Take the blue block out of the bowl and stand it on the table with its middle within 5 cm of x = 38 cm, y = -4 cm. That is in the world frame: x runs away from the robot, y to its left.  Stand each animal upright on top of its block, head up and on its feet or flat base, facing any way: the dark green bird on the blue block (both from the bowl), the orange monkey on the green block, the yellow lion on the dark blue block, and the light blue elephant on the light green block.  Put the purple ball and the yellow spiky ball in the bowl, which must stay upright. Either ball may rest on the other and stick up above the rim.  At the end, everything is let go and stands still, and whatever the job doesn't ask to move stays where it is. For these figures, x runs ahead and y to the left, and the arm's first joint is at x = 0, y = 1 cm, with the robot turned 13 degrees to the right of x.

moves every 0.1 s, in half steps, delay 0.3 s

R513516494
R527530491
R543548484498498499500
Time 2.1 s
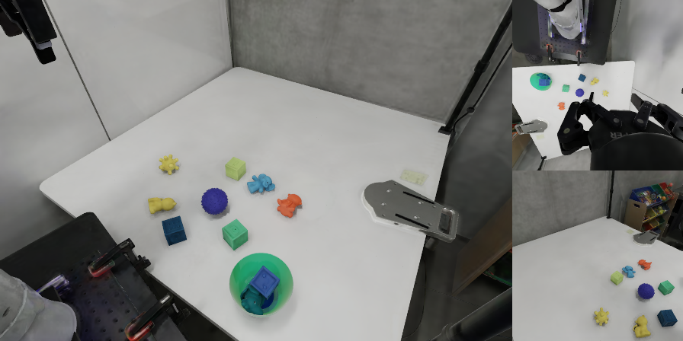C544 R412546360481597516422476558088e367499246

R557558481
R566566477498498499484
R570570478498498499484
R573572477498496499486
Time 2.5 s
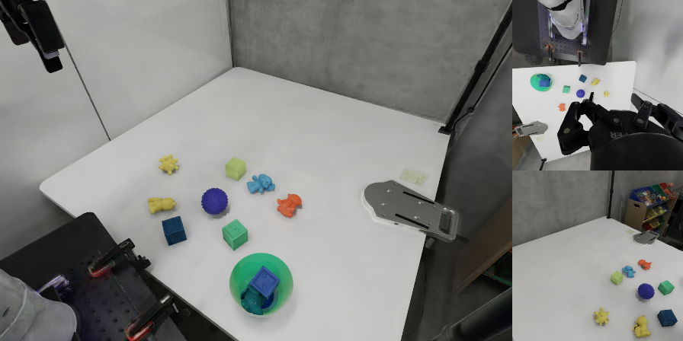C544 R415550358481597515423476559088e367499246

R573572477
R573572477
R571572476497496498500
R571572476
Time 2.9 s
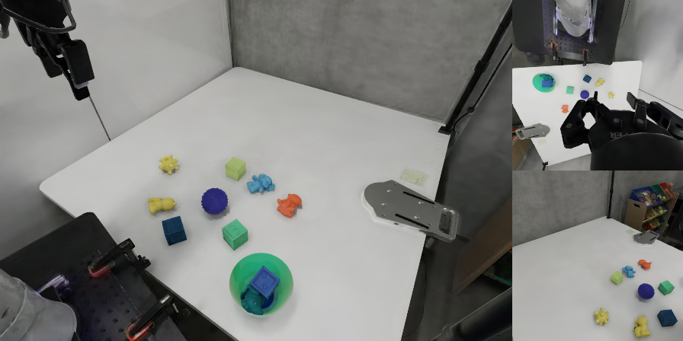C544 R424560355481597514423476559072e368498247

R571570476
R571572476
R571572476497496498500
R571572476497496498500
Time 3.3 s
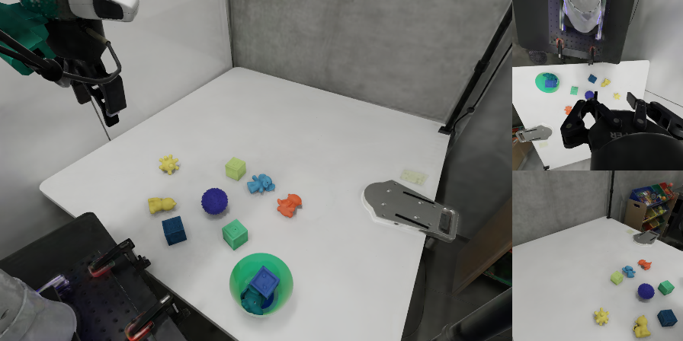C544 R433571352481597513422477558072e370495251

R571572476497496498500
R574572475497496498500
R574574475497496498500
R574574473496494500500
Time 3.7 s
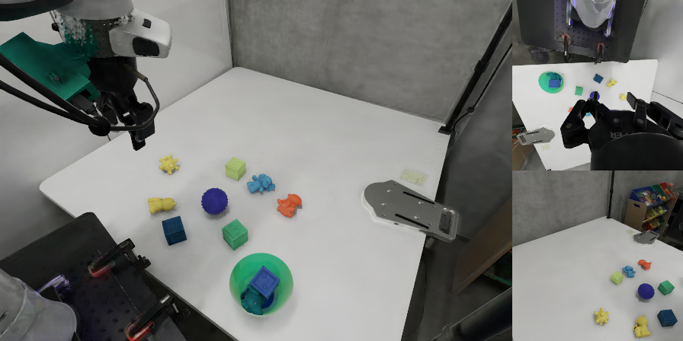C544 R442581349481598512422478558072e374491256

R574574473496494500500
R574574473496496500500
R575574474496496500500
R575576474496496500500
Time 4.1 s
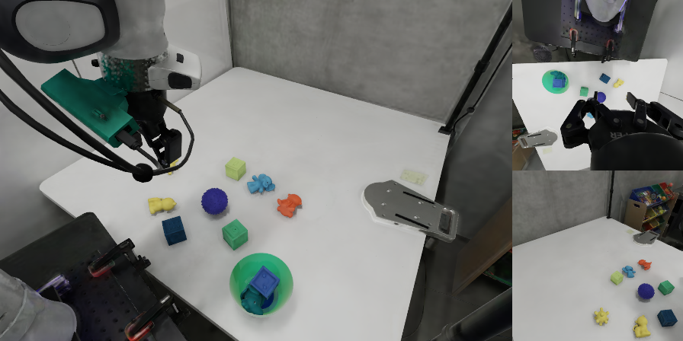C544 R451592346481598511421479558072e380487262

R575574474496494500500
R577574475494494499500
R580572474494494499500
R581570475494496499500
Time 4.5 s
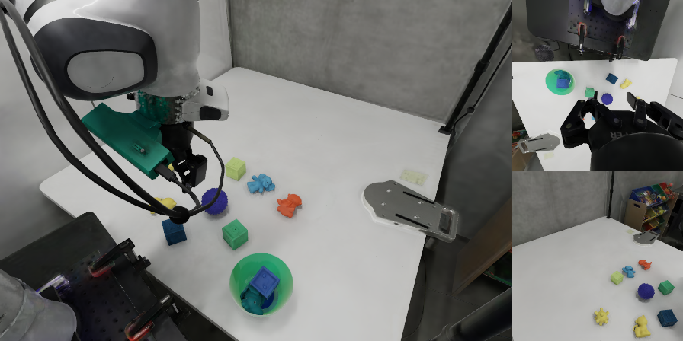C544 R460603342481598510421479558072e388484270

R584572475494496499500
R584572475496496500500
R583572476
R582574478497496501500
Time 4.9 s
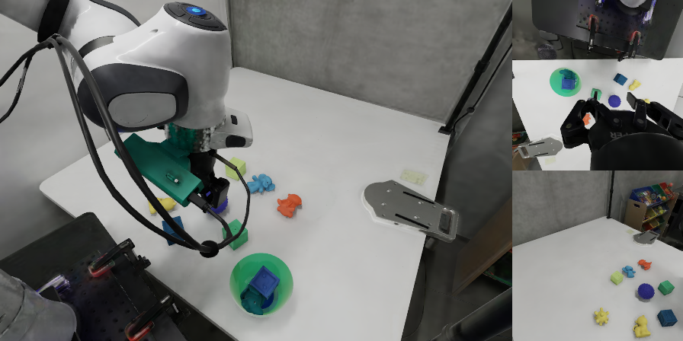C544 R468613339482598508420481557072e398482279

R582574482
R582576482
R582576482497498501500
R582576482
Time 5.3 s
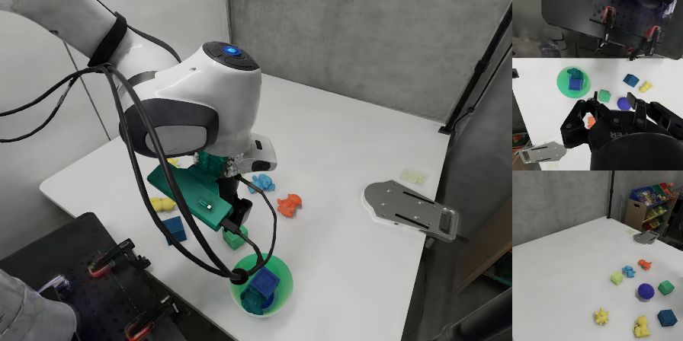C544 R478623334482598505419482556072e409483289

R583576481498496499500
R584578482
R583578481498496499500
R564558488
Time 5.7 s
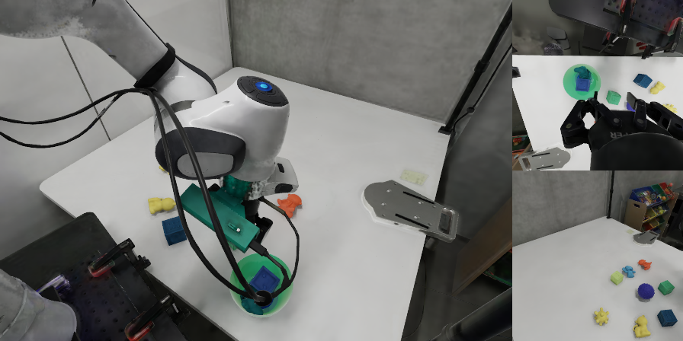C544 R487634331482598504419483556072e420486299

R559552492
R553546498
R552542499
R544532501
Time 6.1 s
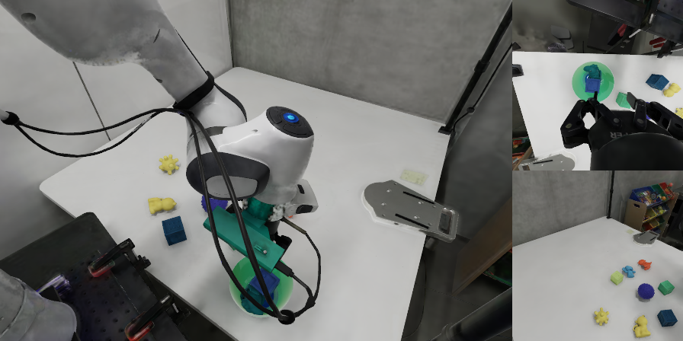C544 R495644327482598501418484555072e430492307

R539530501
R537526502503498499500
R534524502
R531520503
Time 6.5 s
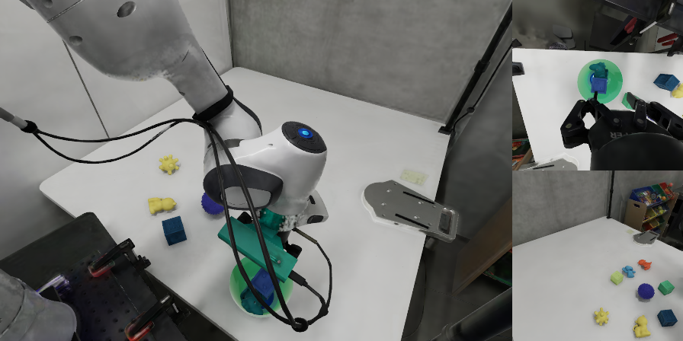C544 R500649326482598501418484555072e436496311

R530520505
R528518504
R528518504
R527516502
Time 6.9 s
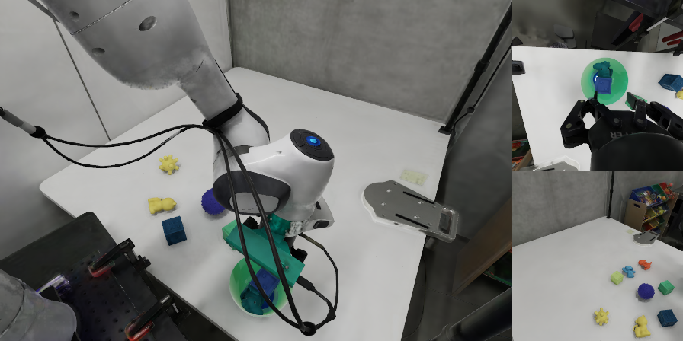C544 R503652325481598500418484555072e439499312

R523512505
R519508507
R518504509
R515502510
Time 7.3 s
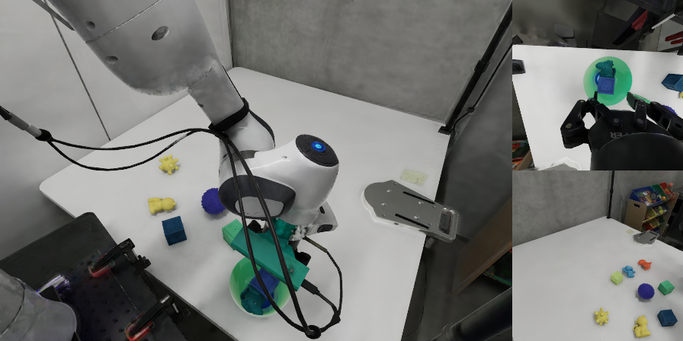C544 R505654324481598500418484555072e441501313

R513502506
R508502503
R504502500
hold
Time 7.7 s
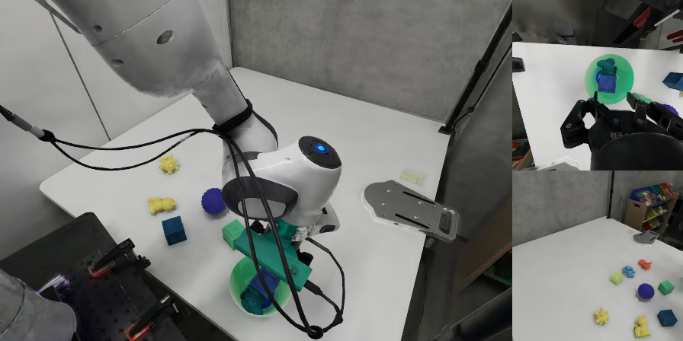C544 R506655325482598501418484554072e442501313

hold
hold
hold
R496520495498510499500
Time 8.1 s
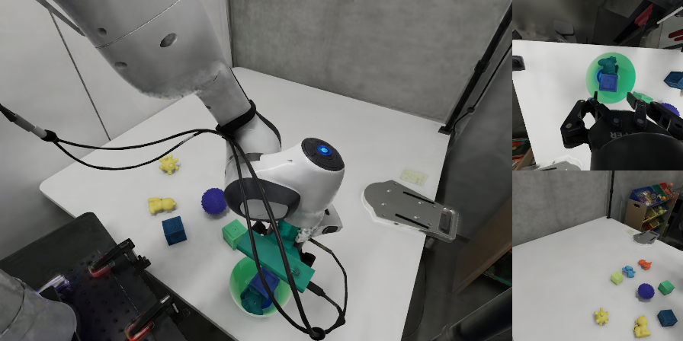C544 R507655325482598502418484554072e443502313

R492540490498518499500
R487558490497518501500
R483568489497516501500
R485552493497512501500
R488546497499508502500
R493538500
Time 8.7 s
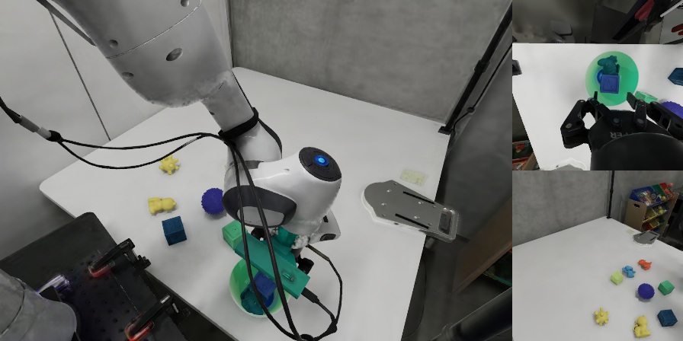C544 R507660325482598503421484559072e445504314

R496534502
R500524500
R500522500
R500518500
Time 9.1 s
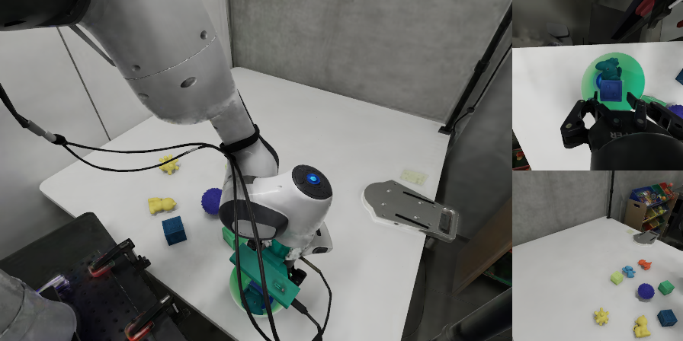C544 R504667324482598503423484562072e449508316

R499518502
R499518502
R497520501
R498520499
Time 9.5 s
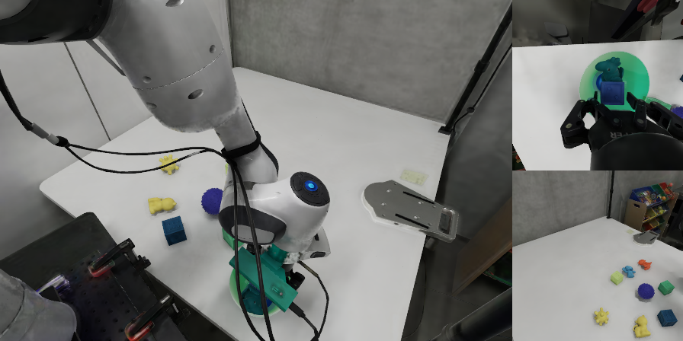C544 R504671324482598503424484563072e451511317

R500516500
R501510498
R500504500
hold
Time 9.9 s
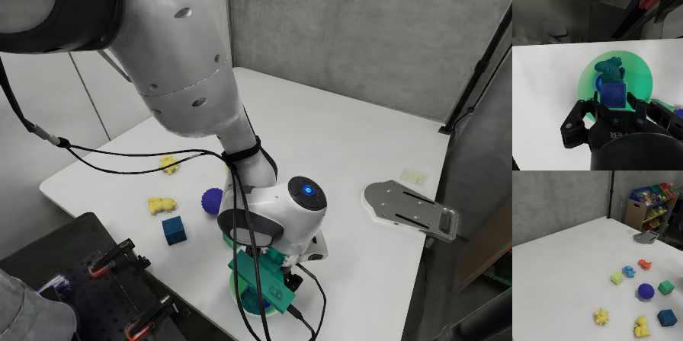C544 R503674325482598503424484563072e452512317

hold
R498502499500498500460
R498502499500498500460
R497502501500500500460
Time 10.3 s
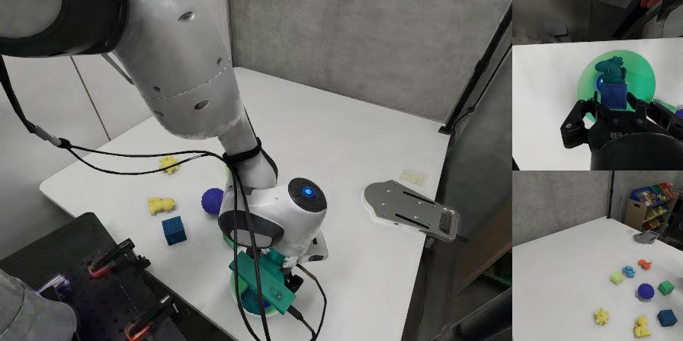C544 R504674325482598503424484563072e453513317

R493502500499500502460
R492502497499500502460
R492502497499500502460
R494502499499500502460
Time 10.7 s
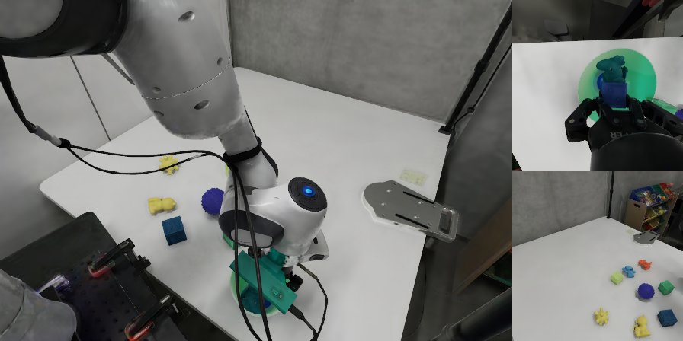C544 R504674325483598504423484562050e453513317

R494500499499500502460
R496500500
R496500500
R496498500
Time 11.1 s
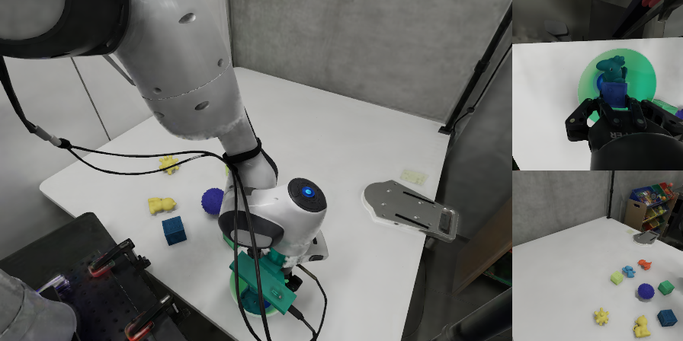C544 R504675325482598503423484562048e453513317

R496498500
R496498500
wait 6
R499476494
R496456491
R496426488
R497402489
R499382494
R499372497
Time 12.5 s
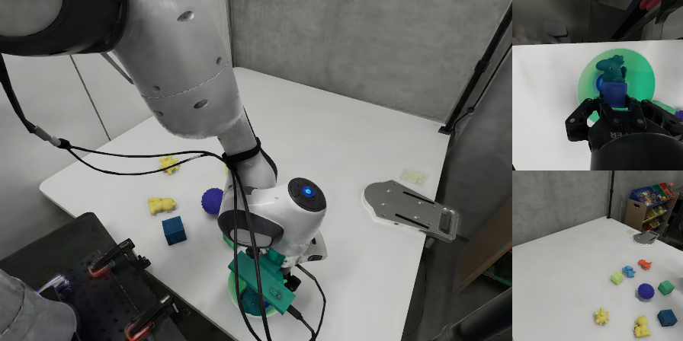C544 R503674324481598503423483562048e452512317

R496372500
R492374502
R472400515497508498490
R453426530494514499490
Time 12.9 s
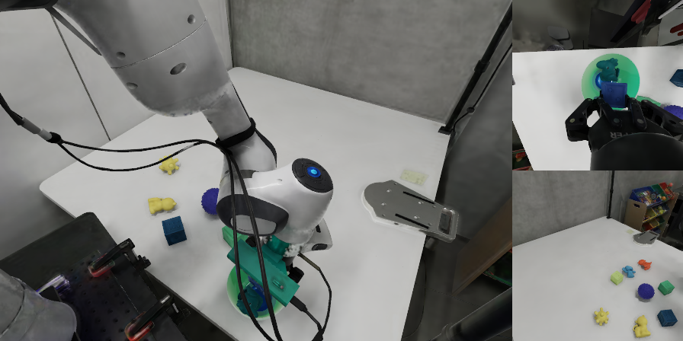C544 R503661323480598502423483562048e445504314

R435460544490518501490
R426486551487518502490
R425496552486520500490
R428498552486520500490
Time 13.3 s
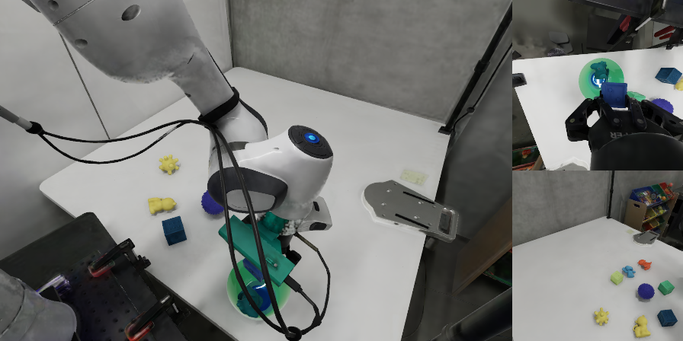C544 R499648326480598501426484565048e436496311

R432492552486522500490
R437488552487522499490
R436488554487522499490
R433490555487522502490
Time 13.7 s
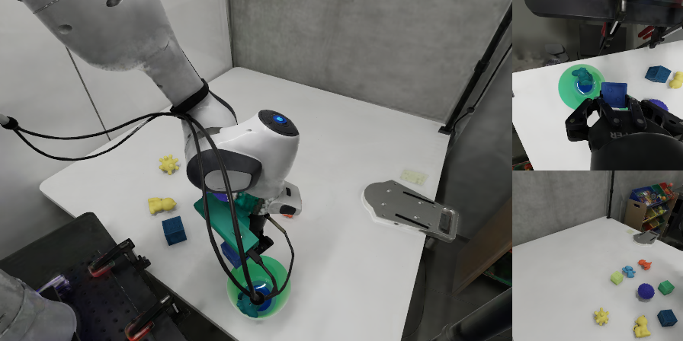C544 R486650335477597495433487573048e431495314

R433502555487520502490
R436512554487520502490
R443530550490520501490
R450548547490518501490
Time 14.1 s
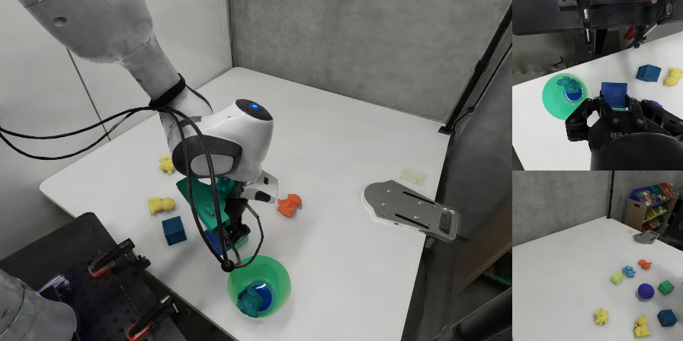C544 R475651343474596490441493580048e427495318

R460568541492518502490
R470582540493516500490
R492566535497512498490
R506568532499510497490
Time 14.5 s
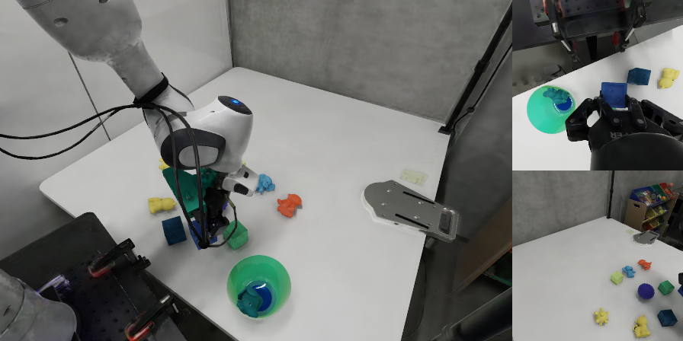C544 R464654349471595485448497585048e425496322

R514564530500508496490
R515560528502508497490
R517548525503506495490
R518544523505506496490
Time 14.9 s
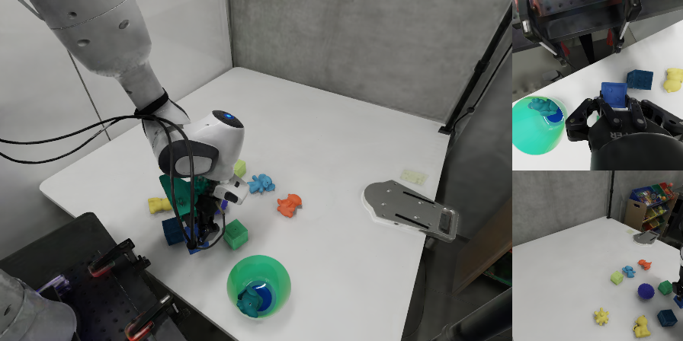C544 R458664351469594483451500587048e428502330

R518538523505506496490
R520534522507504497490
R520532522507504497490
R520530522507504497490
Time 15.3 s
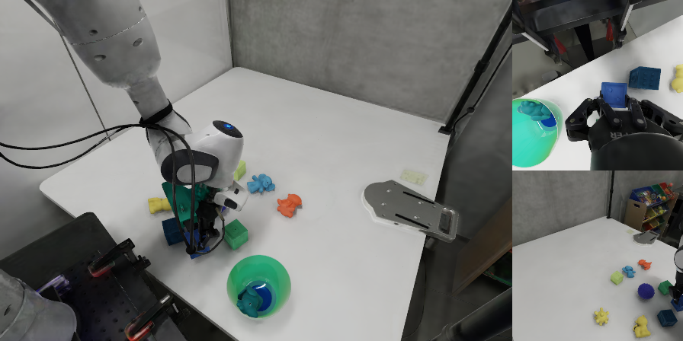C544 R458671352470593482452502588048e430506334

R520528522507504497490
R520528522508502498490
R520526522508502498490
R518520521508502498490
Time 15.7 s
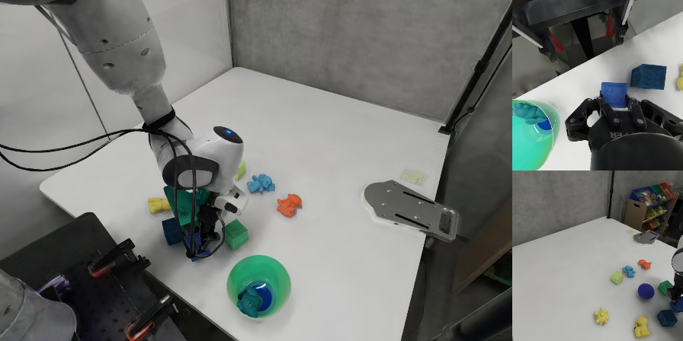C544 R458674352470593481453502588048e432509336

R519514519508502498490
R519510519508502498490
R518506521508500498490
R518506521508500498490
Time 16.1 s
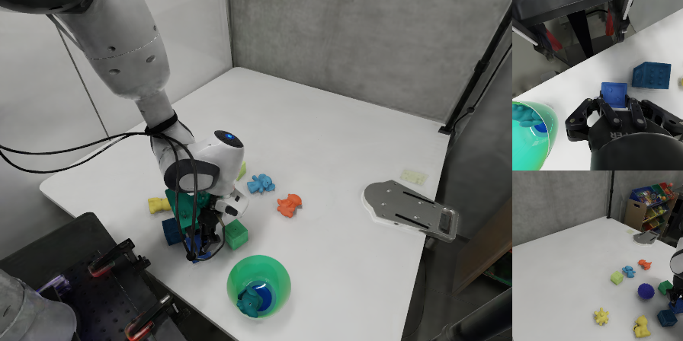C544 R458677352470593481453503588048e433511337

R518506521508500498490
R516506517506500499528
R511504509503500499528
R507504504503500499528
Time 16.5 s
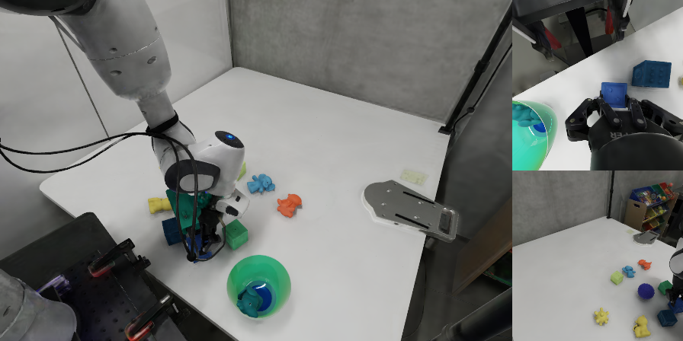C544 R459677353470594482454502589048e434512337

R502502501501500498521
R498500499500500500512
hold
hold
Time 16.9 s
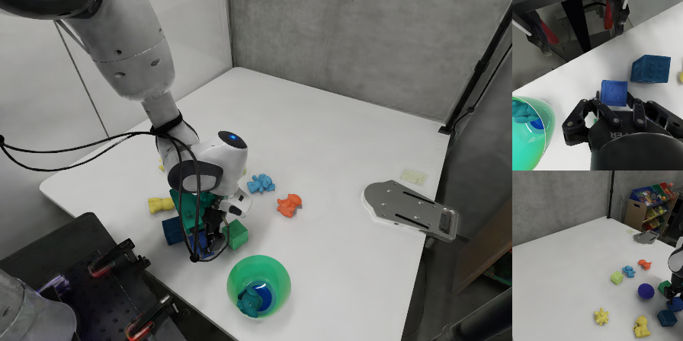C544 R461678354470594485454500589068e435512337

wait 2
R500476500
R502454501
R504426500
R507402497
R515392479500496500489
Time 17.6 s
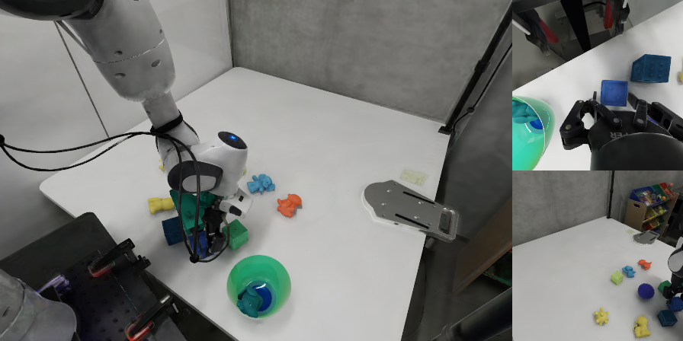C544 R461678355471594485454500589076e435512337

R523392460500492500489
R530406441501490503492
R535418428501486503500
R542436420502482504500
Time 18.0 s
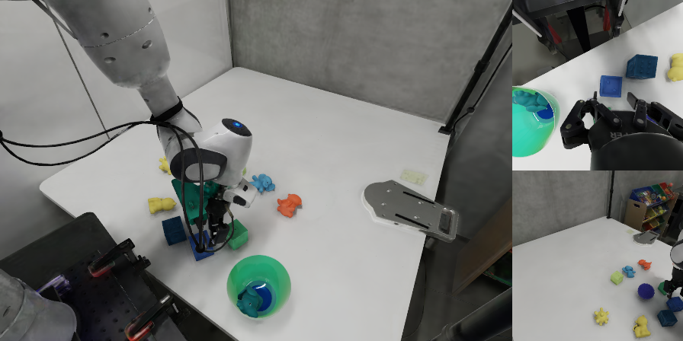C544 R464669356471595487453498588069e432507333

R547450416504482505500
R550462416504480505500
R552470417504480505500
R553478418505478503500
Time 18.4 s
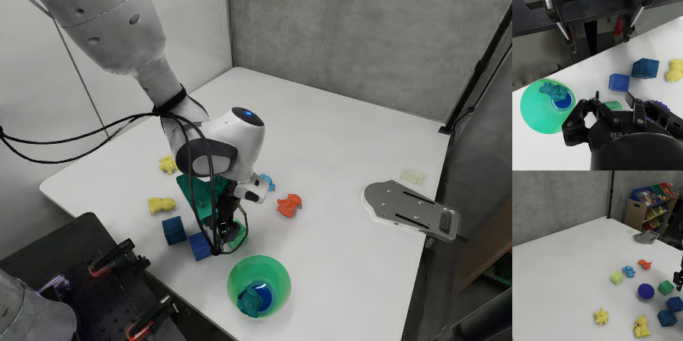C544 R472659348472595487448496585065e431501326

R556482422505478503500
R560490427505478503500
R563496429505480503500
R544498448501484503500
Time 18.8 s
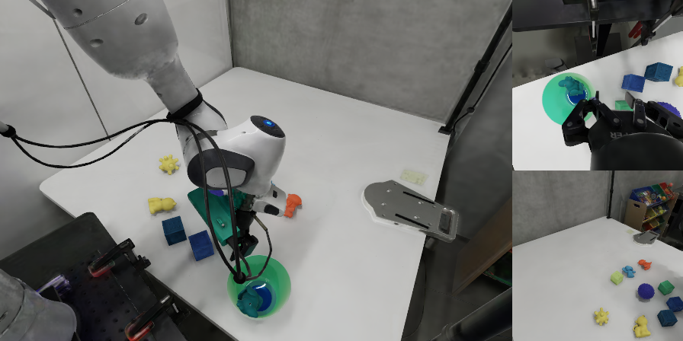C544 R481657337472595488440492580065e434499320

R542508451500486504500
R537514455498484503500
R536518457498484503500
R529514464498488503500
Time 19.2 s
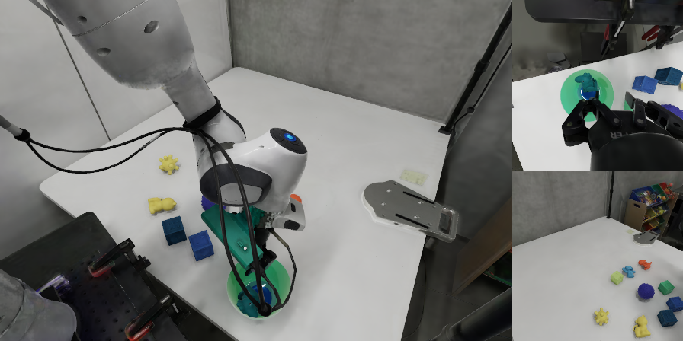C544 R489657328472596491435488575065e438500317

R527514468498490503500
R527512472498492503500
R525512475498492503500
R521510478498492503500
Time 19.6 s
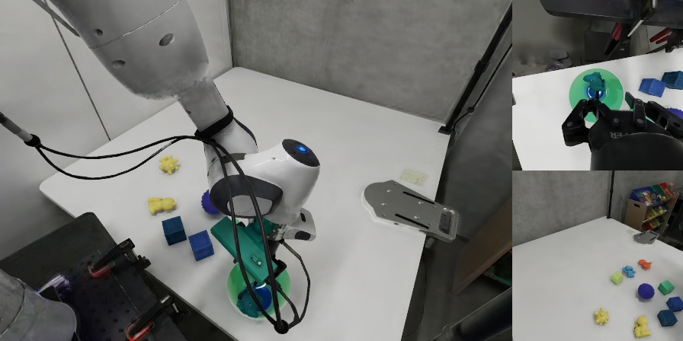C544 R493659323472596490431487571065e441502316

R517510480498492503500
R516508482498492503500
R516508482498494503500
R515506483499494502500
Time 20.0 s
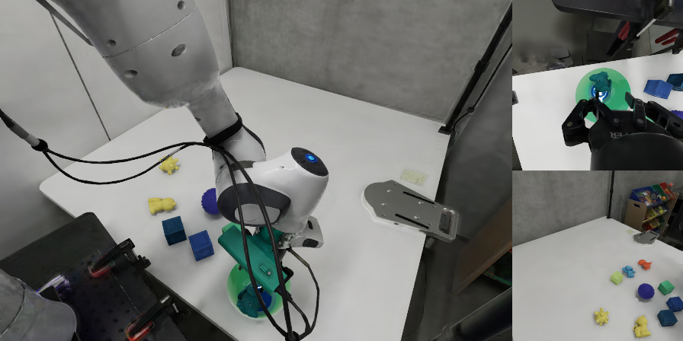C544 R496661320472595490429486569065e444504316

R513504487
R508502491
R506500494
R505500496
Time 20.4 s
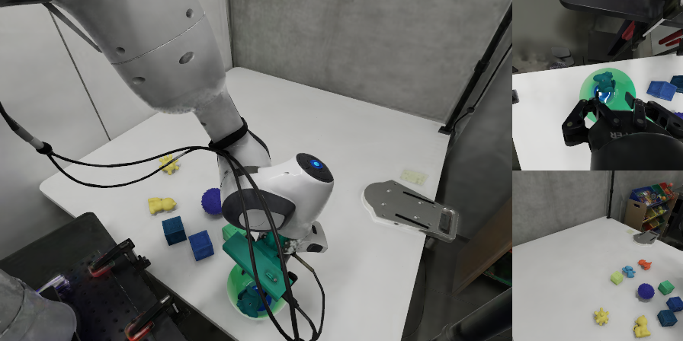C544 R497662318472595490428486568065e446505316

R505498496
R505498496
R506498494
R503500495
hold
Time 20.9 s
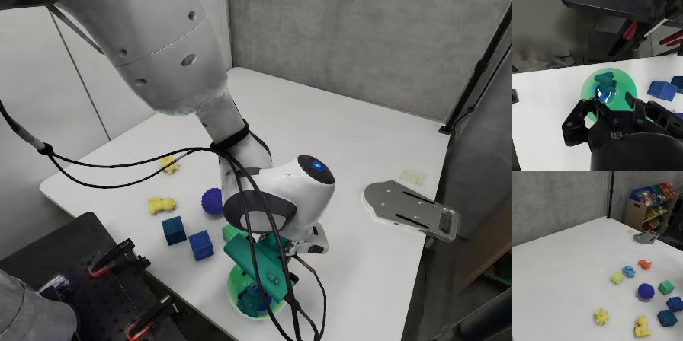C544 R498663318472595490428485567065e446506316

hold
hold
hold
hold
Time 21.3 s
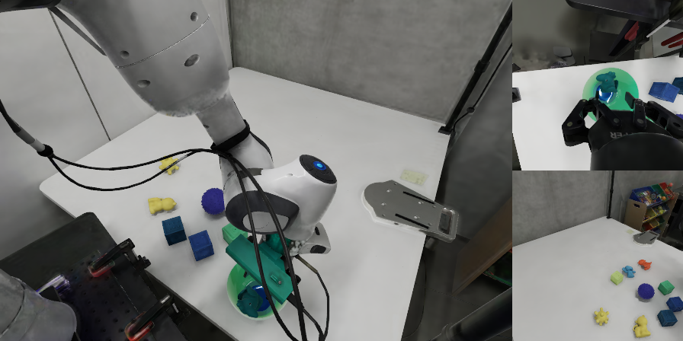C544 R499663317472595489427486566065e447506316

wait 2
R493514500497504498500
R485530498495506497500
R482548496495504497500
R481558493496502495500
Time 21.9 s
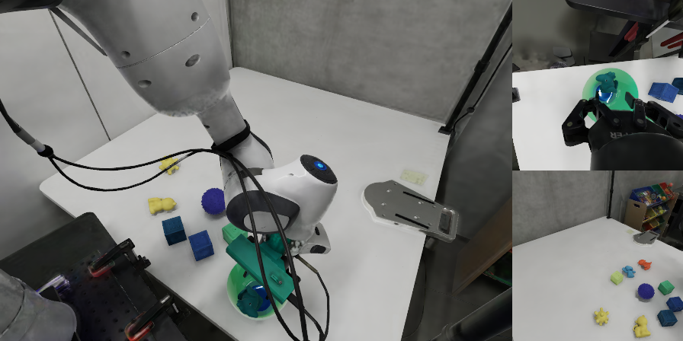C544 R498663317471595489427485566065e447506316

R485548493
R487544494
R489538495
R492534497503504495500
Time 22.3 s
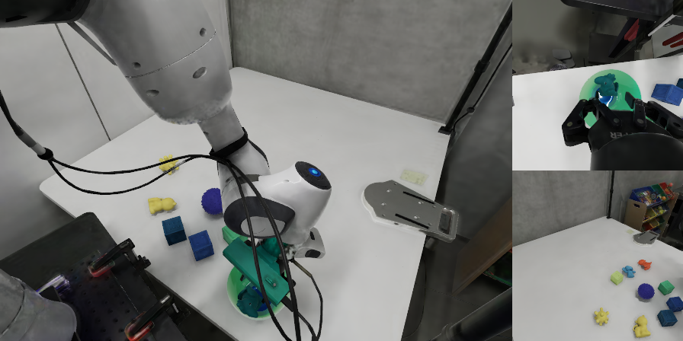C544 R496668317470595487428487568065e449509318

R494524499503504495500
R496522500503506495500
R496520500503504495500
R497520501503504495500
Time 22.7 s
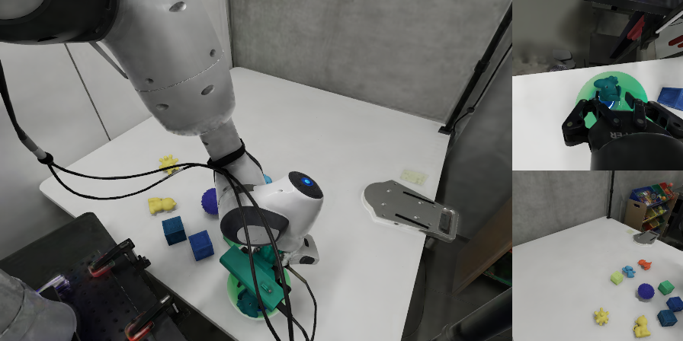C544 R494673316471594486427488567065e451512319

R496522500503504495500
R496524500503504495500
R497522501503504495500
R499516502505504496500
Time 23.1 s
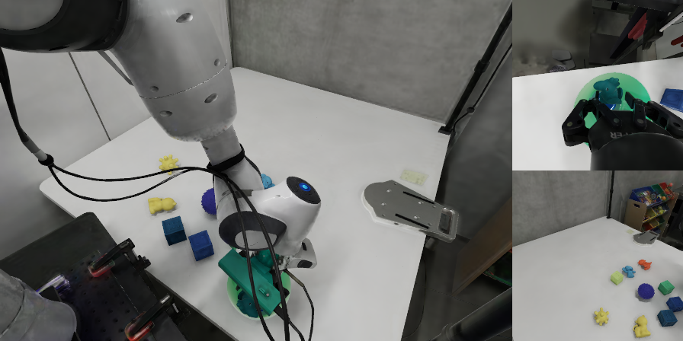C544 R493676315471594485427488567065e452514320

R501510503505504496500
R505506503505504496500
R505504503503502495500
R505504503503502495500
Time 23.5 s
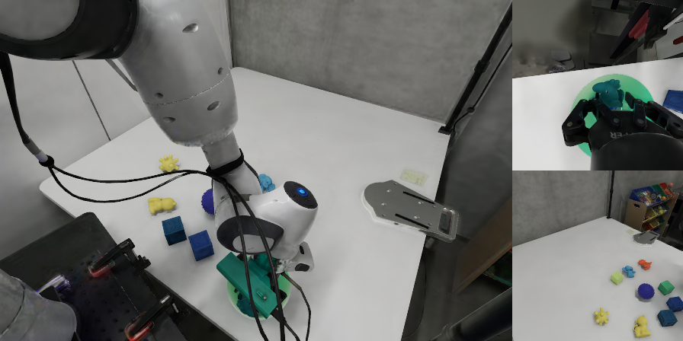C544 R492678315470594485428488568065e453515320

R502504504
R500502500502500497460
R497500498501498498460
R495498497500498500460
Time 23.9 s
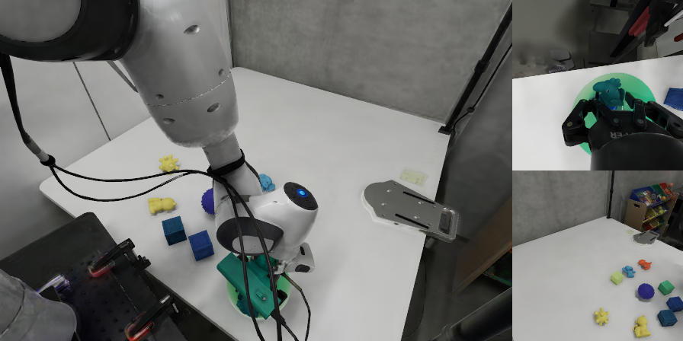C544 R493678316471595487429488569065e454515320

R495498497500498500460
R497498498500498500460
R497496498500500500460
R496496500500500500460
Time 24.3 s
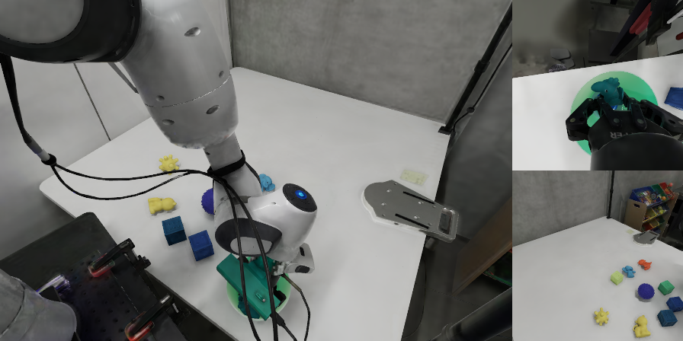C544 R493679316472595488429488569046e454516320

R497496501
R498496499
R498496499
R498496499
R500496500
R500496500
R500496500
R500496500
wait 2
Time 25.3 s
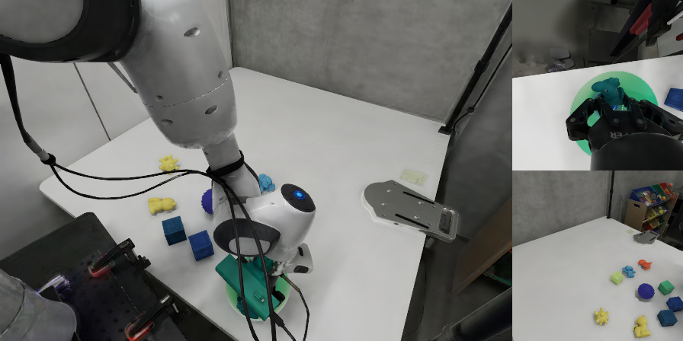C544 R493679316472595488428488569045e453515320

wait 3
R507480504
R511462509
R513438513
R511418516
R506406513
R501398506
R494398499
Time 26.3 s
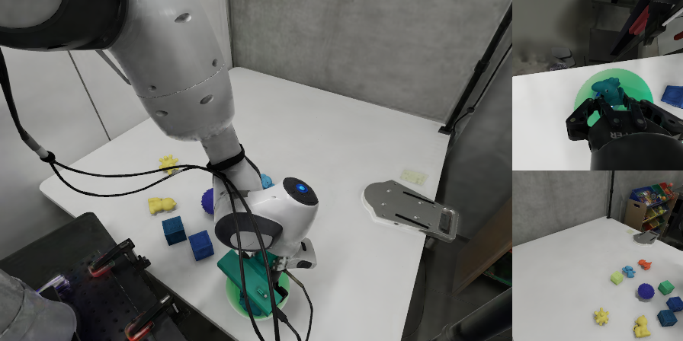C544 R495674317473596488428488568045e451512319

R492398495493502503490
R478408505489506507490
R467416515481508512490
R452448531472512518490
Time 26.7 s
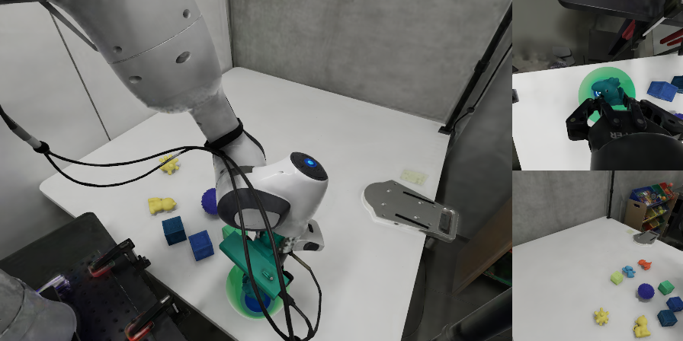C544 R496661319473596490428487568045e444504316

R445476543465516523490
R445500551459518524490
R452514550456518525490
R458526552454516525490
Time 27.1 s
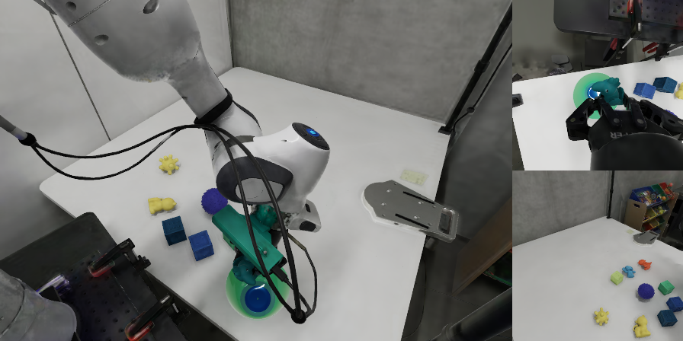C544 R490649323466593486431485571045e437498314

R463532552453516527490
R464536553453518527490
R464536558454520528490
R462536561455520526490
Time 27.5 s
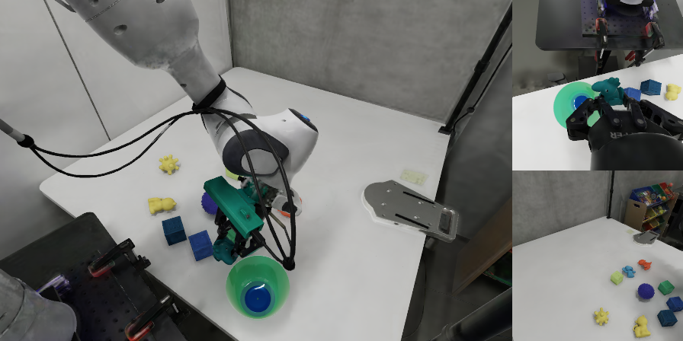C544 R478648332452584475439489579045e437502321

R460536565455520526490
R459536566455520526490
R459534566455520526490
R478530547465516518490
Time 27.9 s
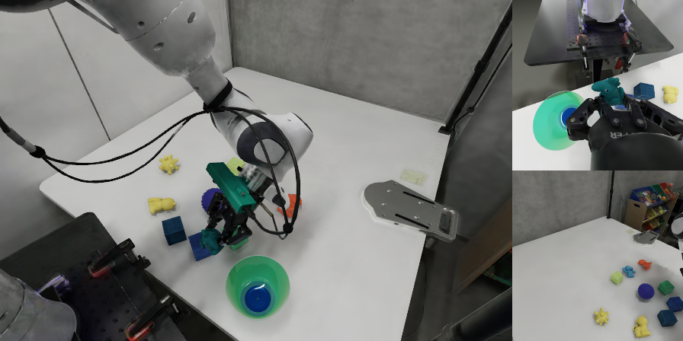C544 R469650341438571465447496585045e441511331

R485538540469514516490
R486540534472512515490
R486540534472512515490
R493534526476510511490
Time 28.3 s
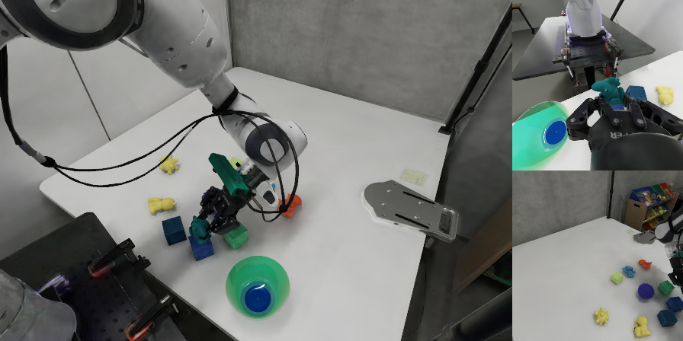C544 R461653349428557460454503589045e444522338

R500538519481508507490
R505538510485506505490
R507534507486506503490
R506532506486506503490
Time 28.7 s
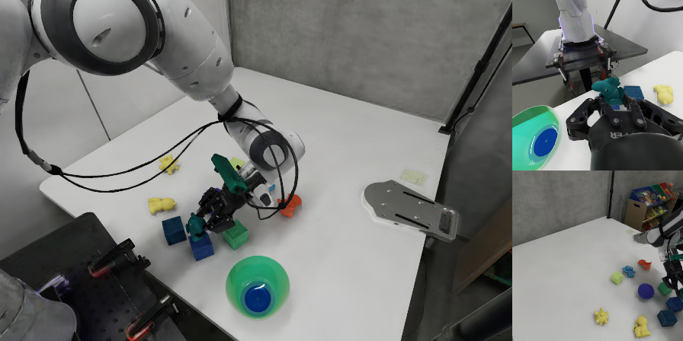C544 R458657353423549459457507590045e447531342

R506530506488506504490
R505530508489506503490
R506530506489506503490
R504528505489504503490
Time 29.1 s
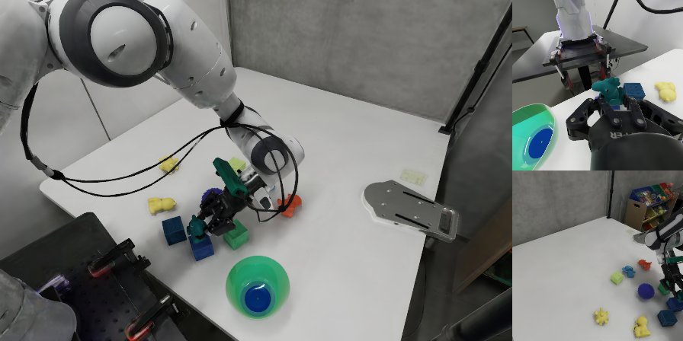C544 R457660354422547458457509590045e448535343

R504524505489504503490
R505518503489504503490
R505514503489506503490
R506512501490506501490
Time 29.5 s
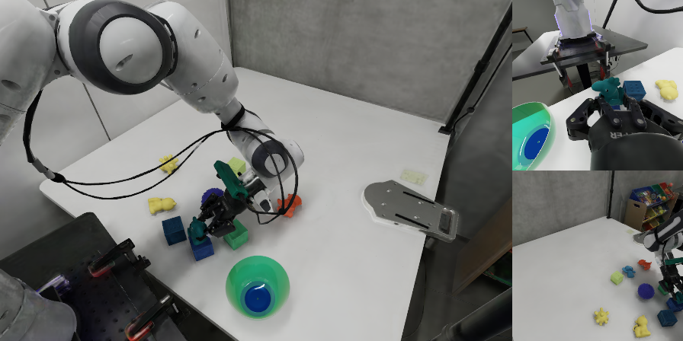C544 R457663354422546458457509590044e449537344

R506510501490506501490
R506510501490504501490
R506510501492504502490
R504508500494502501490
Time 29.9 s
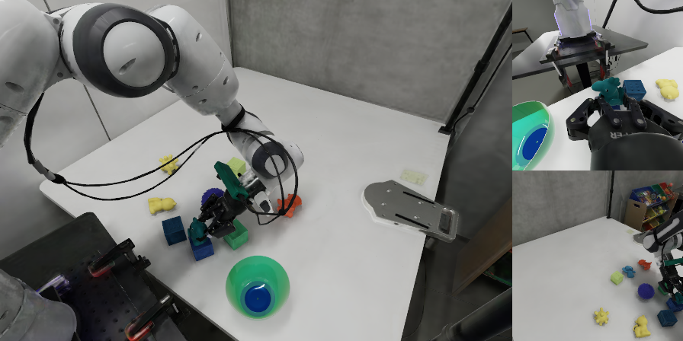C544 R457664355422546458457509590044e449539344

R504506498
R504502498
R502498497
R501496498
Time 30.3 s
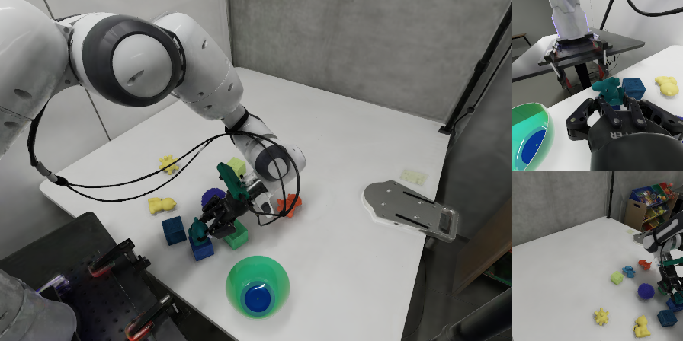C544 R458665355420544459460512591044e451541343

R500496496
R500496496
R500496496
R499496497
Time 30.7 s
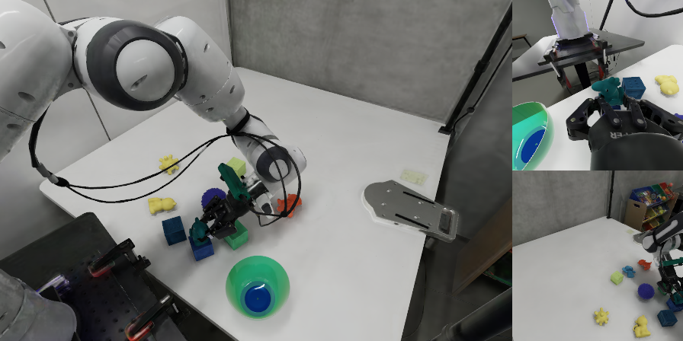C544 R458666355420544459460512591044e451542343

R498496499
R498496499
R498502499
R498508499
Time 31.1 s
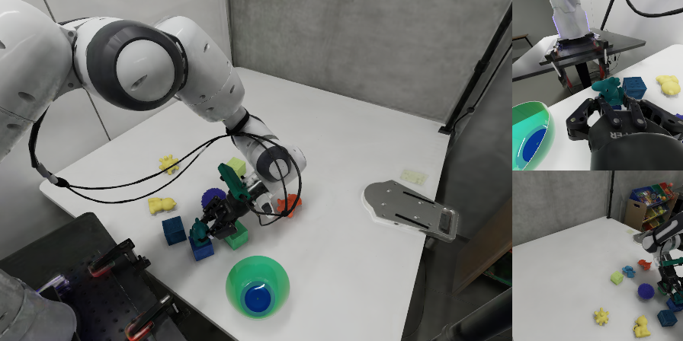C544 R458666355420543458459513590044e451542343

R498510499
R498516499
R498522499503500499490
R498522499
R498522499
R500522500
R500520500
R500518500
R500512500503500499540
R502506501502500501540
R502500501503500502540
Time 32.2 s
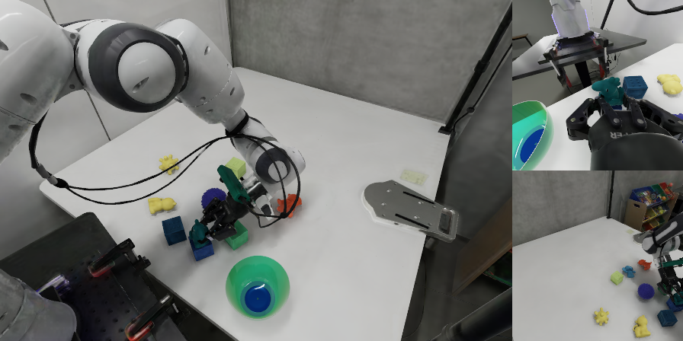C544 R458667355421544458459513590044e451543343

R503500502502500501537
R503500502502500501528
R503500502502502501519
R502500501502502501510
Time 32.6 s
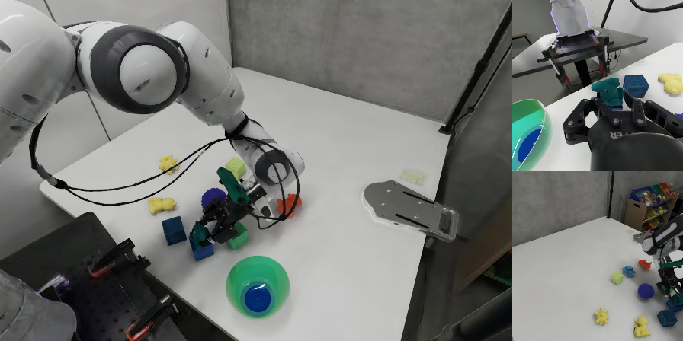C544 R458669355421544458459512590065e451544344

hold
hold
R498500503
R497500505
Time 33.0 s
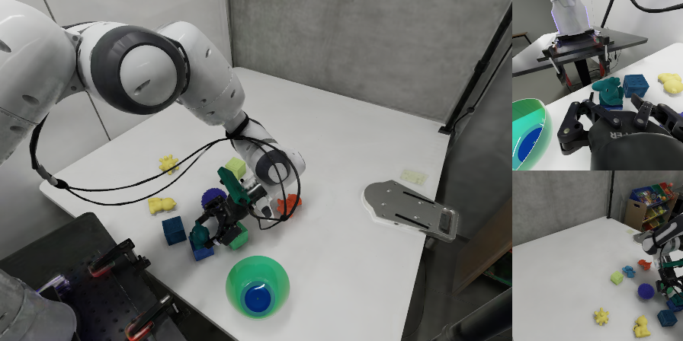C544 R458668355421544458459512590088e452544343

R497498505
R498498503
hold
hold
hold
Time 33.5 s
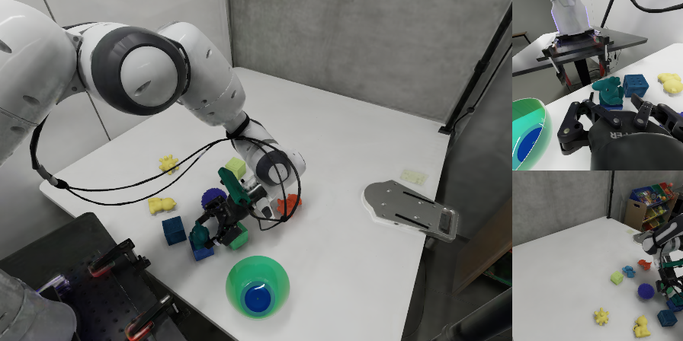C544 R458669355420544459459511591088e452544343

R516488508
R533480516
R554468527
R568462531
R579468535500496496500
R584476536501492491500
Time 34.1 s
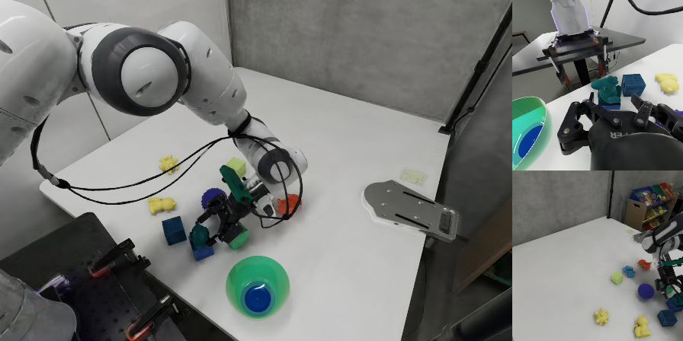C544 R460667357420545460460510591088e452544343

R587490535506486483485
R589500534509482478485
R589506534513478475487
R591512535517476473500
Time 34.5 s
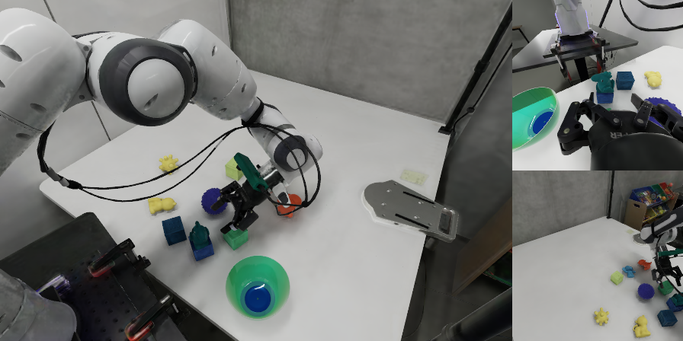C544 R470662363421548462460507591087e454547342

R591516535520474472500
R591518535520472472500
R592516538520472472500
R592516538518472471500
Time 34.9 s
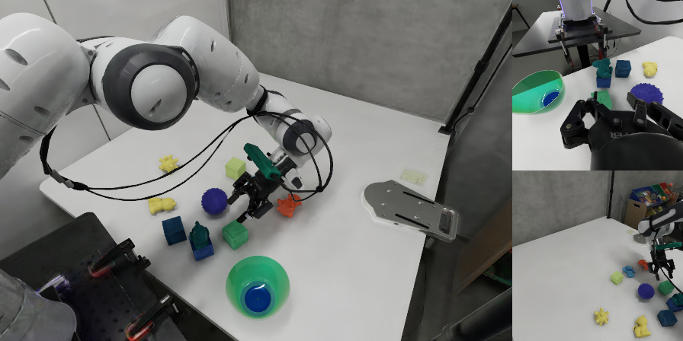C544 R483662370429560462455504589073e455548342

R592516541519472469500
R592514541519474469500
R592514541521474470500
R593512539521474470500
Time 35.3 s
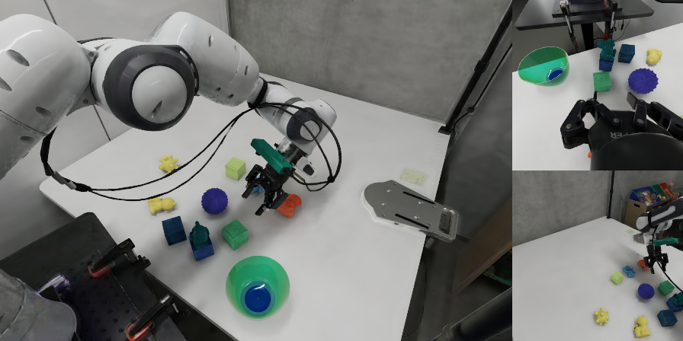C544 R495663377442573463446499584073e455549342

R593512539519472469500
R593510539518472471500
R569508526511478479500
R563508523510480480500
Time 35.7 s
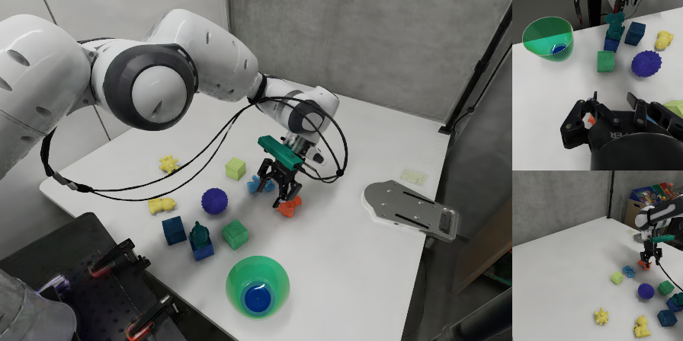C544 R507665384456584469438497579073e454549342

R562508522510482480500
R563508520511482479500
R551506513508484484500
R546504510505486484500
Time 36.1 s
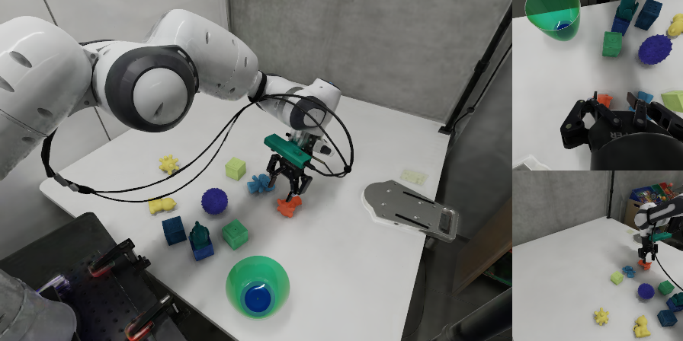C544 R516666389466590473432496573073e455550342

R541504509504486486500
R541504509504486486500
R537504509503488488500
R535504508503488488500
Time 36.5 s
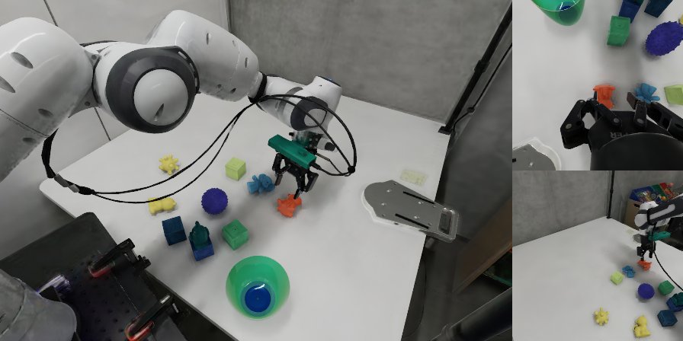C544 R522666392473594477429497570073e455550342

R534502507502488489500
R534502507502488489500
R532502506502490489500
R527502502501490491500
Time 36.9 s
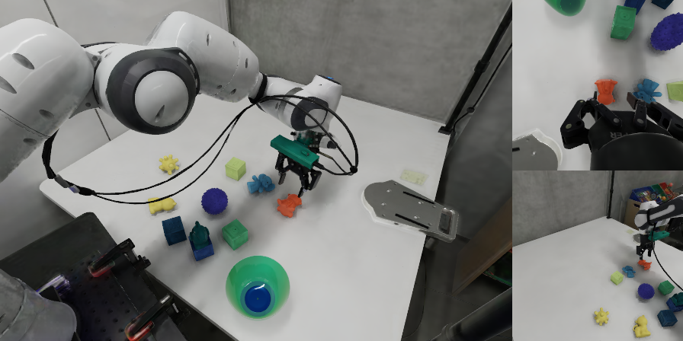C544 R525667394477595479427497568073e455550342

R522502499498492492500
R519502500498492492500
R517502499497492493500
R517502499497492493500
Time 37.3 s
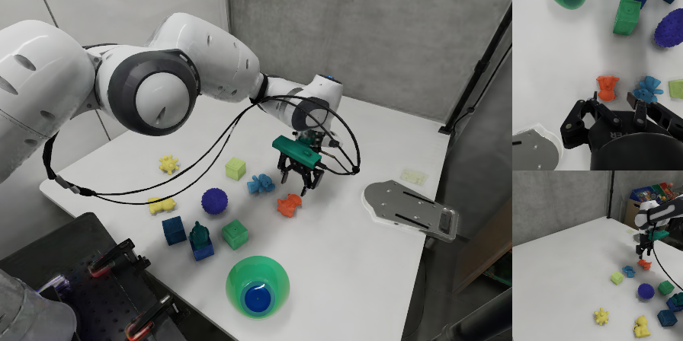C544 R527667395479596481426497567073e455551342

R515502498497492493500
R512502500499494494500
R507500500
hold
hold
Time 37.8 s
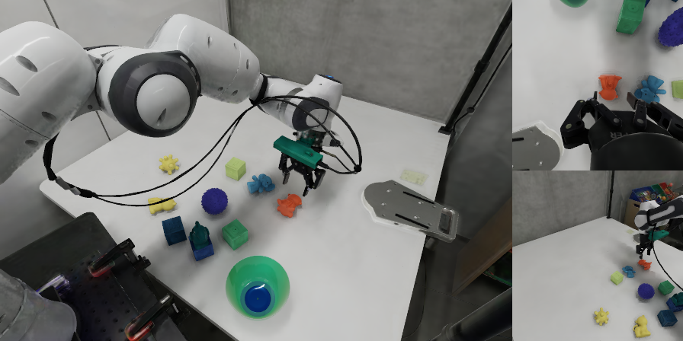C544 R529667395481596480424499565073e455551342

hold
hold
hold
hold
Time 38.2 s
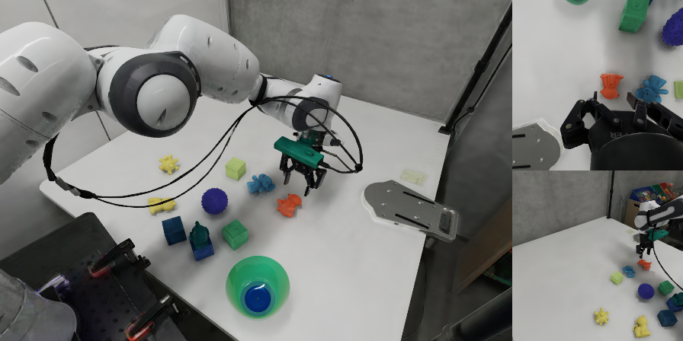C544 R530667395483596480423500564073e455552342

hold
R498516496
R495534492
R490550489
R490560486
R490548489
R490542489
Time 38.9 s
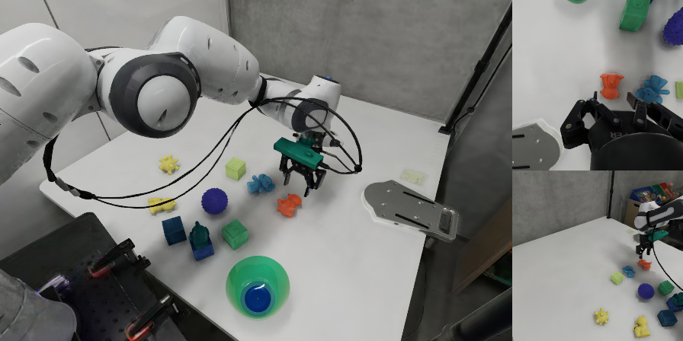C544 R529669395483596479423500564073e455553342

R491534492
R490530494
R492520495
R492520495
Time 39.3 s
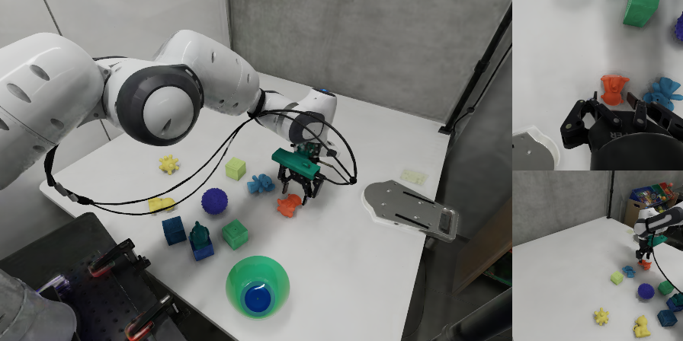C544 R529677393484596479423501564073e455556343

R492518495
R490520494
R490522494
R490522494
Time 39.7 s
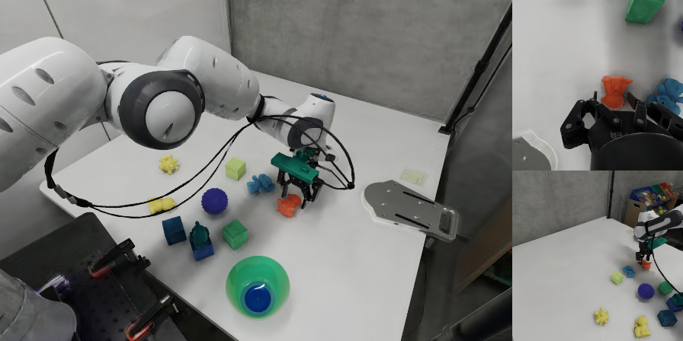C544 R528680392484596479423501564073e455558343

R489520495
R490514496
R491508499
R493504500
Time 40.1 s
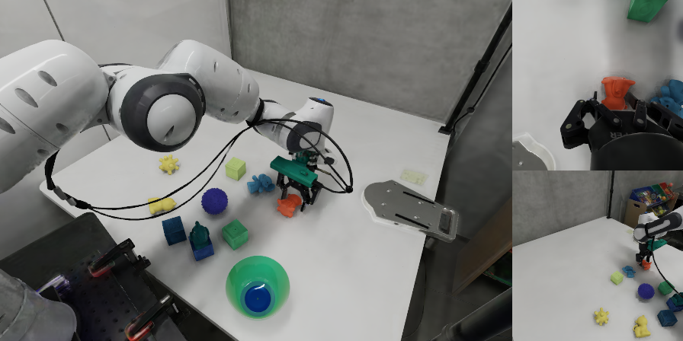C544 R528682392484596479423501564073e455559343

R493502500
R493502500
R493502500
R493502500503500502460
R493500500503500502460
R493498500503500502460
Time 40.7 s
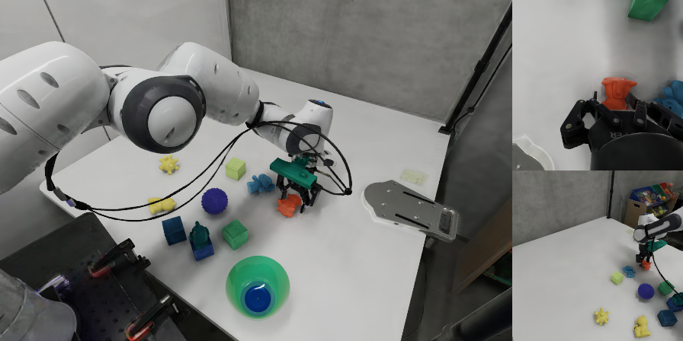C544 R528684391484596478423502564073e456559343

R494496501502500504460
R494488501501502503460
R494488501501502503460
R494488501501502503460
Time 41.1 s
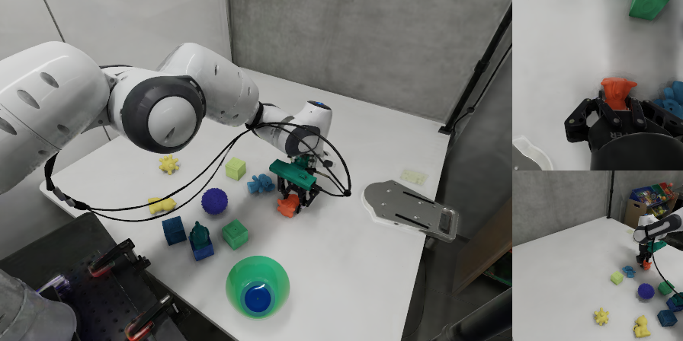C544 R527684391484596479423501563051e456559343

R494490501501502503460
R494490501
R494490501
R494490499
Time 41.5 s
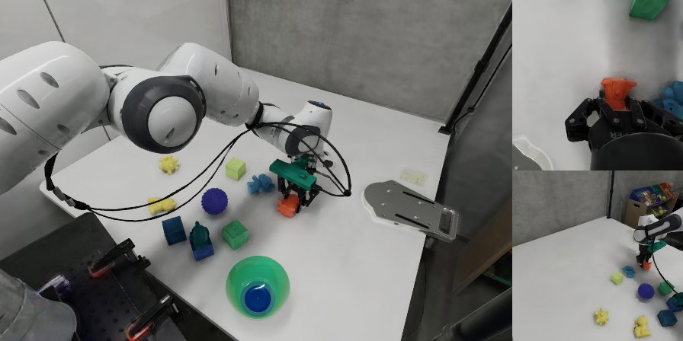C544 R527684392484596479423501563049e456559343

R494492499
R495496497
R495498497
hold
hold
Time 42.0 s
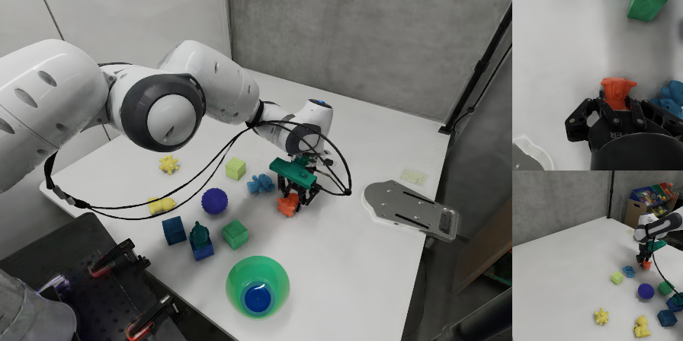C544 R527683392483596480423500564049e456558343

hold
hold
hold
R501478503
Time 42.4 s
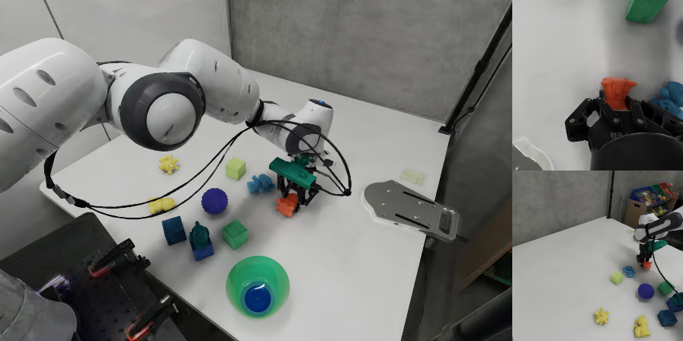C544 R526683391483596479423500564049e456557342

R501454503
R494430499504492505490
R485412493508486510490
R472420485513474520490
R463434477518468528490
R459456472522464533490
R460474470525462532490
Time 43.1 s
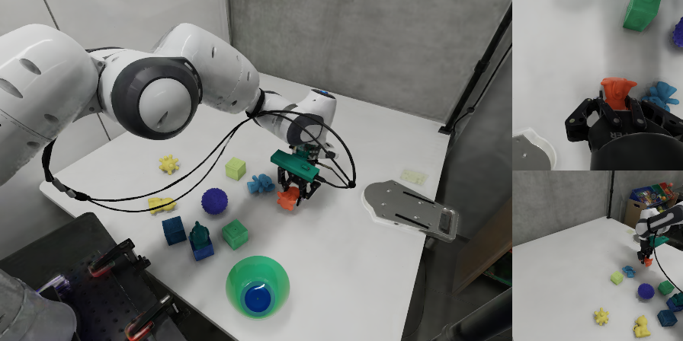C544 R526674392481596481421497561049e456551341

R460484470525460532490
R460488473528460531490
R461488476529460530490
R463486480529460530490
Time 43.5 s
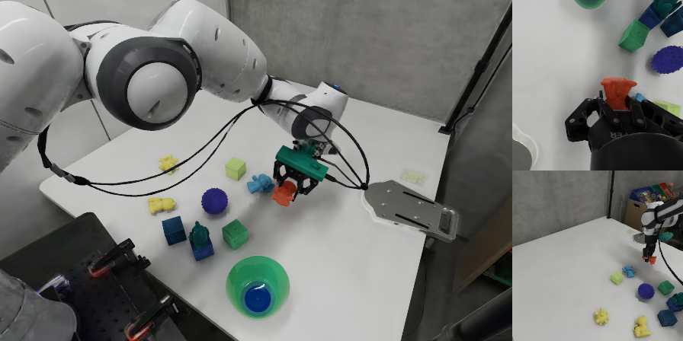C544 R520666389469594486413478545049e458543337

R464484478531462529490
R466484479532464527490
R467486477535464527490
R467486477535466527490
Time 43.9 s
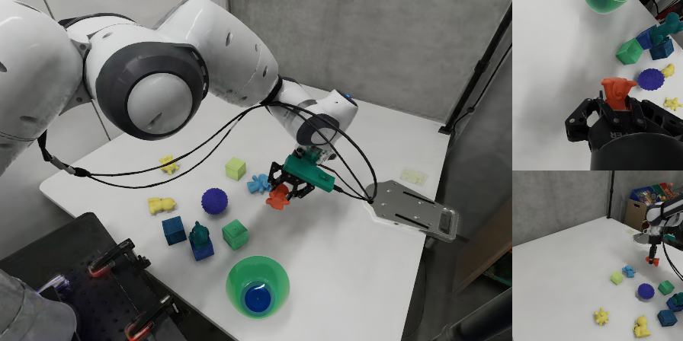C544 R514664385456589492412459522049e461541331

R467486477538466526490
R467486477538468526490
R470486477539468524490
R470488477542470524490
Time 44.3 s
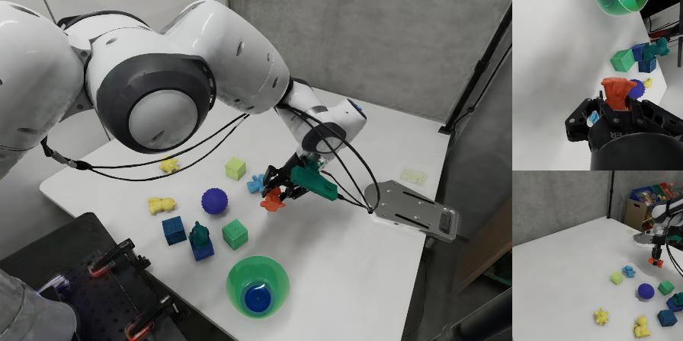C544 R508662382444583497417444498049e464540326

R470490477543472522490
R469492478543472522490
R470492477546474521490
R470494479546476521490
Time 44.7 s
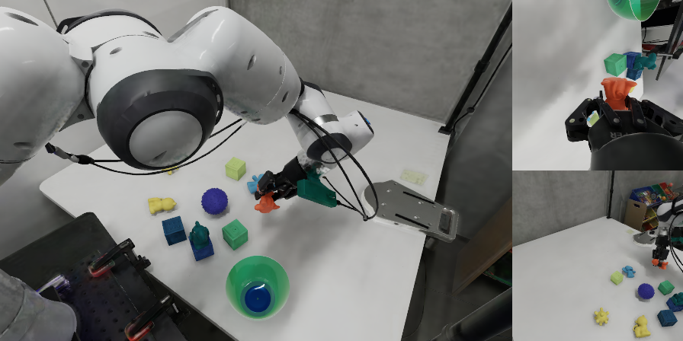C544 R502658379433574502428436473049e467540321

R470496479548478521490
R472498480548478521490
R472500480549480519490
R472502480549482519490
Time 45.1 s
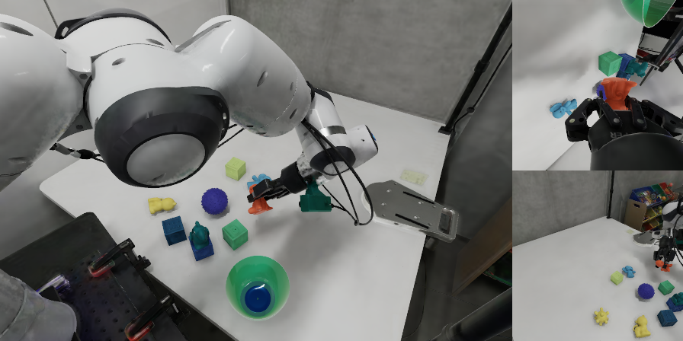C544 R496655376424565508441437449049e469540315

R472504480551484520490
R472502480552484518490
R472504480554486519490
R474502481555488518490
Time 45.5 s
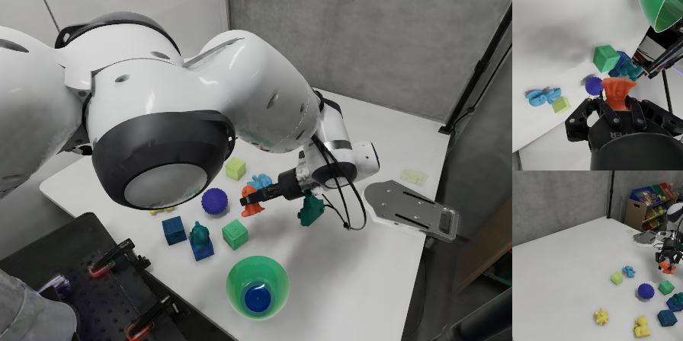C544 R490652373417554512455447428049e472541310

R474504481555490518490
R474504481555492518490
R471510482555492518490
R471518482555492518490
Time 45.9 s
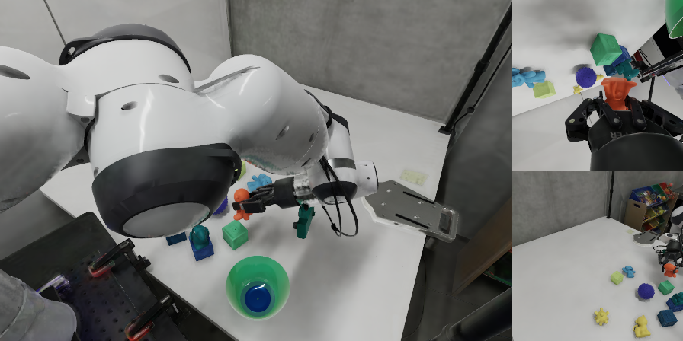C544 R485650369411541517467464413049e474543304

R483522489539496513490
R492534495526500507490
R501540498517502503490
R504540500512500503490
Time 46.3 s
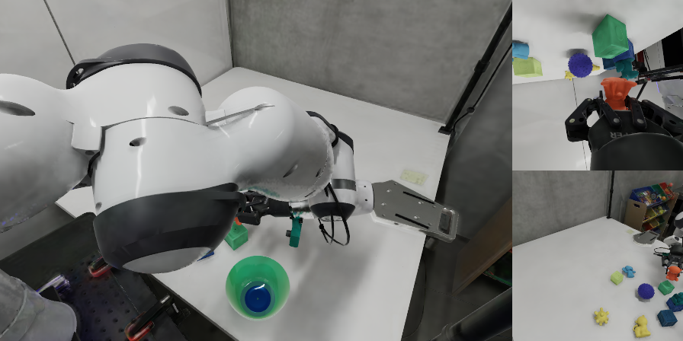C544 R479648366406529521475486404049e476547299

R507542500511502502490
R510542499508502503490
R513544498508502503490
R515544498508502503490
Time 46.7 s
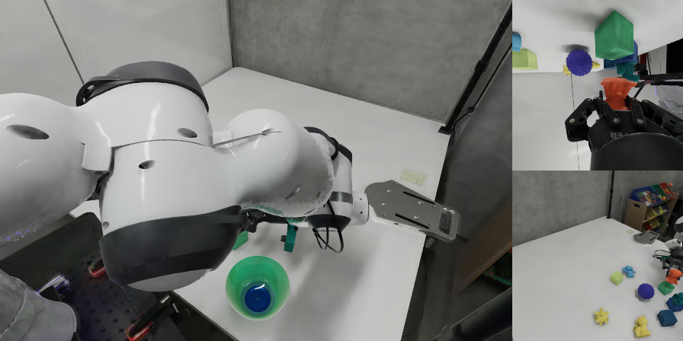C544 R477650365405524522476493403049e477550297

R515542498506500501490
R517536496
R517532496
R517528496
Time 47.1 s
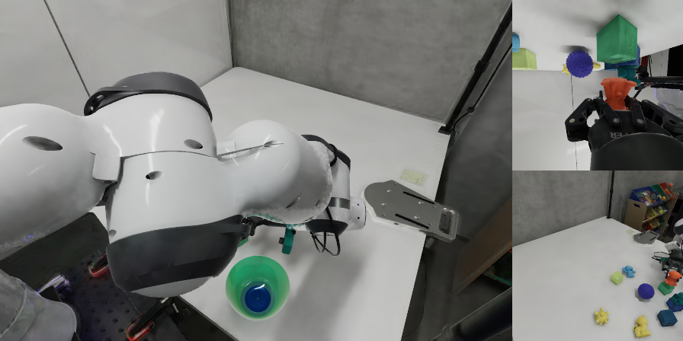C544 R476653366405522523476496403049e477553297

R515526495
R515526495
R512520496
R509512496
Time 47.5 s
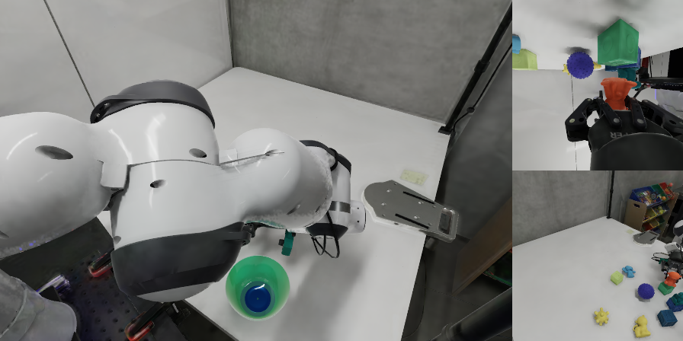C544 R476654366405521523476497403049e477555297

R506504499
R503500499
hold
hold
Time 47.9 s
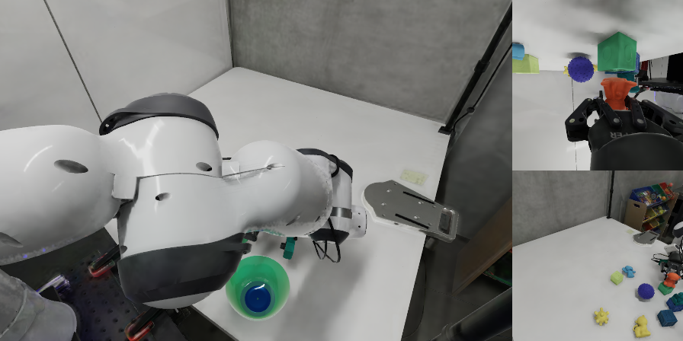C544 R478657365405521524475498403049e477559297

hold
R499498497
R499498497
R499496497
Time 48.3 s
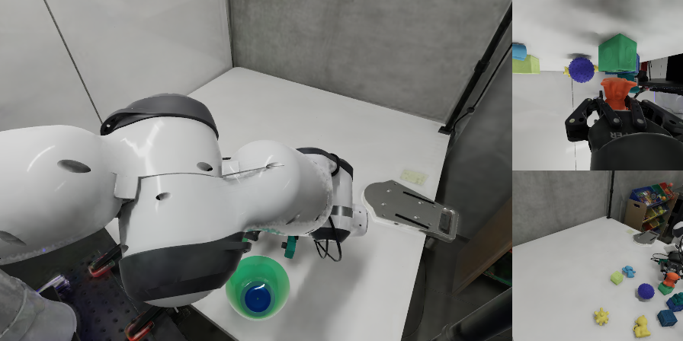C544 R478658366405521523476498403049e477559298

R499496497
R499496497
R499496497
R499496497
R499498497
R499498497
R498498496
R498498496
R497498498
R496498500500502500460
R497500501500502500460
R499500502500502500460
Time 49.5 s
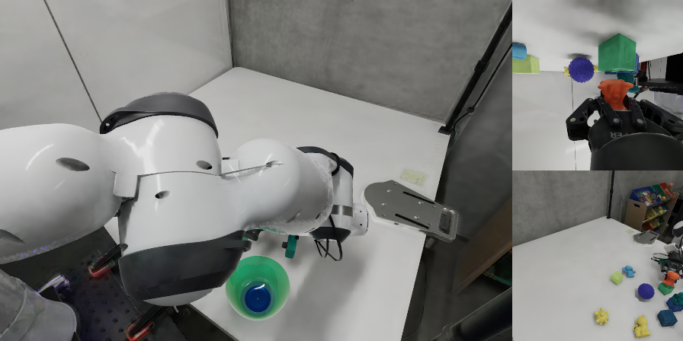C544 R478657365405522523476498403044e477559298

R501502503501502498460
R502502504
R502502504
R502502504
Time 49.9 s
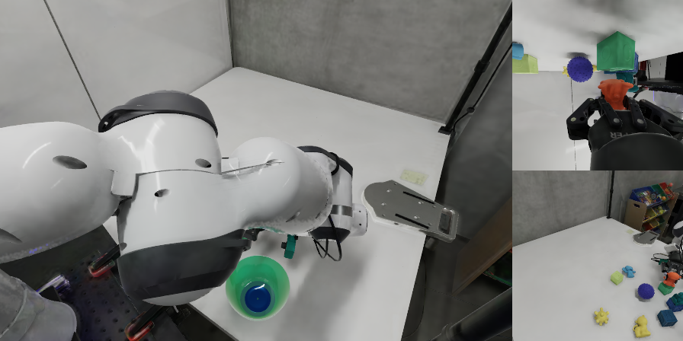C544 R478657365405521522476497403042e477558297

R501502506
R500502504
hold
hold
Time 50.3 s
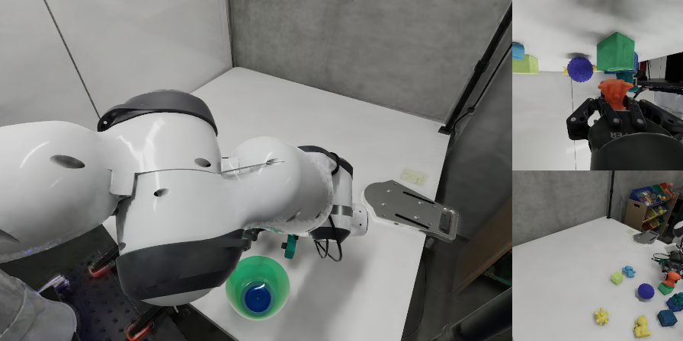C544 R478657365405522523476497403042e477558297

hold
hold
R501504503499500502490
R501510503498500503490
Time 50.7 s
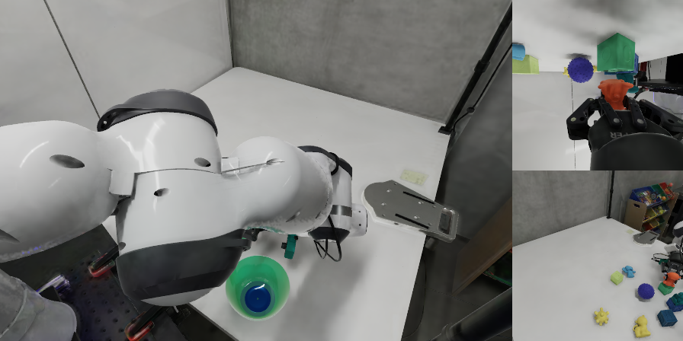C544 R478658365405522523476498403042e477558297

R501516503495500504490
R502522501495500504490
R502524501495500504490
R501528503492500505490
R502532504492500505490
R504528505492500505490
R506524506492500505490
R507520507493500503490
R510516506493500503490
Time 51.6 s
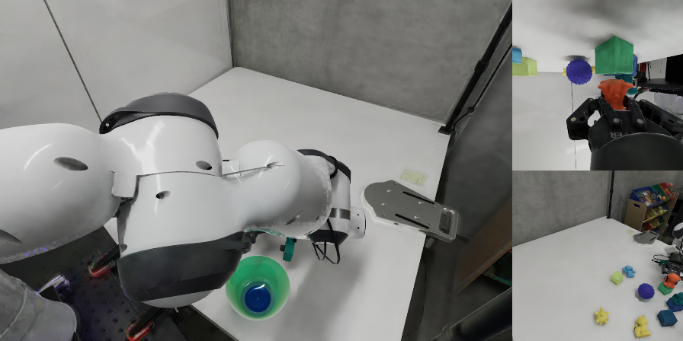C544 R477659364405521523476497403042e477559297

R510516506493500503490
R508514505493500503540
R507512504493500503540
R508508503496500502540
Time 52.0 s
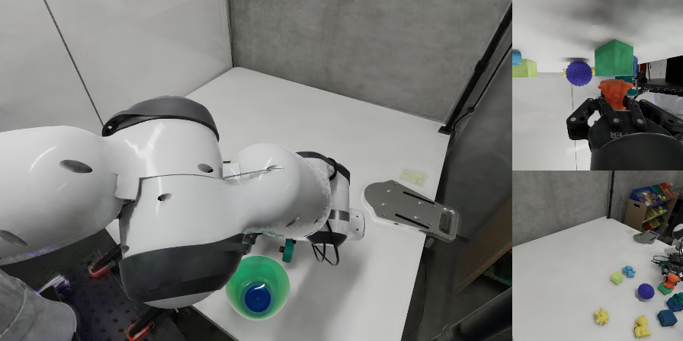C544 R477660364405521523476496403042e477560298

R509502501499500502538
R510498499500500500529
R508496498500500500521
R504496498501500498512
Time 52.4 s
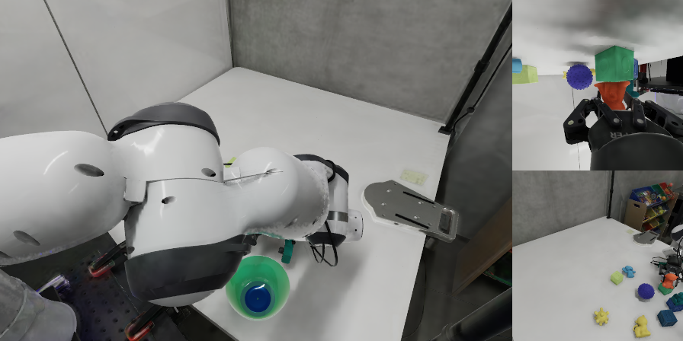C544 R477662365405521522476493403063e477562299

hold
R497498498
R496498500
R496498500
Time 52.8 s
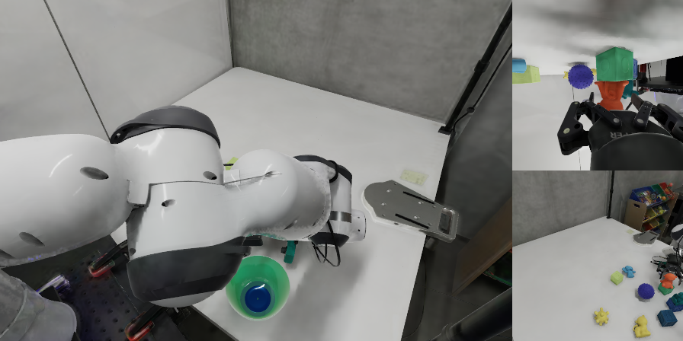C544 R478662365405521523476493403088e477564299

R496498500
R496498500
R496498500
R496498500
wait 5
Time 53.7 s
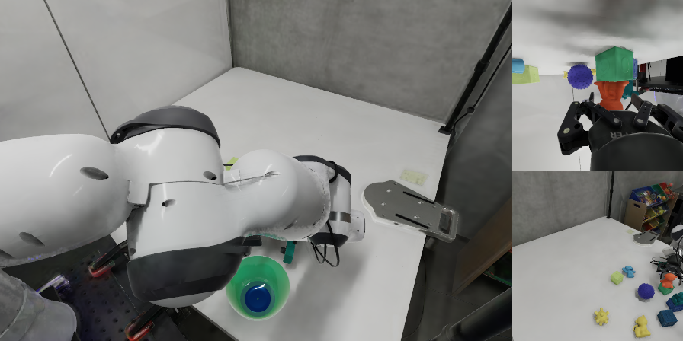C544 R478662365405520522476493403088e477563299

hold
hold
hold
hold
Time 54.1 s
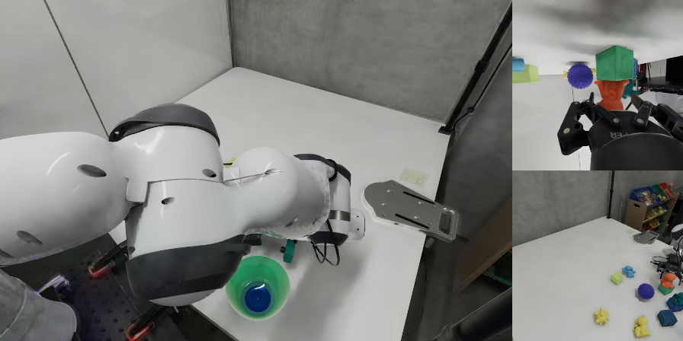C544 R478662365405521522476493403088e477563299

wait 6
R507480500
R514460500
R523434498
R526412495
R526398495
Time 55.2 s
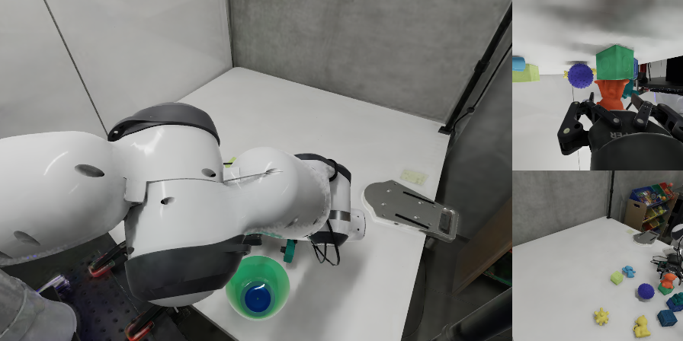C544 R478661365405521523475494403088e477562299

R524392496495500504500
R493420512494496494493
R463450526494492482493
R432480538494488472495
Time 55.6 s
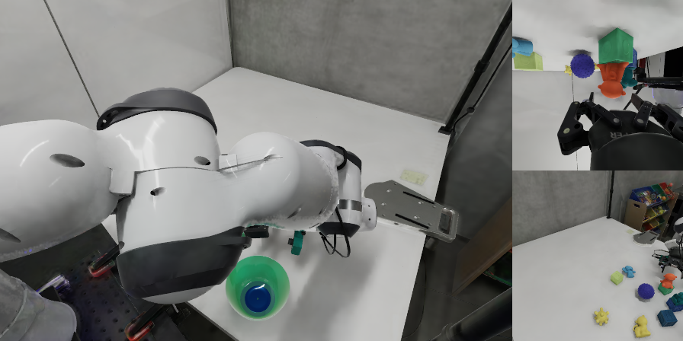C544 R483651365405522522476496403088e477556298

R414498543495484466500
R407508536494480461500
R407512529496478457500
R411512525497478456500
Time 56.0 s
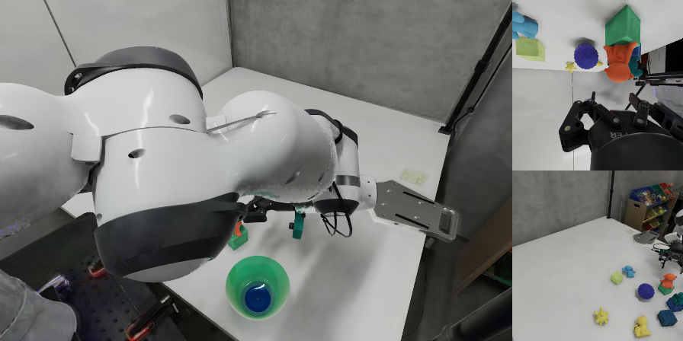C544 R480644370407530520478498402081e475545298

R415512523497480456500
R420510523497480456500
R421510524497480456500
R423510525497480456500
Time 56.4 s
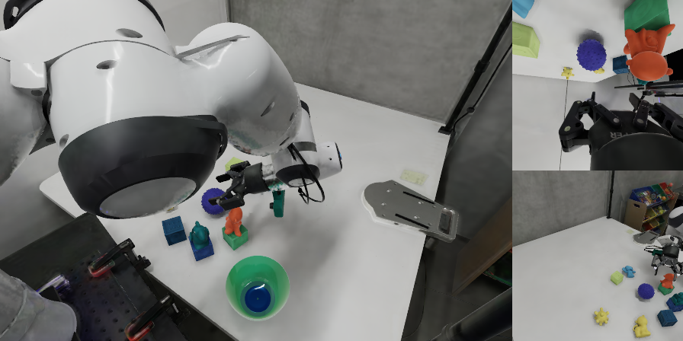C544 R466647378413548512487501401081e470531303

R424510528497480456500
R427512530497480456500
R431514532497482456500
R434520534497484456500
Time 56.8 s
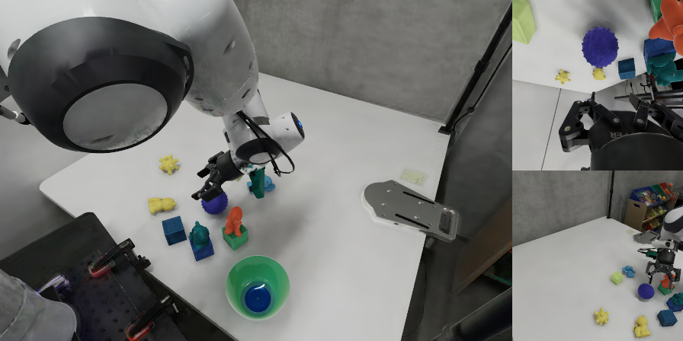C544 R453650384424565505497504400081e462520309

R437526534496486457500
R460518522496492469500
R468522520495494474500
R482528517496498476500
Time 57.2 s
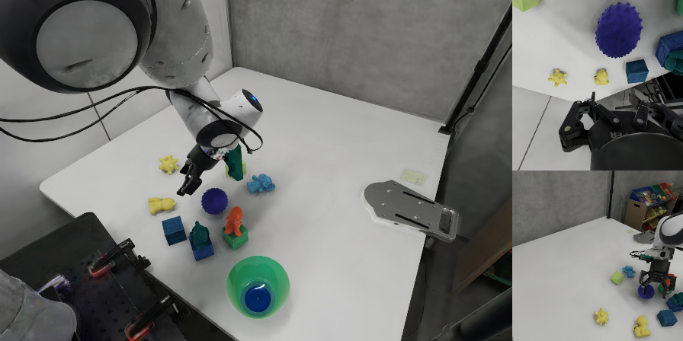C544 R441653390439579498508504400081e453513316

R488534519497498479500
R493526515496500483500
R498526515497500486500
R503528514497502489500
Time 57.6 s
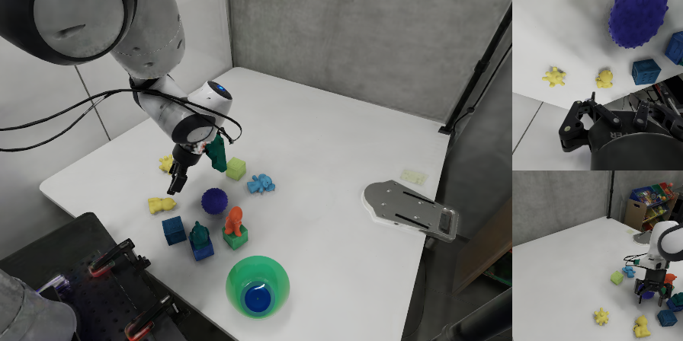C544 R433657393449586495514503401081e448511321

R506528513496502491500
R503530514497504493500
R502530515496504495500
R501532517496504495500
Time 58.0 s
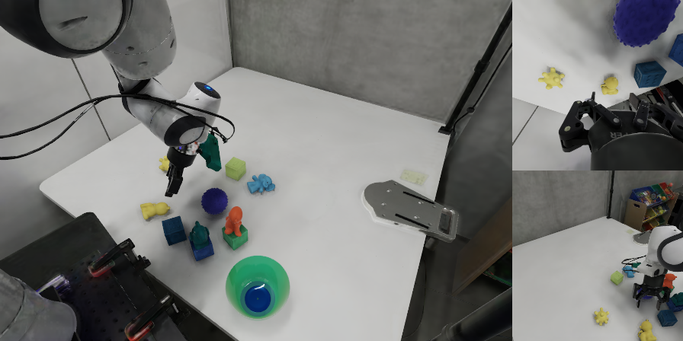C544 R431660394454589494517502401081e446511324

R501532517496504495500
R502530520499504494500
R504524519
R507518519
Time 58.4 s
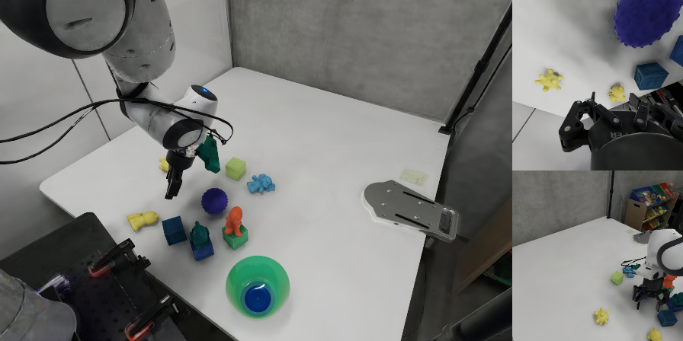C544 R431663394456590494517501401081e446512326

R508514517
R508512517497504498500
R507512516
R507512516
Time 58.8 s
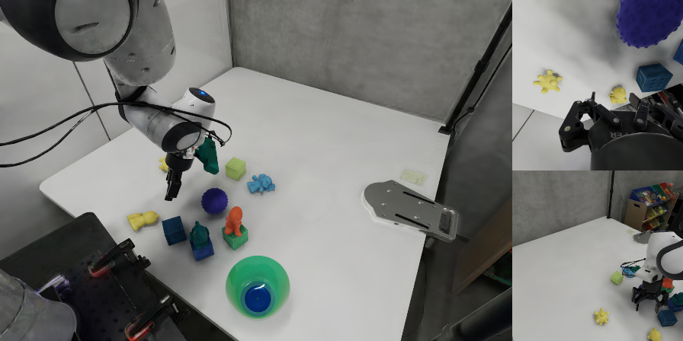C544 R430665394457590494517502402081e446513327

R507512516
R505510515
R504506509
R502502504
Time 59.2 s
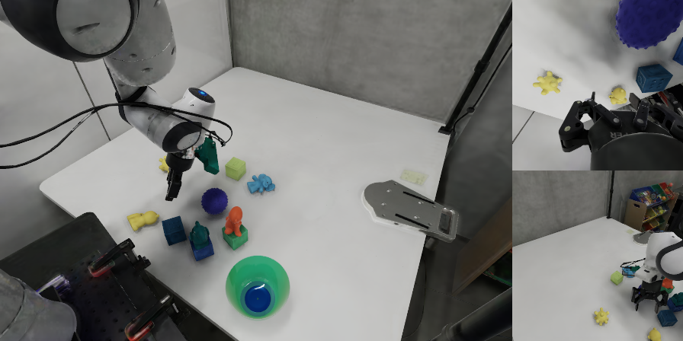C544 R431665394458590494517501401081e446513328

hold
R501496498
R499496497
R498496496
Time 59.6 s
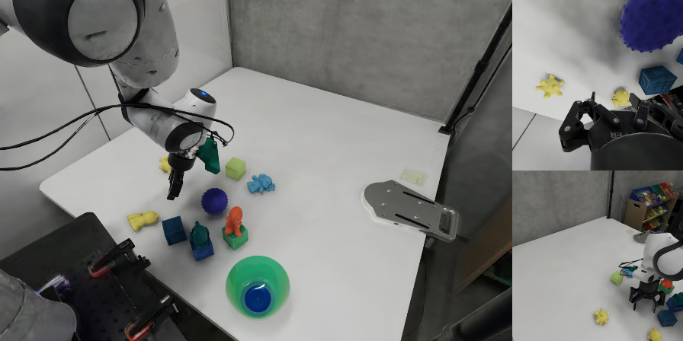C544 R431667396458590494515500401081e447515329

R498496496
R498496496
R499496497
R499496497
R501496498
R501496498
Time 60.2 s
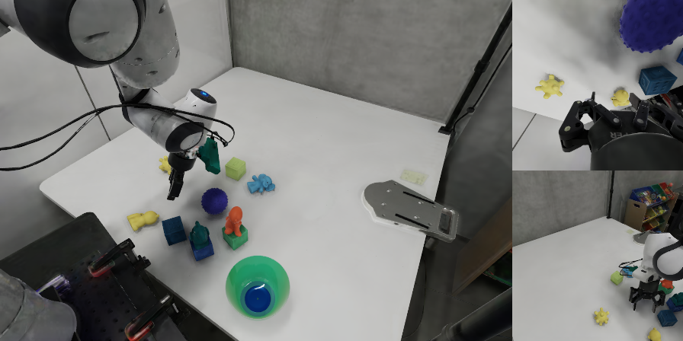C544 R431667396458590493516500401081e447515329

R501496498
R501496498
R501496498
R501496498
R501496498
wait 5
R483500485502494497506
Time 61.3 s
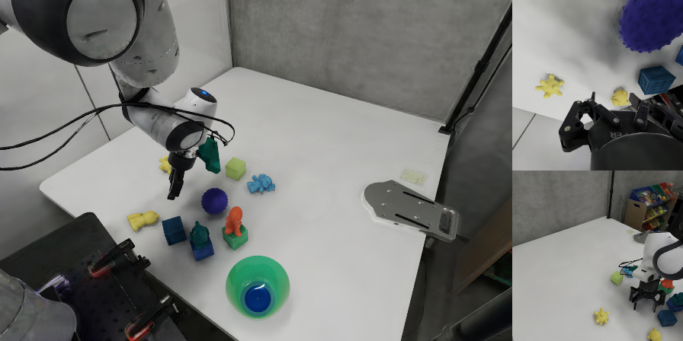C544 R431666396458590493516500401081e446515329

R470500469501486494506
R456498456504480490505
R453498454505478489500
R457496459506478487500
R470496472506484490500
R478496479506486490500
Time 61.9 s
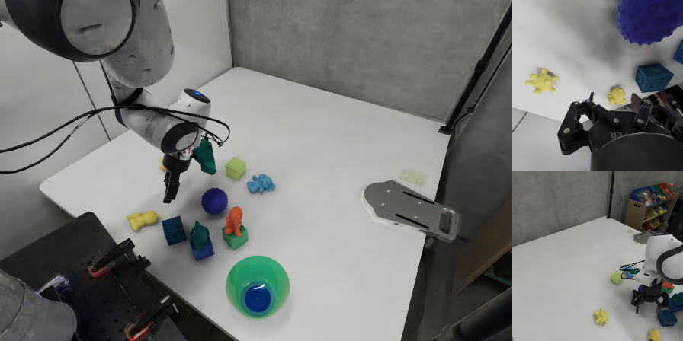C544 R428667392459591490522499402088e445513329

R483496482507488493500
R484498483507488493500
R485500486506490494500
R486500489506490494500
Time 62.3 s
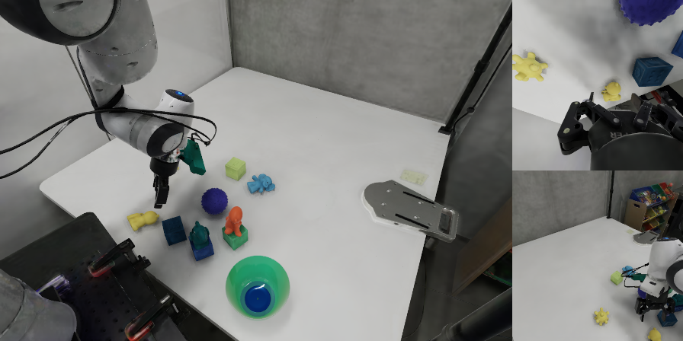C544 R422666387463592487530499404088e442510329

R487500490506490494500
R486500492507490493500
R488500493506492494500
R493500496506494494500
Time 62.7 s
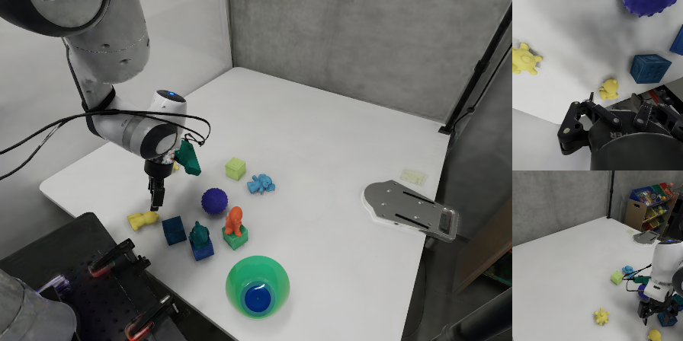C544 R420666384466593486533498406088e440508328

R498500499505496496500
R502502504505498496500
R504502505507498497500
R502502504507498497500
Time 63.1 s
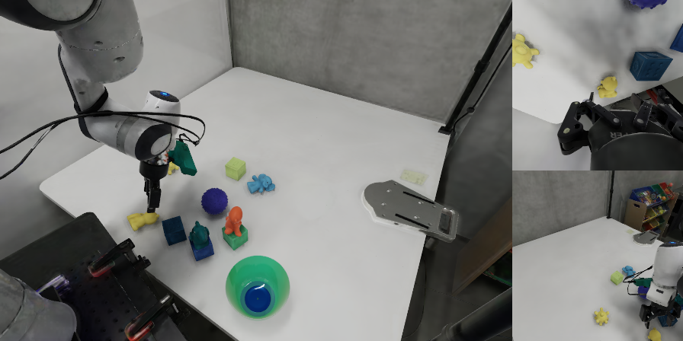C544 R418666382467593485536498407088e438507328

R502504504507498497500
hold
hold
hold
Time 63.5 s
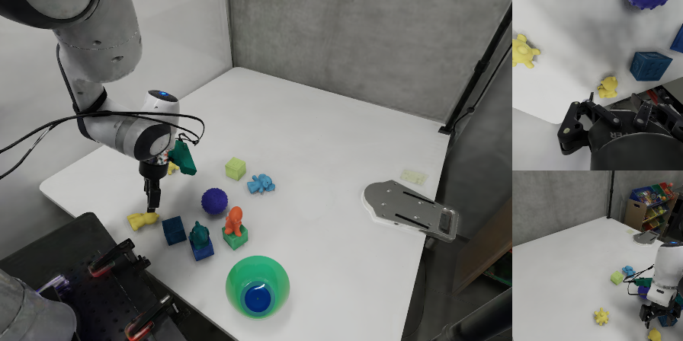C544 R418666383468594487536499407088e438507328

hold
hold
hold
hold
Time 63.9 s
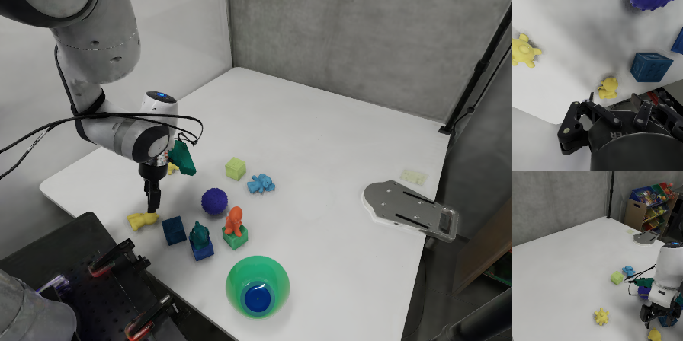C544 R418666383469594488537501407088e438507328

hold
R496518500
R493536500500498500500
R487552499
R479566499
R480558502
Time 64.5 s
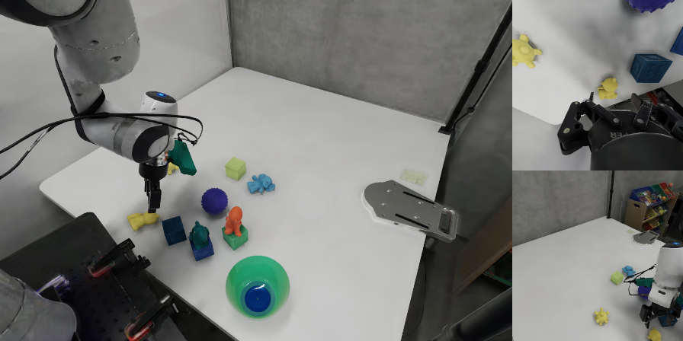C544 R419666383469594488538500407088e438507329

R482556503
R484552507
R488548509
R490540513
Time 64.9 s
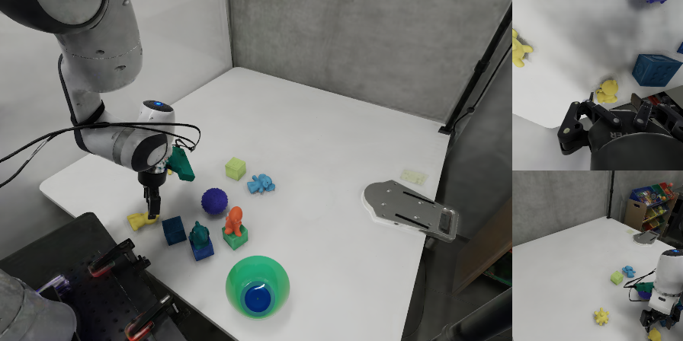C544 R417672381470595488540500408088e438510333

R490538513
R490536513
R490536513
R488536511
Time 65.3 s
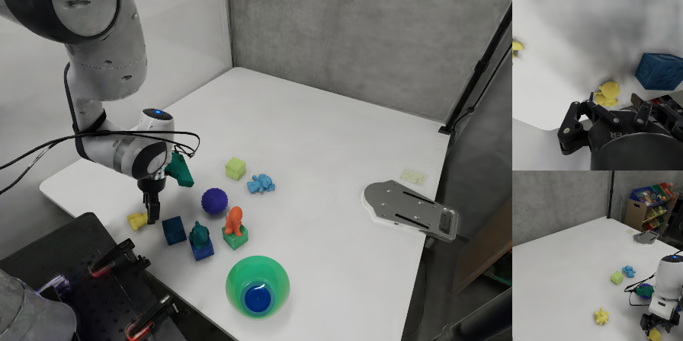C544 R416677380470595488540501408088e439514335

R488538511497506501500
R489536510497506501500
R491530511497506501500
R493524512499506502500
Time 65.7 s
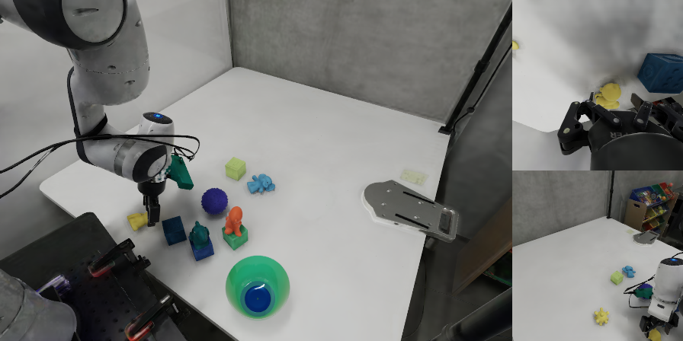C544 R415679380470595488541501409088e439516337

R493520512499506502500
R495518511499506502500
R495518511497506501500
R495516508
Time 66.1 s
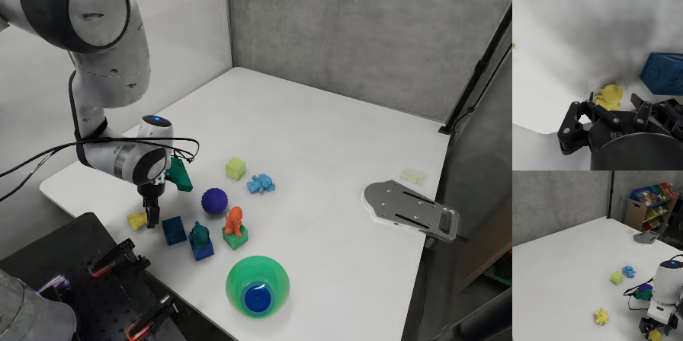C544 R414681380470595488540501409088e439517338

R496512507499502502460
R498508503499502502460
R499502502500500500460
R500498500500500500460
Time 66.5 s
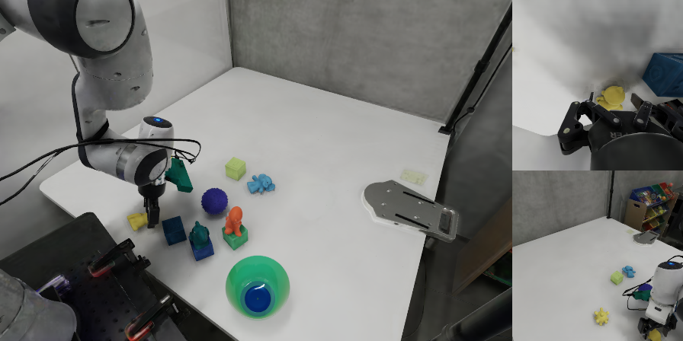C544 R414683381470595488539500408086e440519339

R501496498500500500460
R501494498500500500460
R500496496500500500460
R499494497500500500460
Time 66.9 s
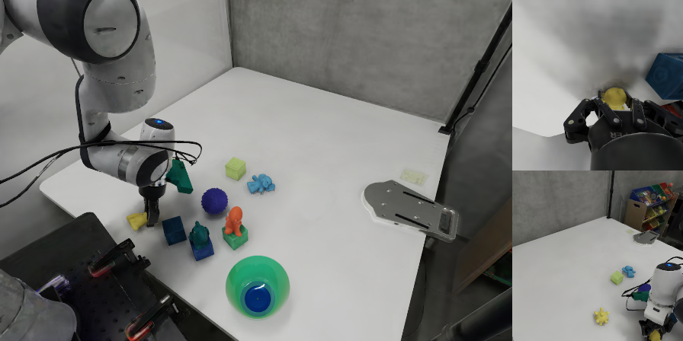C544 R413684382469594488538500407053e441520340

R499494497500500500460
R499494497
R499472497
R499450497
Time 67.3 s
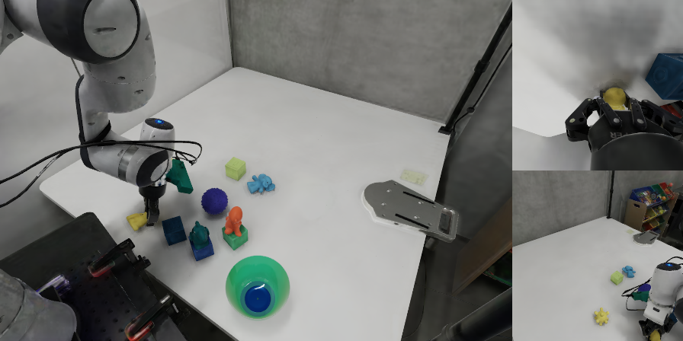C544 R414684382469594488538500407049e441520340

R500422496
R501398491497500498490
R504382482493504496490
R504374474490506494490
R506378468484512488490
R506386464480518483490
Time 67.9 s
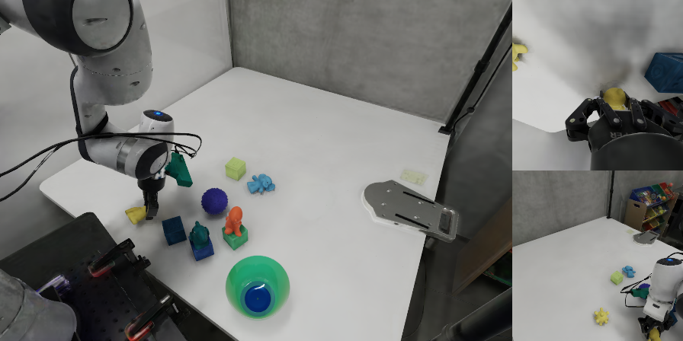C544 R414677384469595489538501407048e439515336

R509408463476524474490
R510426461475530468490
R509446463473532464490
R513460464472532461490
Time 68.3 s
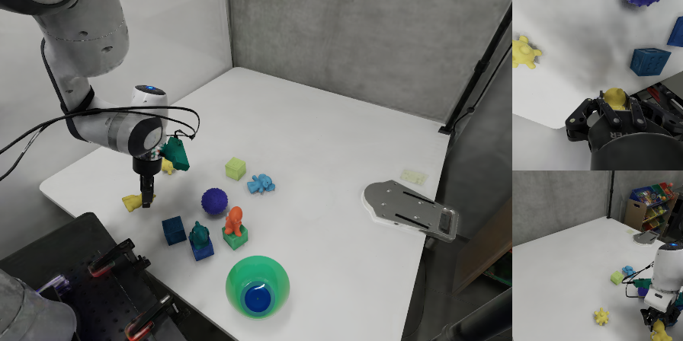C544 R416663383474595484532493405048e433504330

R518470464473530460490
R522476469475530461490
R523480474475532461490
R525482478475532461490
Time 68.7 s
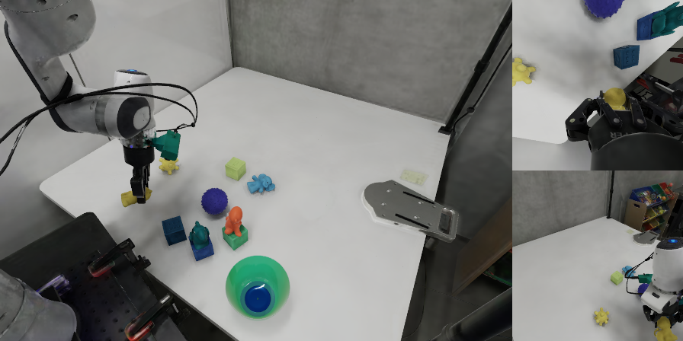C544 R417657380488596475514476404048e422498328

R526484481476532459490
R523486482478532460490
R521490482479530458490
R519494484479530458490
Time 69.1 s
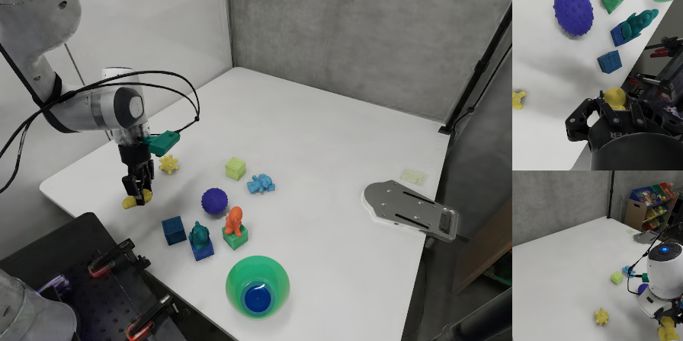C544 R421655376502593464492464407048e416498331

R519496484480530457490
R518496486480530457490
R518494486483528456490
R518494486484528454490
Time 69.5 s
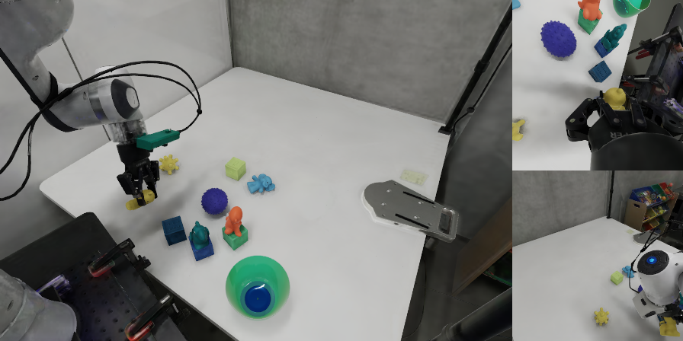C544 R424653374515587454469460414048e413499334

R518492486485526453490
R518490486487524452490
R518490486488522450490
R518488486488522450490
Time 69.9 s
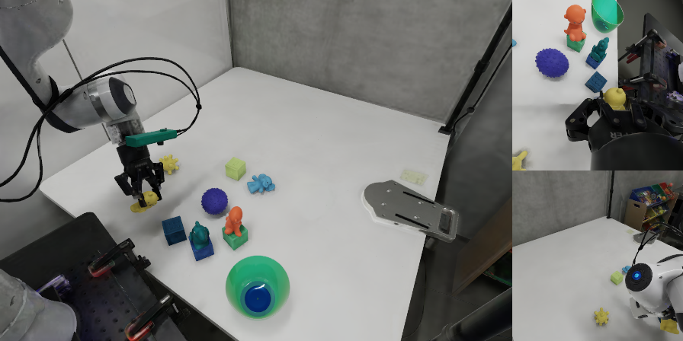C544 R427652371527579445448463423048e409502339

R517486484490522449490
R517486484490520449490
R516486486491518450490
R516486486492518448490
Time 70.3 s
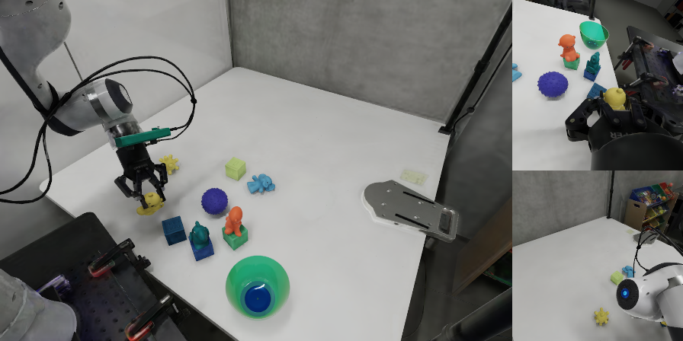C544 R431651369539568438432476431048e406506344

R516486486492518448490
R517484484491518447490
R517484484491518447490
R516484486491518447490
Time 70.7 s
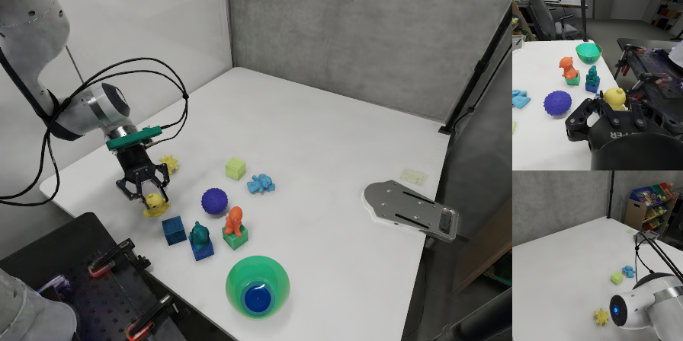C544 R434649367549555432421494438048e401511349

R514492485492516448490
R513498487495514447490
R506512490494510464490
R501520494495506478490
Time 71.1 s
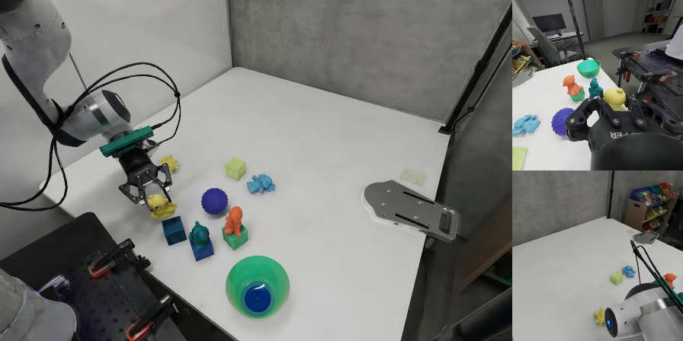C544 R437647365556539427418515445048e397518354

R498520496495504490490
R497516498494504494490
R495510497495504497490
R495510497495504497490
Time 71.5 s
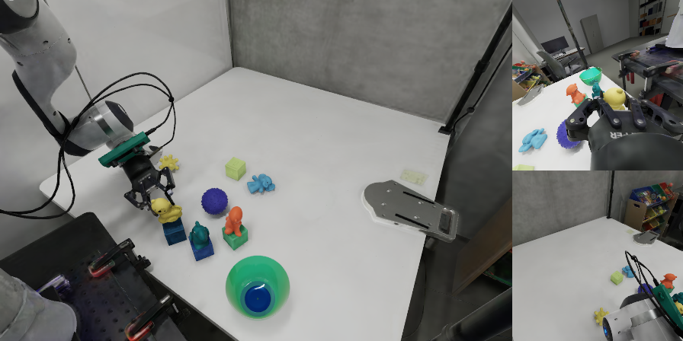C544 R439650364559529425420529448048e394525358

R493510496495502497490
R493510496495502497490
R492506495494502499490
R492500495496502500490
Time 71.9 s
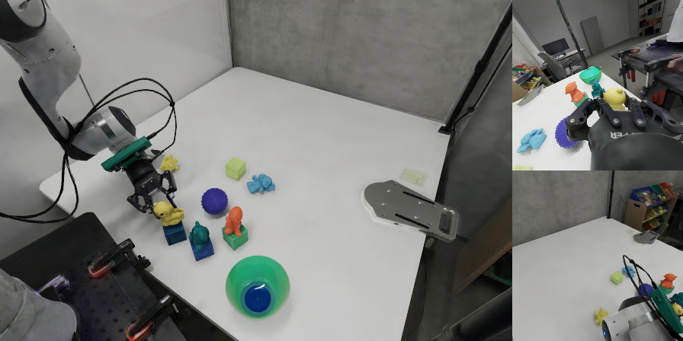C544 R439653364559528424420531449048e394529360

R493496496
R493492496
R493492496
R493492493
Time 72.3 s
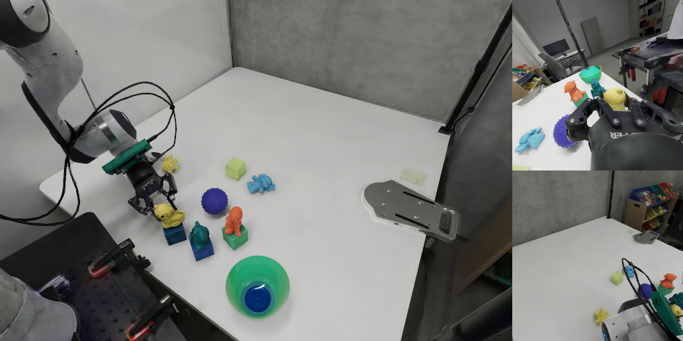C544 R439655364560527424420531448048e394530361

R493492493494504501490
R493494496
R493498496
R492500497
R492502497
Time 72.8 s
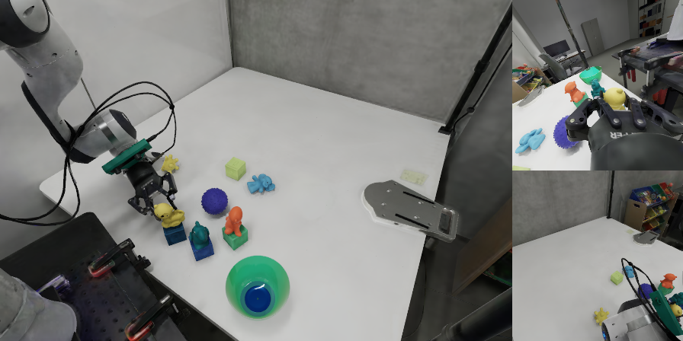C544 R439654364560526424421532448048e394531361

R494502499
R497502498
hold
hold
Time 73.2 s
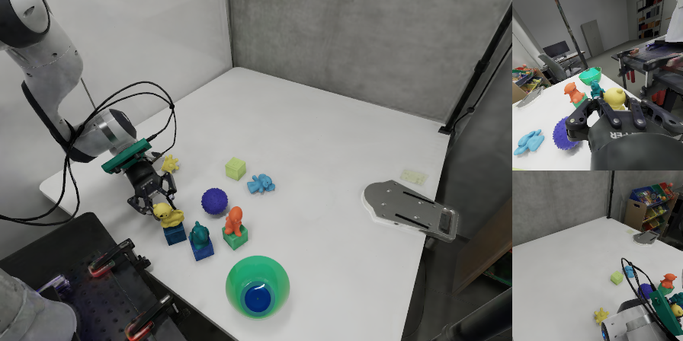C544 R439654363559525423420531449048e394531361

hold
hold
R500506500
R499512502
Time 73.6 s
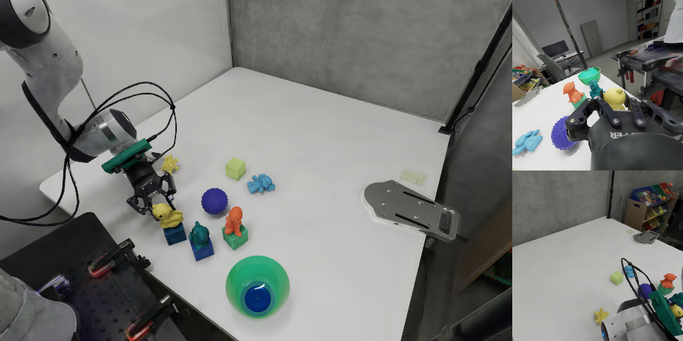C544 R438654363558525423419530449048e394531361

R501514503
R501518503501500498490
R501522503
R501520503
R501516503
R499512502
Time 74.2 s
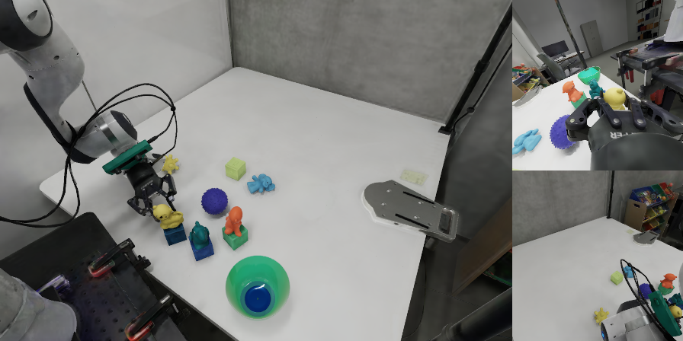C544 R438656363558525423419530449048e394532362

R499508502
R499506502
R499504502502500497540
R499504502502500497540
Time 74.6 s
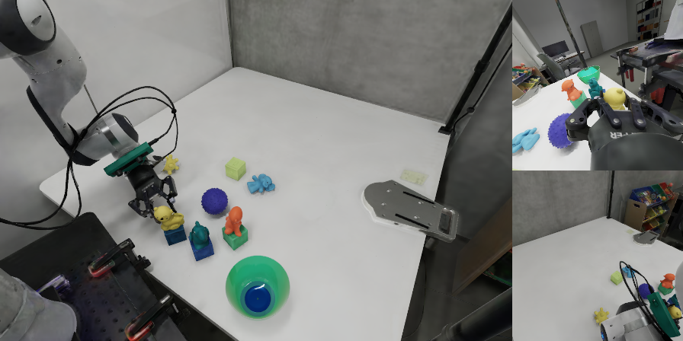C544 R438657363558525423419530449048e394534362

R499504502502500497540
R500504500502500497532
R500502500502500497524
R501500498501500498515
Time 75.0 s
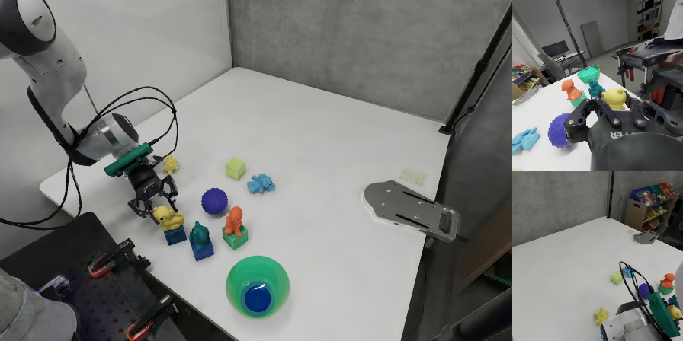C544 R438658364558525423419530449060e394534362

R501500498501500498506
hold
hold
R492478502
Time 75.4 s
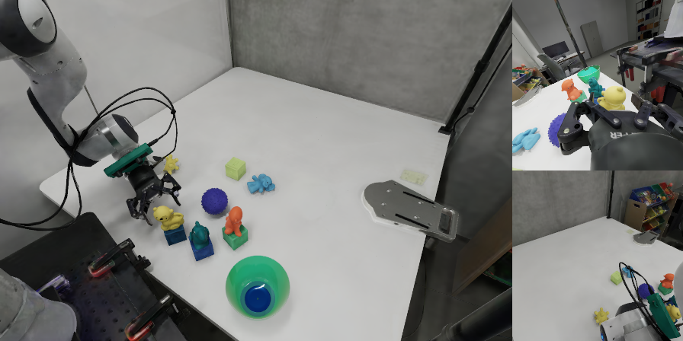C544 R438658364559524423420531449088e393535363

R483458504
R472432506
R462412507
R455408519507502507500
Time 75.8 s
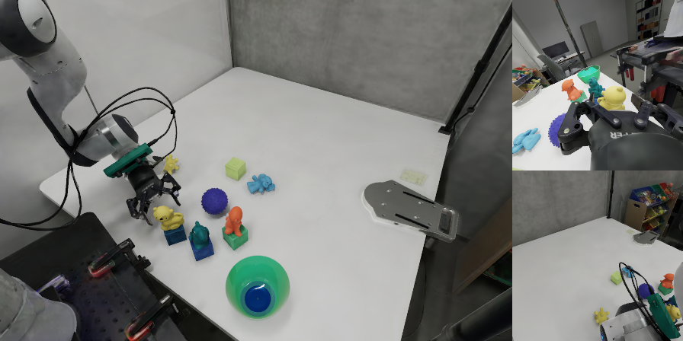C544 R438658364559524423420531449088e393534362

R455410526513502510500
R464440543524506518500
R474470557533508523500
R481496568540510527500
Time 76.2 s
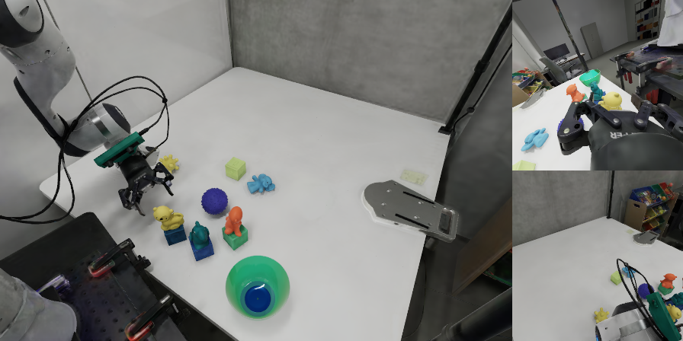C544 R433649367559525423420533450088e391529360

R487514574541510528500
R488522580543510529500
R486524583543510529500
R484522587544510527500
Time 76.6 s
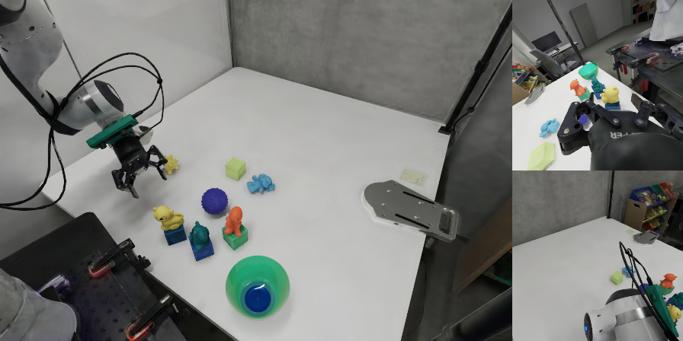C544 R428645377553541426416535458088e392522356

R482520590544510527500
R479518591544510527500
R479518591544510527500
R482518590544510527500
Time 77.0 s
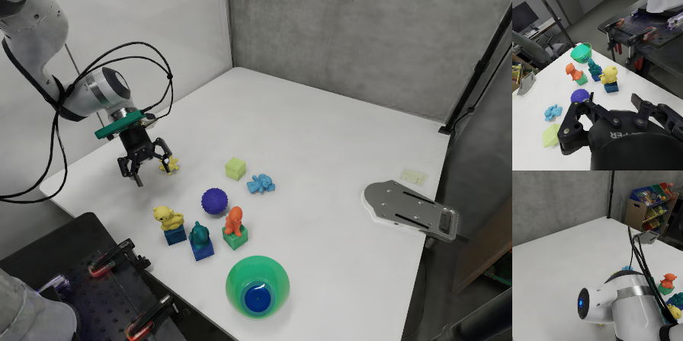C544 R427650390543563435410532471088e396518354

R482518590545510526500
R482516590545510526500
R481516587545508526500
R479516586545508526500
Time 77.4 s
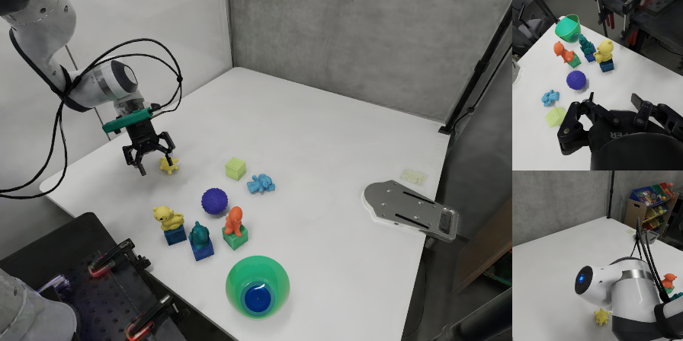C544 R424655405531581450405526484088e401517353

R480516584545508526500
R485508554531504519500
R486510545529502518500
R484512544527500517500
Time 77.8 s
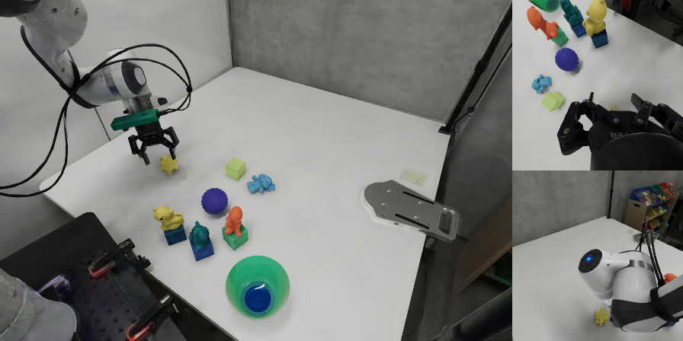C544 R422659420519593469402518495088e405516352

R483514546527500517500
R487510532519498514500
R490510527518496513500
R490508524516496512500
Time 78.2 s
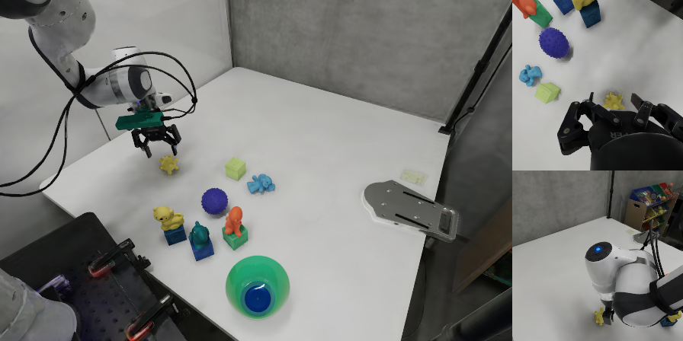C544 R420660429511598483401511503088e408516352

R490506524516496512500
R490506520514494511500
R491504518514494508500
R492504516512494507500
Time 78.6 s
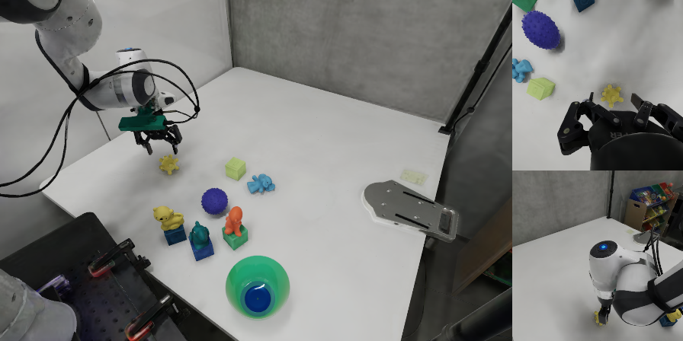C544 R419662434506599491400507506088e410518352

R492504516512494507500
R492504514511494509500
R492502509509494508500
R495500504506494506500
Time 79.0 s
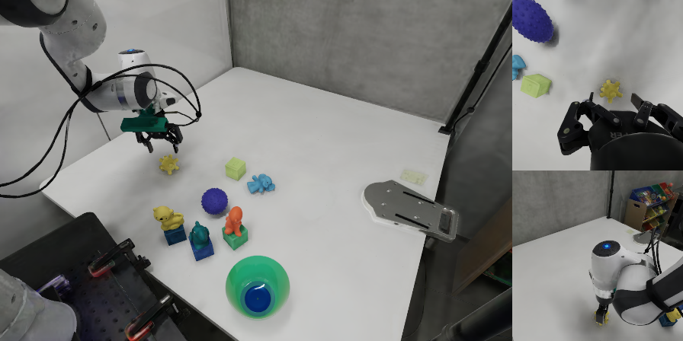C544 R419663437503600496400504507088e411519353

R496498502505492503500
R494498501505492503500
R494498501505492503500
R496498500505492503500
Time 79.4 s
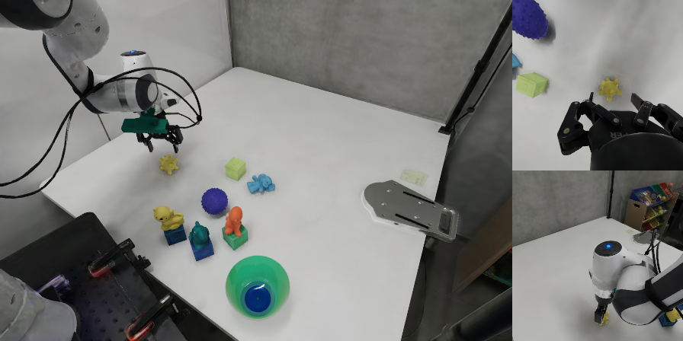C544 R418664438502600498400502508088e412519353

R498498496502494504500
R499498494
R500496496
R499496497
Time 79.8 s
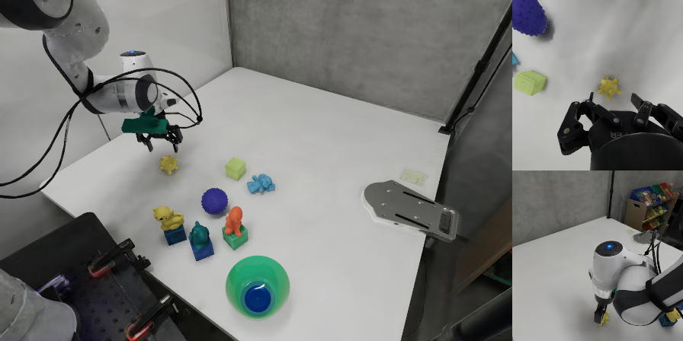C544 R418664439501600500400501506088e412519353

R498496499
R498496499
R498496499
R501496498
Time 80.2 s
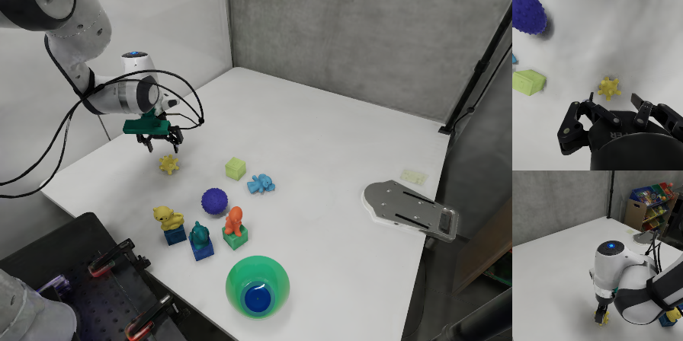C544 R418664439500600500400500505088e413519353

R501496498
R501496498
R501496498
R501496498
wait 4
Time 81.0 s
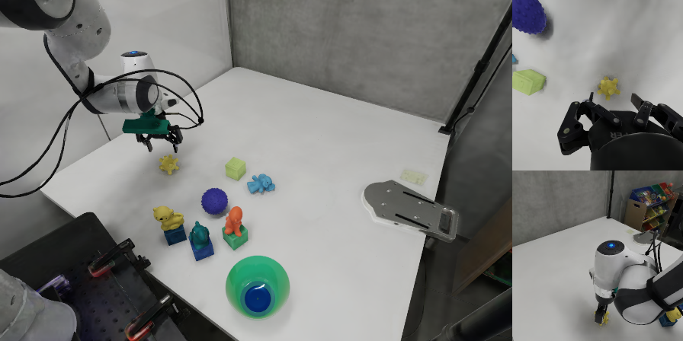C544 R418663439500600501400500505088e413519353

hold
R501518498
R501536498
R503554499
R502568504
R503562511
R502560515
R503556521
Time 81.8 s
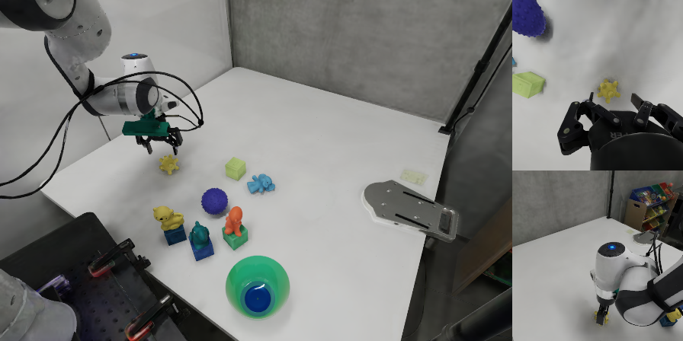C544 R417666437499600499400499505088e413520353

R504552524
R505542526
R505540526
R505538526
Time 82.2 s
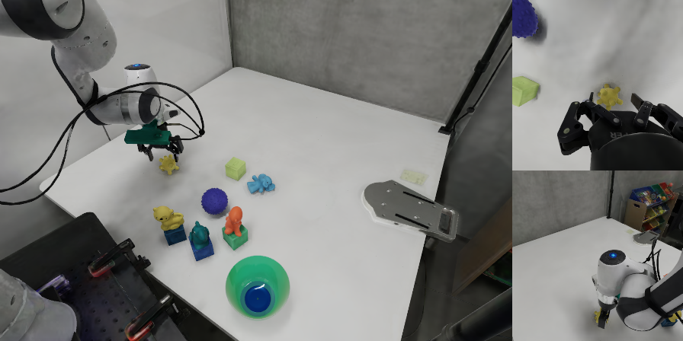C544 R417672435499600499400499505088e414523355

R506538525
R504540524
R504540524
R504538524
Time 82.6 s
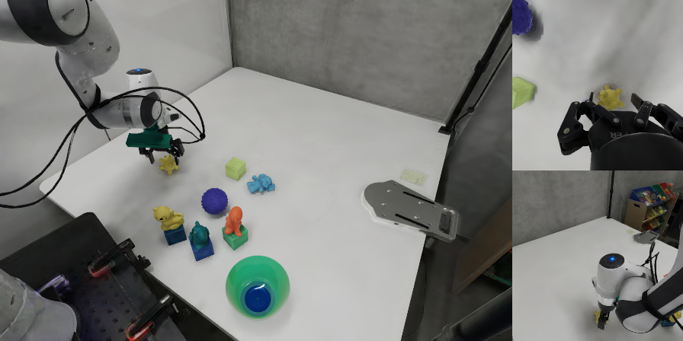C544 R417675435499600499400499506088e414526356

R505532522
R505528522
R505524522
R505520522
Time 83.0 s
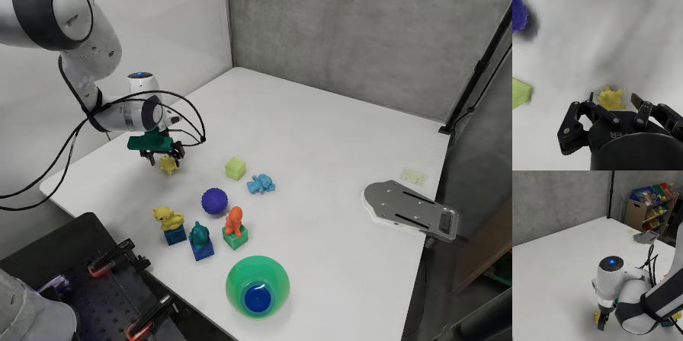C544 R417678435499600499400499506088e414527357

R505520522505498496460
R505520522504498498460
R504520519502498497460
R503516514501498498460
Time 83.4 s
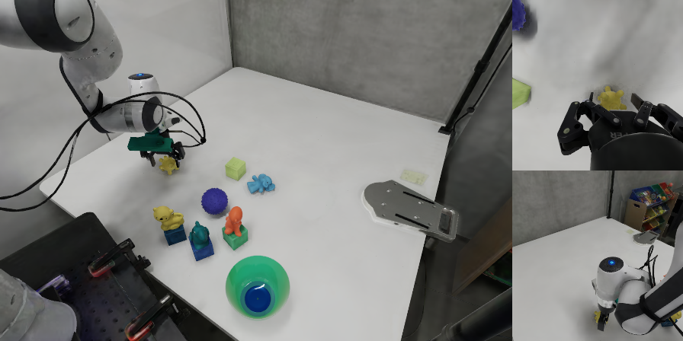C544 R417678436499600499400499506087e414528358

R504510509501500498460
R502502504501500498460
R503498499501500498460
R501496498501500498461
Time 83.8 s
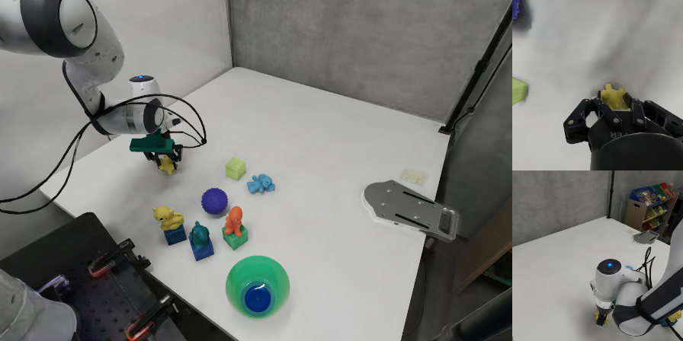C544 R417681438499600500400499505053e414531359

R501496498500502500461
R502496497500502500461
R502496497
R502496497
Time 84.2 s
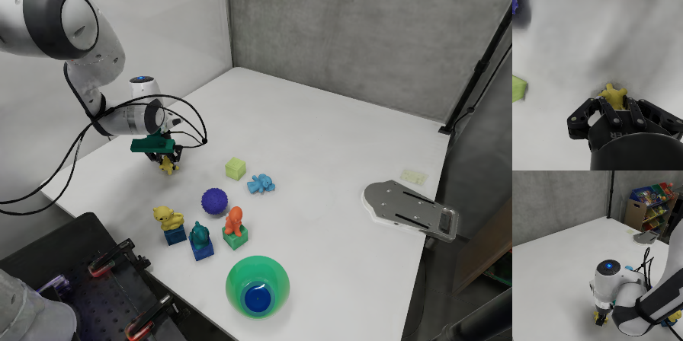C544 R418681439500600501400500504039e414531359

R500496496
R500496496
R500496496
R500496496
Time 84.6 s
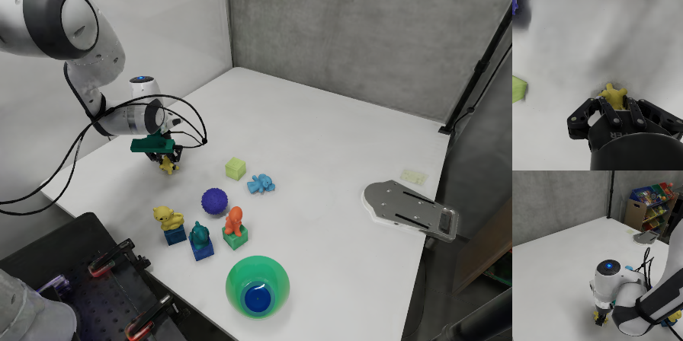C544 R418681439500600501400500505039e414531359

R500496496
R500496496
R500496496
R500496496
R500496496
R500498496
R499498497
R498498496
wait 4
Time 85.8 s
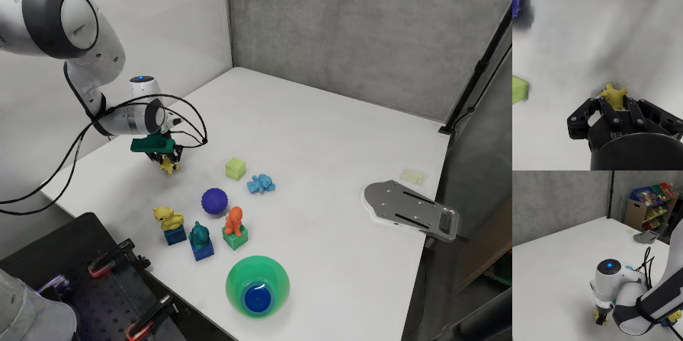C544 R418681438500600501400500505039e414531359

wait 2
R499478502
R499456502
R500428496
R502410489497502501490
R512404470496506502490
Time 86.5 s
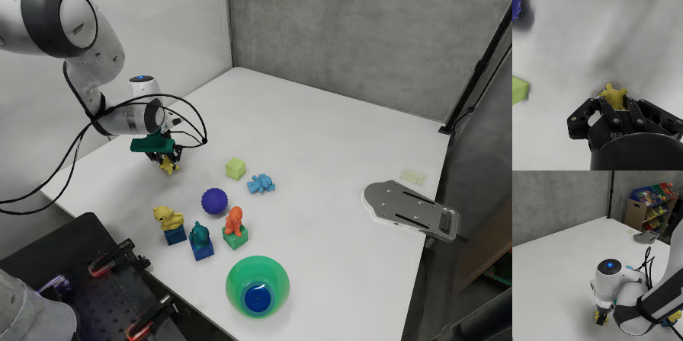C544 R418680438500600501400500505039e414530359

R520406453496510502490
R529418435495514504490
R530426425494518506490
R531432420494518506490
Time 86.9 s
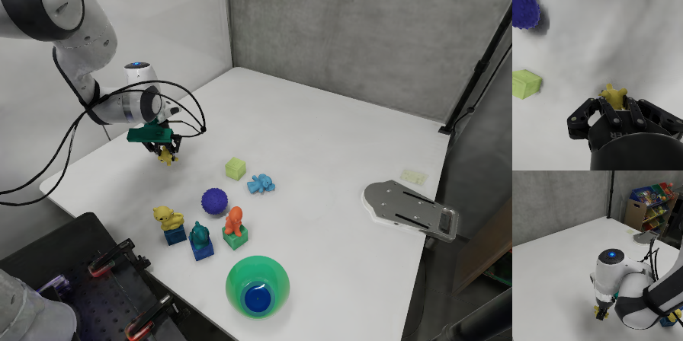C544 R420669438501600502400501505039e414522355

R528432421494520506490
R527432423496520507490
R525432426496520507490
R526434424496520507490
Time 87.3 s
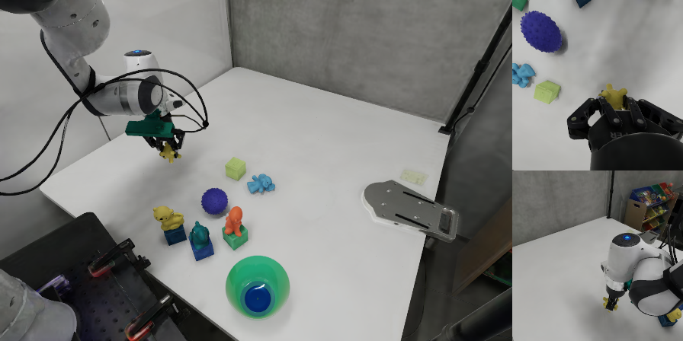C544 R426659429502600501401501512039e415512347

R529436424496520507490
R530442422496520507490
R531446423496520507490
R533452421497520508490
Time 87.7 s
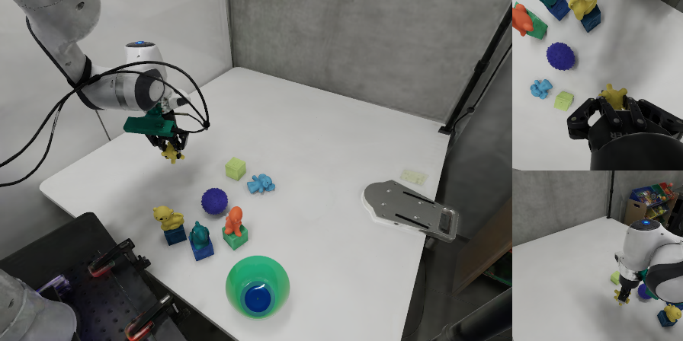C544 R433650419501600500402501521039e416503338

R535456421497520508490
R539464418497518508490
R541470419497518508490
R544476419497518508490
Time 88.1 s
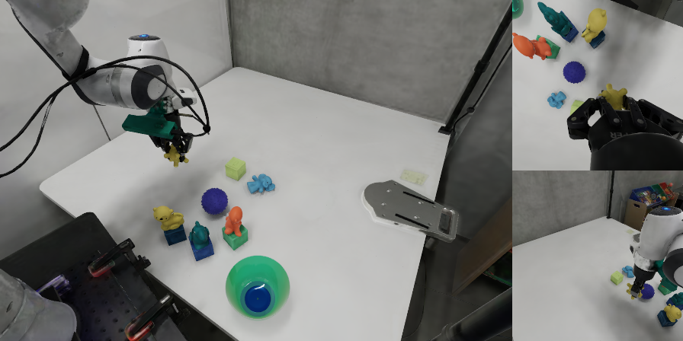C544 R439644407500600498405500532039e416497329

R544480421497518508490
R546484423499518506490
R545486424499518506490
R545488424500518507490
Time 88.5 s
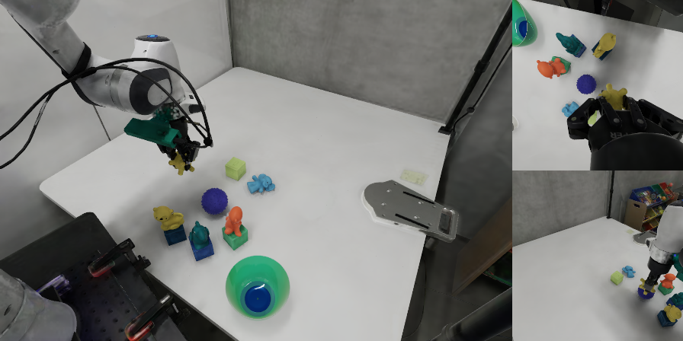C544 R446641395498600497409499542039e416492322

R545488427500518507490
R547488428501518506490
R549488429501518506490
R549490429501518506490
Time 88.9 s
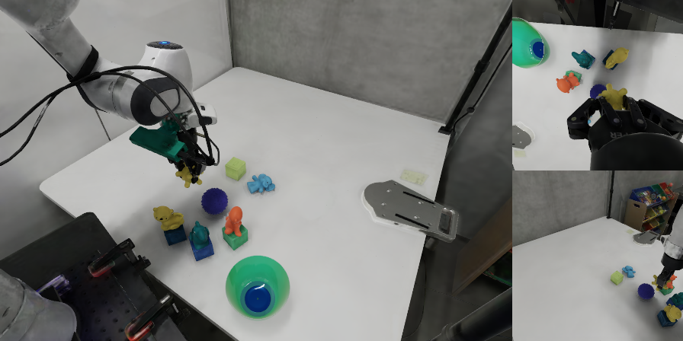C544 R454640382496600495414499551039e416490316

R549490432501518506490
R549490432501518506490
R549490432503518507490
R549494432503518507490
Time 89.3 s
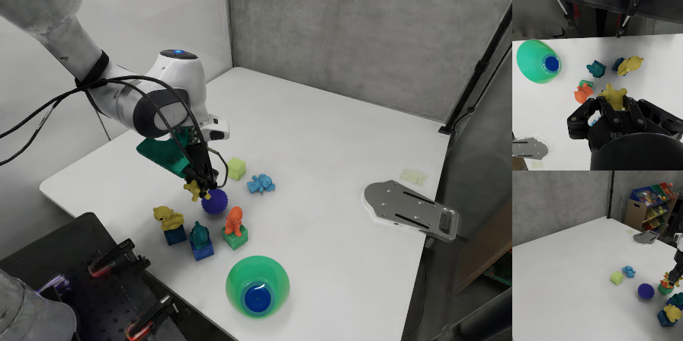C544 R461640369495600494420499560039e417488311

R552496431503518507490
R552500431501518506490
R553502434502518504490
R553506434502518504490
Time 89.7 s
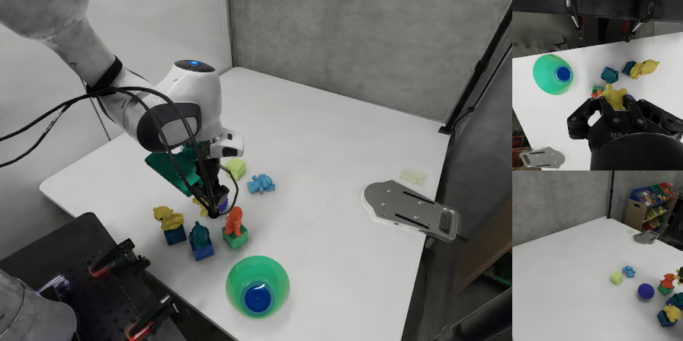C544 R469641357493600494427499568039e418488308

R555510435502518504490
R557516434502518504490
R559522435502518504490
R561530436502518504490
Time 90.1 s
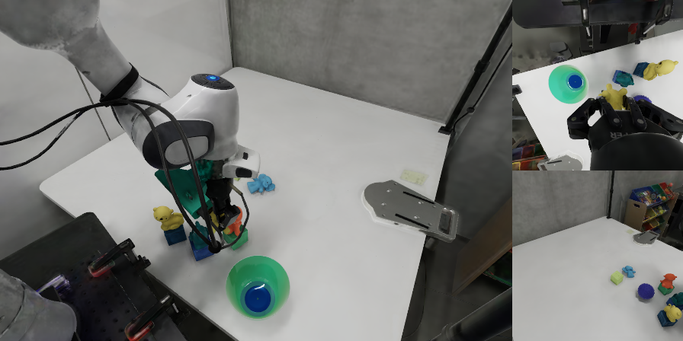C544 R476642344491599493435499576039e420488305

R562536438502516504490
R554530463502510504490
R555530468502510501490
R556528474502510501490
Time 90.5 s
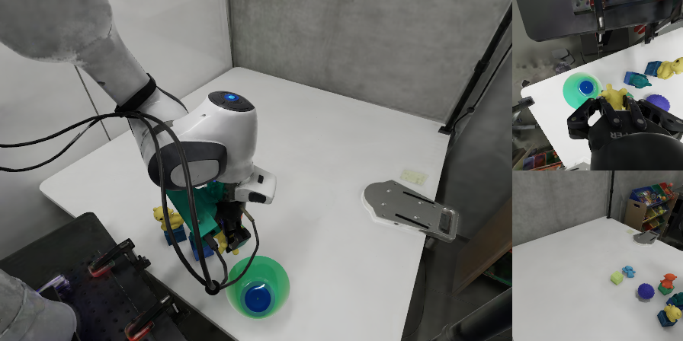C544 R482643332489599494443499582039e423488303

R556526474502510501490
R549522481502506501490
R550522484502504501490
R545520488503504499490
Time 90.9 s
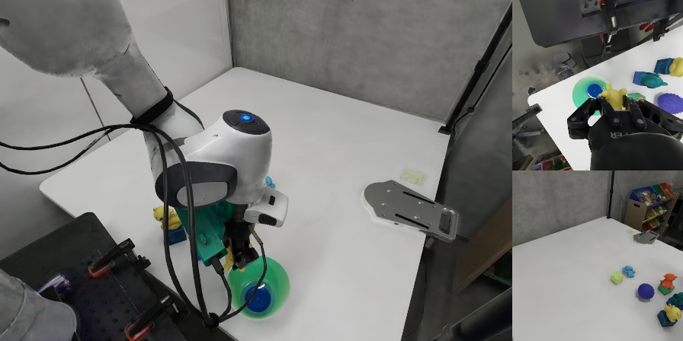C544 R486646325488599494448499586039e427490303

R544520490
R543518491504504500490
R540516492
R542516493503504499490
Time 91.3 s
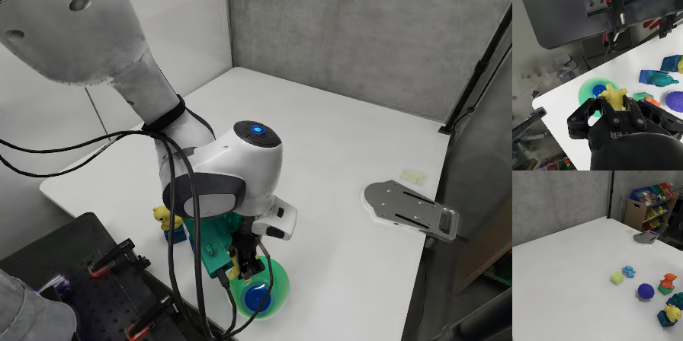C544 R488648321487599494451499587039e430491303

R540516492
R539516494
R537514497
R534512502
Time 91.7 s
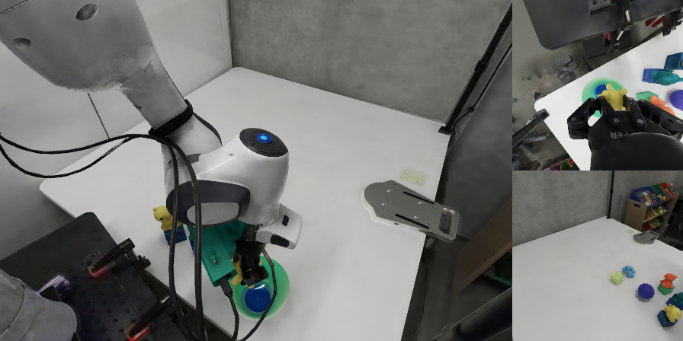C544 R490649318487599494454499589039e432492303

R532510506
R531510507
R531510507
R531510507
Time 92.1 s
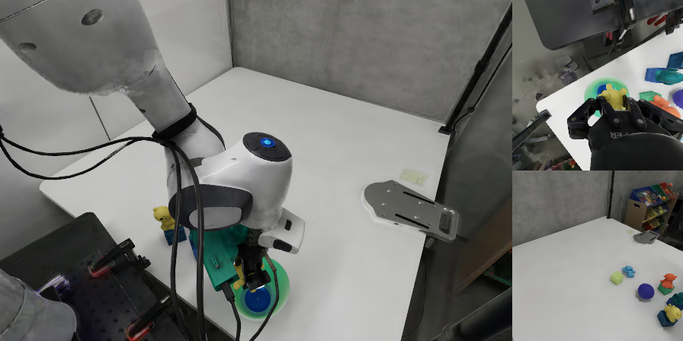C544 R491650317487599494454499589039e433492304

R527510505
R520508503
R509506501
hold
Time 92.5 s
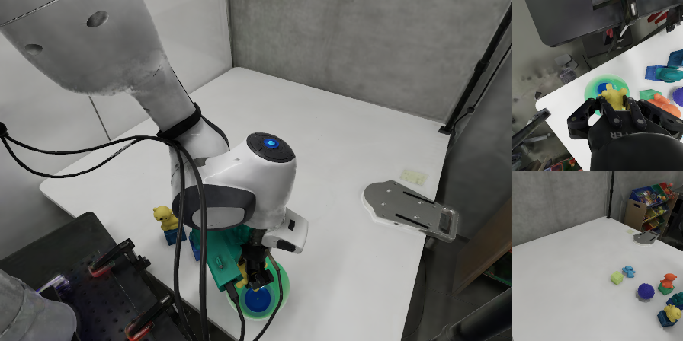C544 R493650317487599495454498589039e434493304

hold
R497496501
R497494501
R497494501
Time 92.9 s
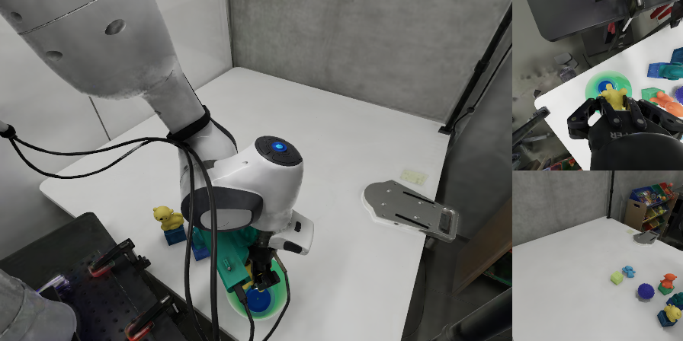C544 R495652317487599495454498589039e436494305

R497494501
R497494501
R497494501
R497494501
R497494501
R496496500
R496498500
R494498499
R494500499
R494500499
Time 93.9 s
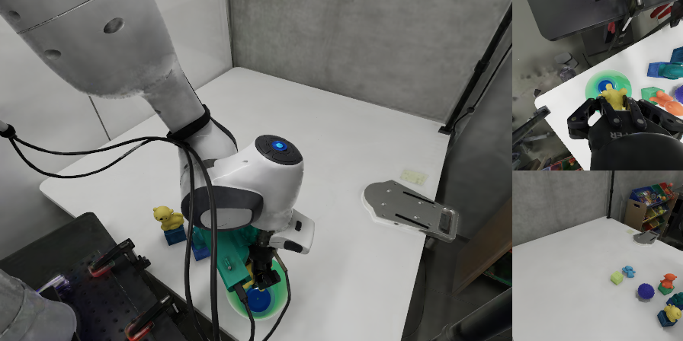C544 R496651318487599495454498589039e435494305

R494500499
hold
hold
hold
hold
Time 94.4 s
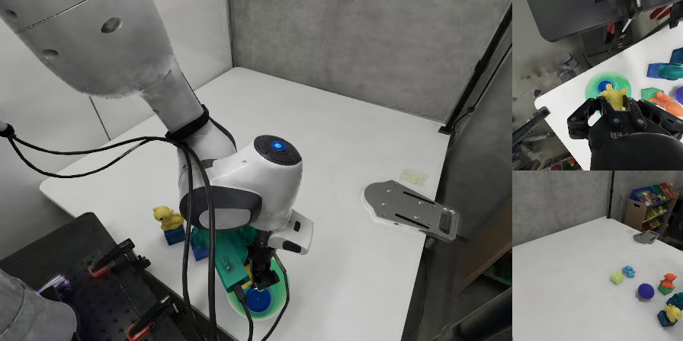C544 R495651317487599495454498589039e435494305

hold
R502522501
R502542501
R503568499
R504592500
R507582500
R509584501
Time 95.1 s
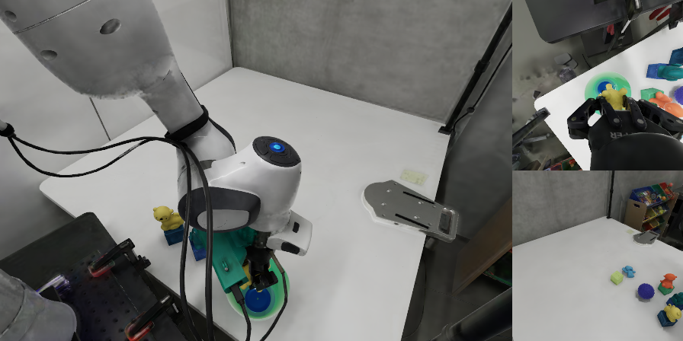C544 R494652317487599496454498589039e436495305

R516578505
R519574507
R519560507
R519556507
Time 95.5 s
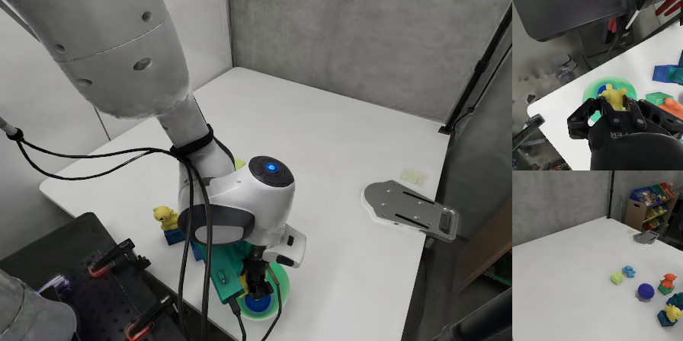C544 R493661316486599495454498589039e442499308

R518550509
R516548508
R516546508
R515544507
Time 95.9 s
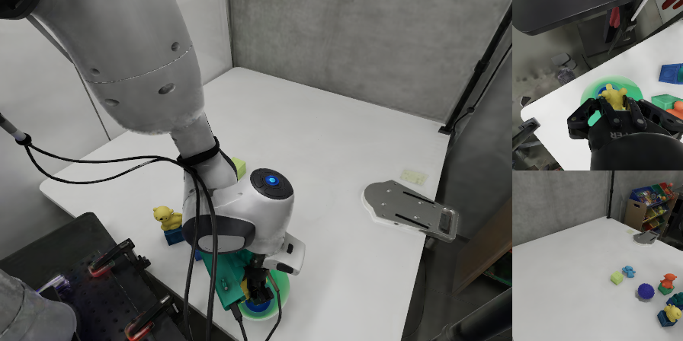C544 R493668316486599495454498589039e447504310

R515544507
R514544508
R514540508
R514534508
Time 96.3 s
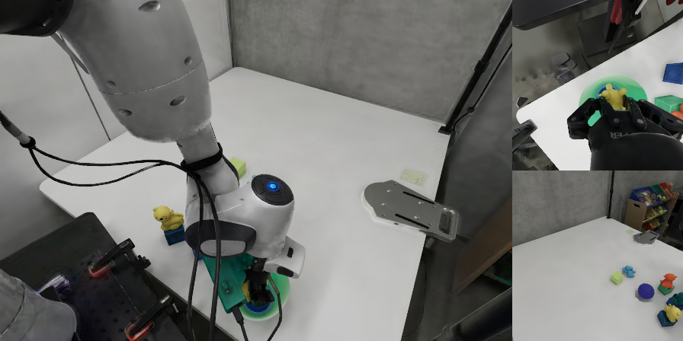C544 R493671316486599495454498589039e449506311

R512528507
R512524507
R512522507
R510520506502500501527
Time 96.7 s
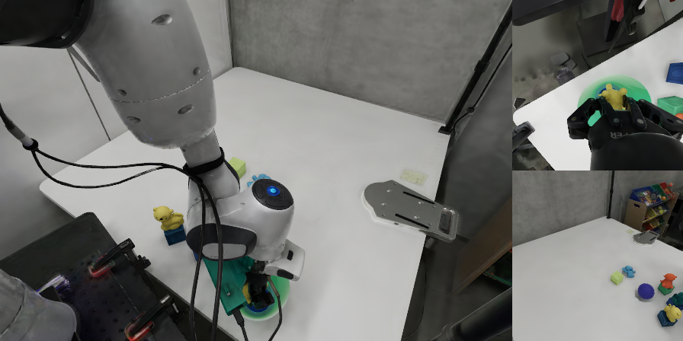C544 R493673316486599495454498589039e451508312

R508516503500500500527
R504510500500500500527
R502504501500500500521
R499498502500500500512
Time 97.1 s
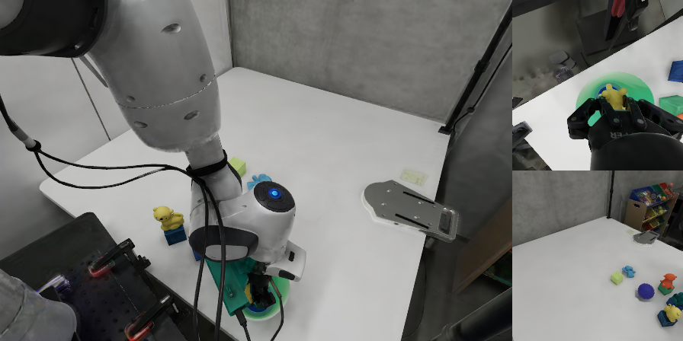C544 R495676317487599495454498589042e452510312

R499494502
R498494499
R498494499
R498494499
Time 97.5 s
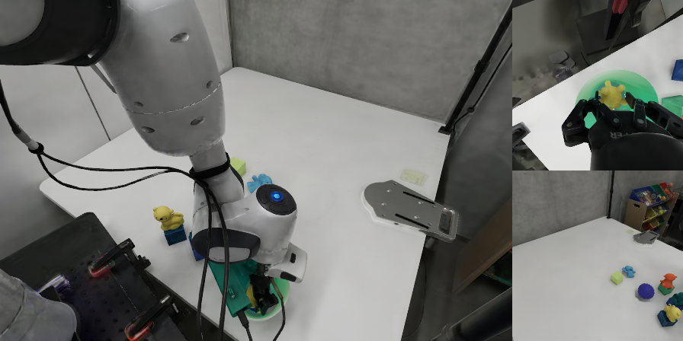C544 R495677317487599495454498589067e454511313

R498494499
R498494499
R498494499
R498494499
R498494499
R498496499
R497496498
R494498499
R494498499
R494498499
R497500498
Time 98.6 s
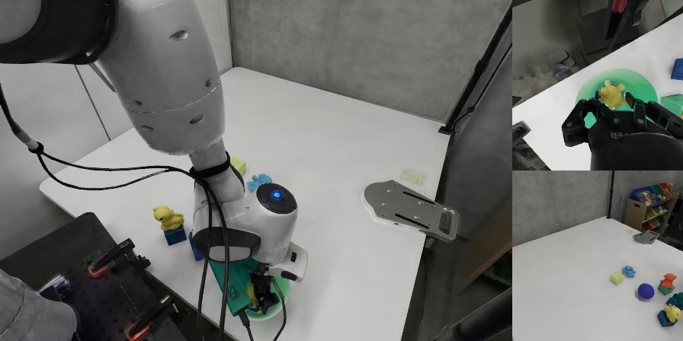C544 R496677318487599495454498589067e453511312

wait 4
R500476500
R500454500
R500426500
R497406501
R494394506
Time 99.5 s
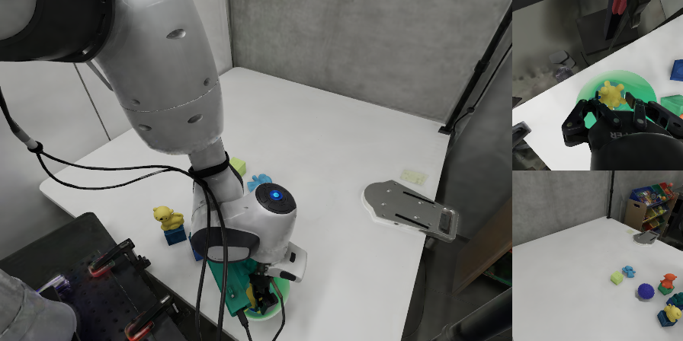C544 R495676317487599495454498589067e452510312

R488390509
R481398523498498499522
R474408538498496499522
R467420553499496497519
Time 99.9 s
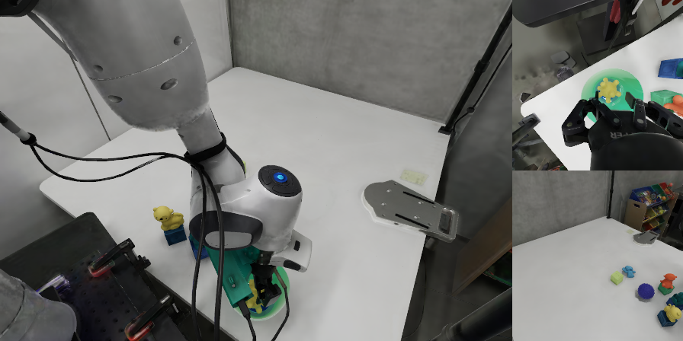C544 R496664318487599496454497589067e445502310

R466430562498494496510
R464438565498494496500
R465446568498494496500
R467454572499494494500
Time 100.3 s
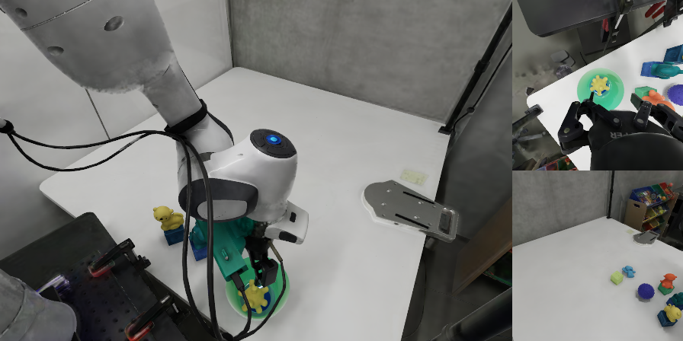C544 R493651325487599497452496588087e434494307

R468462574499494494500
R466472580497492493500
R465478582497492493500
R466486585497492493500
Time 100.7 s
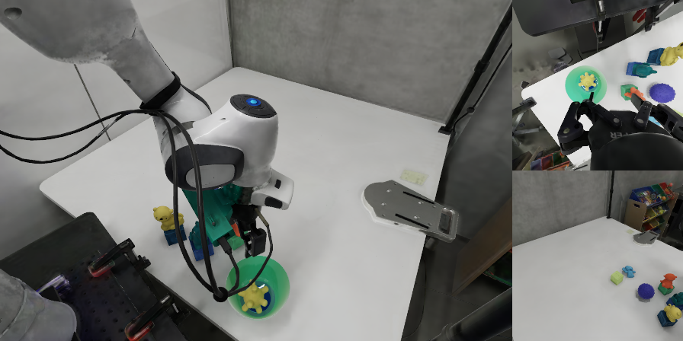C544 R488643336489599498448496586088e426490305

R466492585499492494500
R470498585500492493500
R476502588500494493500
R481510592501494491500
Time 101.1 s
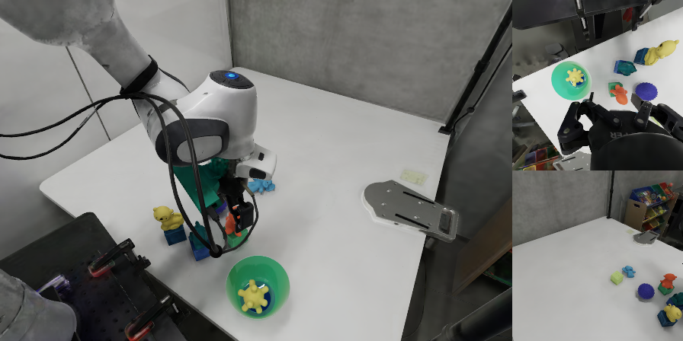C544 R482639349491600498444497583088e421488306

R485518596499494490500
R486530598499492490500
R488542599499492490500
R488556599500492493500
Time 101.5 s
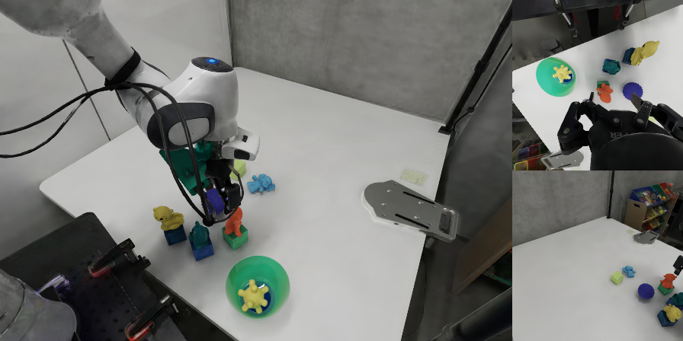C544 R475638361493600499440496580088e419488309

R489564597500494493500
R499554573499496494500
R504556566500498493500
R504554561500498493500
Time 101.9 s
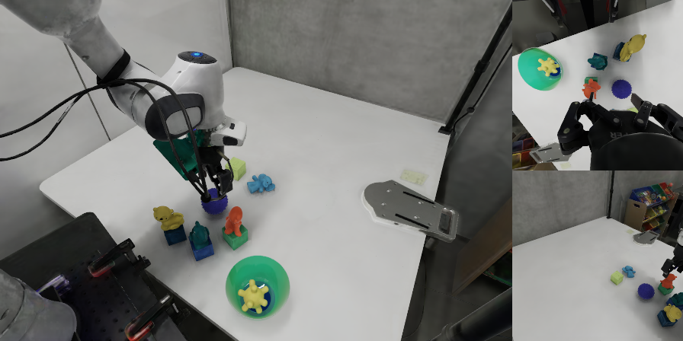C544 R469641373496600500436497577088e419490315

R502552560500498493500
R503544552
R504542547
R507538542500498496500
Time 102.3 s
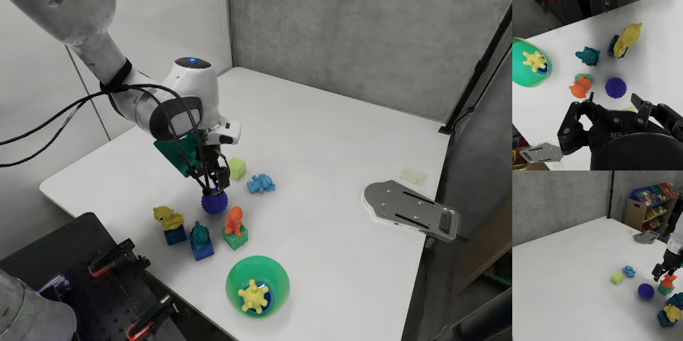C544 R467647381497600500435498576088e422494321

R508536540
R507536538
R506534536
R506534536500498496500
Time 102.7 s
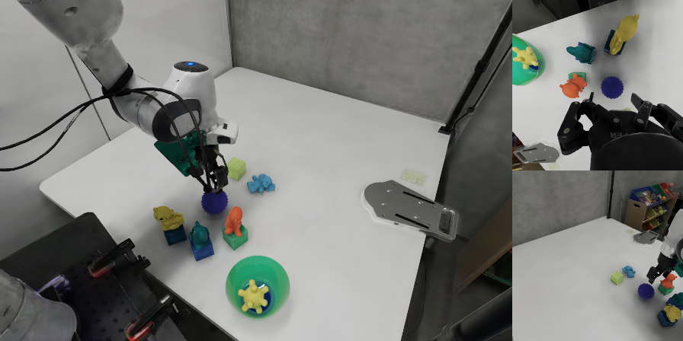C544 R466650385498600500434499575088e423497325

R506532536
R504532535
R507528530
R507526526
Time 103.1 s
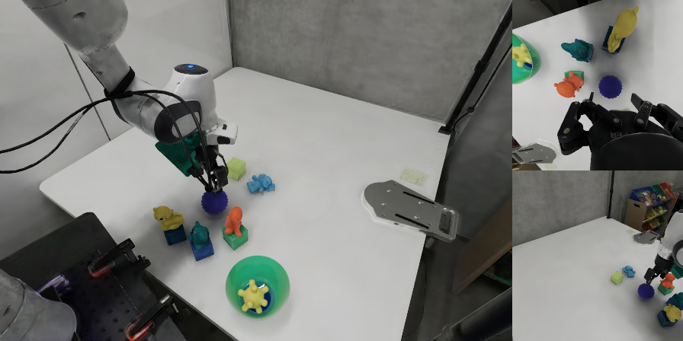C544 R465652387498600500433499574088e423498328

R510522522
R509520520
R509520520
R509518520
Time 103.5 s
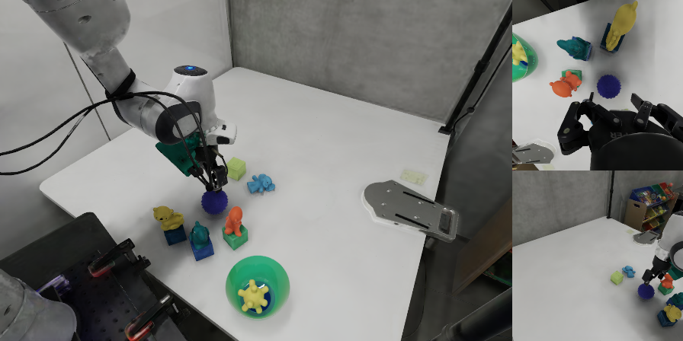C544 R465654389499600500433499574088e424500329

R507518519
R504514512
R503508507
hold
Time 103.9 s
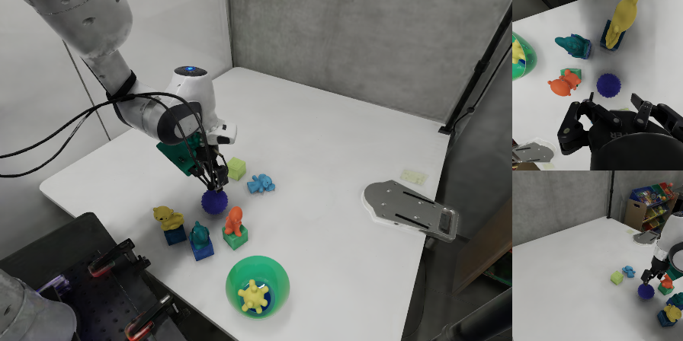C544 R465655390500600500433500574088e424500330

hold
R501494498
R499494497
R500496496
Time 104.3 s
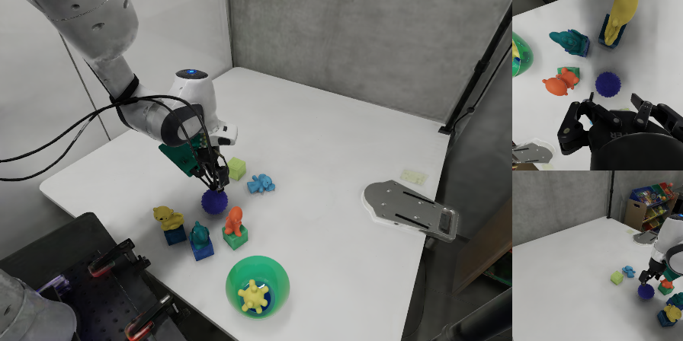C544 R466657392500600500433500574088e425502332

R500496496
R499496497
R498496496
R497496498
R497496498
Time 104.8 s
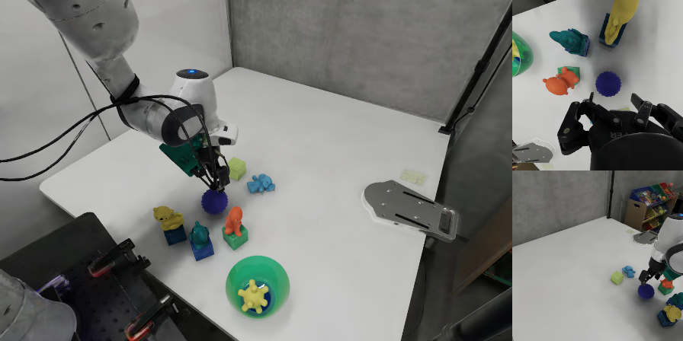C544 R466657392500600500433500574088e425502332

R497496498
R498496496
R498496496
R498496496
R499498494
R497498493
R498500496
hold
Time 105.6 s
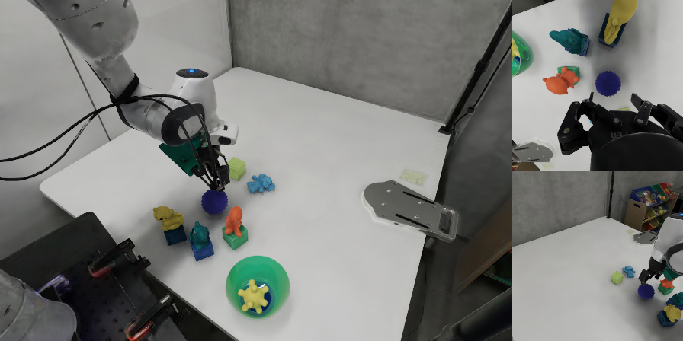C544 R466656392500600501433500574088e425502332

hold
hold
hold
R498518499
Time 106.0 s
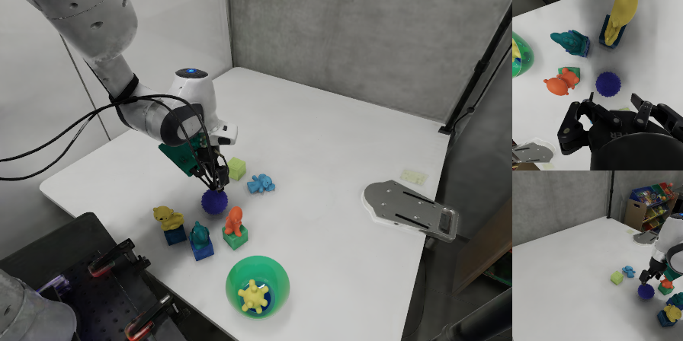C544 R466656392500600501433500574088e425502332

R499538497
R499558497
R502574501
R504582505
R506584509
R510578514
R513570517
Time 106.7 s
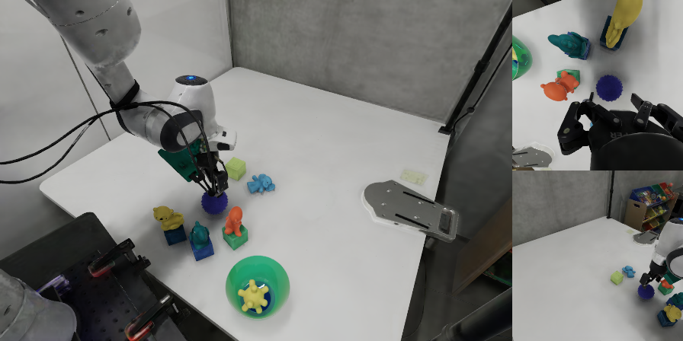C544 R465661390500600500433500574088e426504334

R513562520
R513546520
R514542518
R513538517
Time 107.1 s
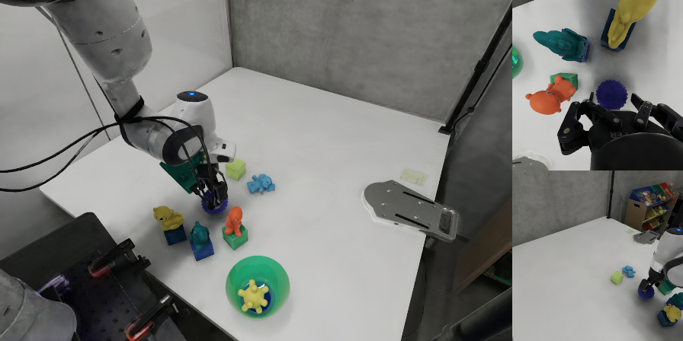C544 R464669389500600499433500574088e429509338

R513538517
R511540516
R511542516
R512540515
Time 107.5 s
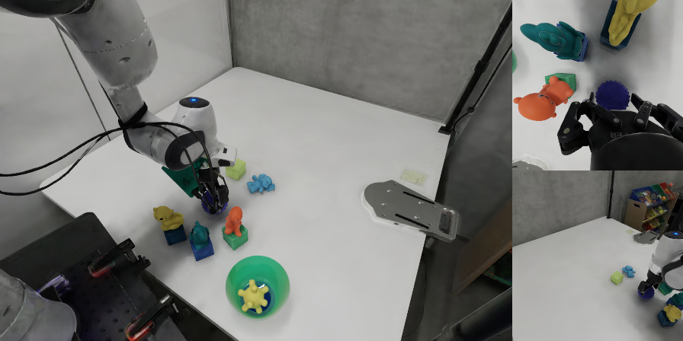C544 R464673389500600499433500574088e431512340

R512534515
R512528515
R512524515
R511522512
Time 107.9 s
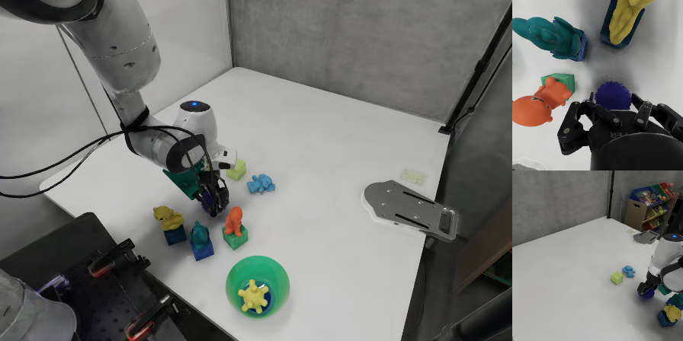C544 R464675389500600499433500574088e431514341

R510520511501500498460
R506516506501500498460
R502510504500500500460
R497512501500500500460
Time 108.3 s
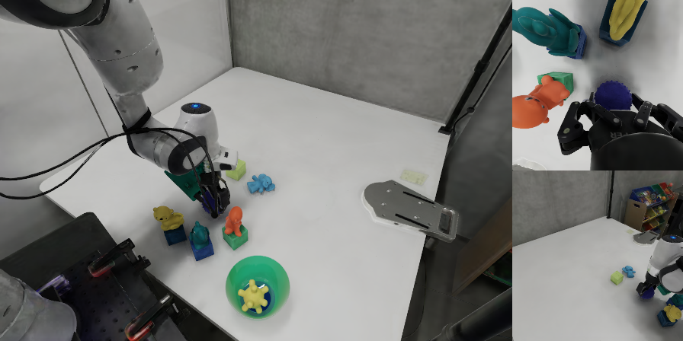C544 R465677390500600500433500574087e432515342

R498512499500500500460
R498512499500500500460
R498512499
R498512499
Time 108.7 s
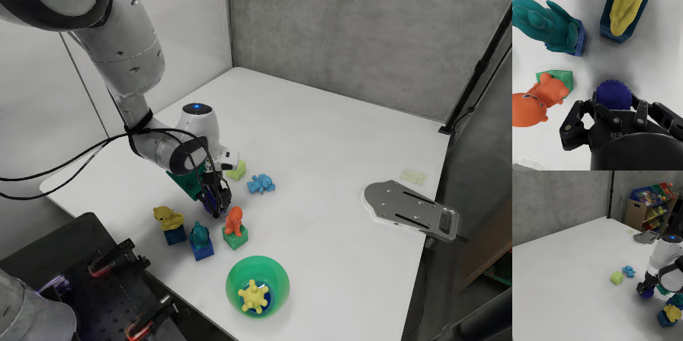C544 R466677391501600501433500574078e432516342

R497512498
R497512498
R497490498
R497468498
R498440496
R500412493
R501390479
R502378463495502504490
R503376446495504504490
R505380435495504504490
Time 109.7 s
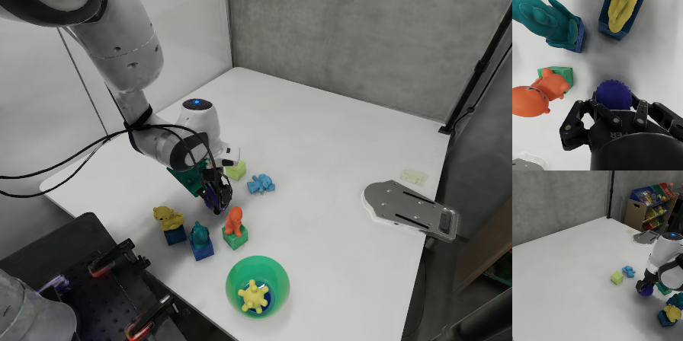C544 R467673393502600502433500574078e432514341

R505384428495504504490
R502390426496504507490
R503394424496506507490
R503396424496506507490
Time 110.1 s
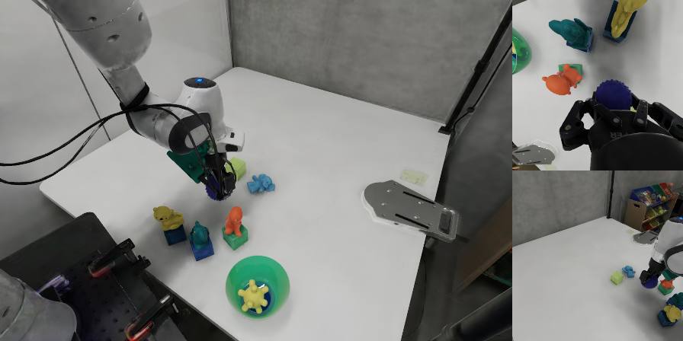C544 R471659390501600501434500575078e428504333

R506402419496506507490
R507408417496506507490
R510420412497508508490
R513428407497508508490
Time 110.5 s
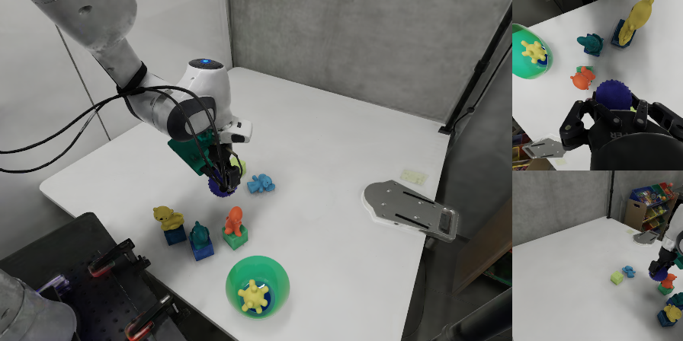C544 R476647382500600500436500577078e425496323

R514442402497510508490
R515452401497510508490
R514462402497510508490
R515470404499510509490
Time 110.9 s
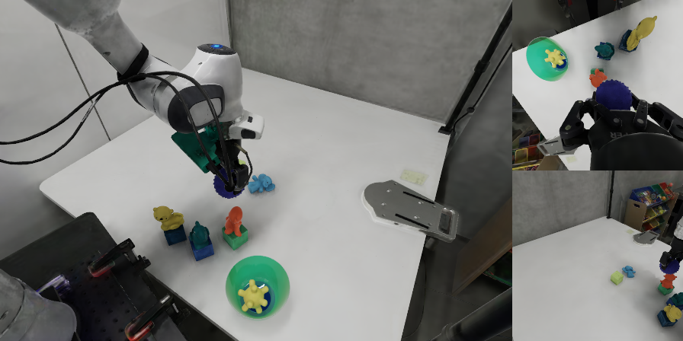C544 R482637372498600498439500579078e422491314

R516480406499508509490
R516486406499510509490
R516496411499510509490
R514502412499510509490
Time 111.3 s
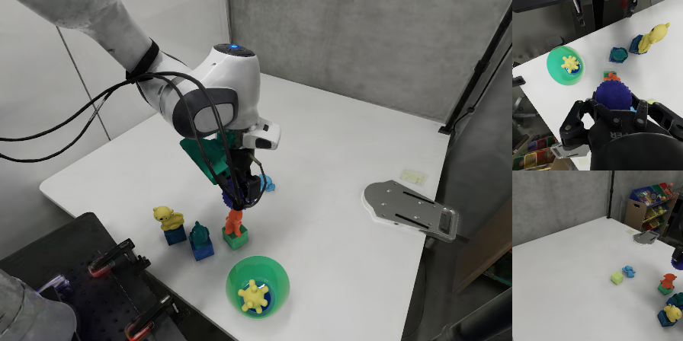C544 R488634359496600497443500582078e422489309

R514512417499510509490
R515522420498508511490
R517534423498508511490
R519544427498508511490
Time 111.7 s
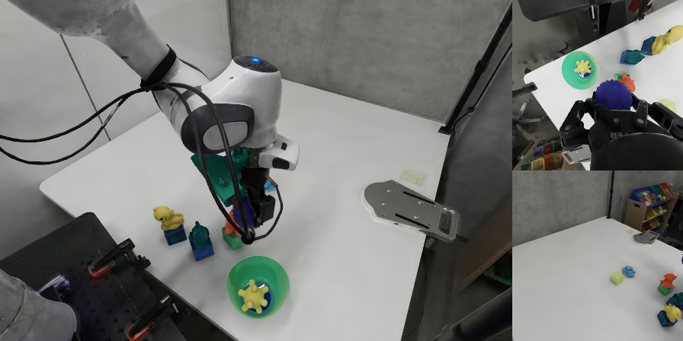C544 R495635346494600496447500585078e424489306

R514532455500506507490
R518534464500506504490
R518532471501506503490
R517532473501506503490
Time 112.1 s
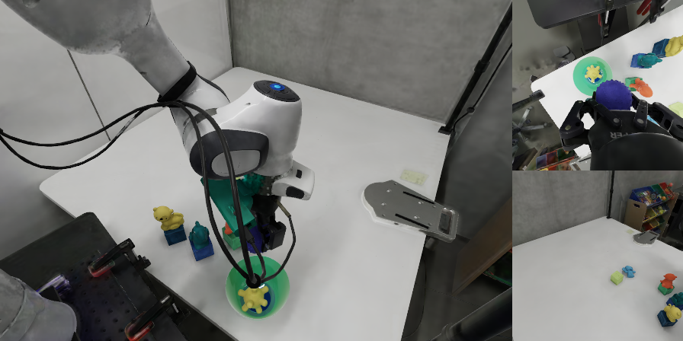C544 R499640333490599495450499587078e429491305

R514522478
R512520481
R510516485
R508514486502504501490
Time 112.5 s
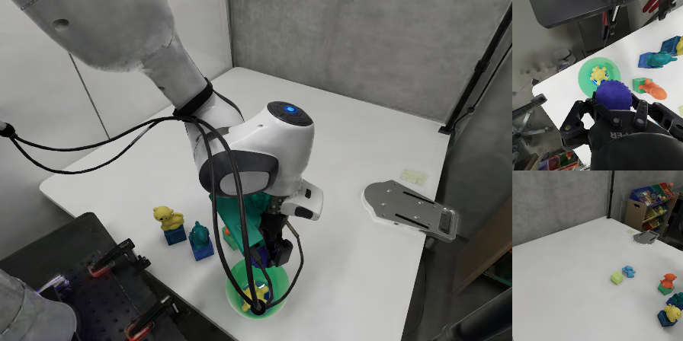C544 R501645328488599495452499588078e433494307

R507512488
R507510488
R506510490
R505510489501502503490
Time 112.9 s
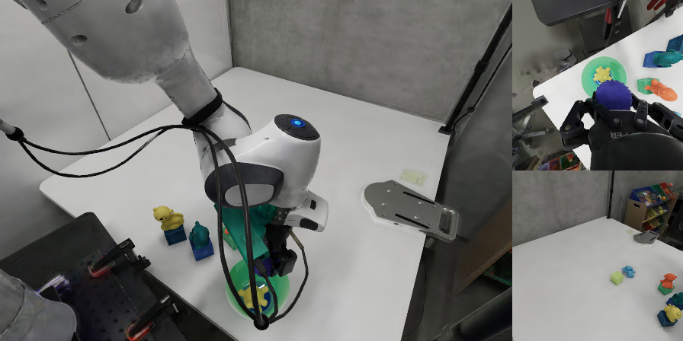C544 R503648325487599495453498588078e437496308

R504508490
R503504495
hold
R499496502
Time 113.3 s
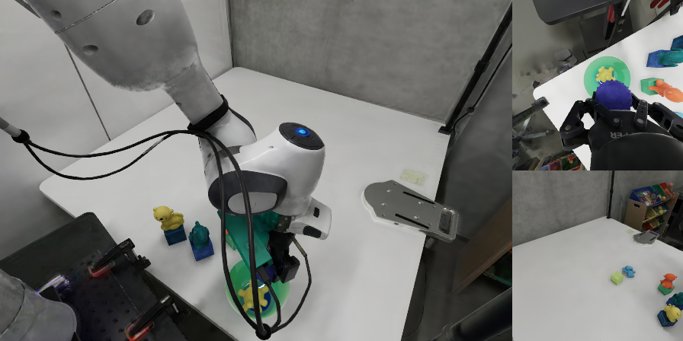C544 R504651323487599495453498588078e439497308

R496494502
R496492502
R496492502
R497492501
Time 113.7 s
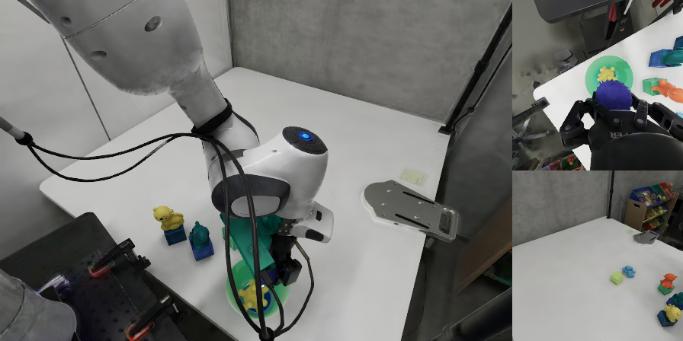C544 R505652322487599495453499588078e440498309

R496494500
R496494500
R494494501
R494494501
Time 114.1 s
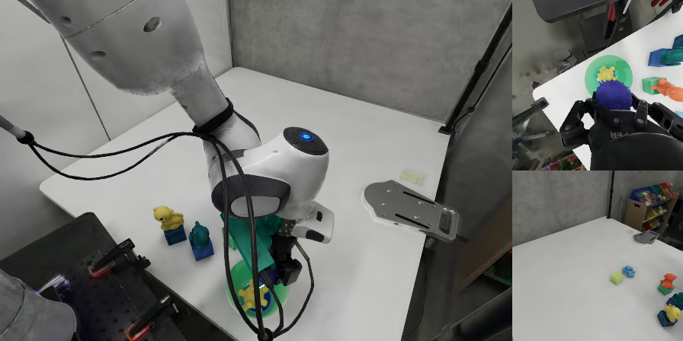C544 R505652323487599495454498589078e440498309

R494494501
R497494501
R498496499
hold
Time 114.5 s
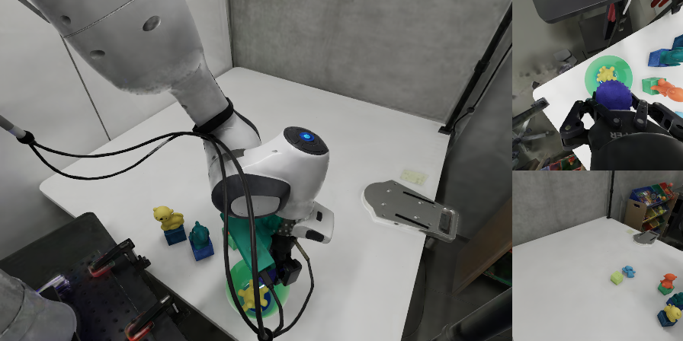C544 R505651323486599495454498589078e440498309

hold
hold
hold
hold
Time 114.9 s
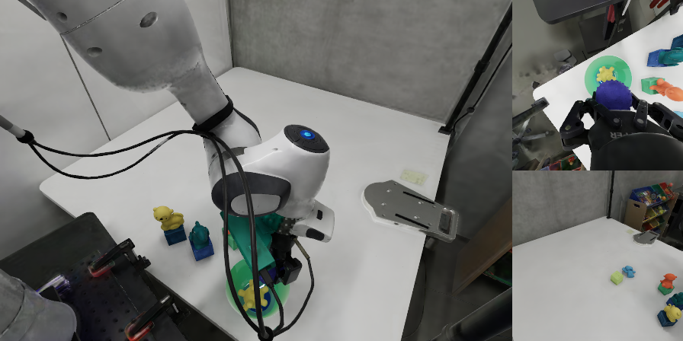C544 R505651323486599495454498589078e439497309

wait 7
R500520500
R500536500
R502544501
R506552501
R508554503
R510550504
R514546504
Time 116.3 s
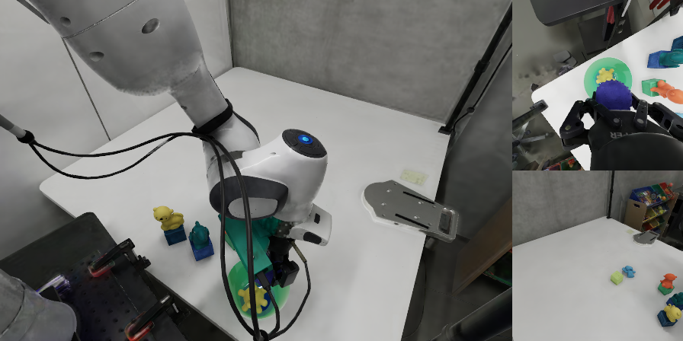C544 R503653322485599495454497589078e440498309

R516540505
R517538506
R519536507
R519536507
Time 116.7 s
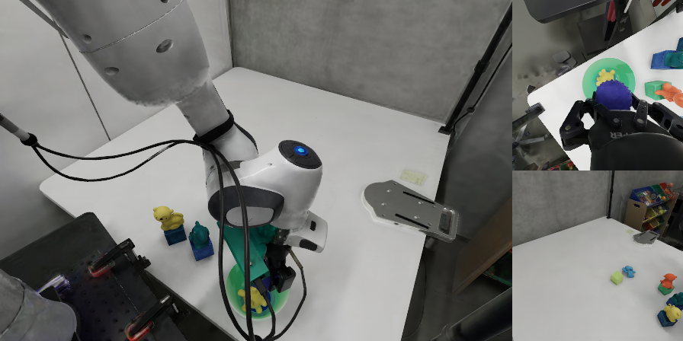C544 R502658322485599495454498589078e443501311

R519530507
R519526507
R519522507
R519518507
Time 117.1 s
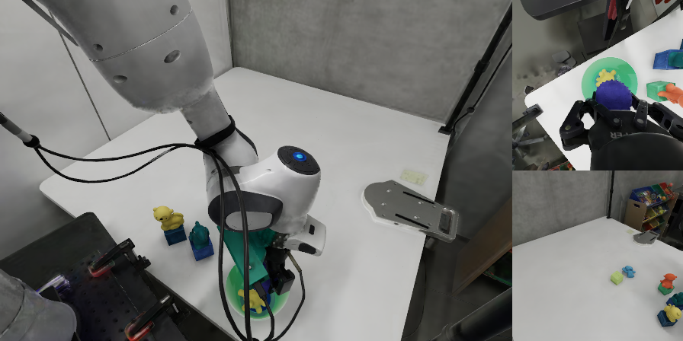C544 R502660322485599495454498589078e444502312

R519518507502500497514
R517518506502500497510
R515516507501500498510
R510512504500500500506
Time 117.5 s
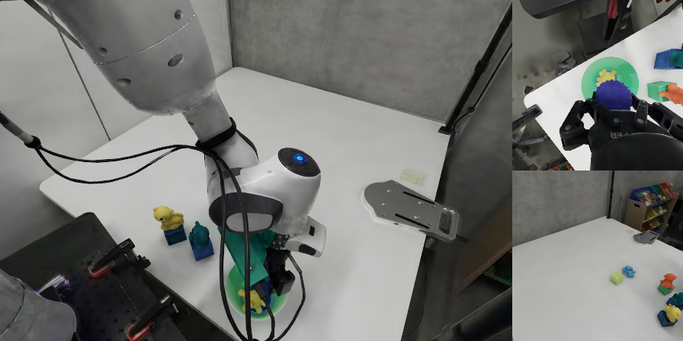C544 R502661322485599495454498589078e445503312

R506508501
hold
hold
R497496501
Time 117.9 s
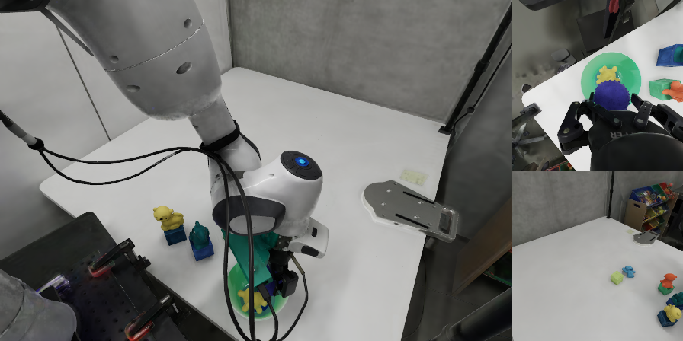C544 R504663322486599495454498589088e447504312

R497496501
R497496501
R497496501
R497496501
R497496501
R497496501
R497496501
R497496501
R497496501
R497496501
R497496501
R497496501
R496498500
R496498500
R494498499
R497500498
R497500498
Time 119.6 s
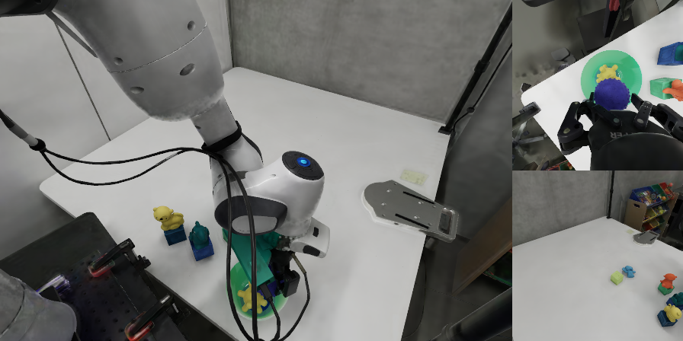C544 R505663323486599496454498589088e447505312

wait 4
R500476500
R500454500
R500426500
R498406496
R496410510
R494422525496500502500
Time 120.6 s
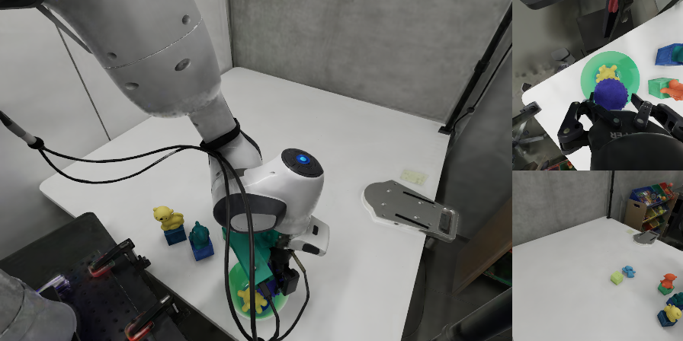C544 R505661323486599496454497589088e445503312

R494454551494502506500
R497482566493502507500
R502504579492502509500
R510516586492502509500
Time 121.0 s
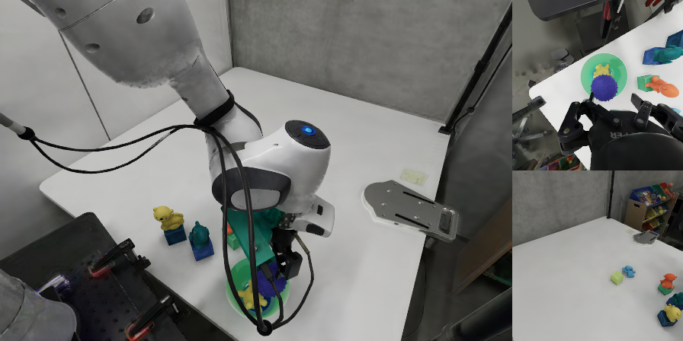C544 R505648327486599498454495589088e438497309

R518522589492504509500
R521528591492504509500
R523530592492504509500
R522532596494506510500
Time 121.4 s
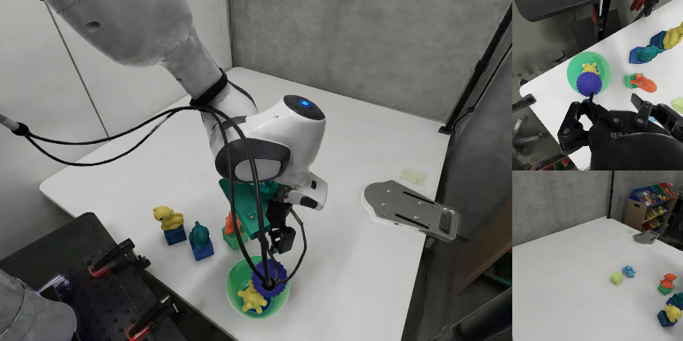C544 R502645339482598498455494589088e436497311

R521532598494506510500
R523532599495506511500
R523530599495506511500
R522530601495506511500
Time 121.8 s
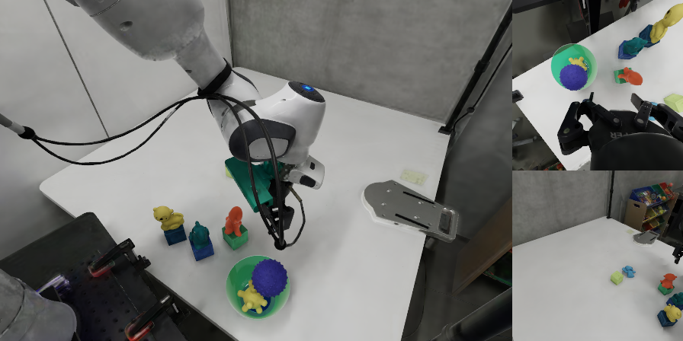C544 R502646353478598496455493589088e439501317

R522532601494506510500
R522532601494506510500
R521534603494506510500
R521534603494506510500
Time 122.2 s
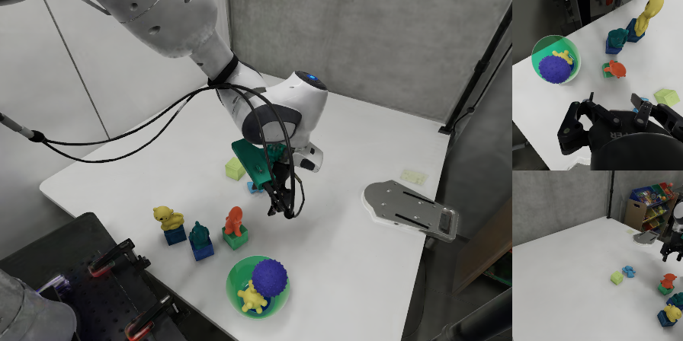C544 R502647367474596496456491589088e442506323

R522536601494506510500
R522536601494506510500
R522538601494508510500
R522542601495508511500
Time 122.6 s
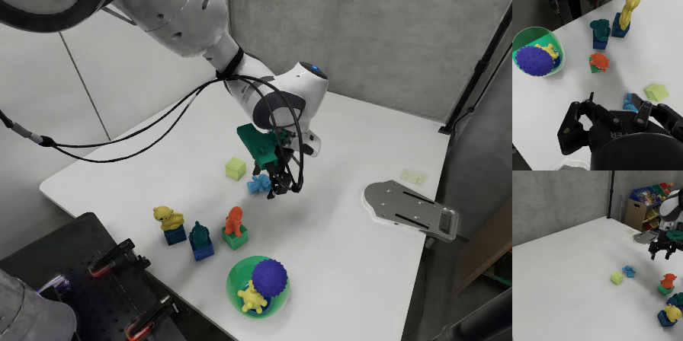C544 R502648382470595496457490590088e445513329

R520550600494506510500
R521556598494506510500
R520552569493506507500
R520560562494506506500
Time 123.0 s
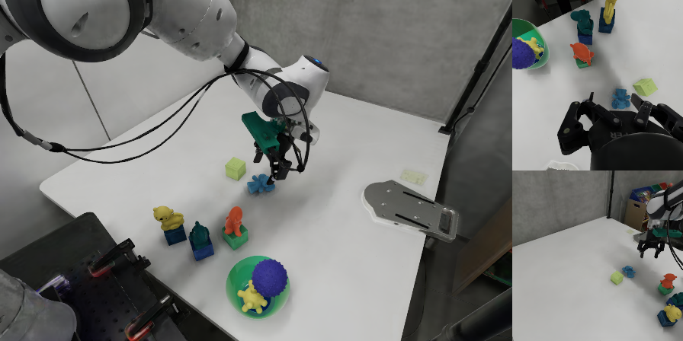C544 R502649396465594496459489590088e448522335

R519562552494506506500
R519560549497506505500
R517552537495506504500
R515552528496506502500
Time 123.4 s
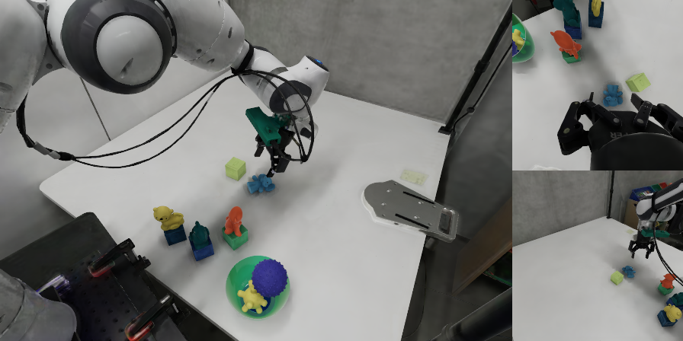C544 R503654407462592495460488591088e451533340

R513550520496506502500
R513548517496504502500
R510546514494504501500
R509544512494506501500
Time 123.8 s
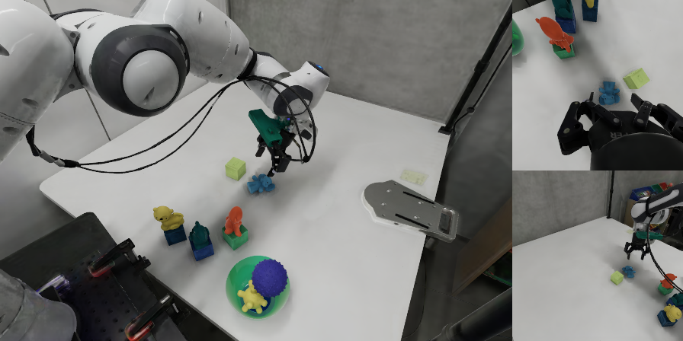C544 R504659412460592496460487591088e452542342

R510542511494506501500
R508542510494506501500
R509540508496504502500
R508536505494504501500
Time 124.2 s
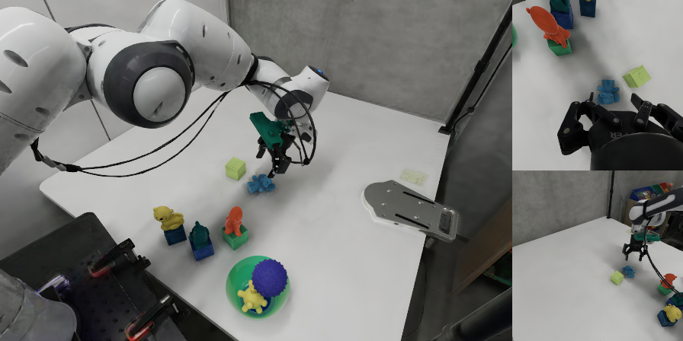C544 R504662414460592496461487591088e453547343

R508530503494504501500
R506526501494506501500
R507524500496506500500
R506522499496504500500
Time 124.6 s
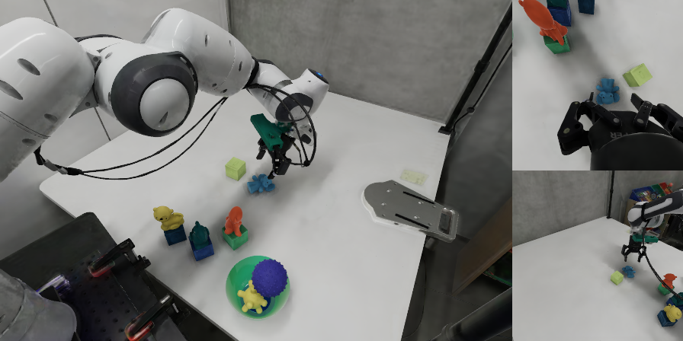C544 R504664415459591495461487591088e454550343

R506522499496504500500
R506520499
R509514501
R509506501
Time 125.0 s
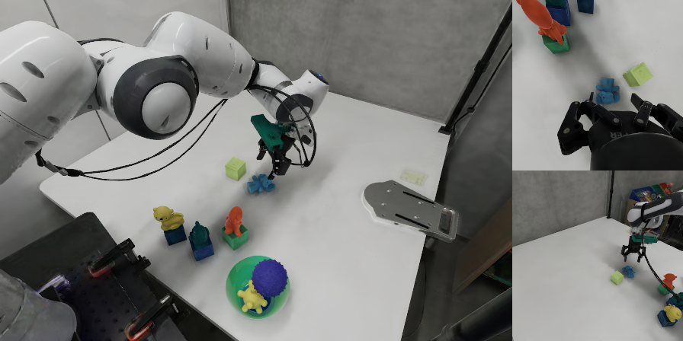C544 R504665415459591495461487591088e454552344

R508498498
R507494497
R505494496
R504496493
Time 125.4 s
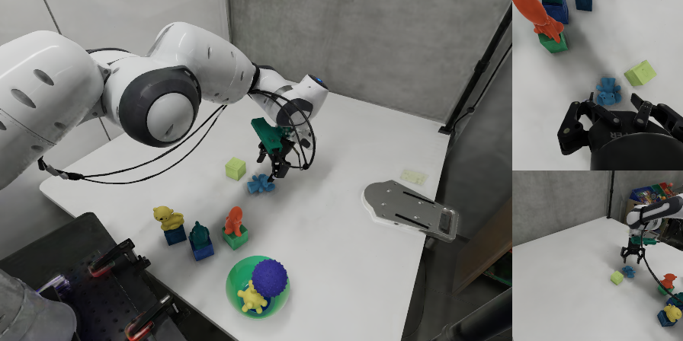C544 R504668416459591495463488592088e454555344

R501498494
R500500493
R499500494
R498498496
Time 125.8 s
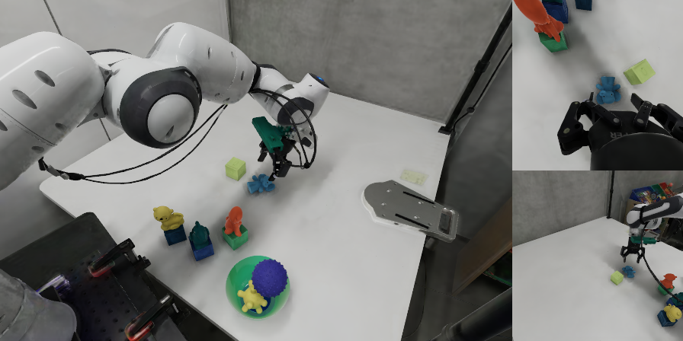C544 R505667416459591495463488592088e454555344

R497498498
R497498498
R497498498
R497498498
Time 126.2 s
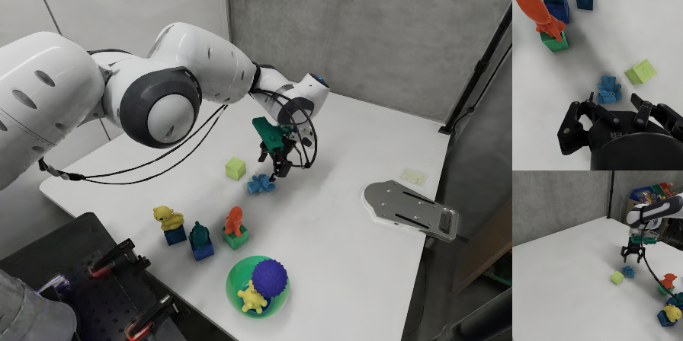C544 R505668415459591494462489592088e454555344

R497498498
R497498498
hold
hold
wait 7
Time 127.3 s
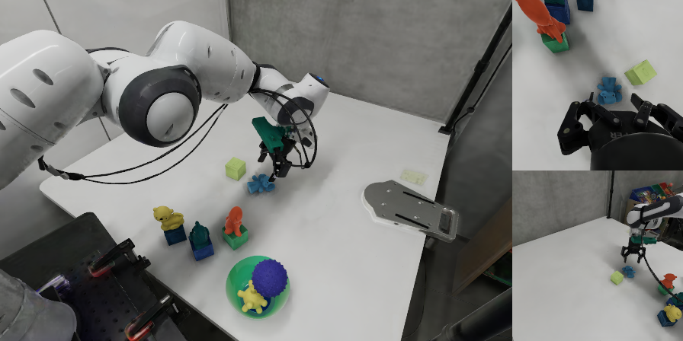C544 R505667415459591494462489592088e454555344

hold
R494518501
R488534500503500499500
R481550500
R478558501
R483544504
R484542507
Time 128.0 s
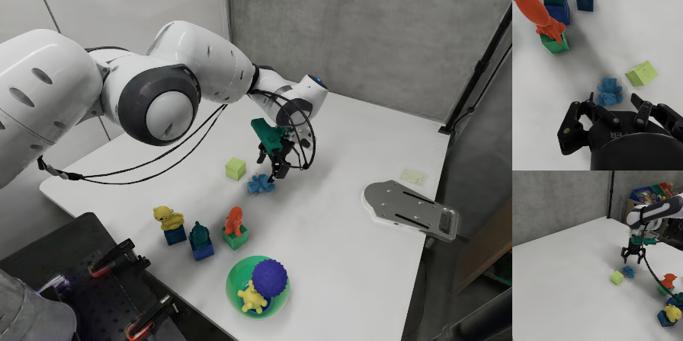C544 R504669415459591494462489592088e454554344

R488540509506500501500
R489540510506500501500
R494534510506500501500
R495532511506500501500
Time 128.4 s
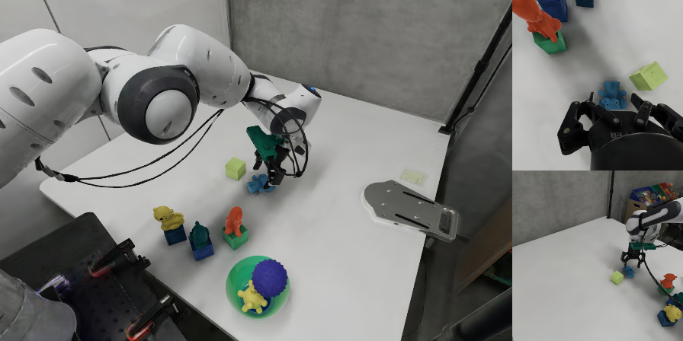C544 R501675413460591493462491592088e453555345

R494530513506500501500
R494532513508500503500
R493532515508500503500
R493534515508500503500
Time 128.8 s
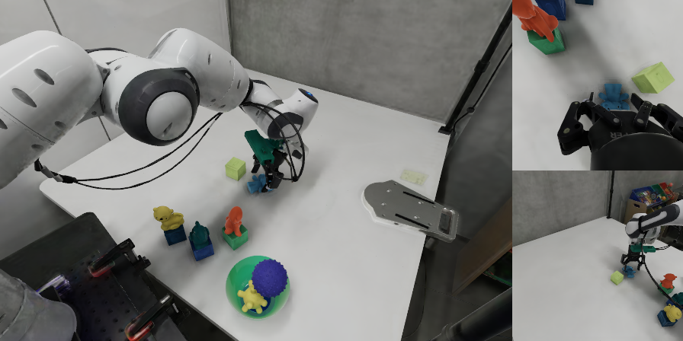C544 R499678413459591493463491592088e453555345

R496530514506500501500
R498526515507500500500
R499520516507500500500
R500516514506500501500
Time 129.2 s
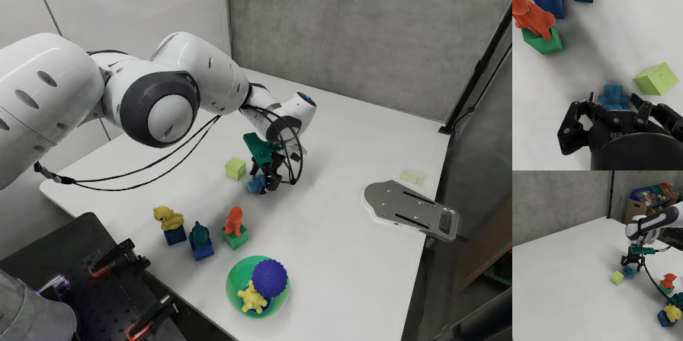C544 R498680413459591493463491592088e453556345

R500514514508500503500
R502514513508500503500
R503512514506500501500
R503510511506502501460
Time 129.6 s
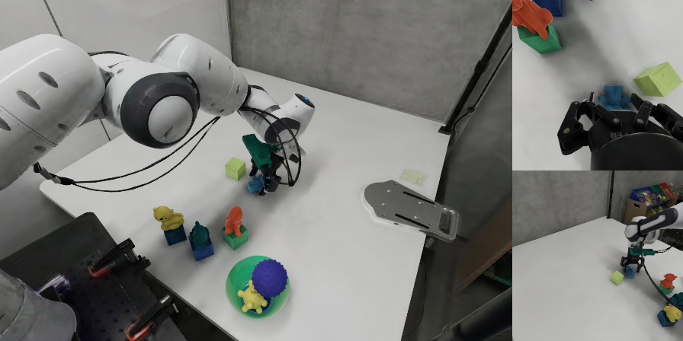C544 R498681413460591493462491592088e453557345

R503506511503502502460
R505502508503502502460
R504498505502500501460
R502500504502500501460
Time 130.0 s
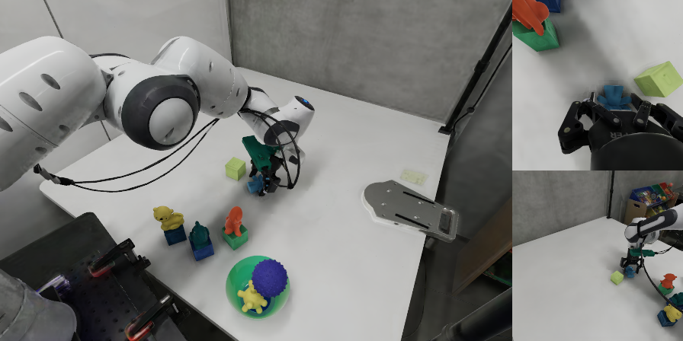C544 R497683414459591494462489592081e453558345

R499500502500500500460
R499500502500500500460
hold
R499478502
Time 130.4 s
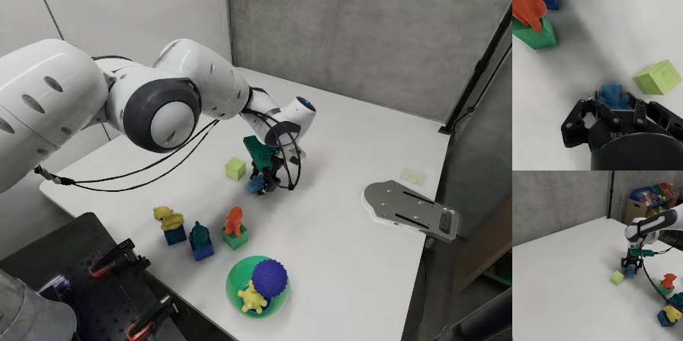C544 R498683414459591496463487592070e453559345

R499454502
R496428502506494501490
R491402499510490504490
R483400497520480505490
R475404491527472510490
R468424487533468511490
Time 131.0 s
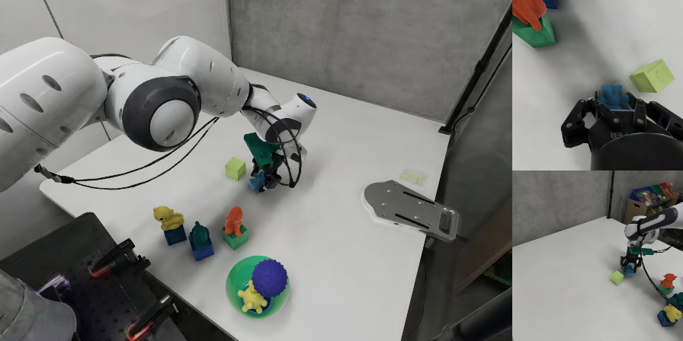C544 R499680417460592498461485591070e453557345

R465440485536466511490
R465456485538466507490
R465464488539464505490
R463468491540464504490
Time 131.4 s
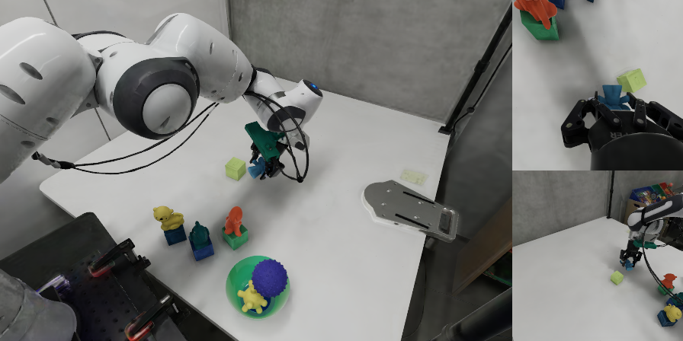C544 R498668420456590506451470582070e455549342

R464468494539464501490
R464470494540466499490
R464474494542466498490
R464476494542466498490
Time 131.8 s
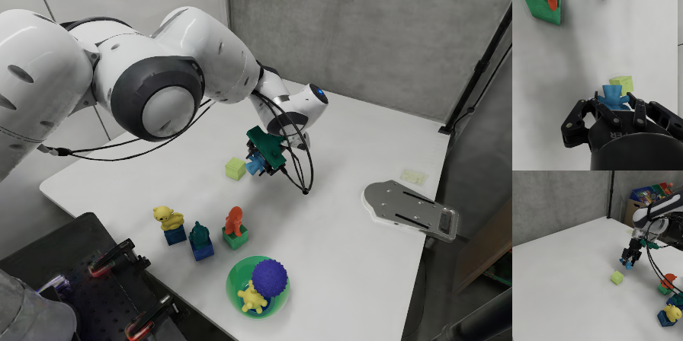C544 R496665422451585517439452563070e458545337

R465480492543468496490
R464482494541468495490
R464484494542468493490
R464484497543468491490
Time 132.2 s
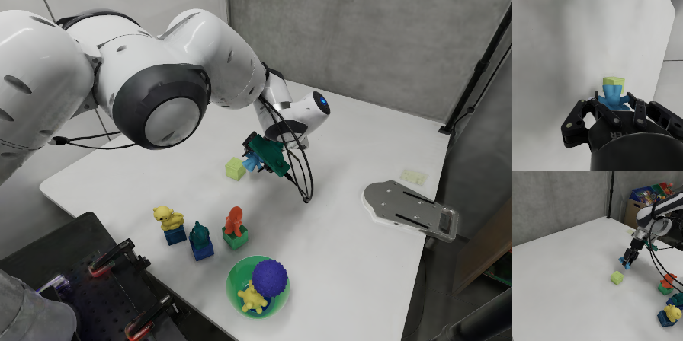C544 R494663424447580528430440540070e461543333

R463486498544470490490
R465486499545470488490
R464488501545472488490
R464490501543472487490
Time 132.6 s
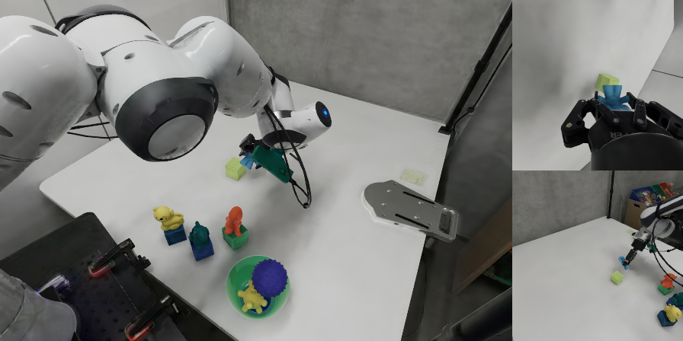C544 R491661426444574538424436514070e464543328

R463490503544474485490
R462490505546474484490
R460490503546474484490
R460490503546476484490
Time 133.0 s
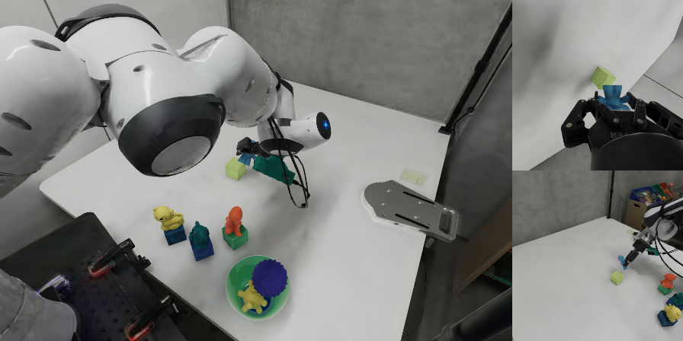C544 R489659428442567547421440488070e467543323

R460490503547476482490
R459490505548478480490
R459490505546478479490
R458490507547480477490
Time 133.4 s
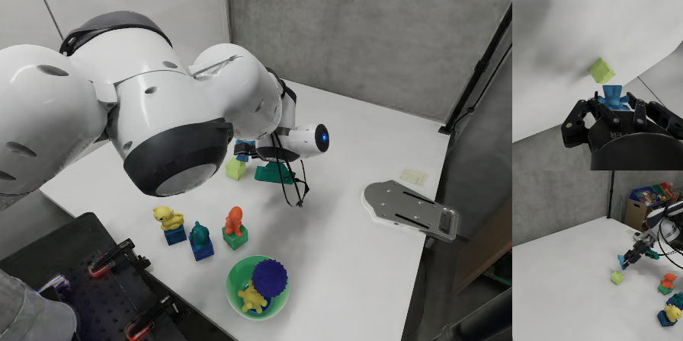C544 R487657430441558556419452465070e470545318

R456490506547480477490
R455496508547480477490
R455504508545480476490
R459518505535486482490
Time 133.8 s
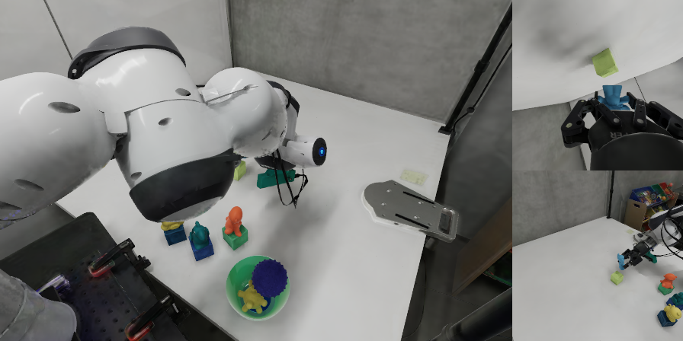C544 R486656432441549564419472448070e473549313

R461526502522490488490
R464528501512492491490
R468524502509492494490
R472518504506492494490
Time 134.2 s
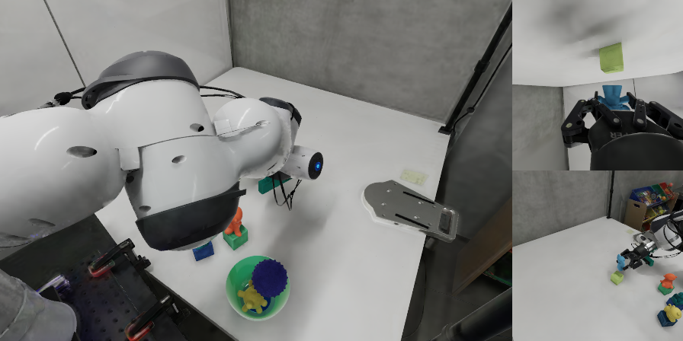C544 R484656433441540570421492439070e475554308

R475518503504492493490
R475518503504492493490
R475516503503492495490
R475512503501492494490
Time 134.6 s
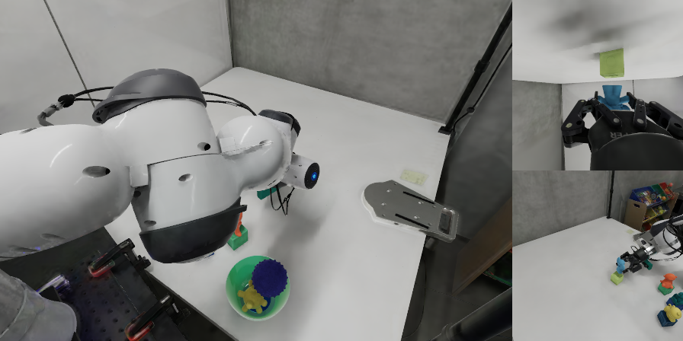C544 R482660433441538572422496438070e475559307

R473508502500492496490
R474506500500492496490
R474504500498492496490
R474504500498492496490
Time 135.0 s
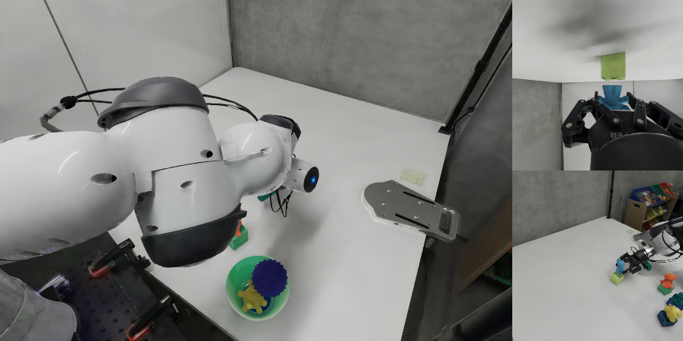C544 R482662434441537572422498438070e476561307

R475502499498492496490
R478502498498494496490
R484502495
R493500493
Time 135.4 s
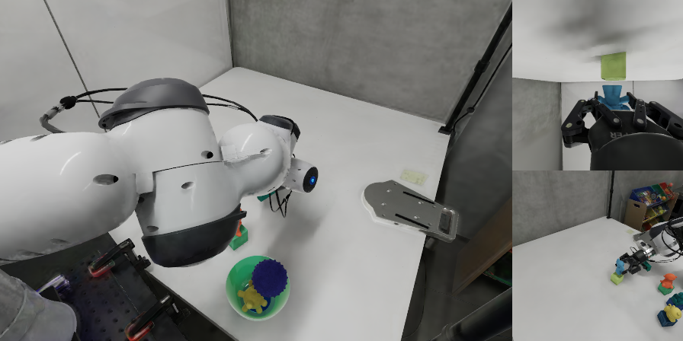C544 R481662434441536572423499437070e475561308

R498500492
R503498492
R503498492
R503496492
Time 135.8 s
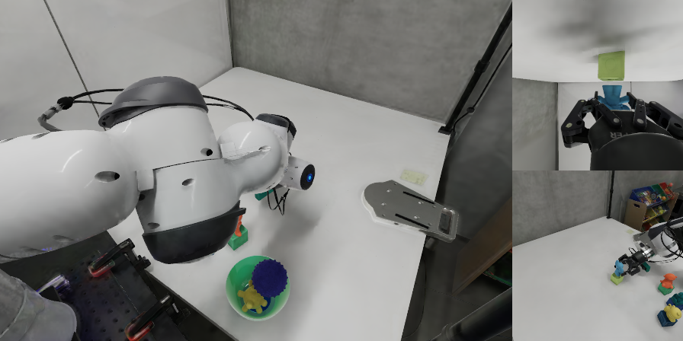C544 R479663435439537570424500435070e475561309

R501496494
R500498496
hold
hold
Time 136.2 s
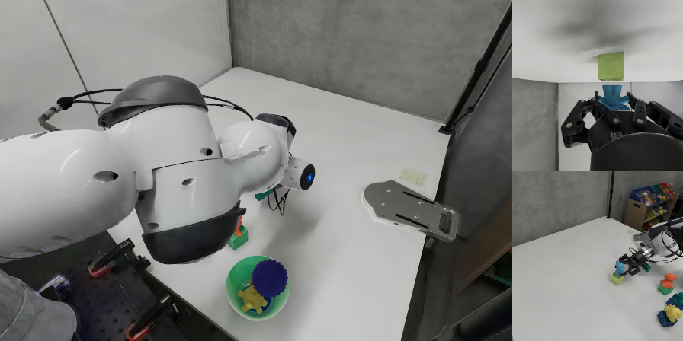C544 R479663434440538570424500435070e475561308

hold
hold
hold
hold
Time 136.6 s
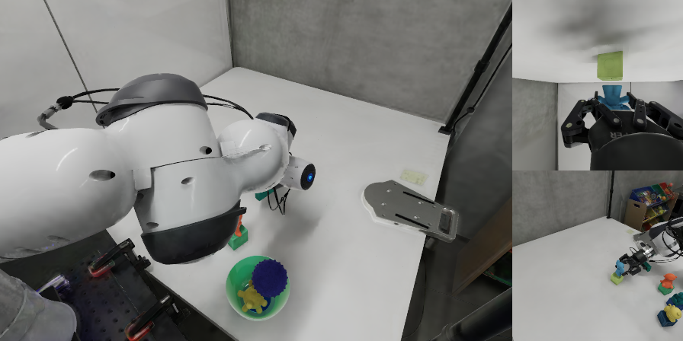C544 R479662434440538570424500435070e475560308

R502508501
R502514501
R502518501
R502522504
R500524507
R501526510
R500522512
R503518514
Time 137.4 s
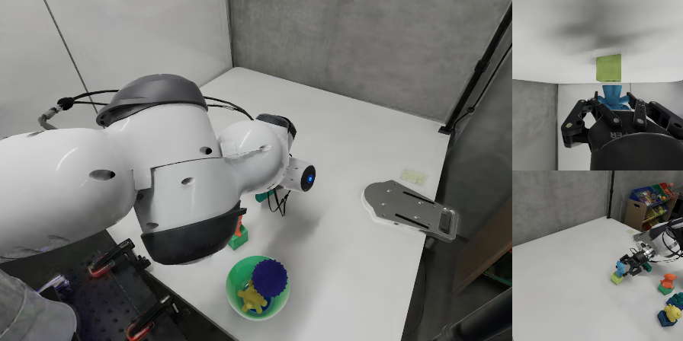C544 R479663432440539570424499435070e475560308

R506516513
R508514514
R508514514502502501514
R508512514
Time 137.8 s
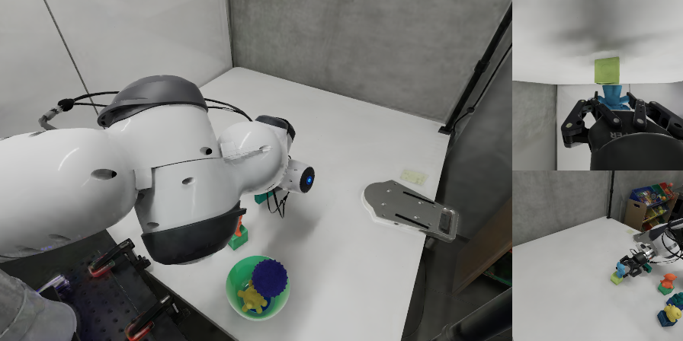C544 R478665432440539570424499435070e475561308

R506512513
R504510509502500501495
R501506506502500501493
R501500503500500500494
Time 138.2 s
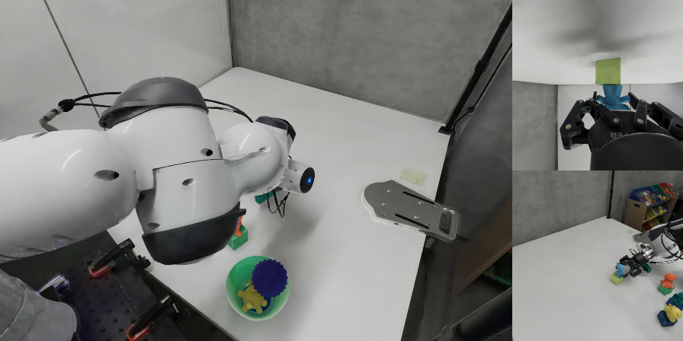C544 R479666433440539570424499435079e475562309

R500496500500498500515
R499496497500498500511
R498494496499498502509
R497494498
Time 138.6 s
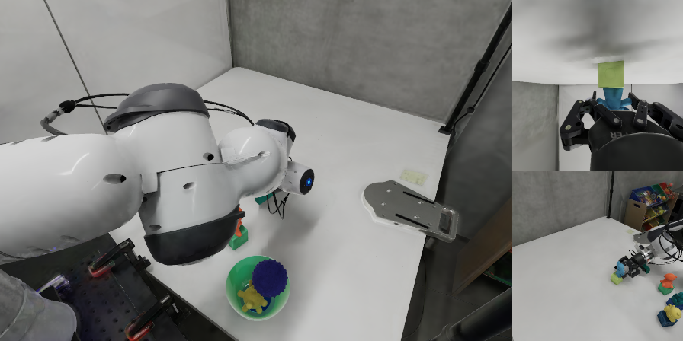C544 R480667434440538571423499436078e475564310

R497496498
R498498496
hold
hold
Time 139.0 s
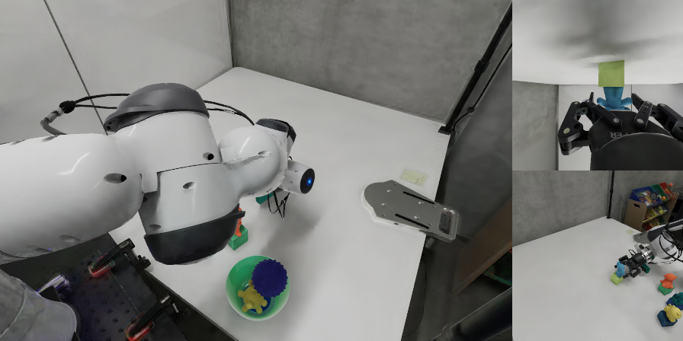C544 R480667434440538570424500435088e475564310

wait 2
R511484486
R520468475
R532450461
R539436449
R538426443
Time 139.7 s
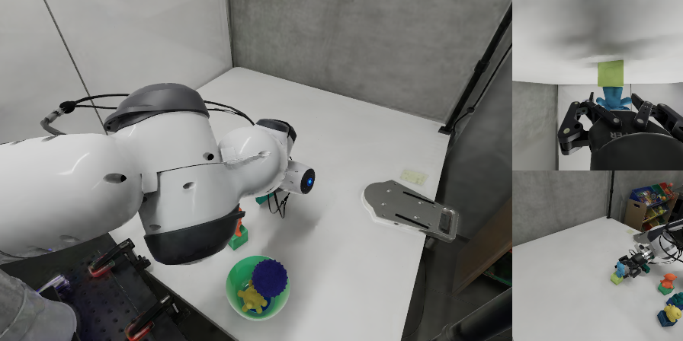C544 R480666434440538570424499435088e475563309

R530420441
R515420453
R500420467
R488442481
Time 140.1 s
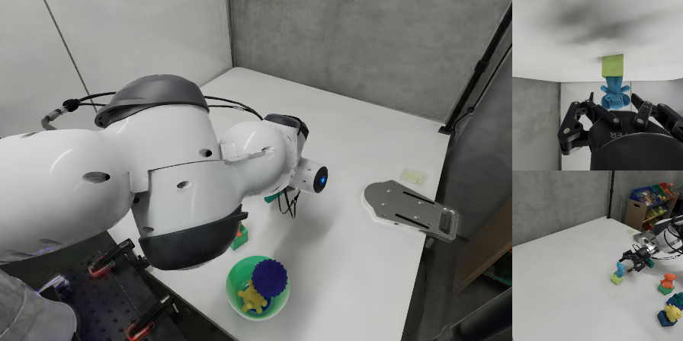C544 R487659429440537571424499435088e476558305

R481462488
R481480493
R483488494
R487490494
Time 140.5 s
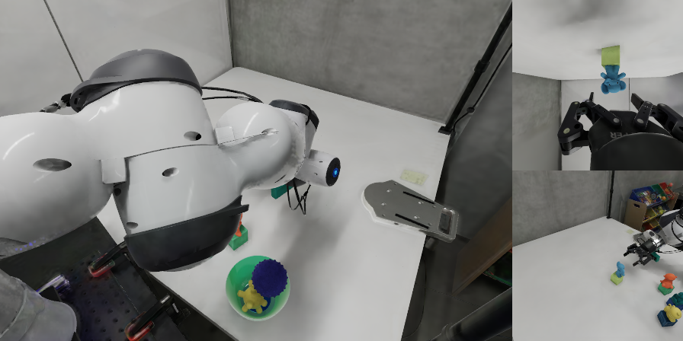C544 R491649424440538570424499435088e476551301

R490490496
R495490497
R498490499
R501492503
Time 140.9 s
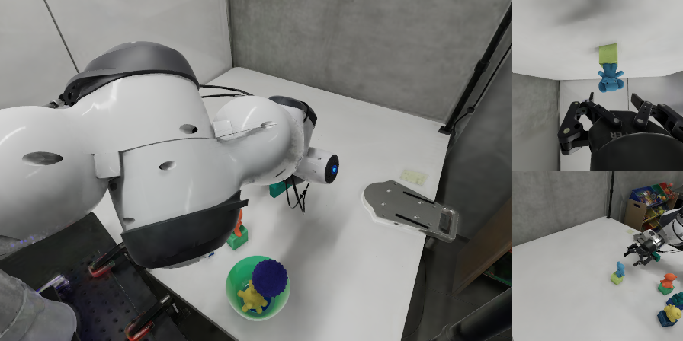C544 R489649424439539569425498434088e476549301

R502496504
R501500506
R501502503
R501504503
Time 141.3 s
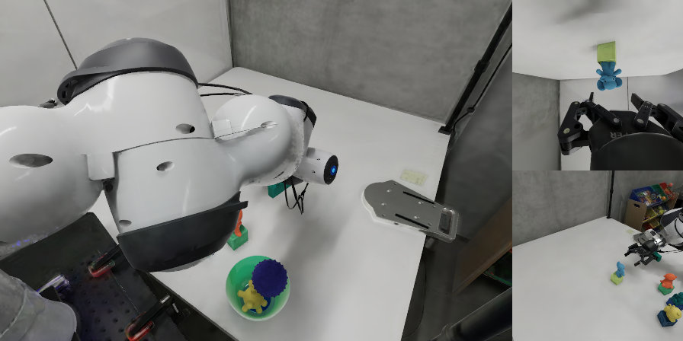C544 R488647423439538569424498435088e476548300

hold
hold
hold
hold
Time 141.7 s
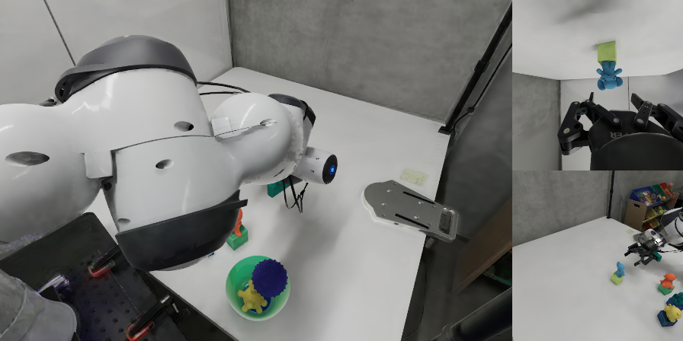C544 R488647423440538570424498435088e476547300

hold
hold
hold
hold
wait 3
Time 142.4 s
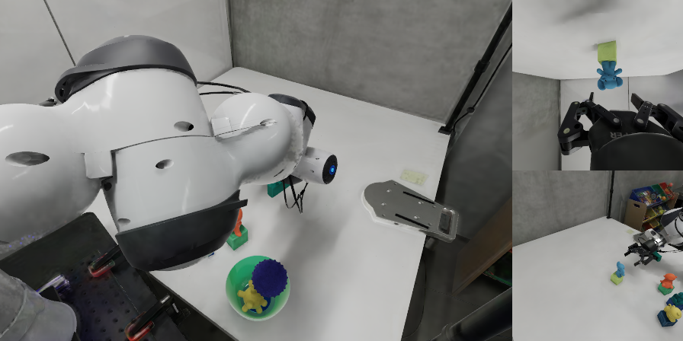C544 R488647423440538570424499435088e476547300

hold
hold
hold
hold
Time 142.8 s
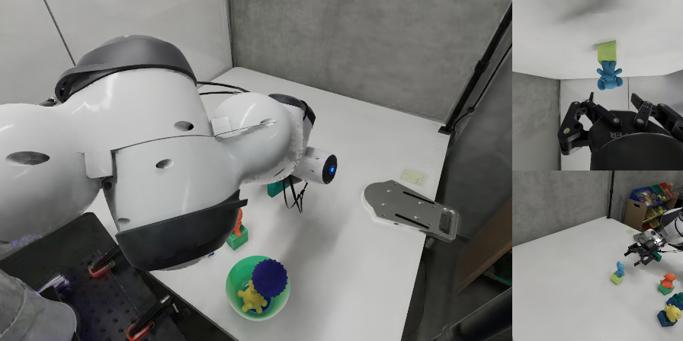C544 R488647423440538570424499435088e476547300

hold
hold
hold
hold
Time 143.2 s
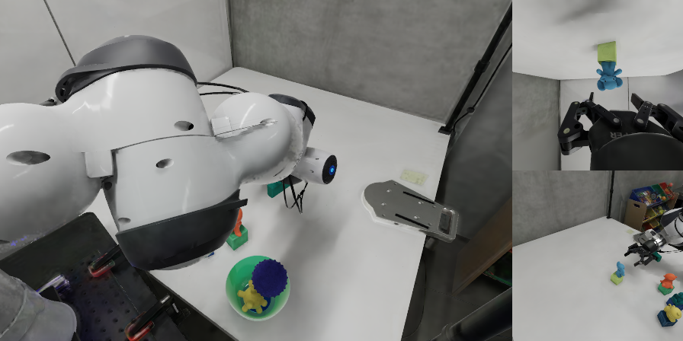C544 R488647423440539570424499435088e476547300

hold
hold
hold
hold
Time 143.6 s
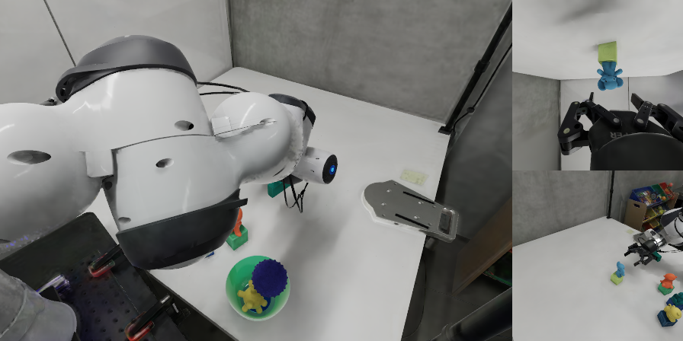C544 R488647424440539570424499435088e476548300

done
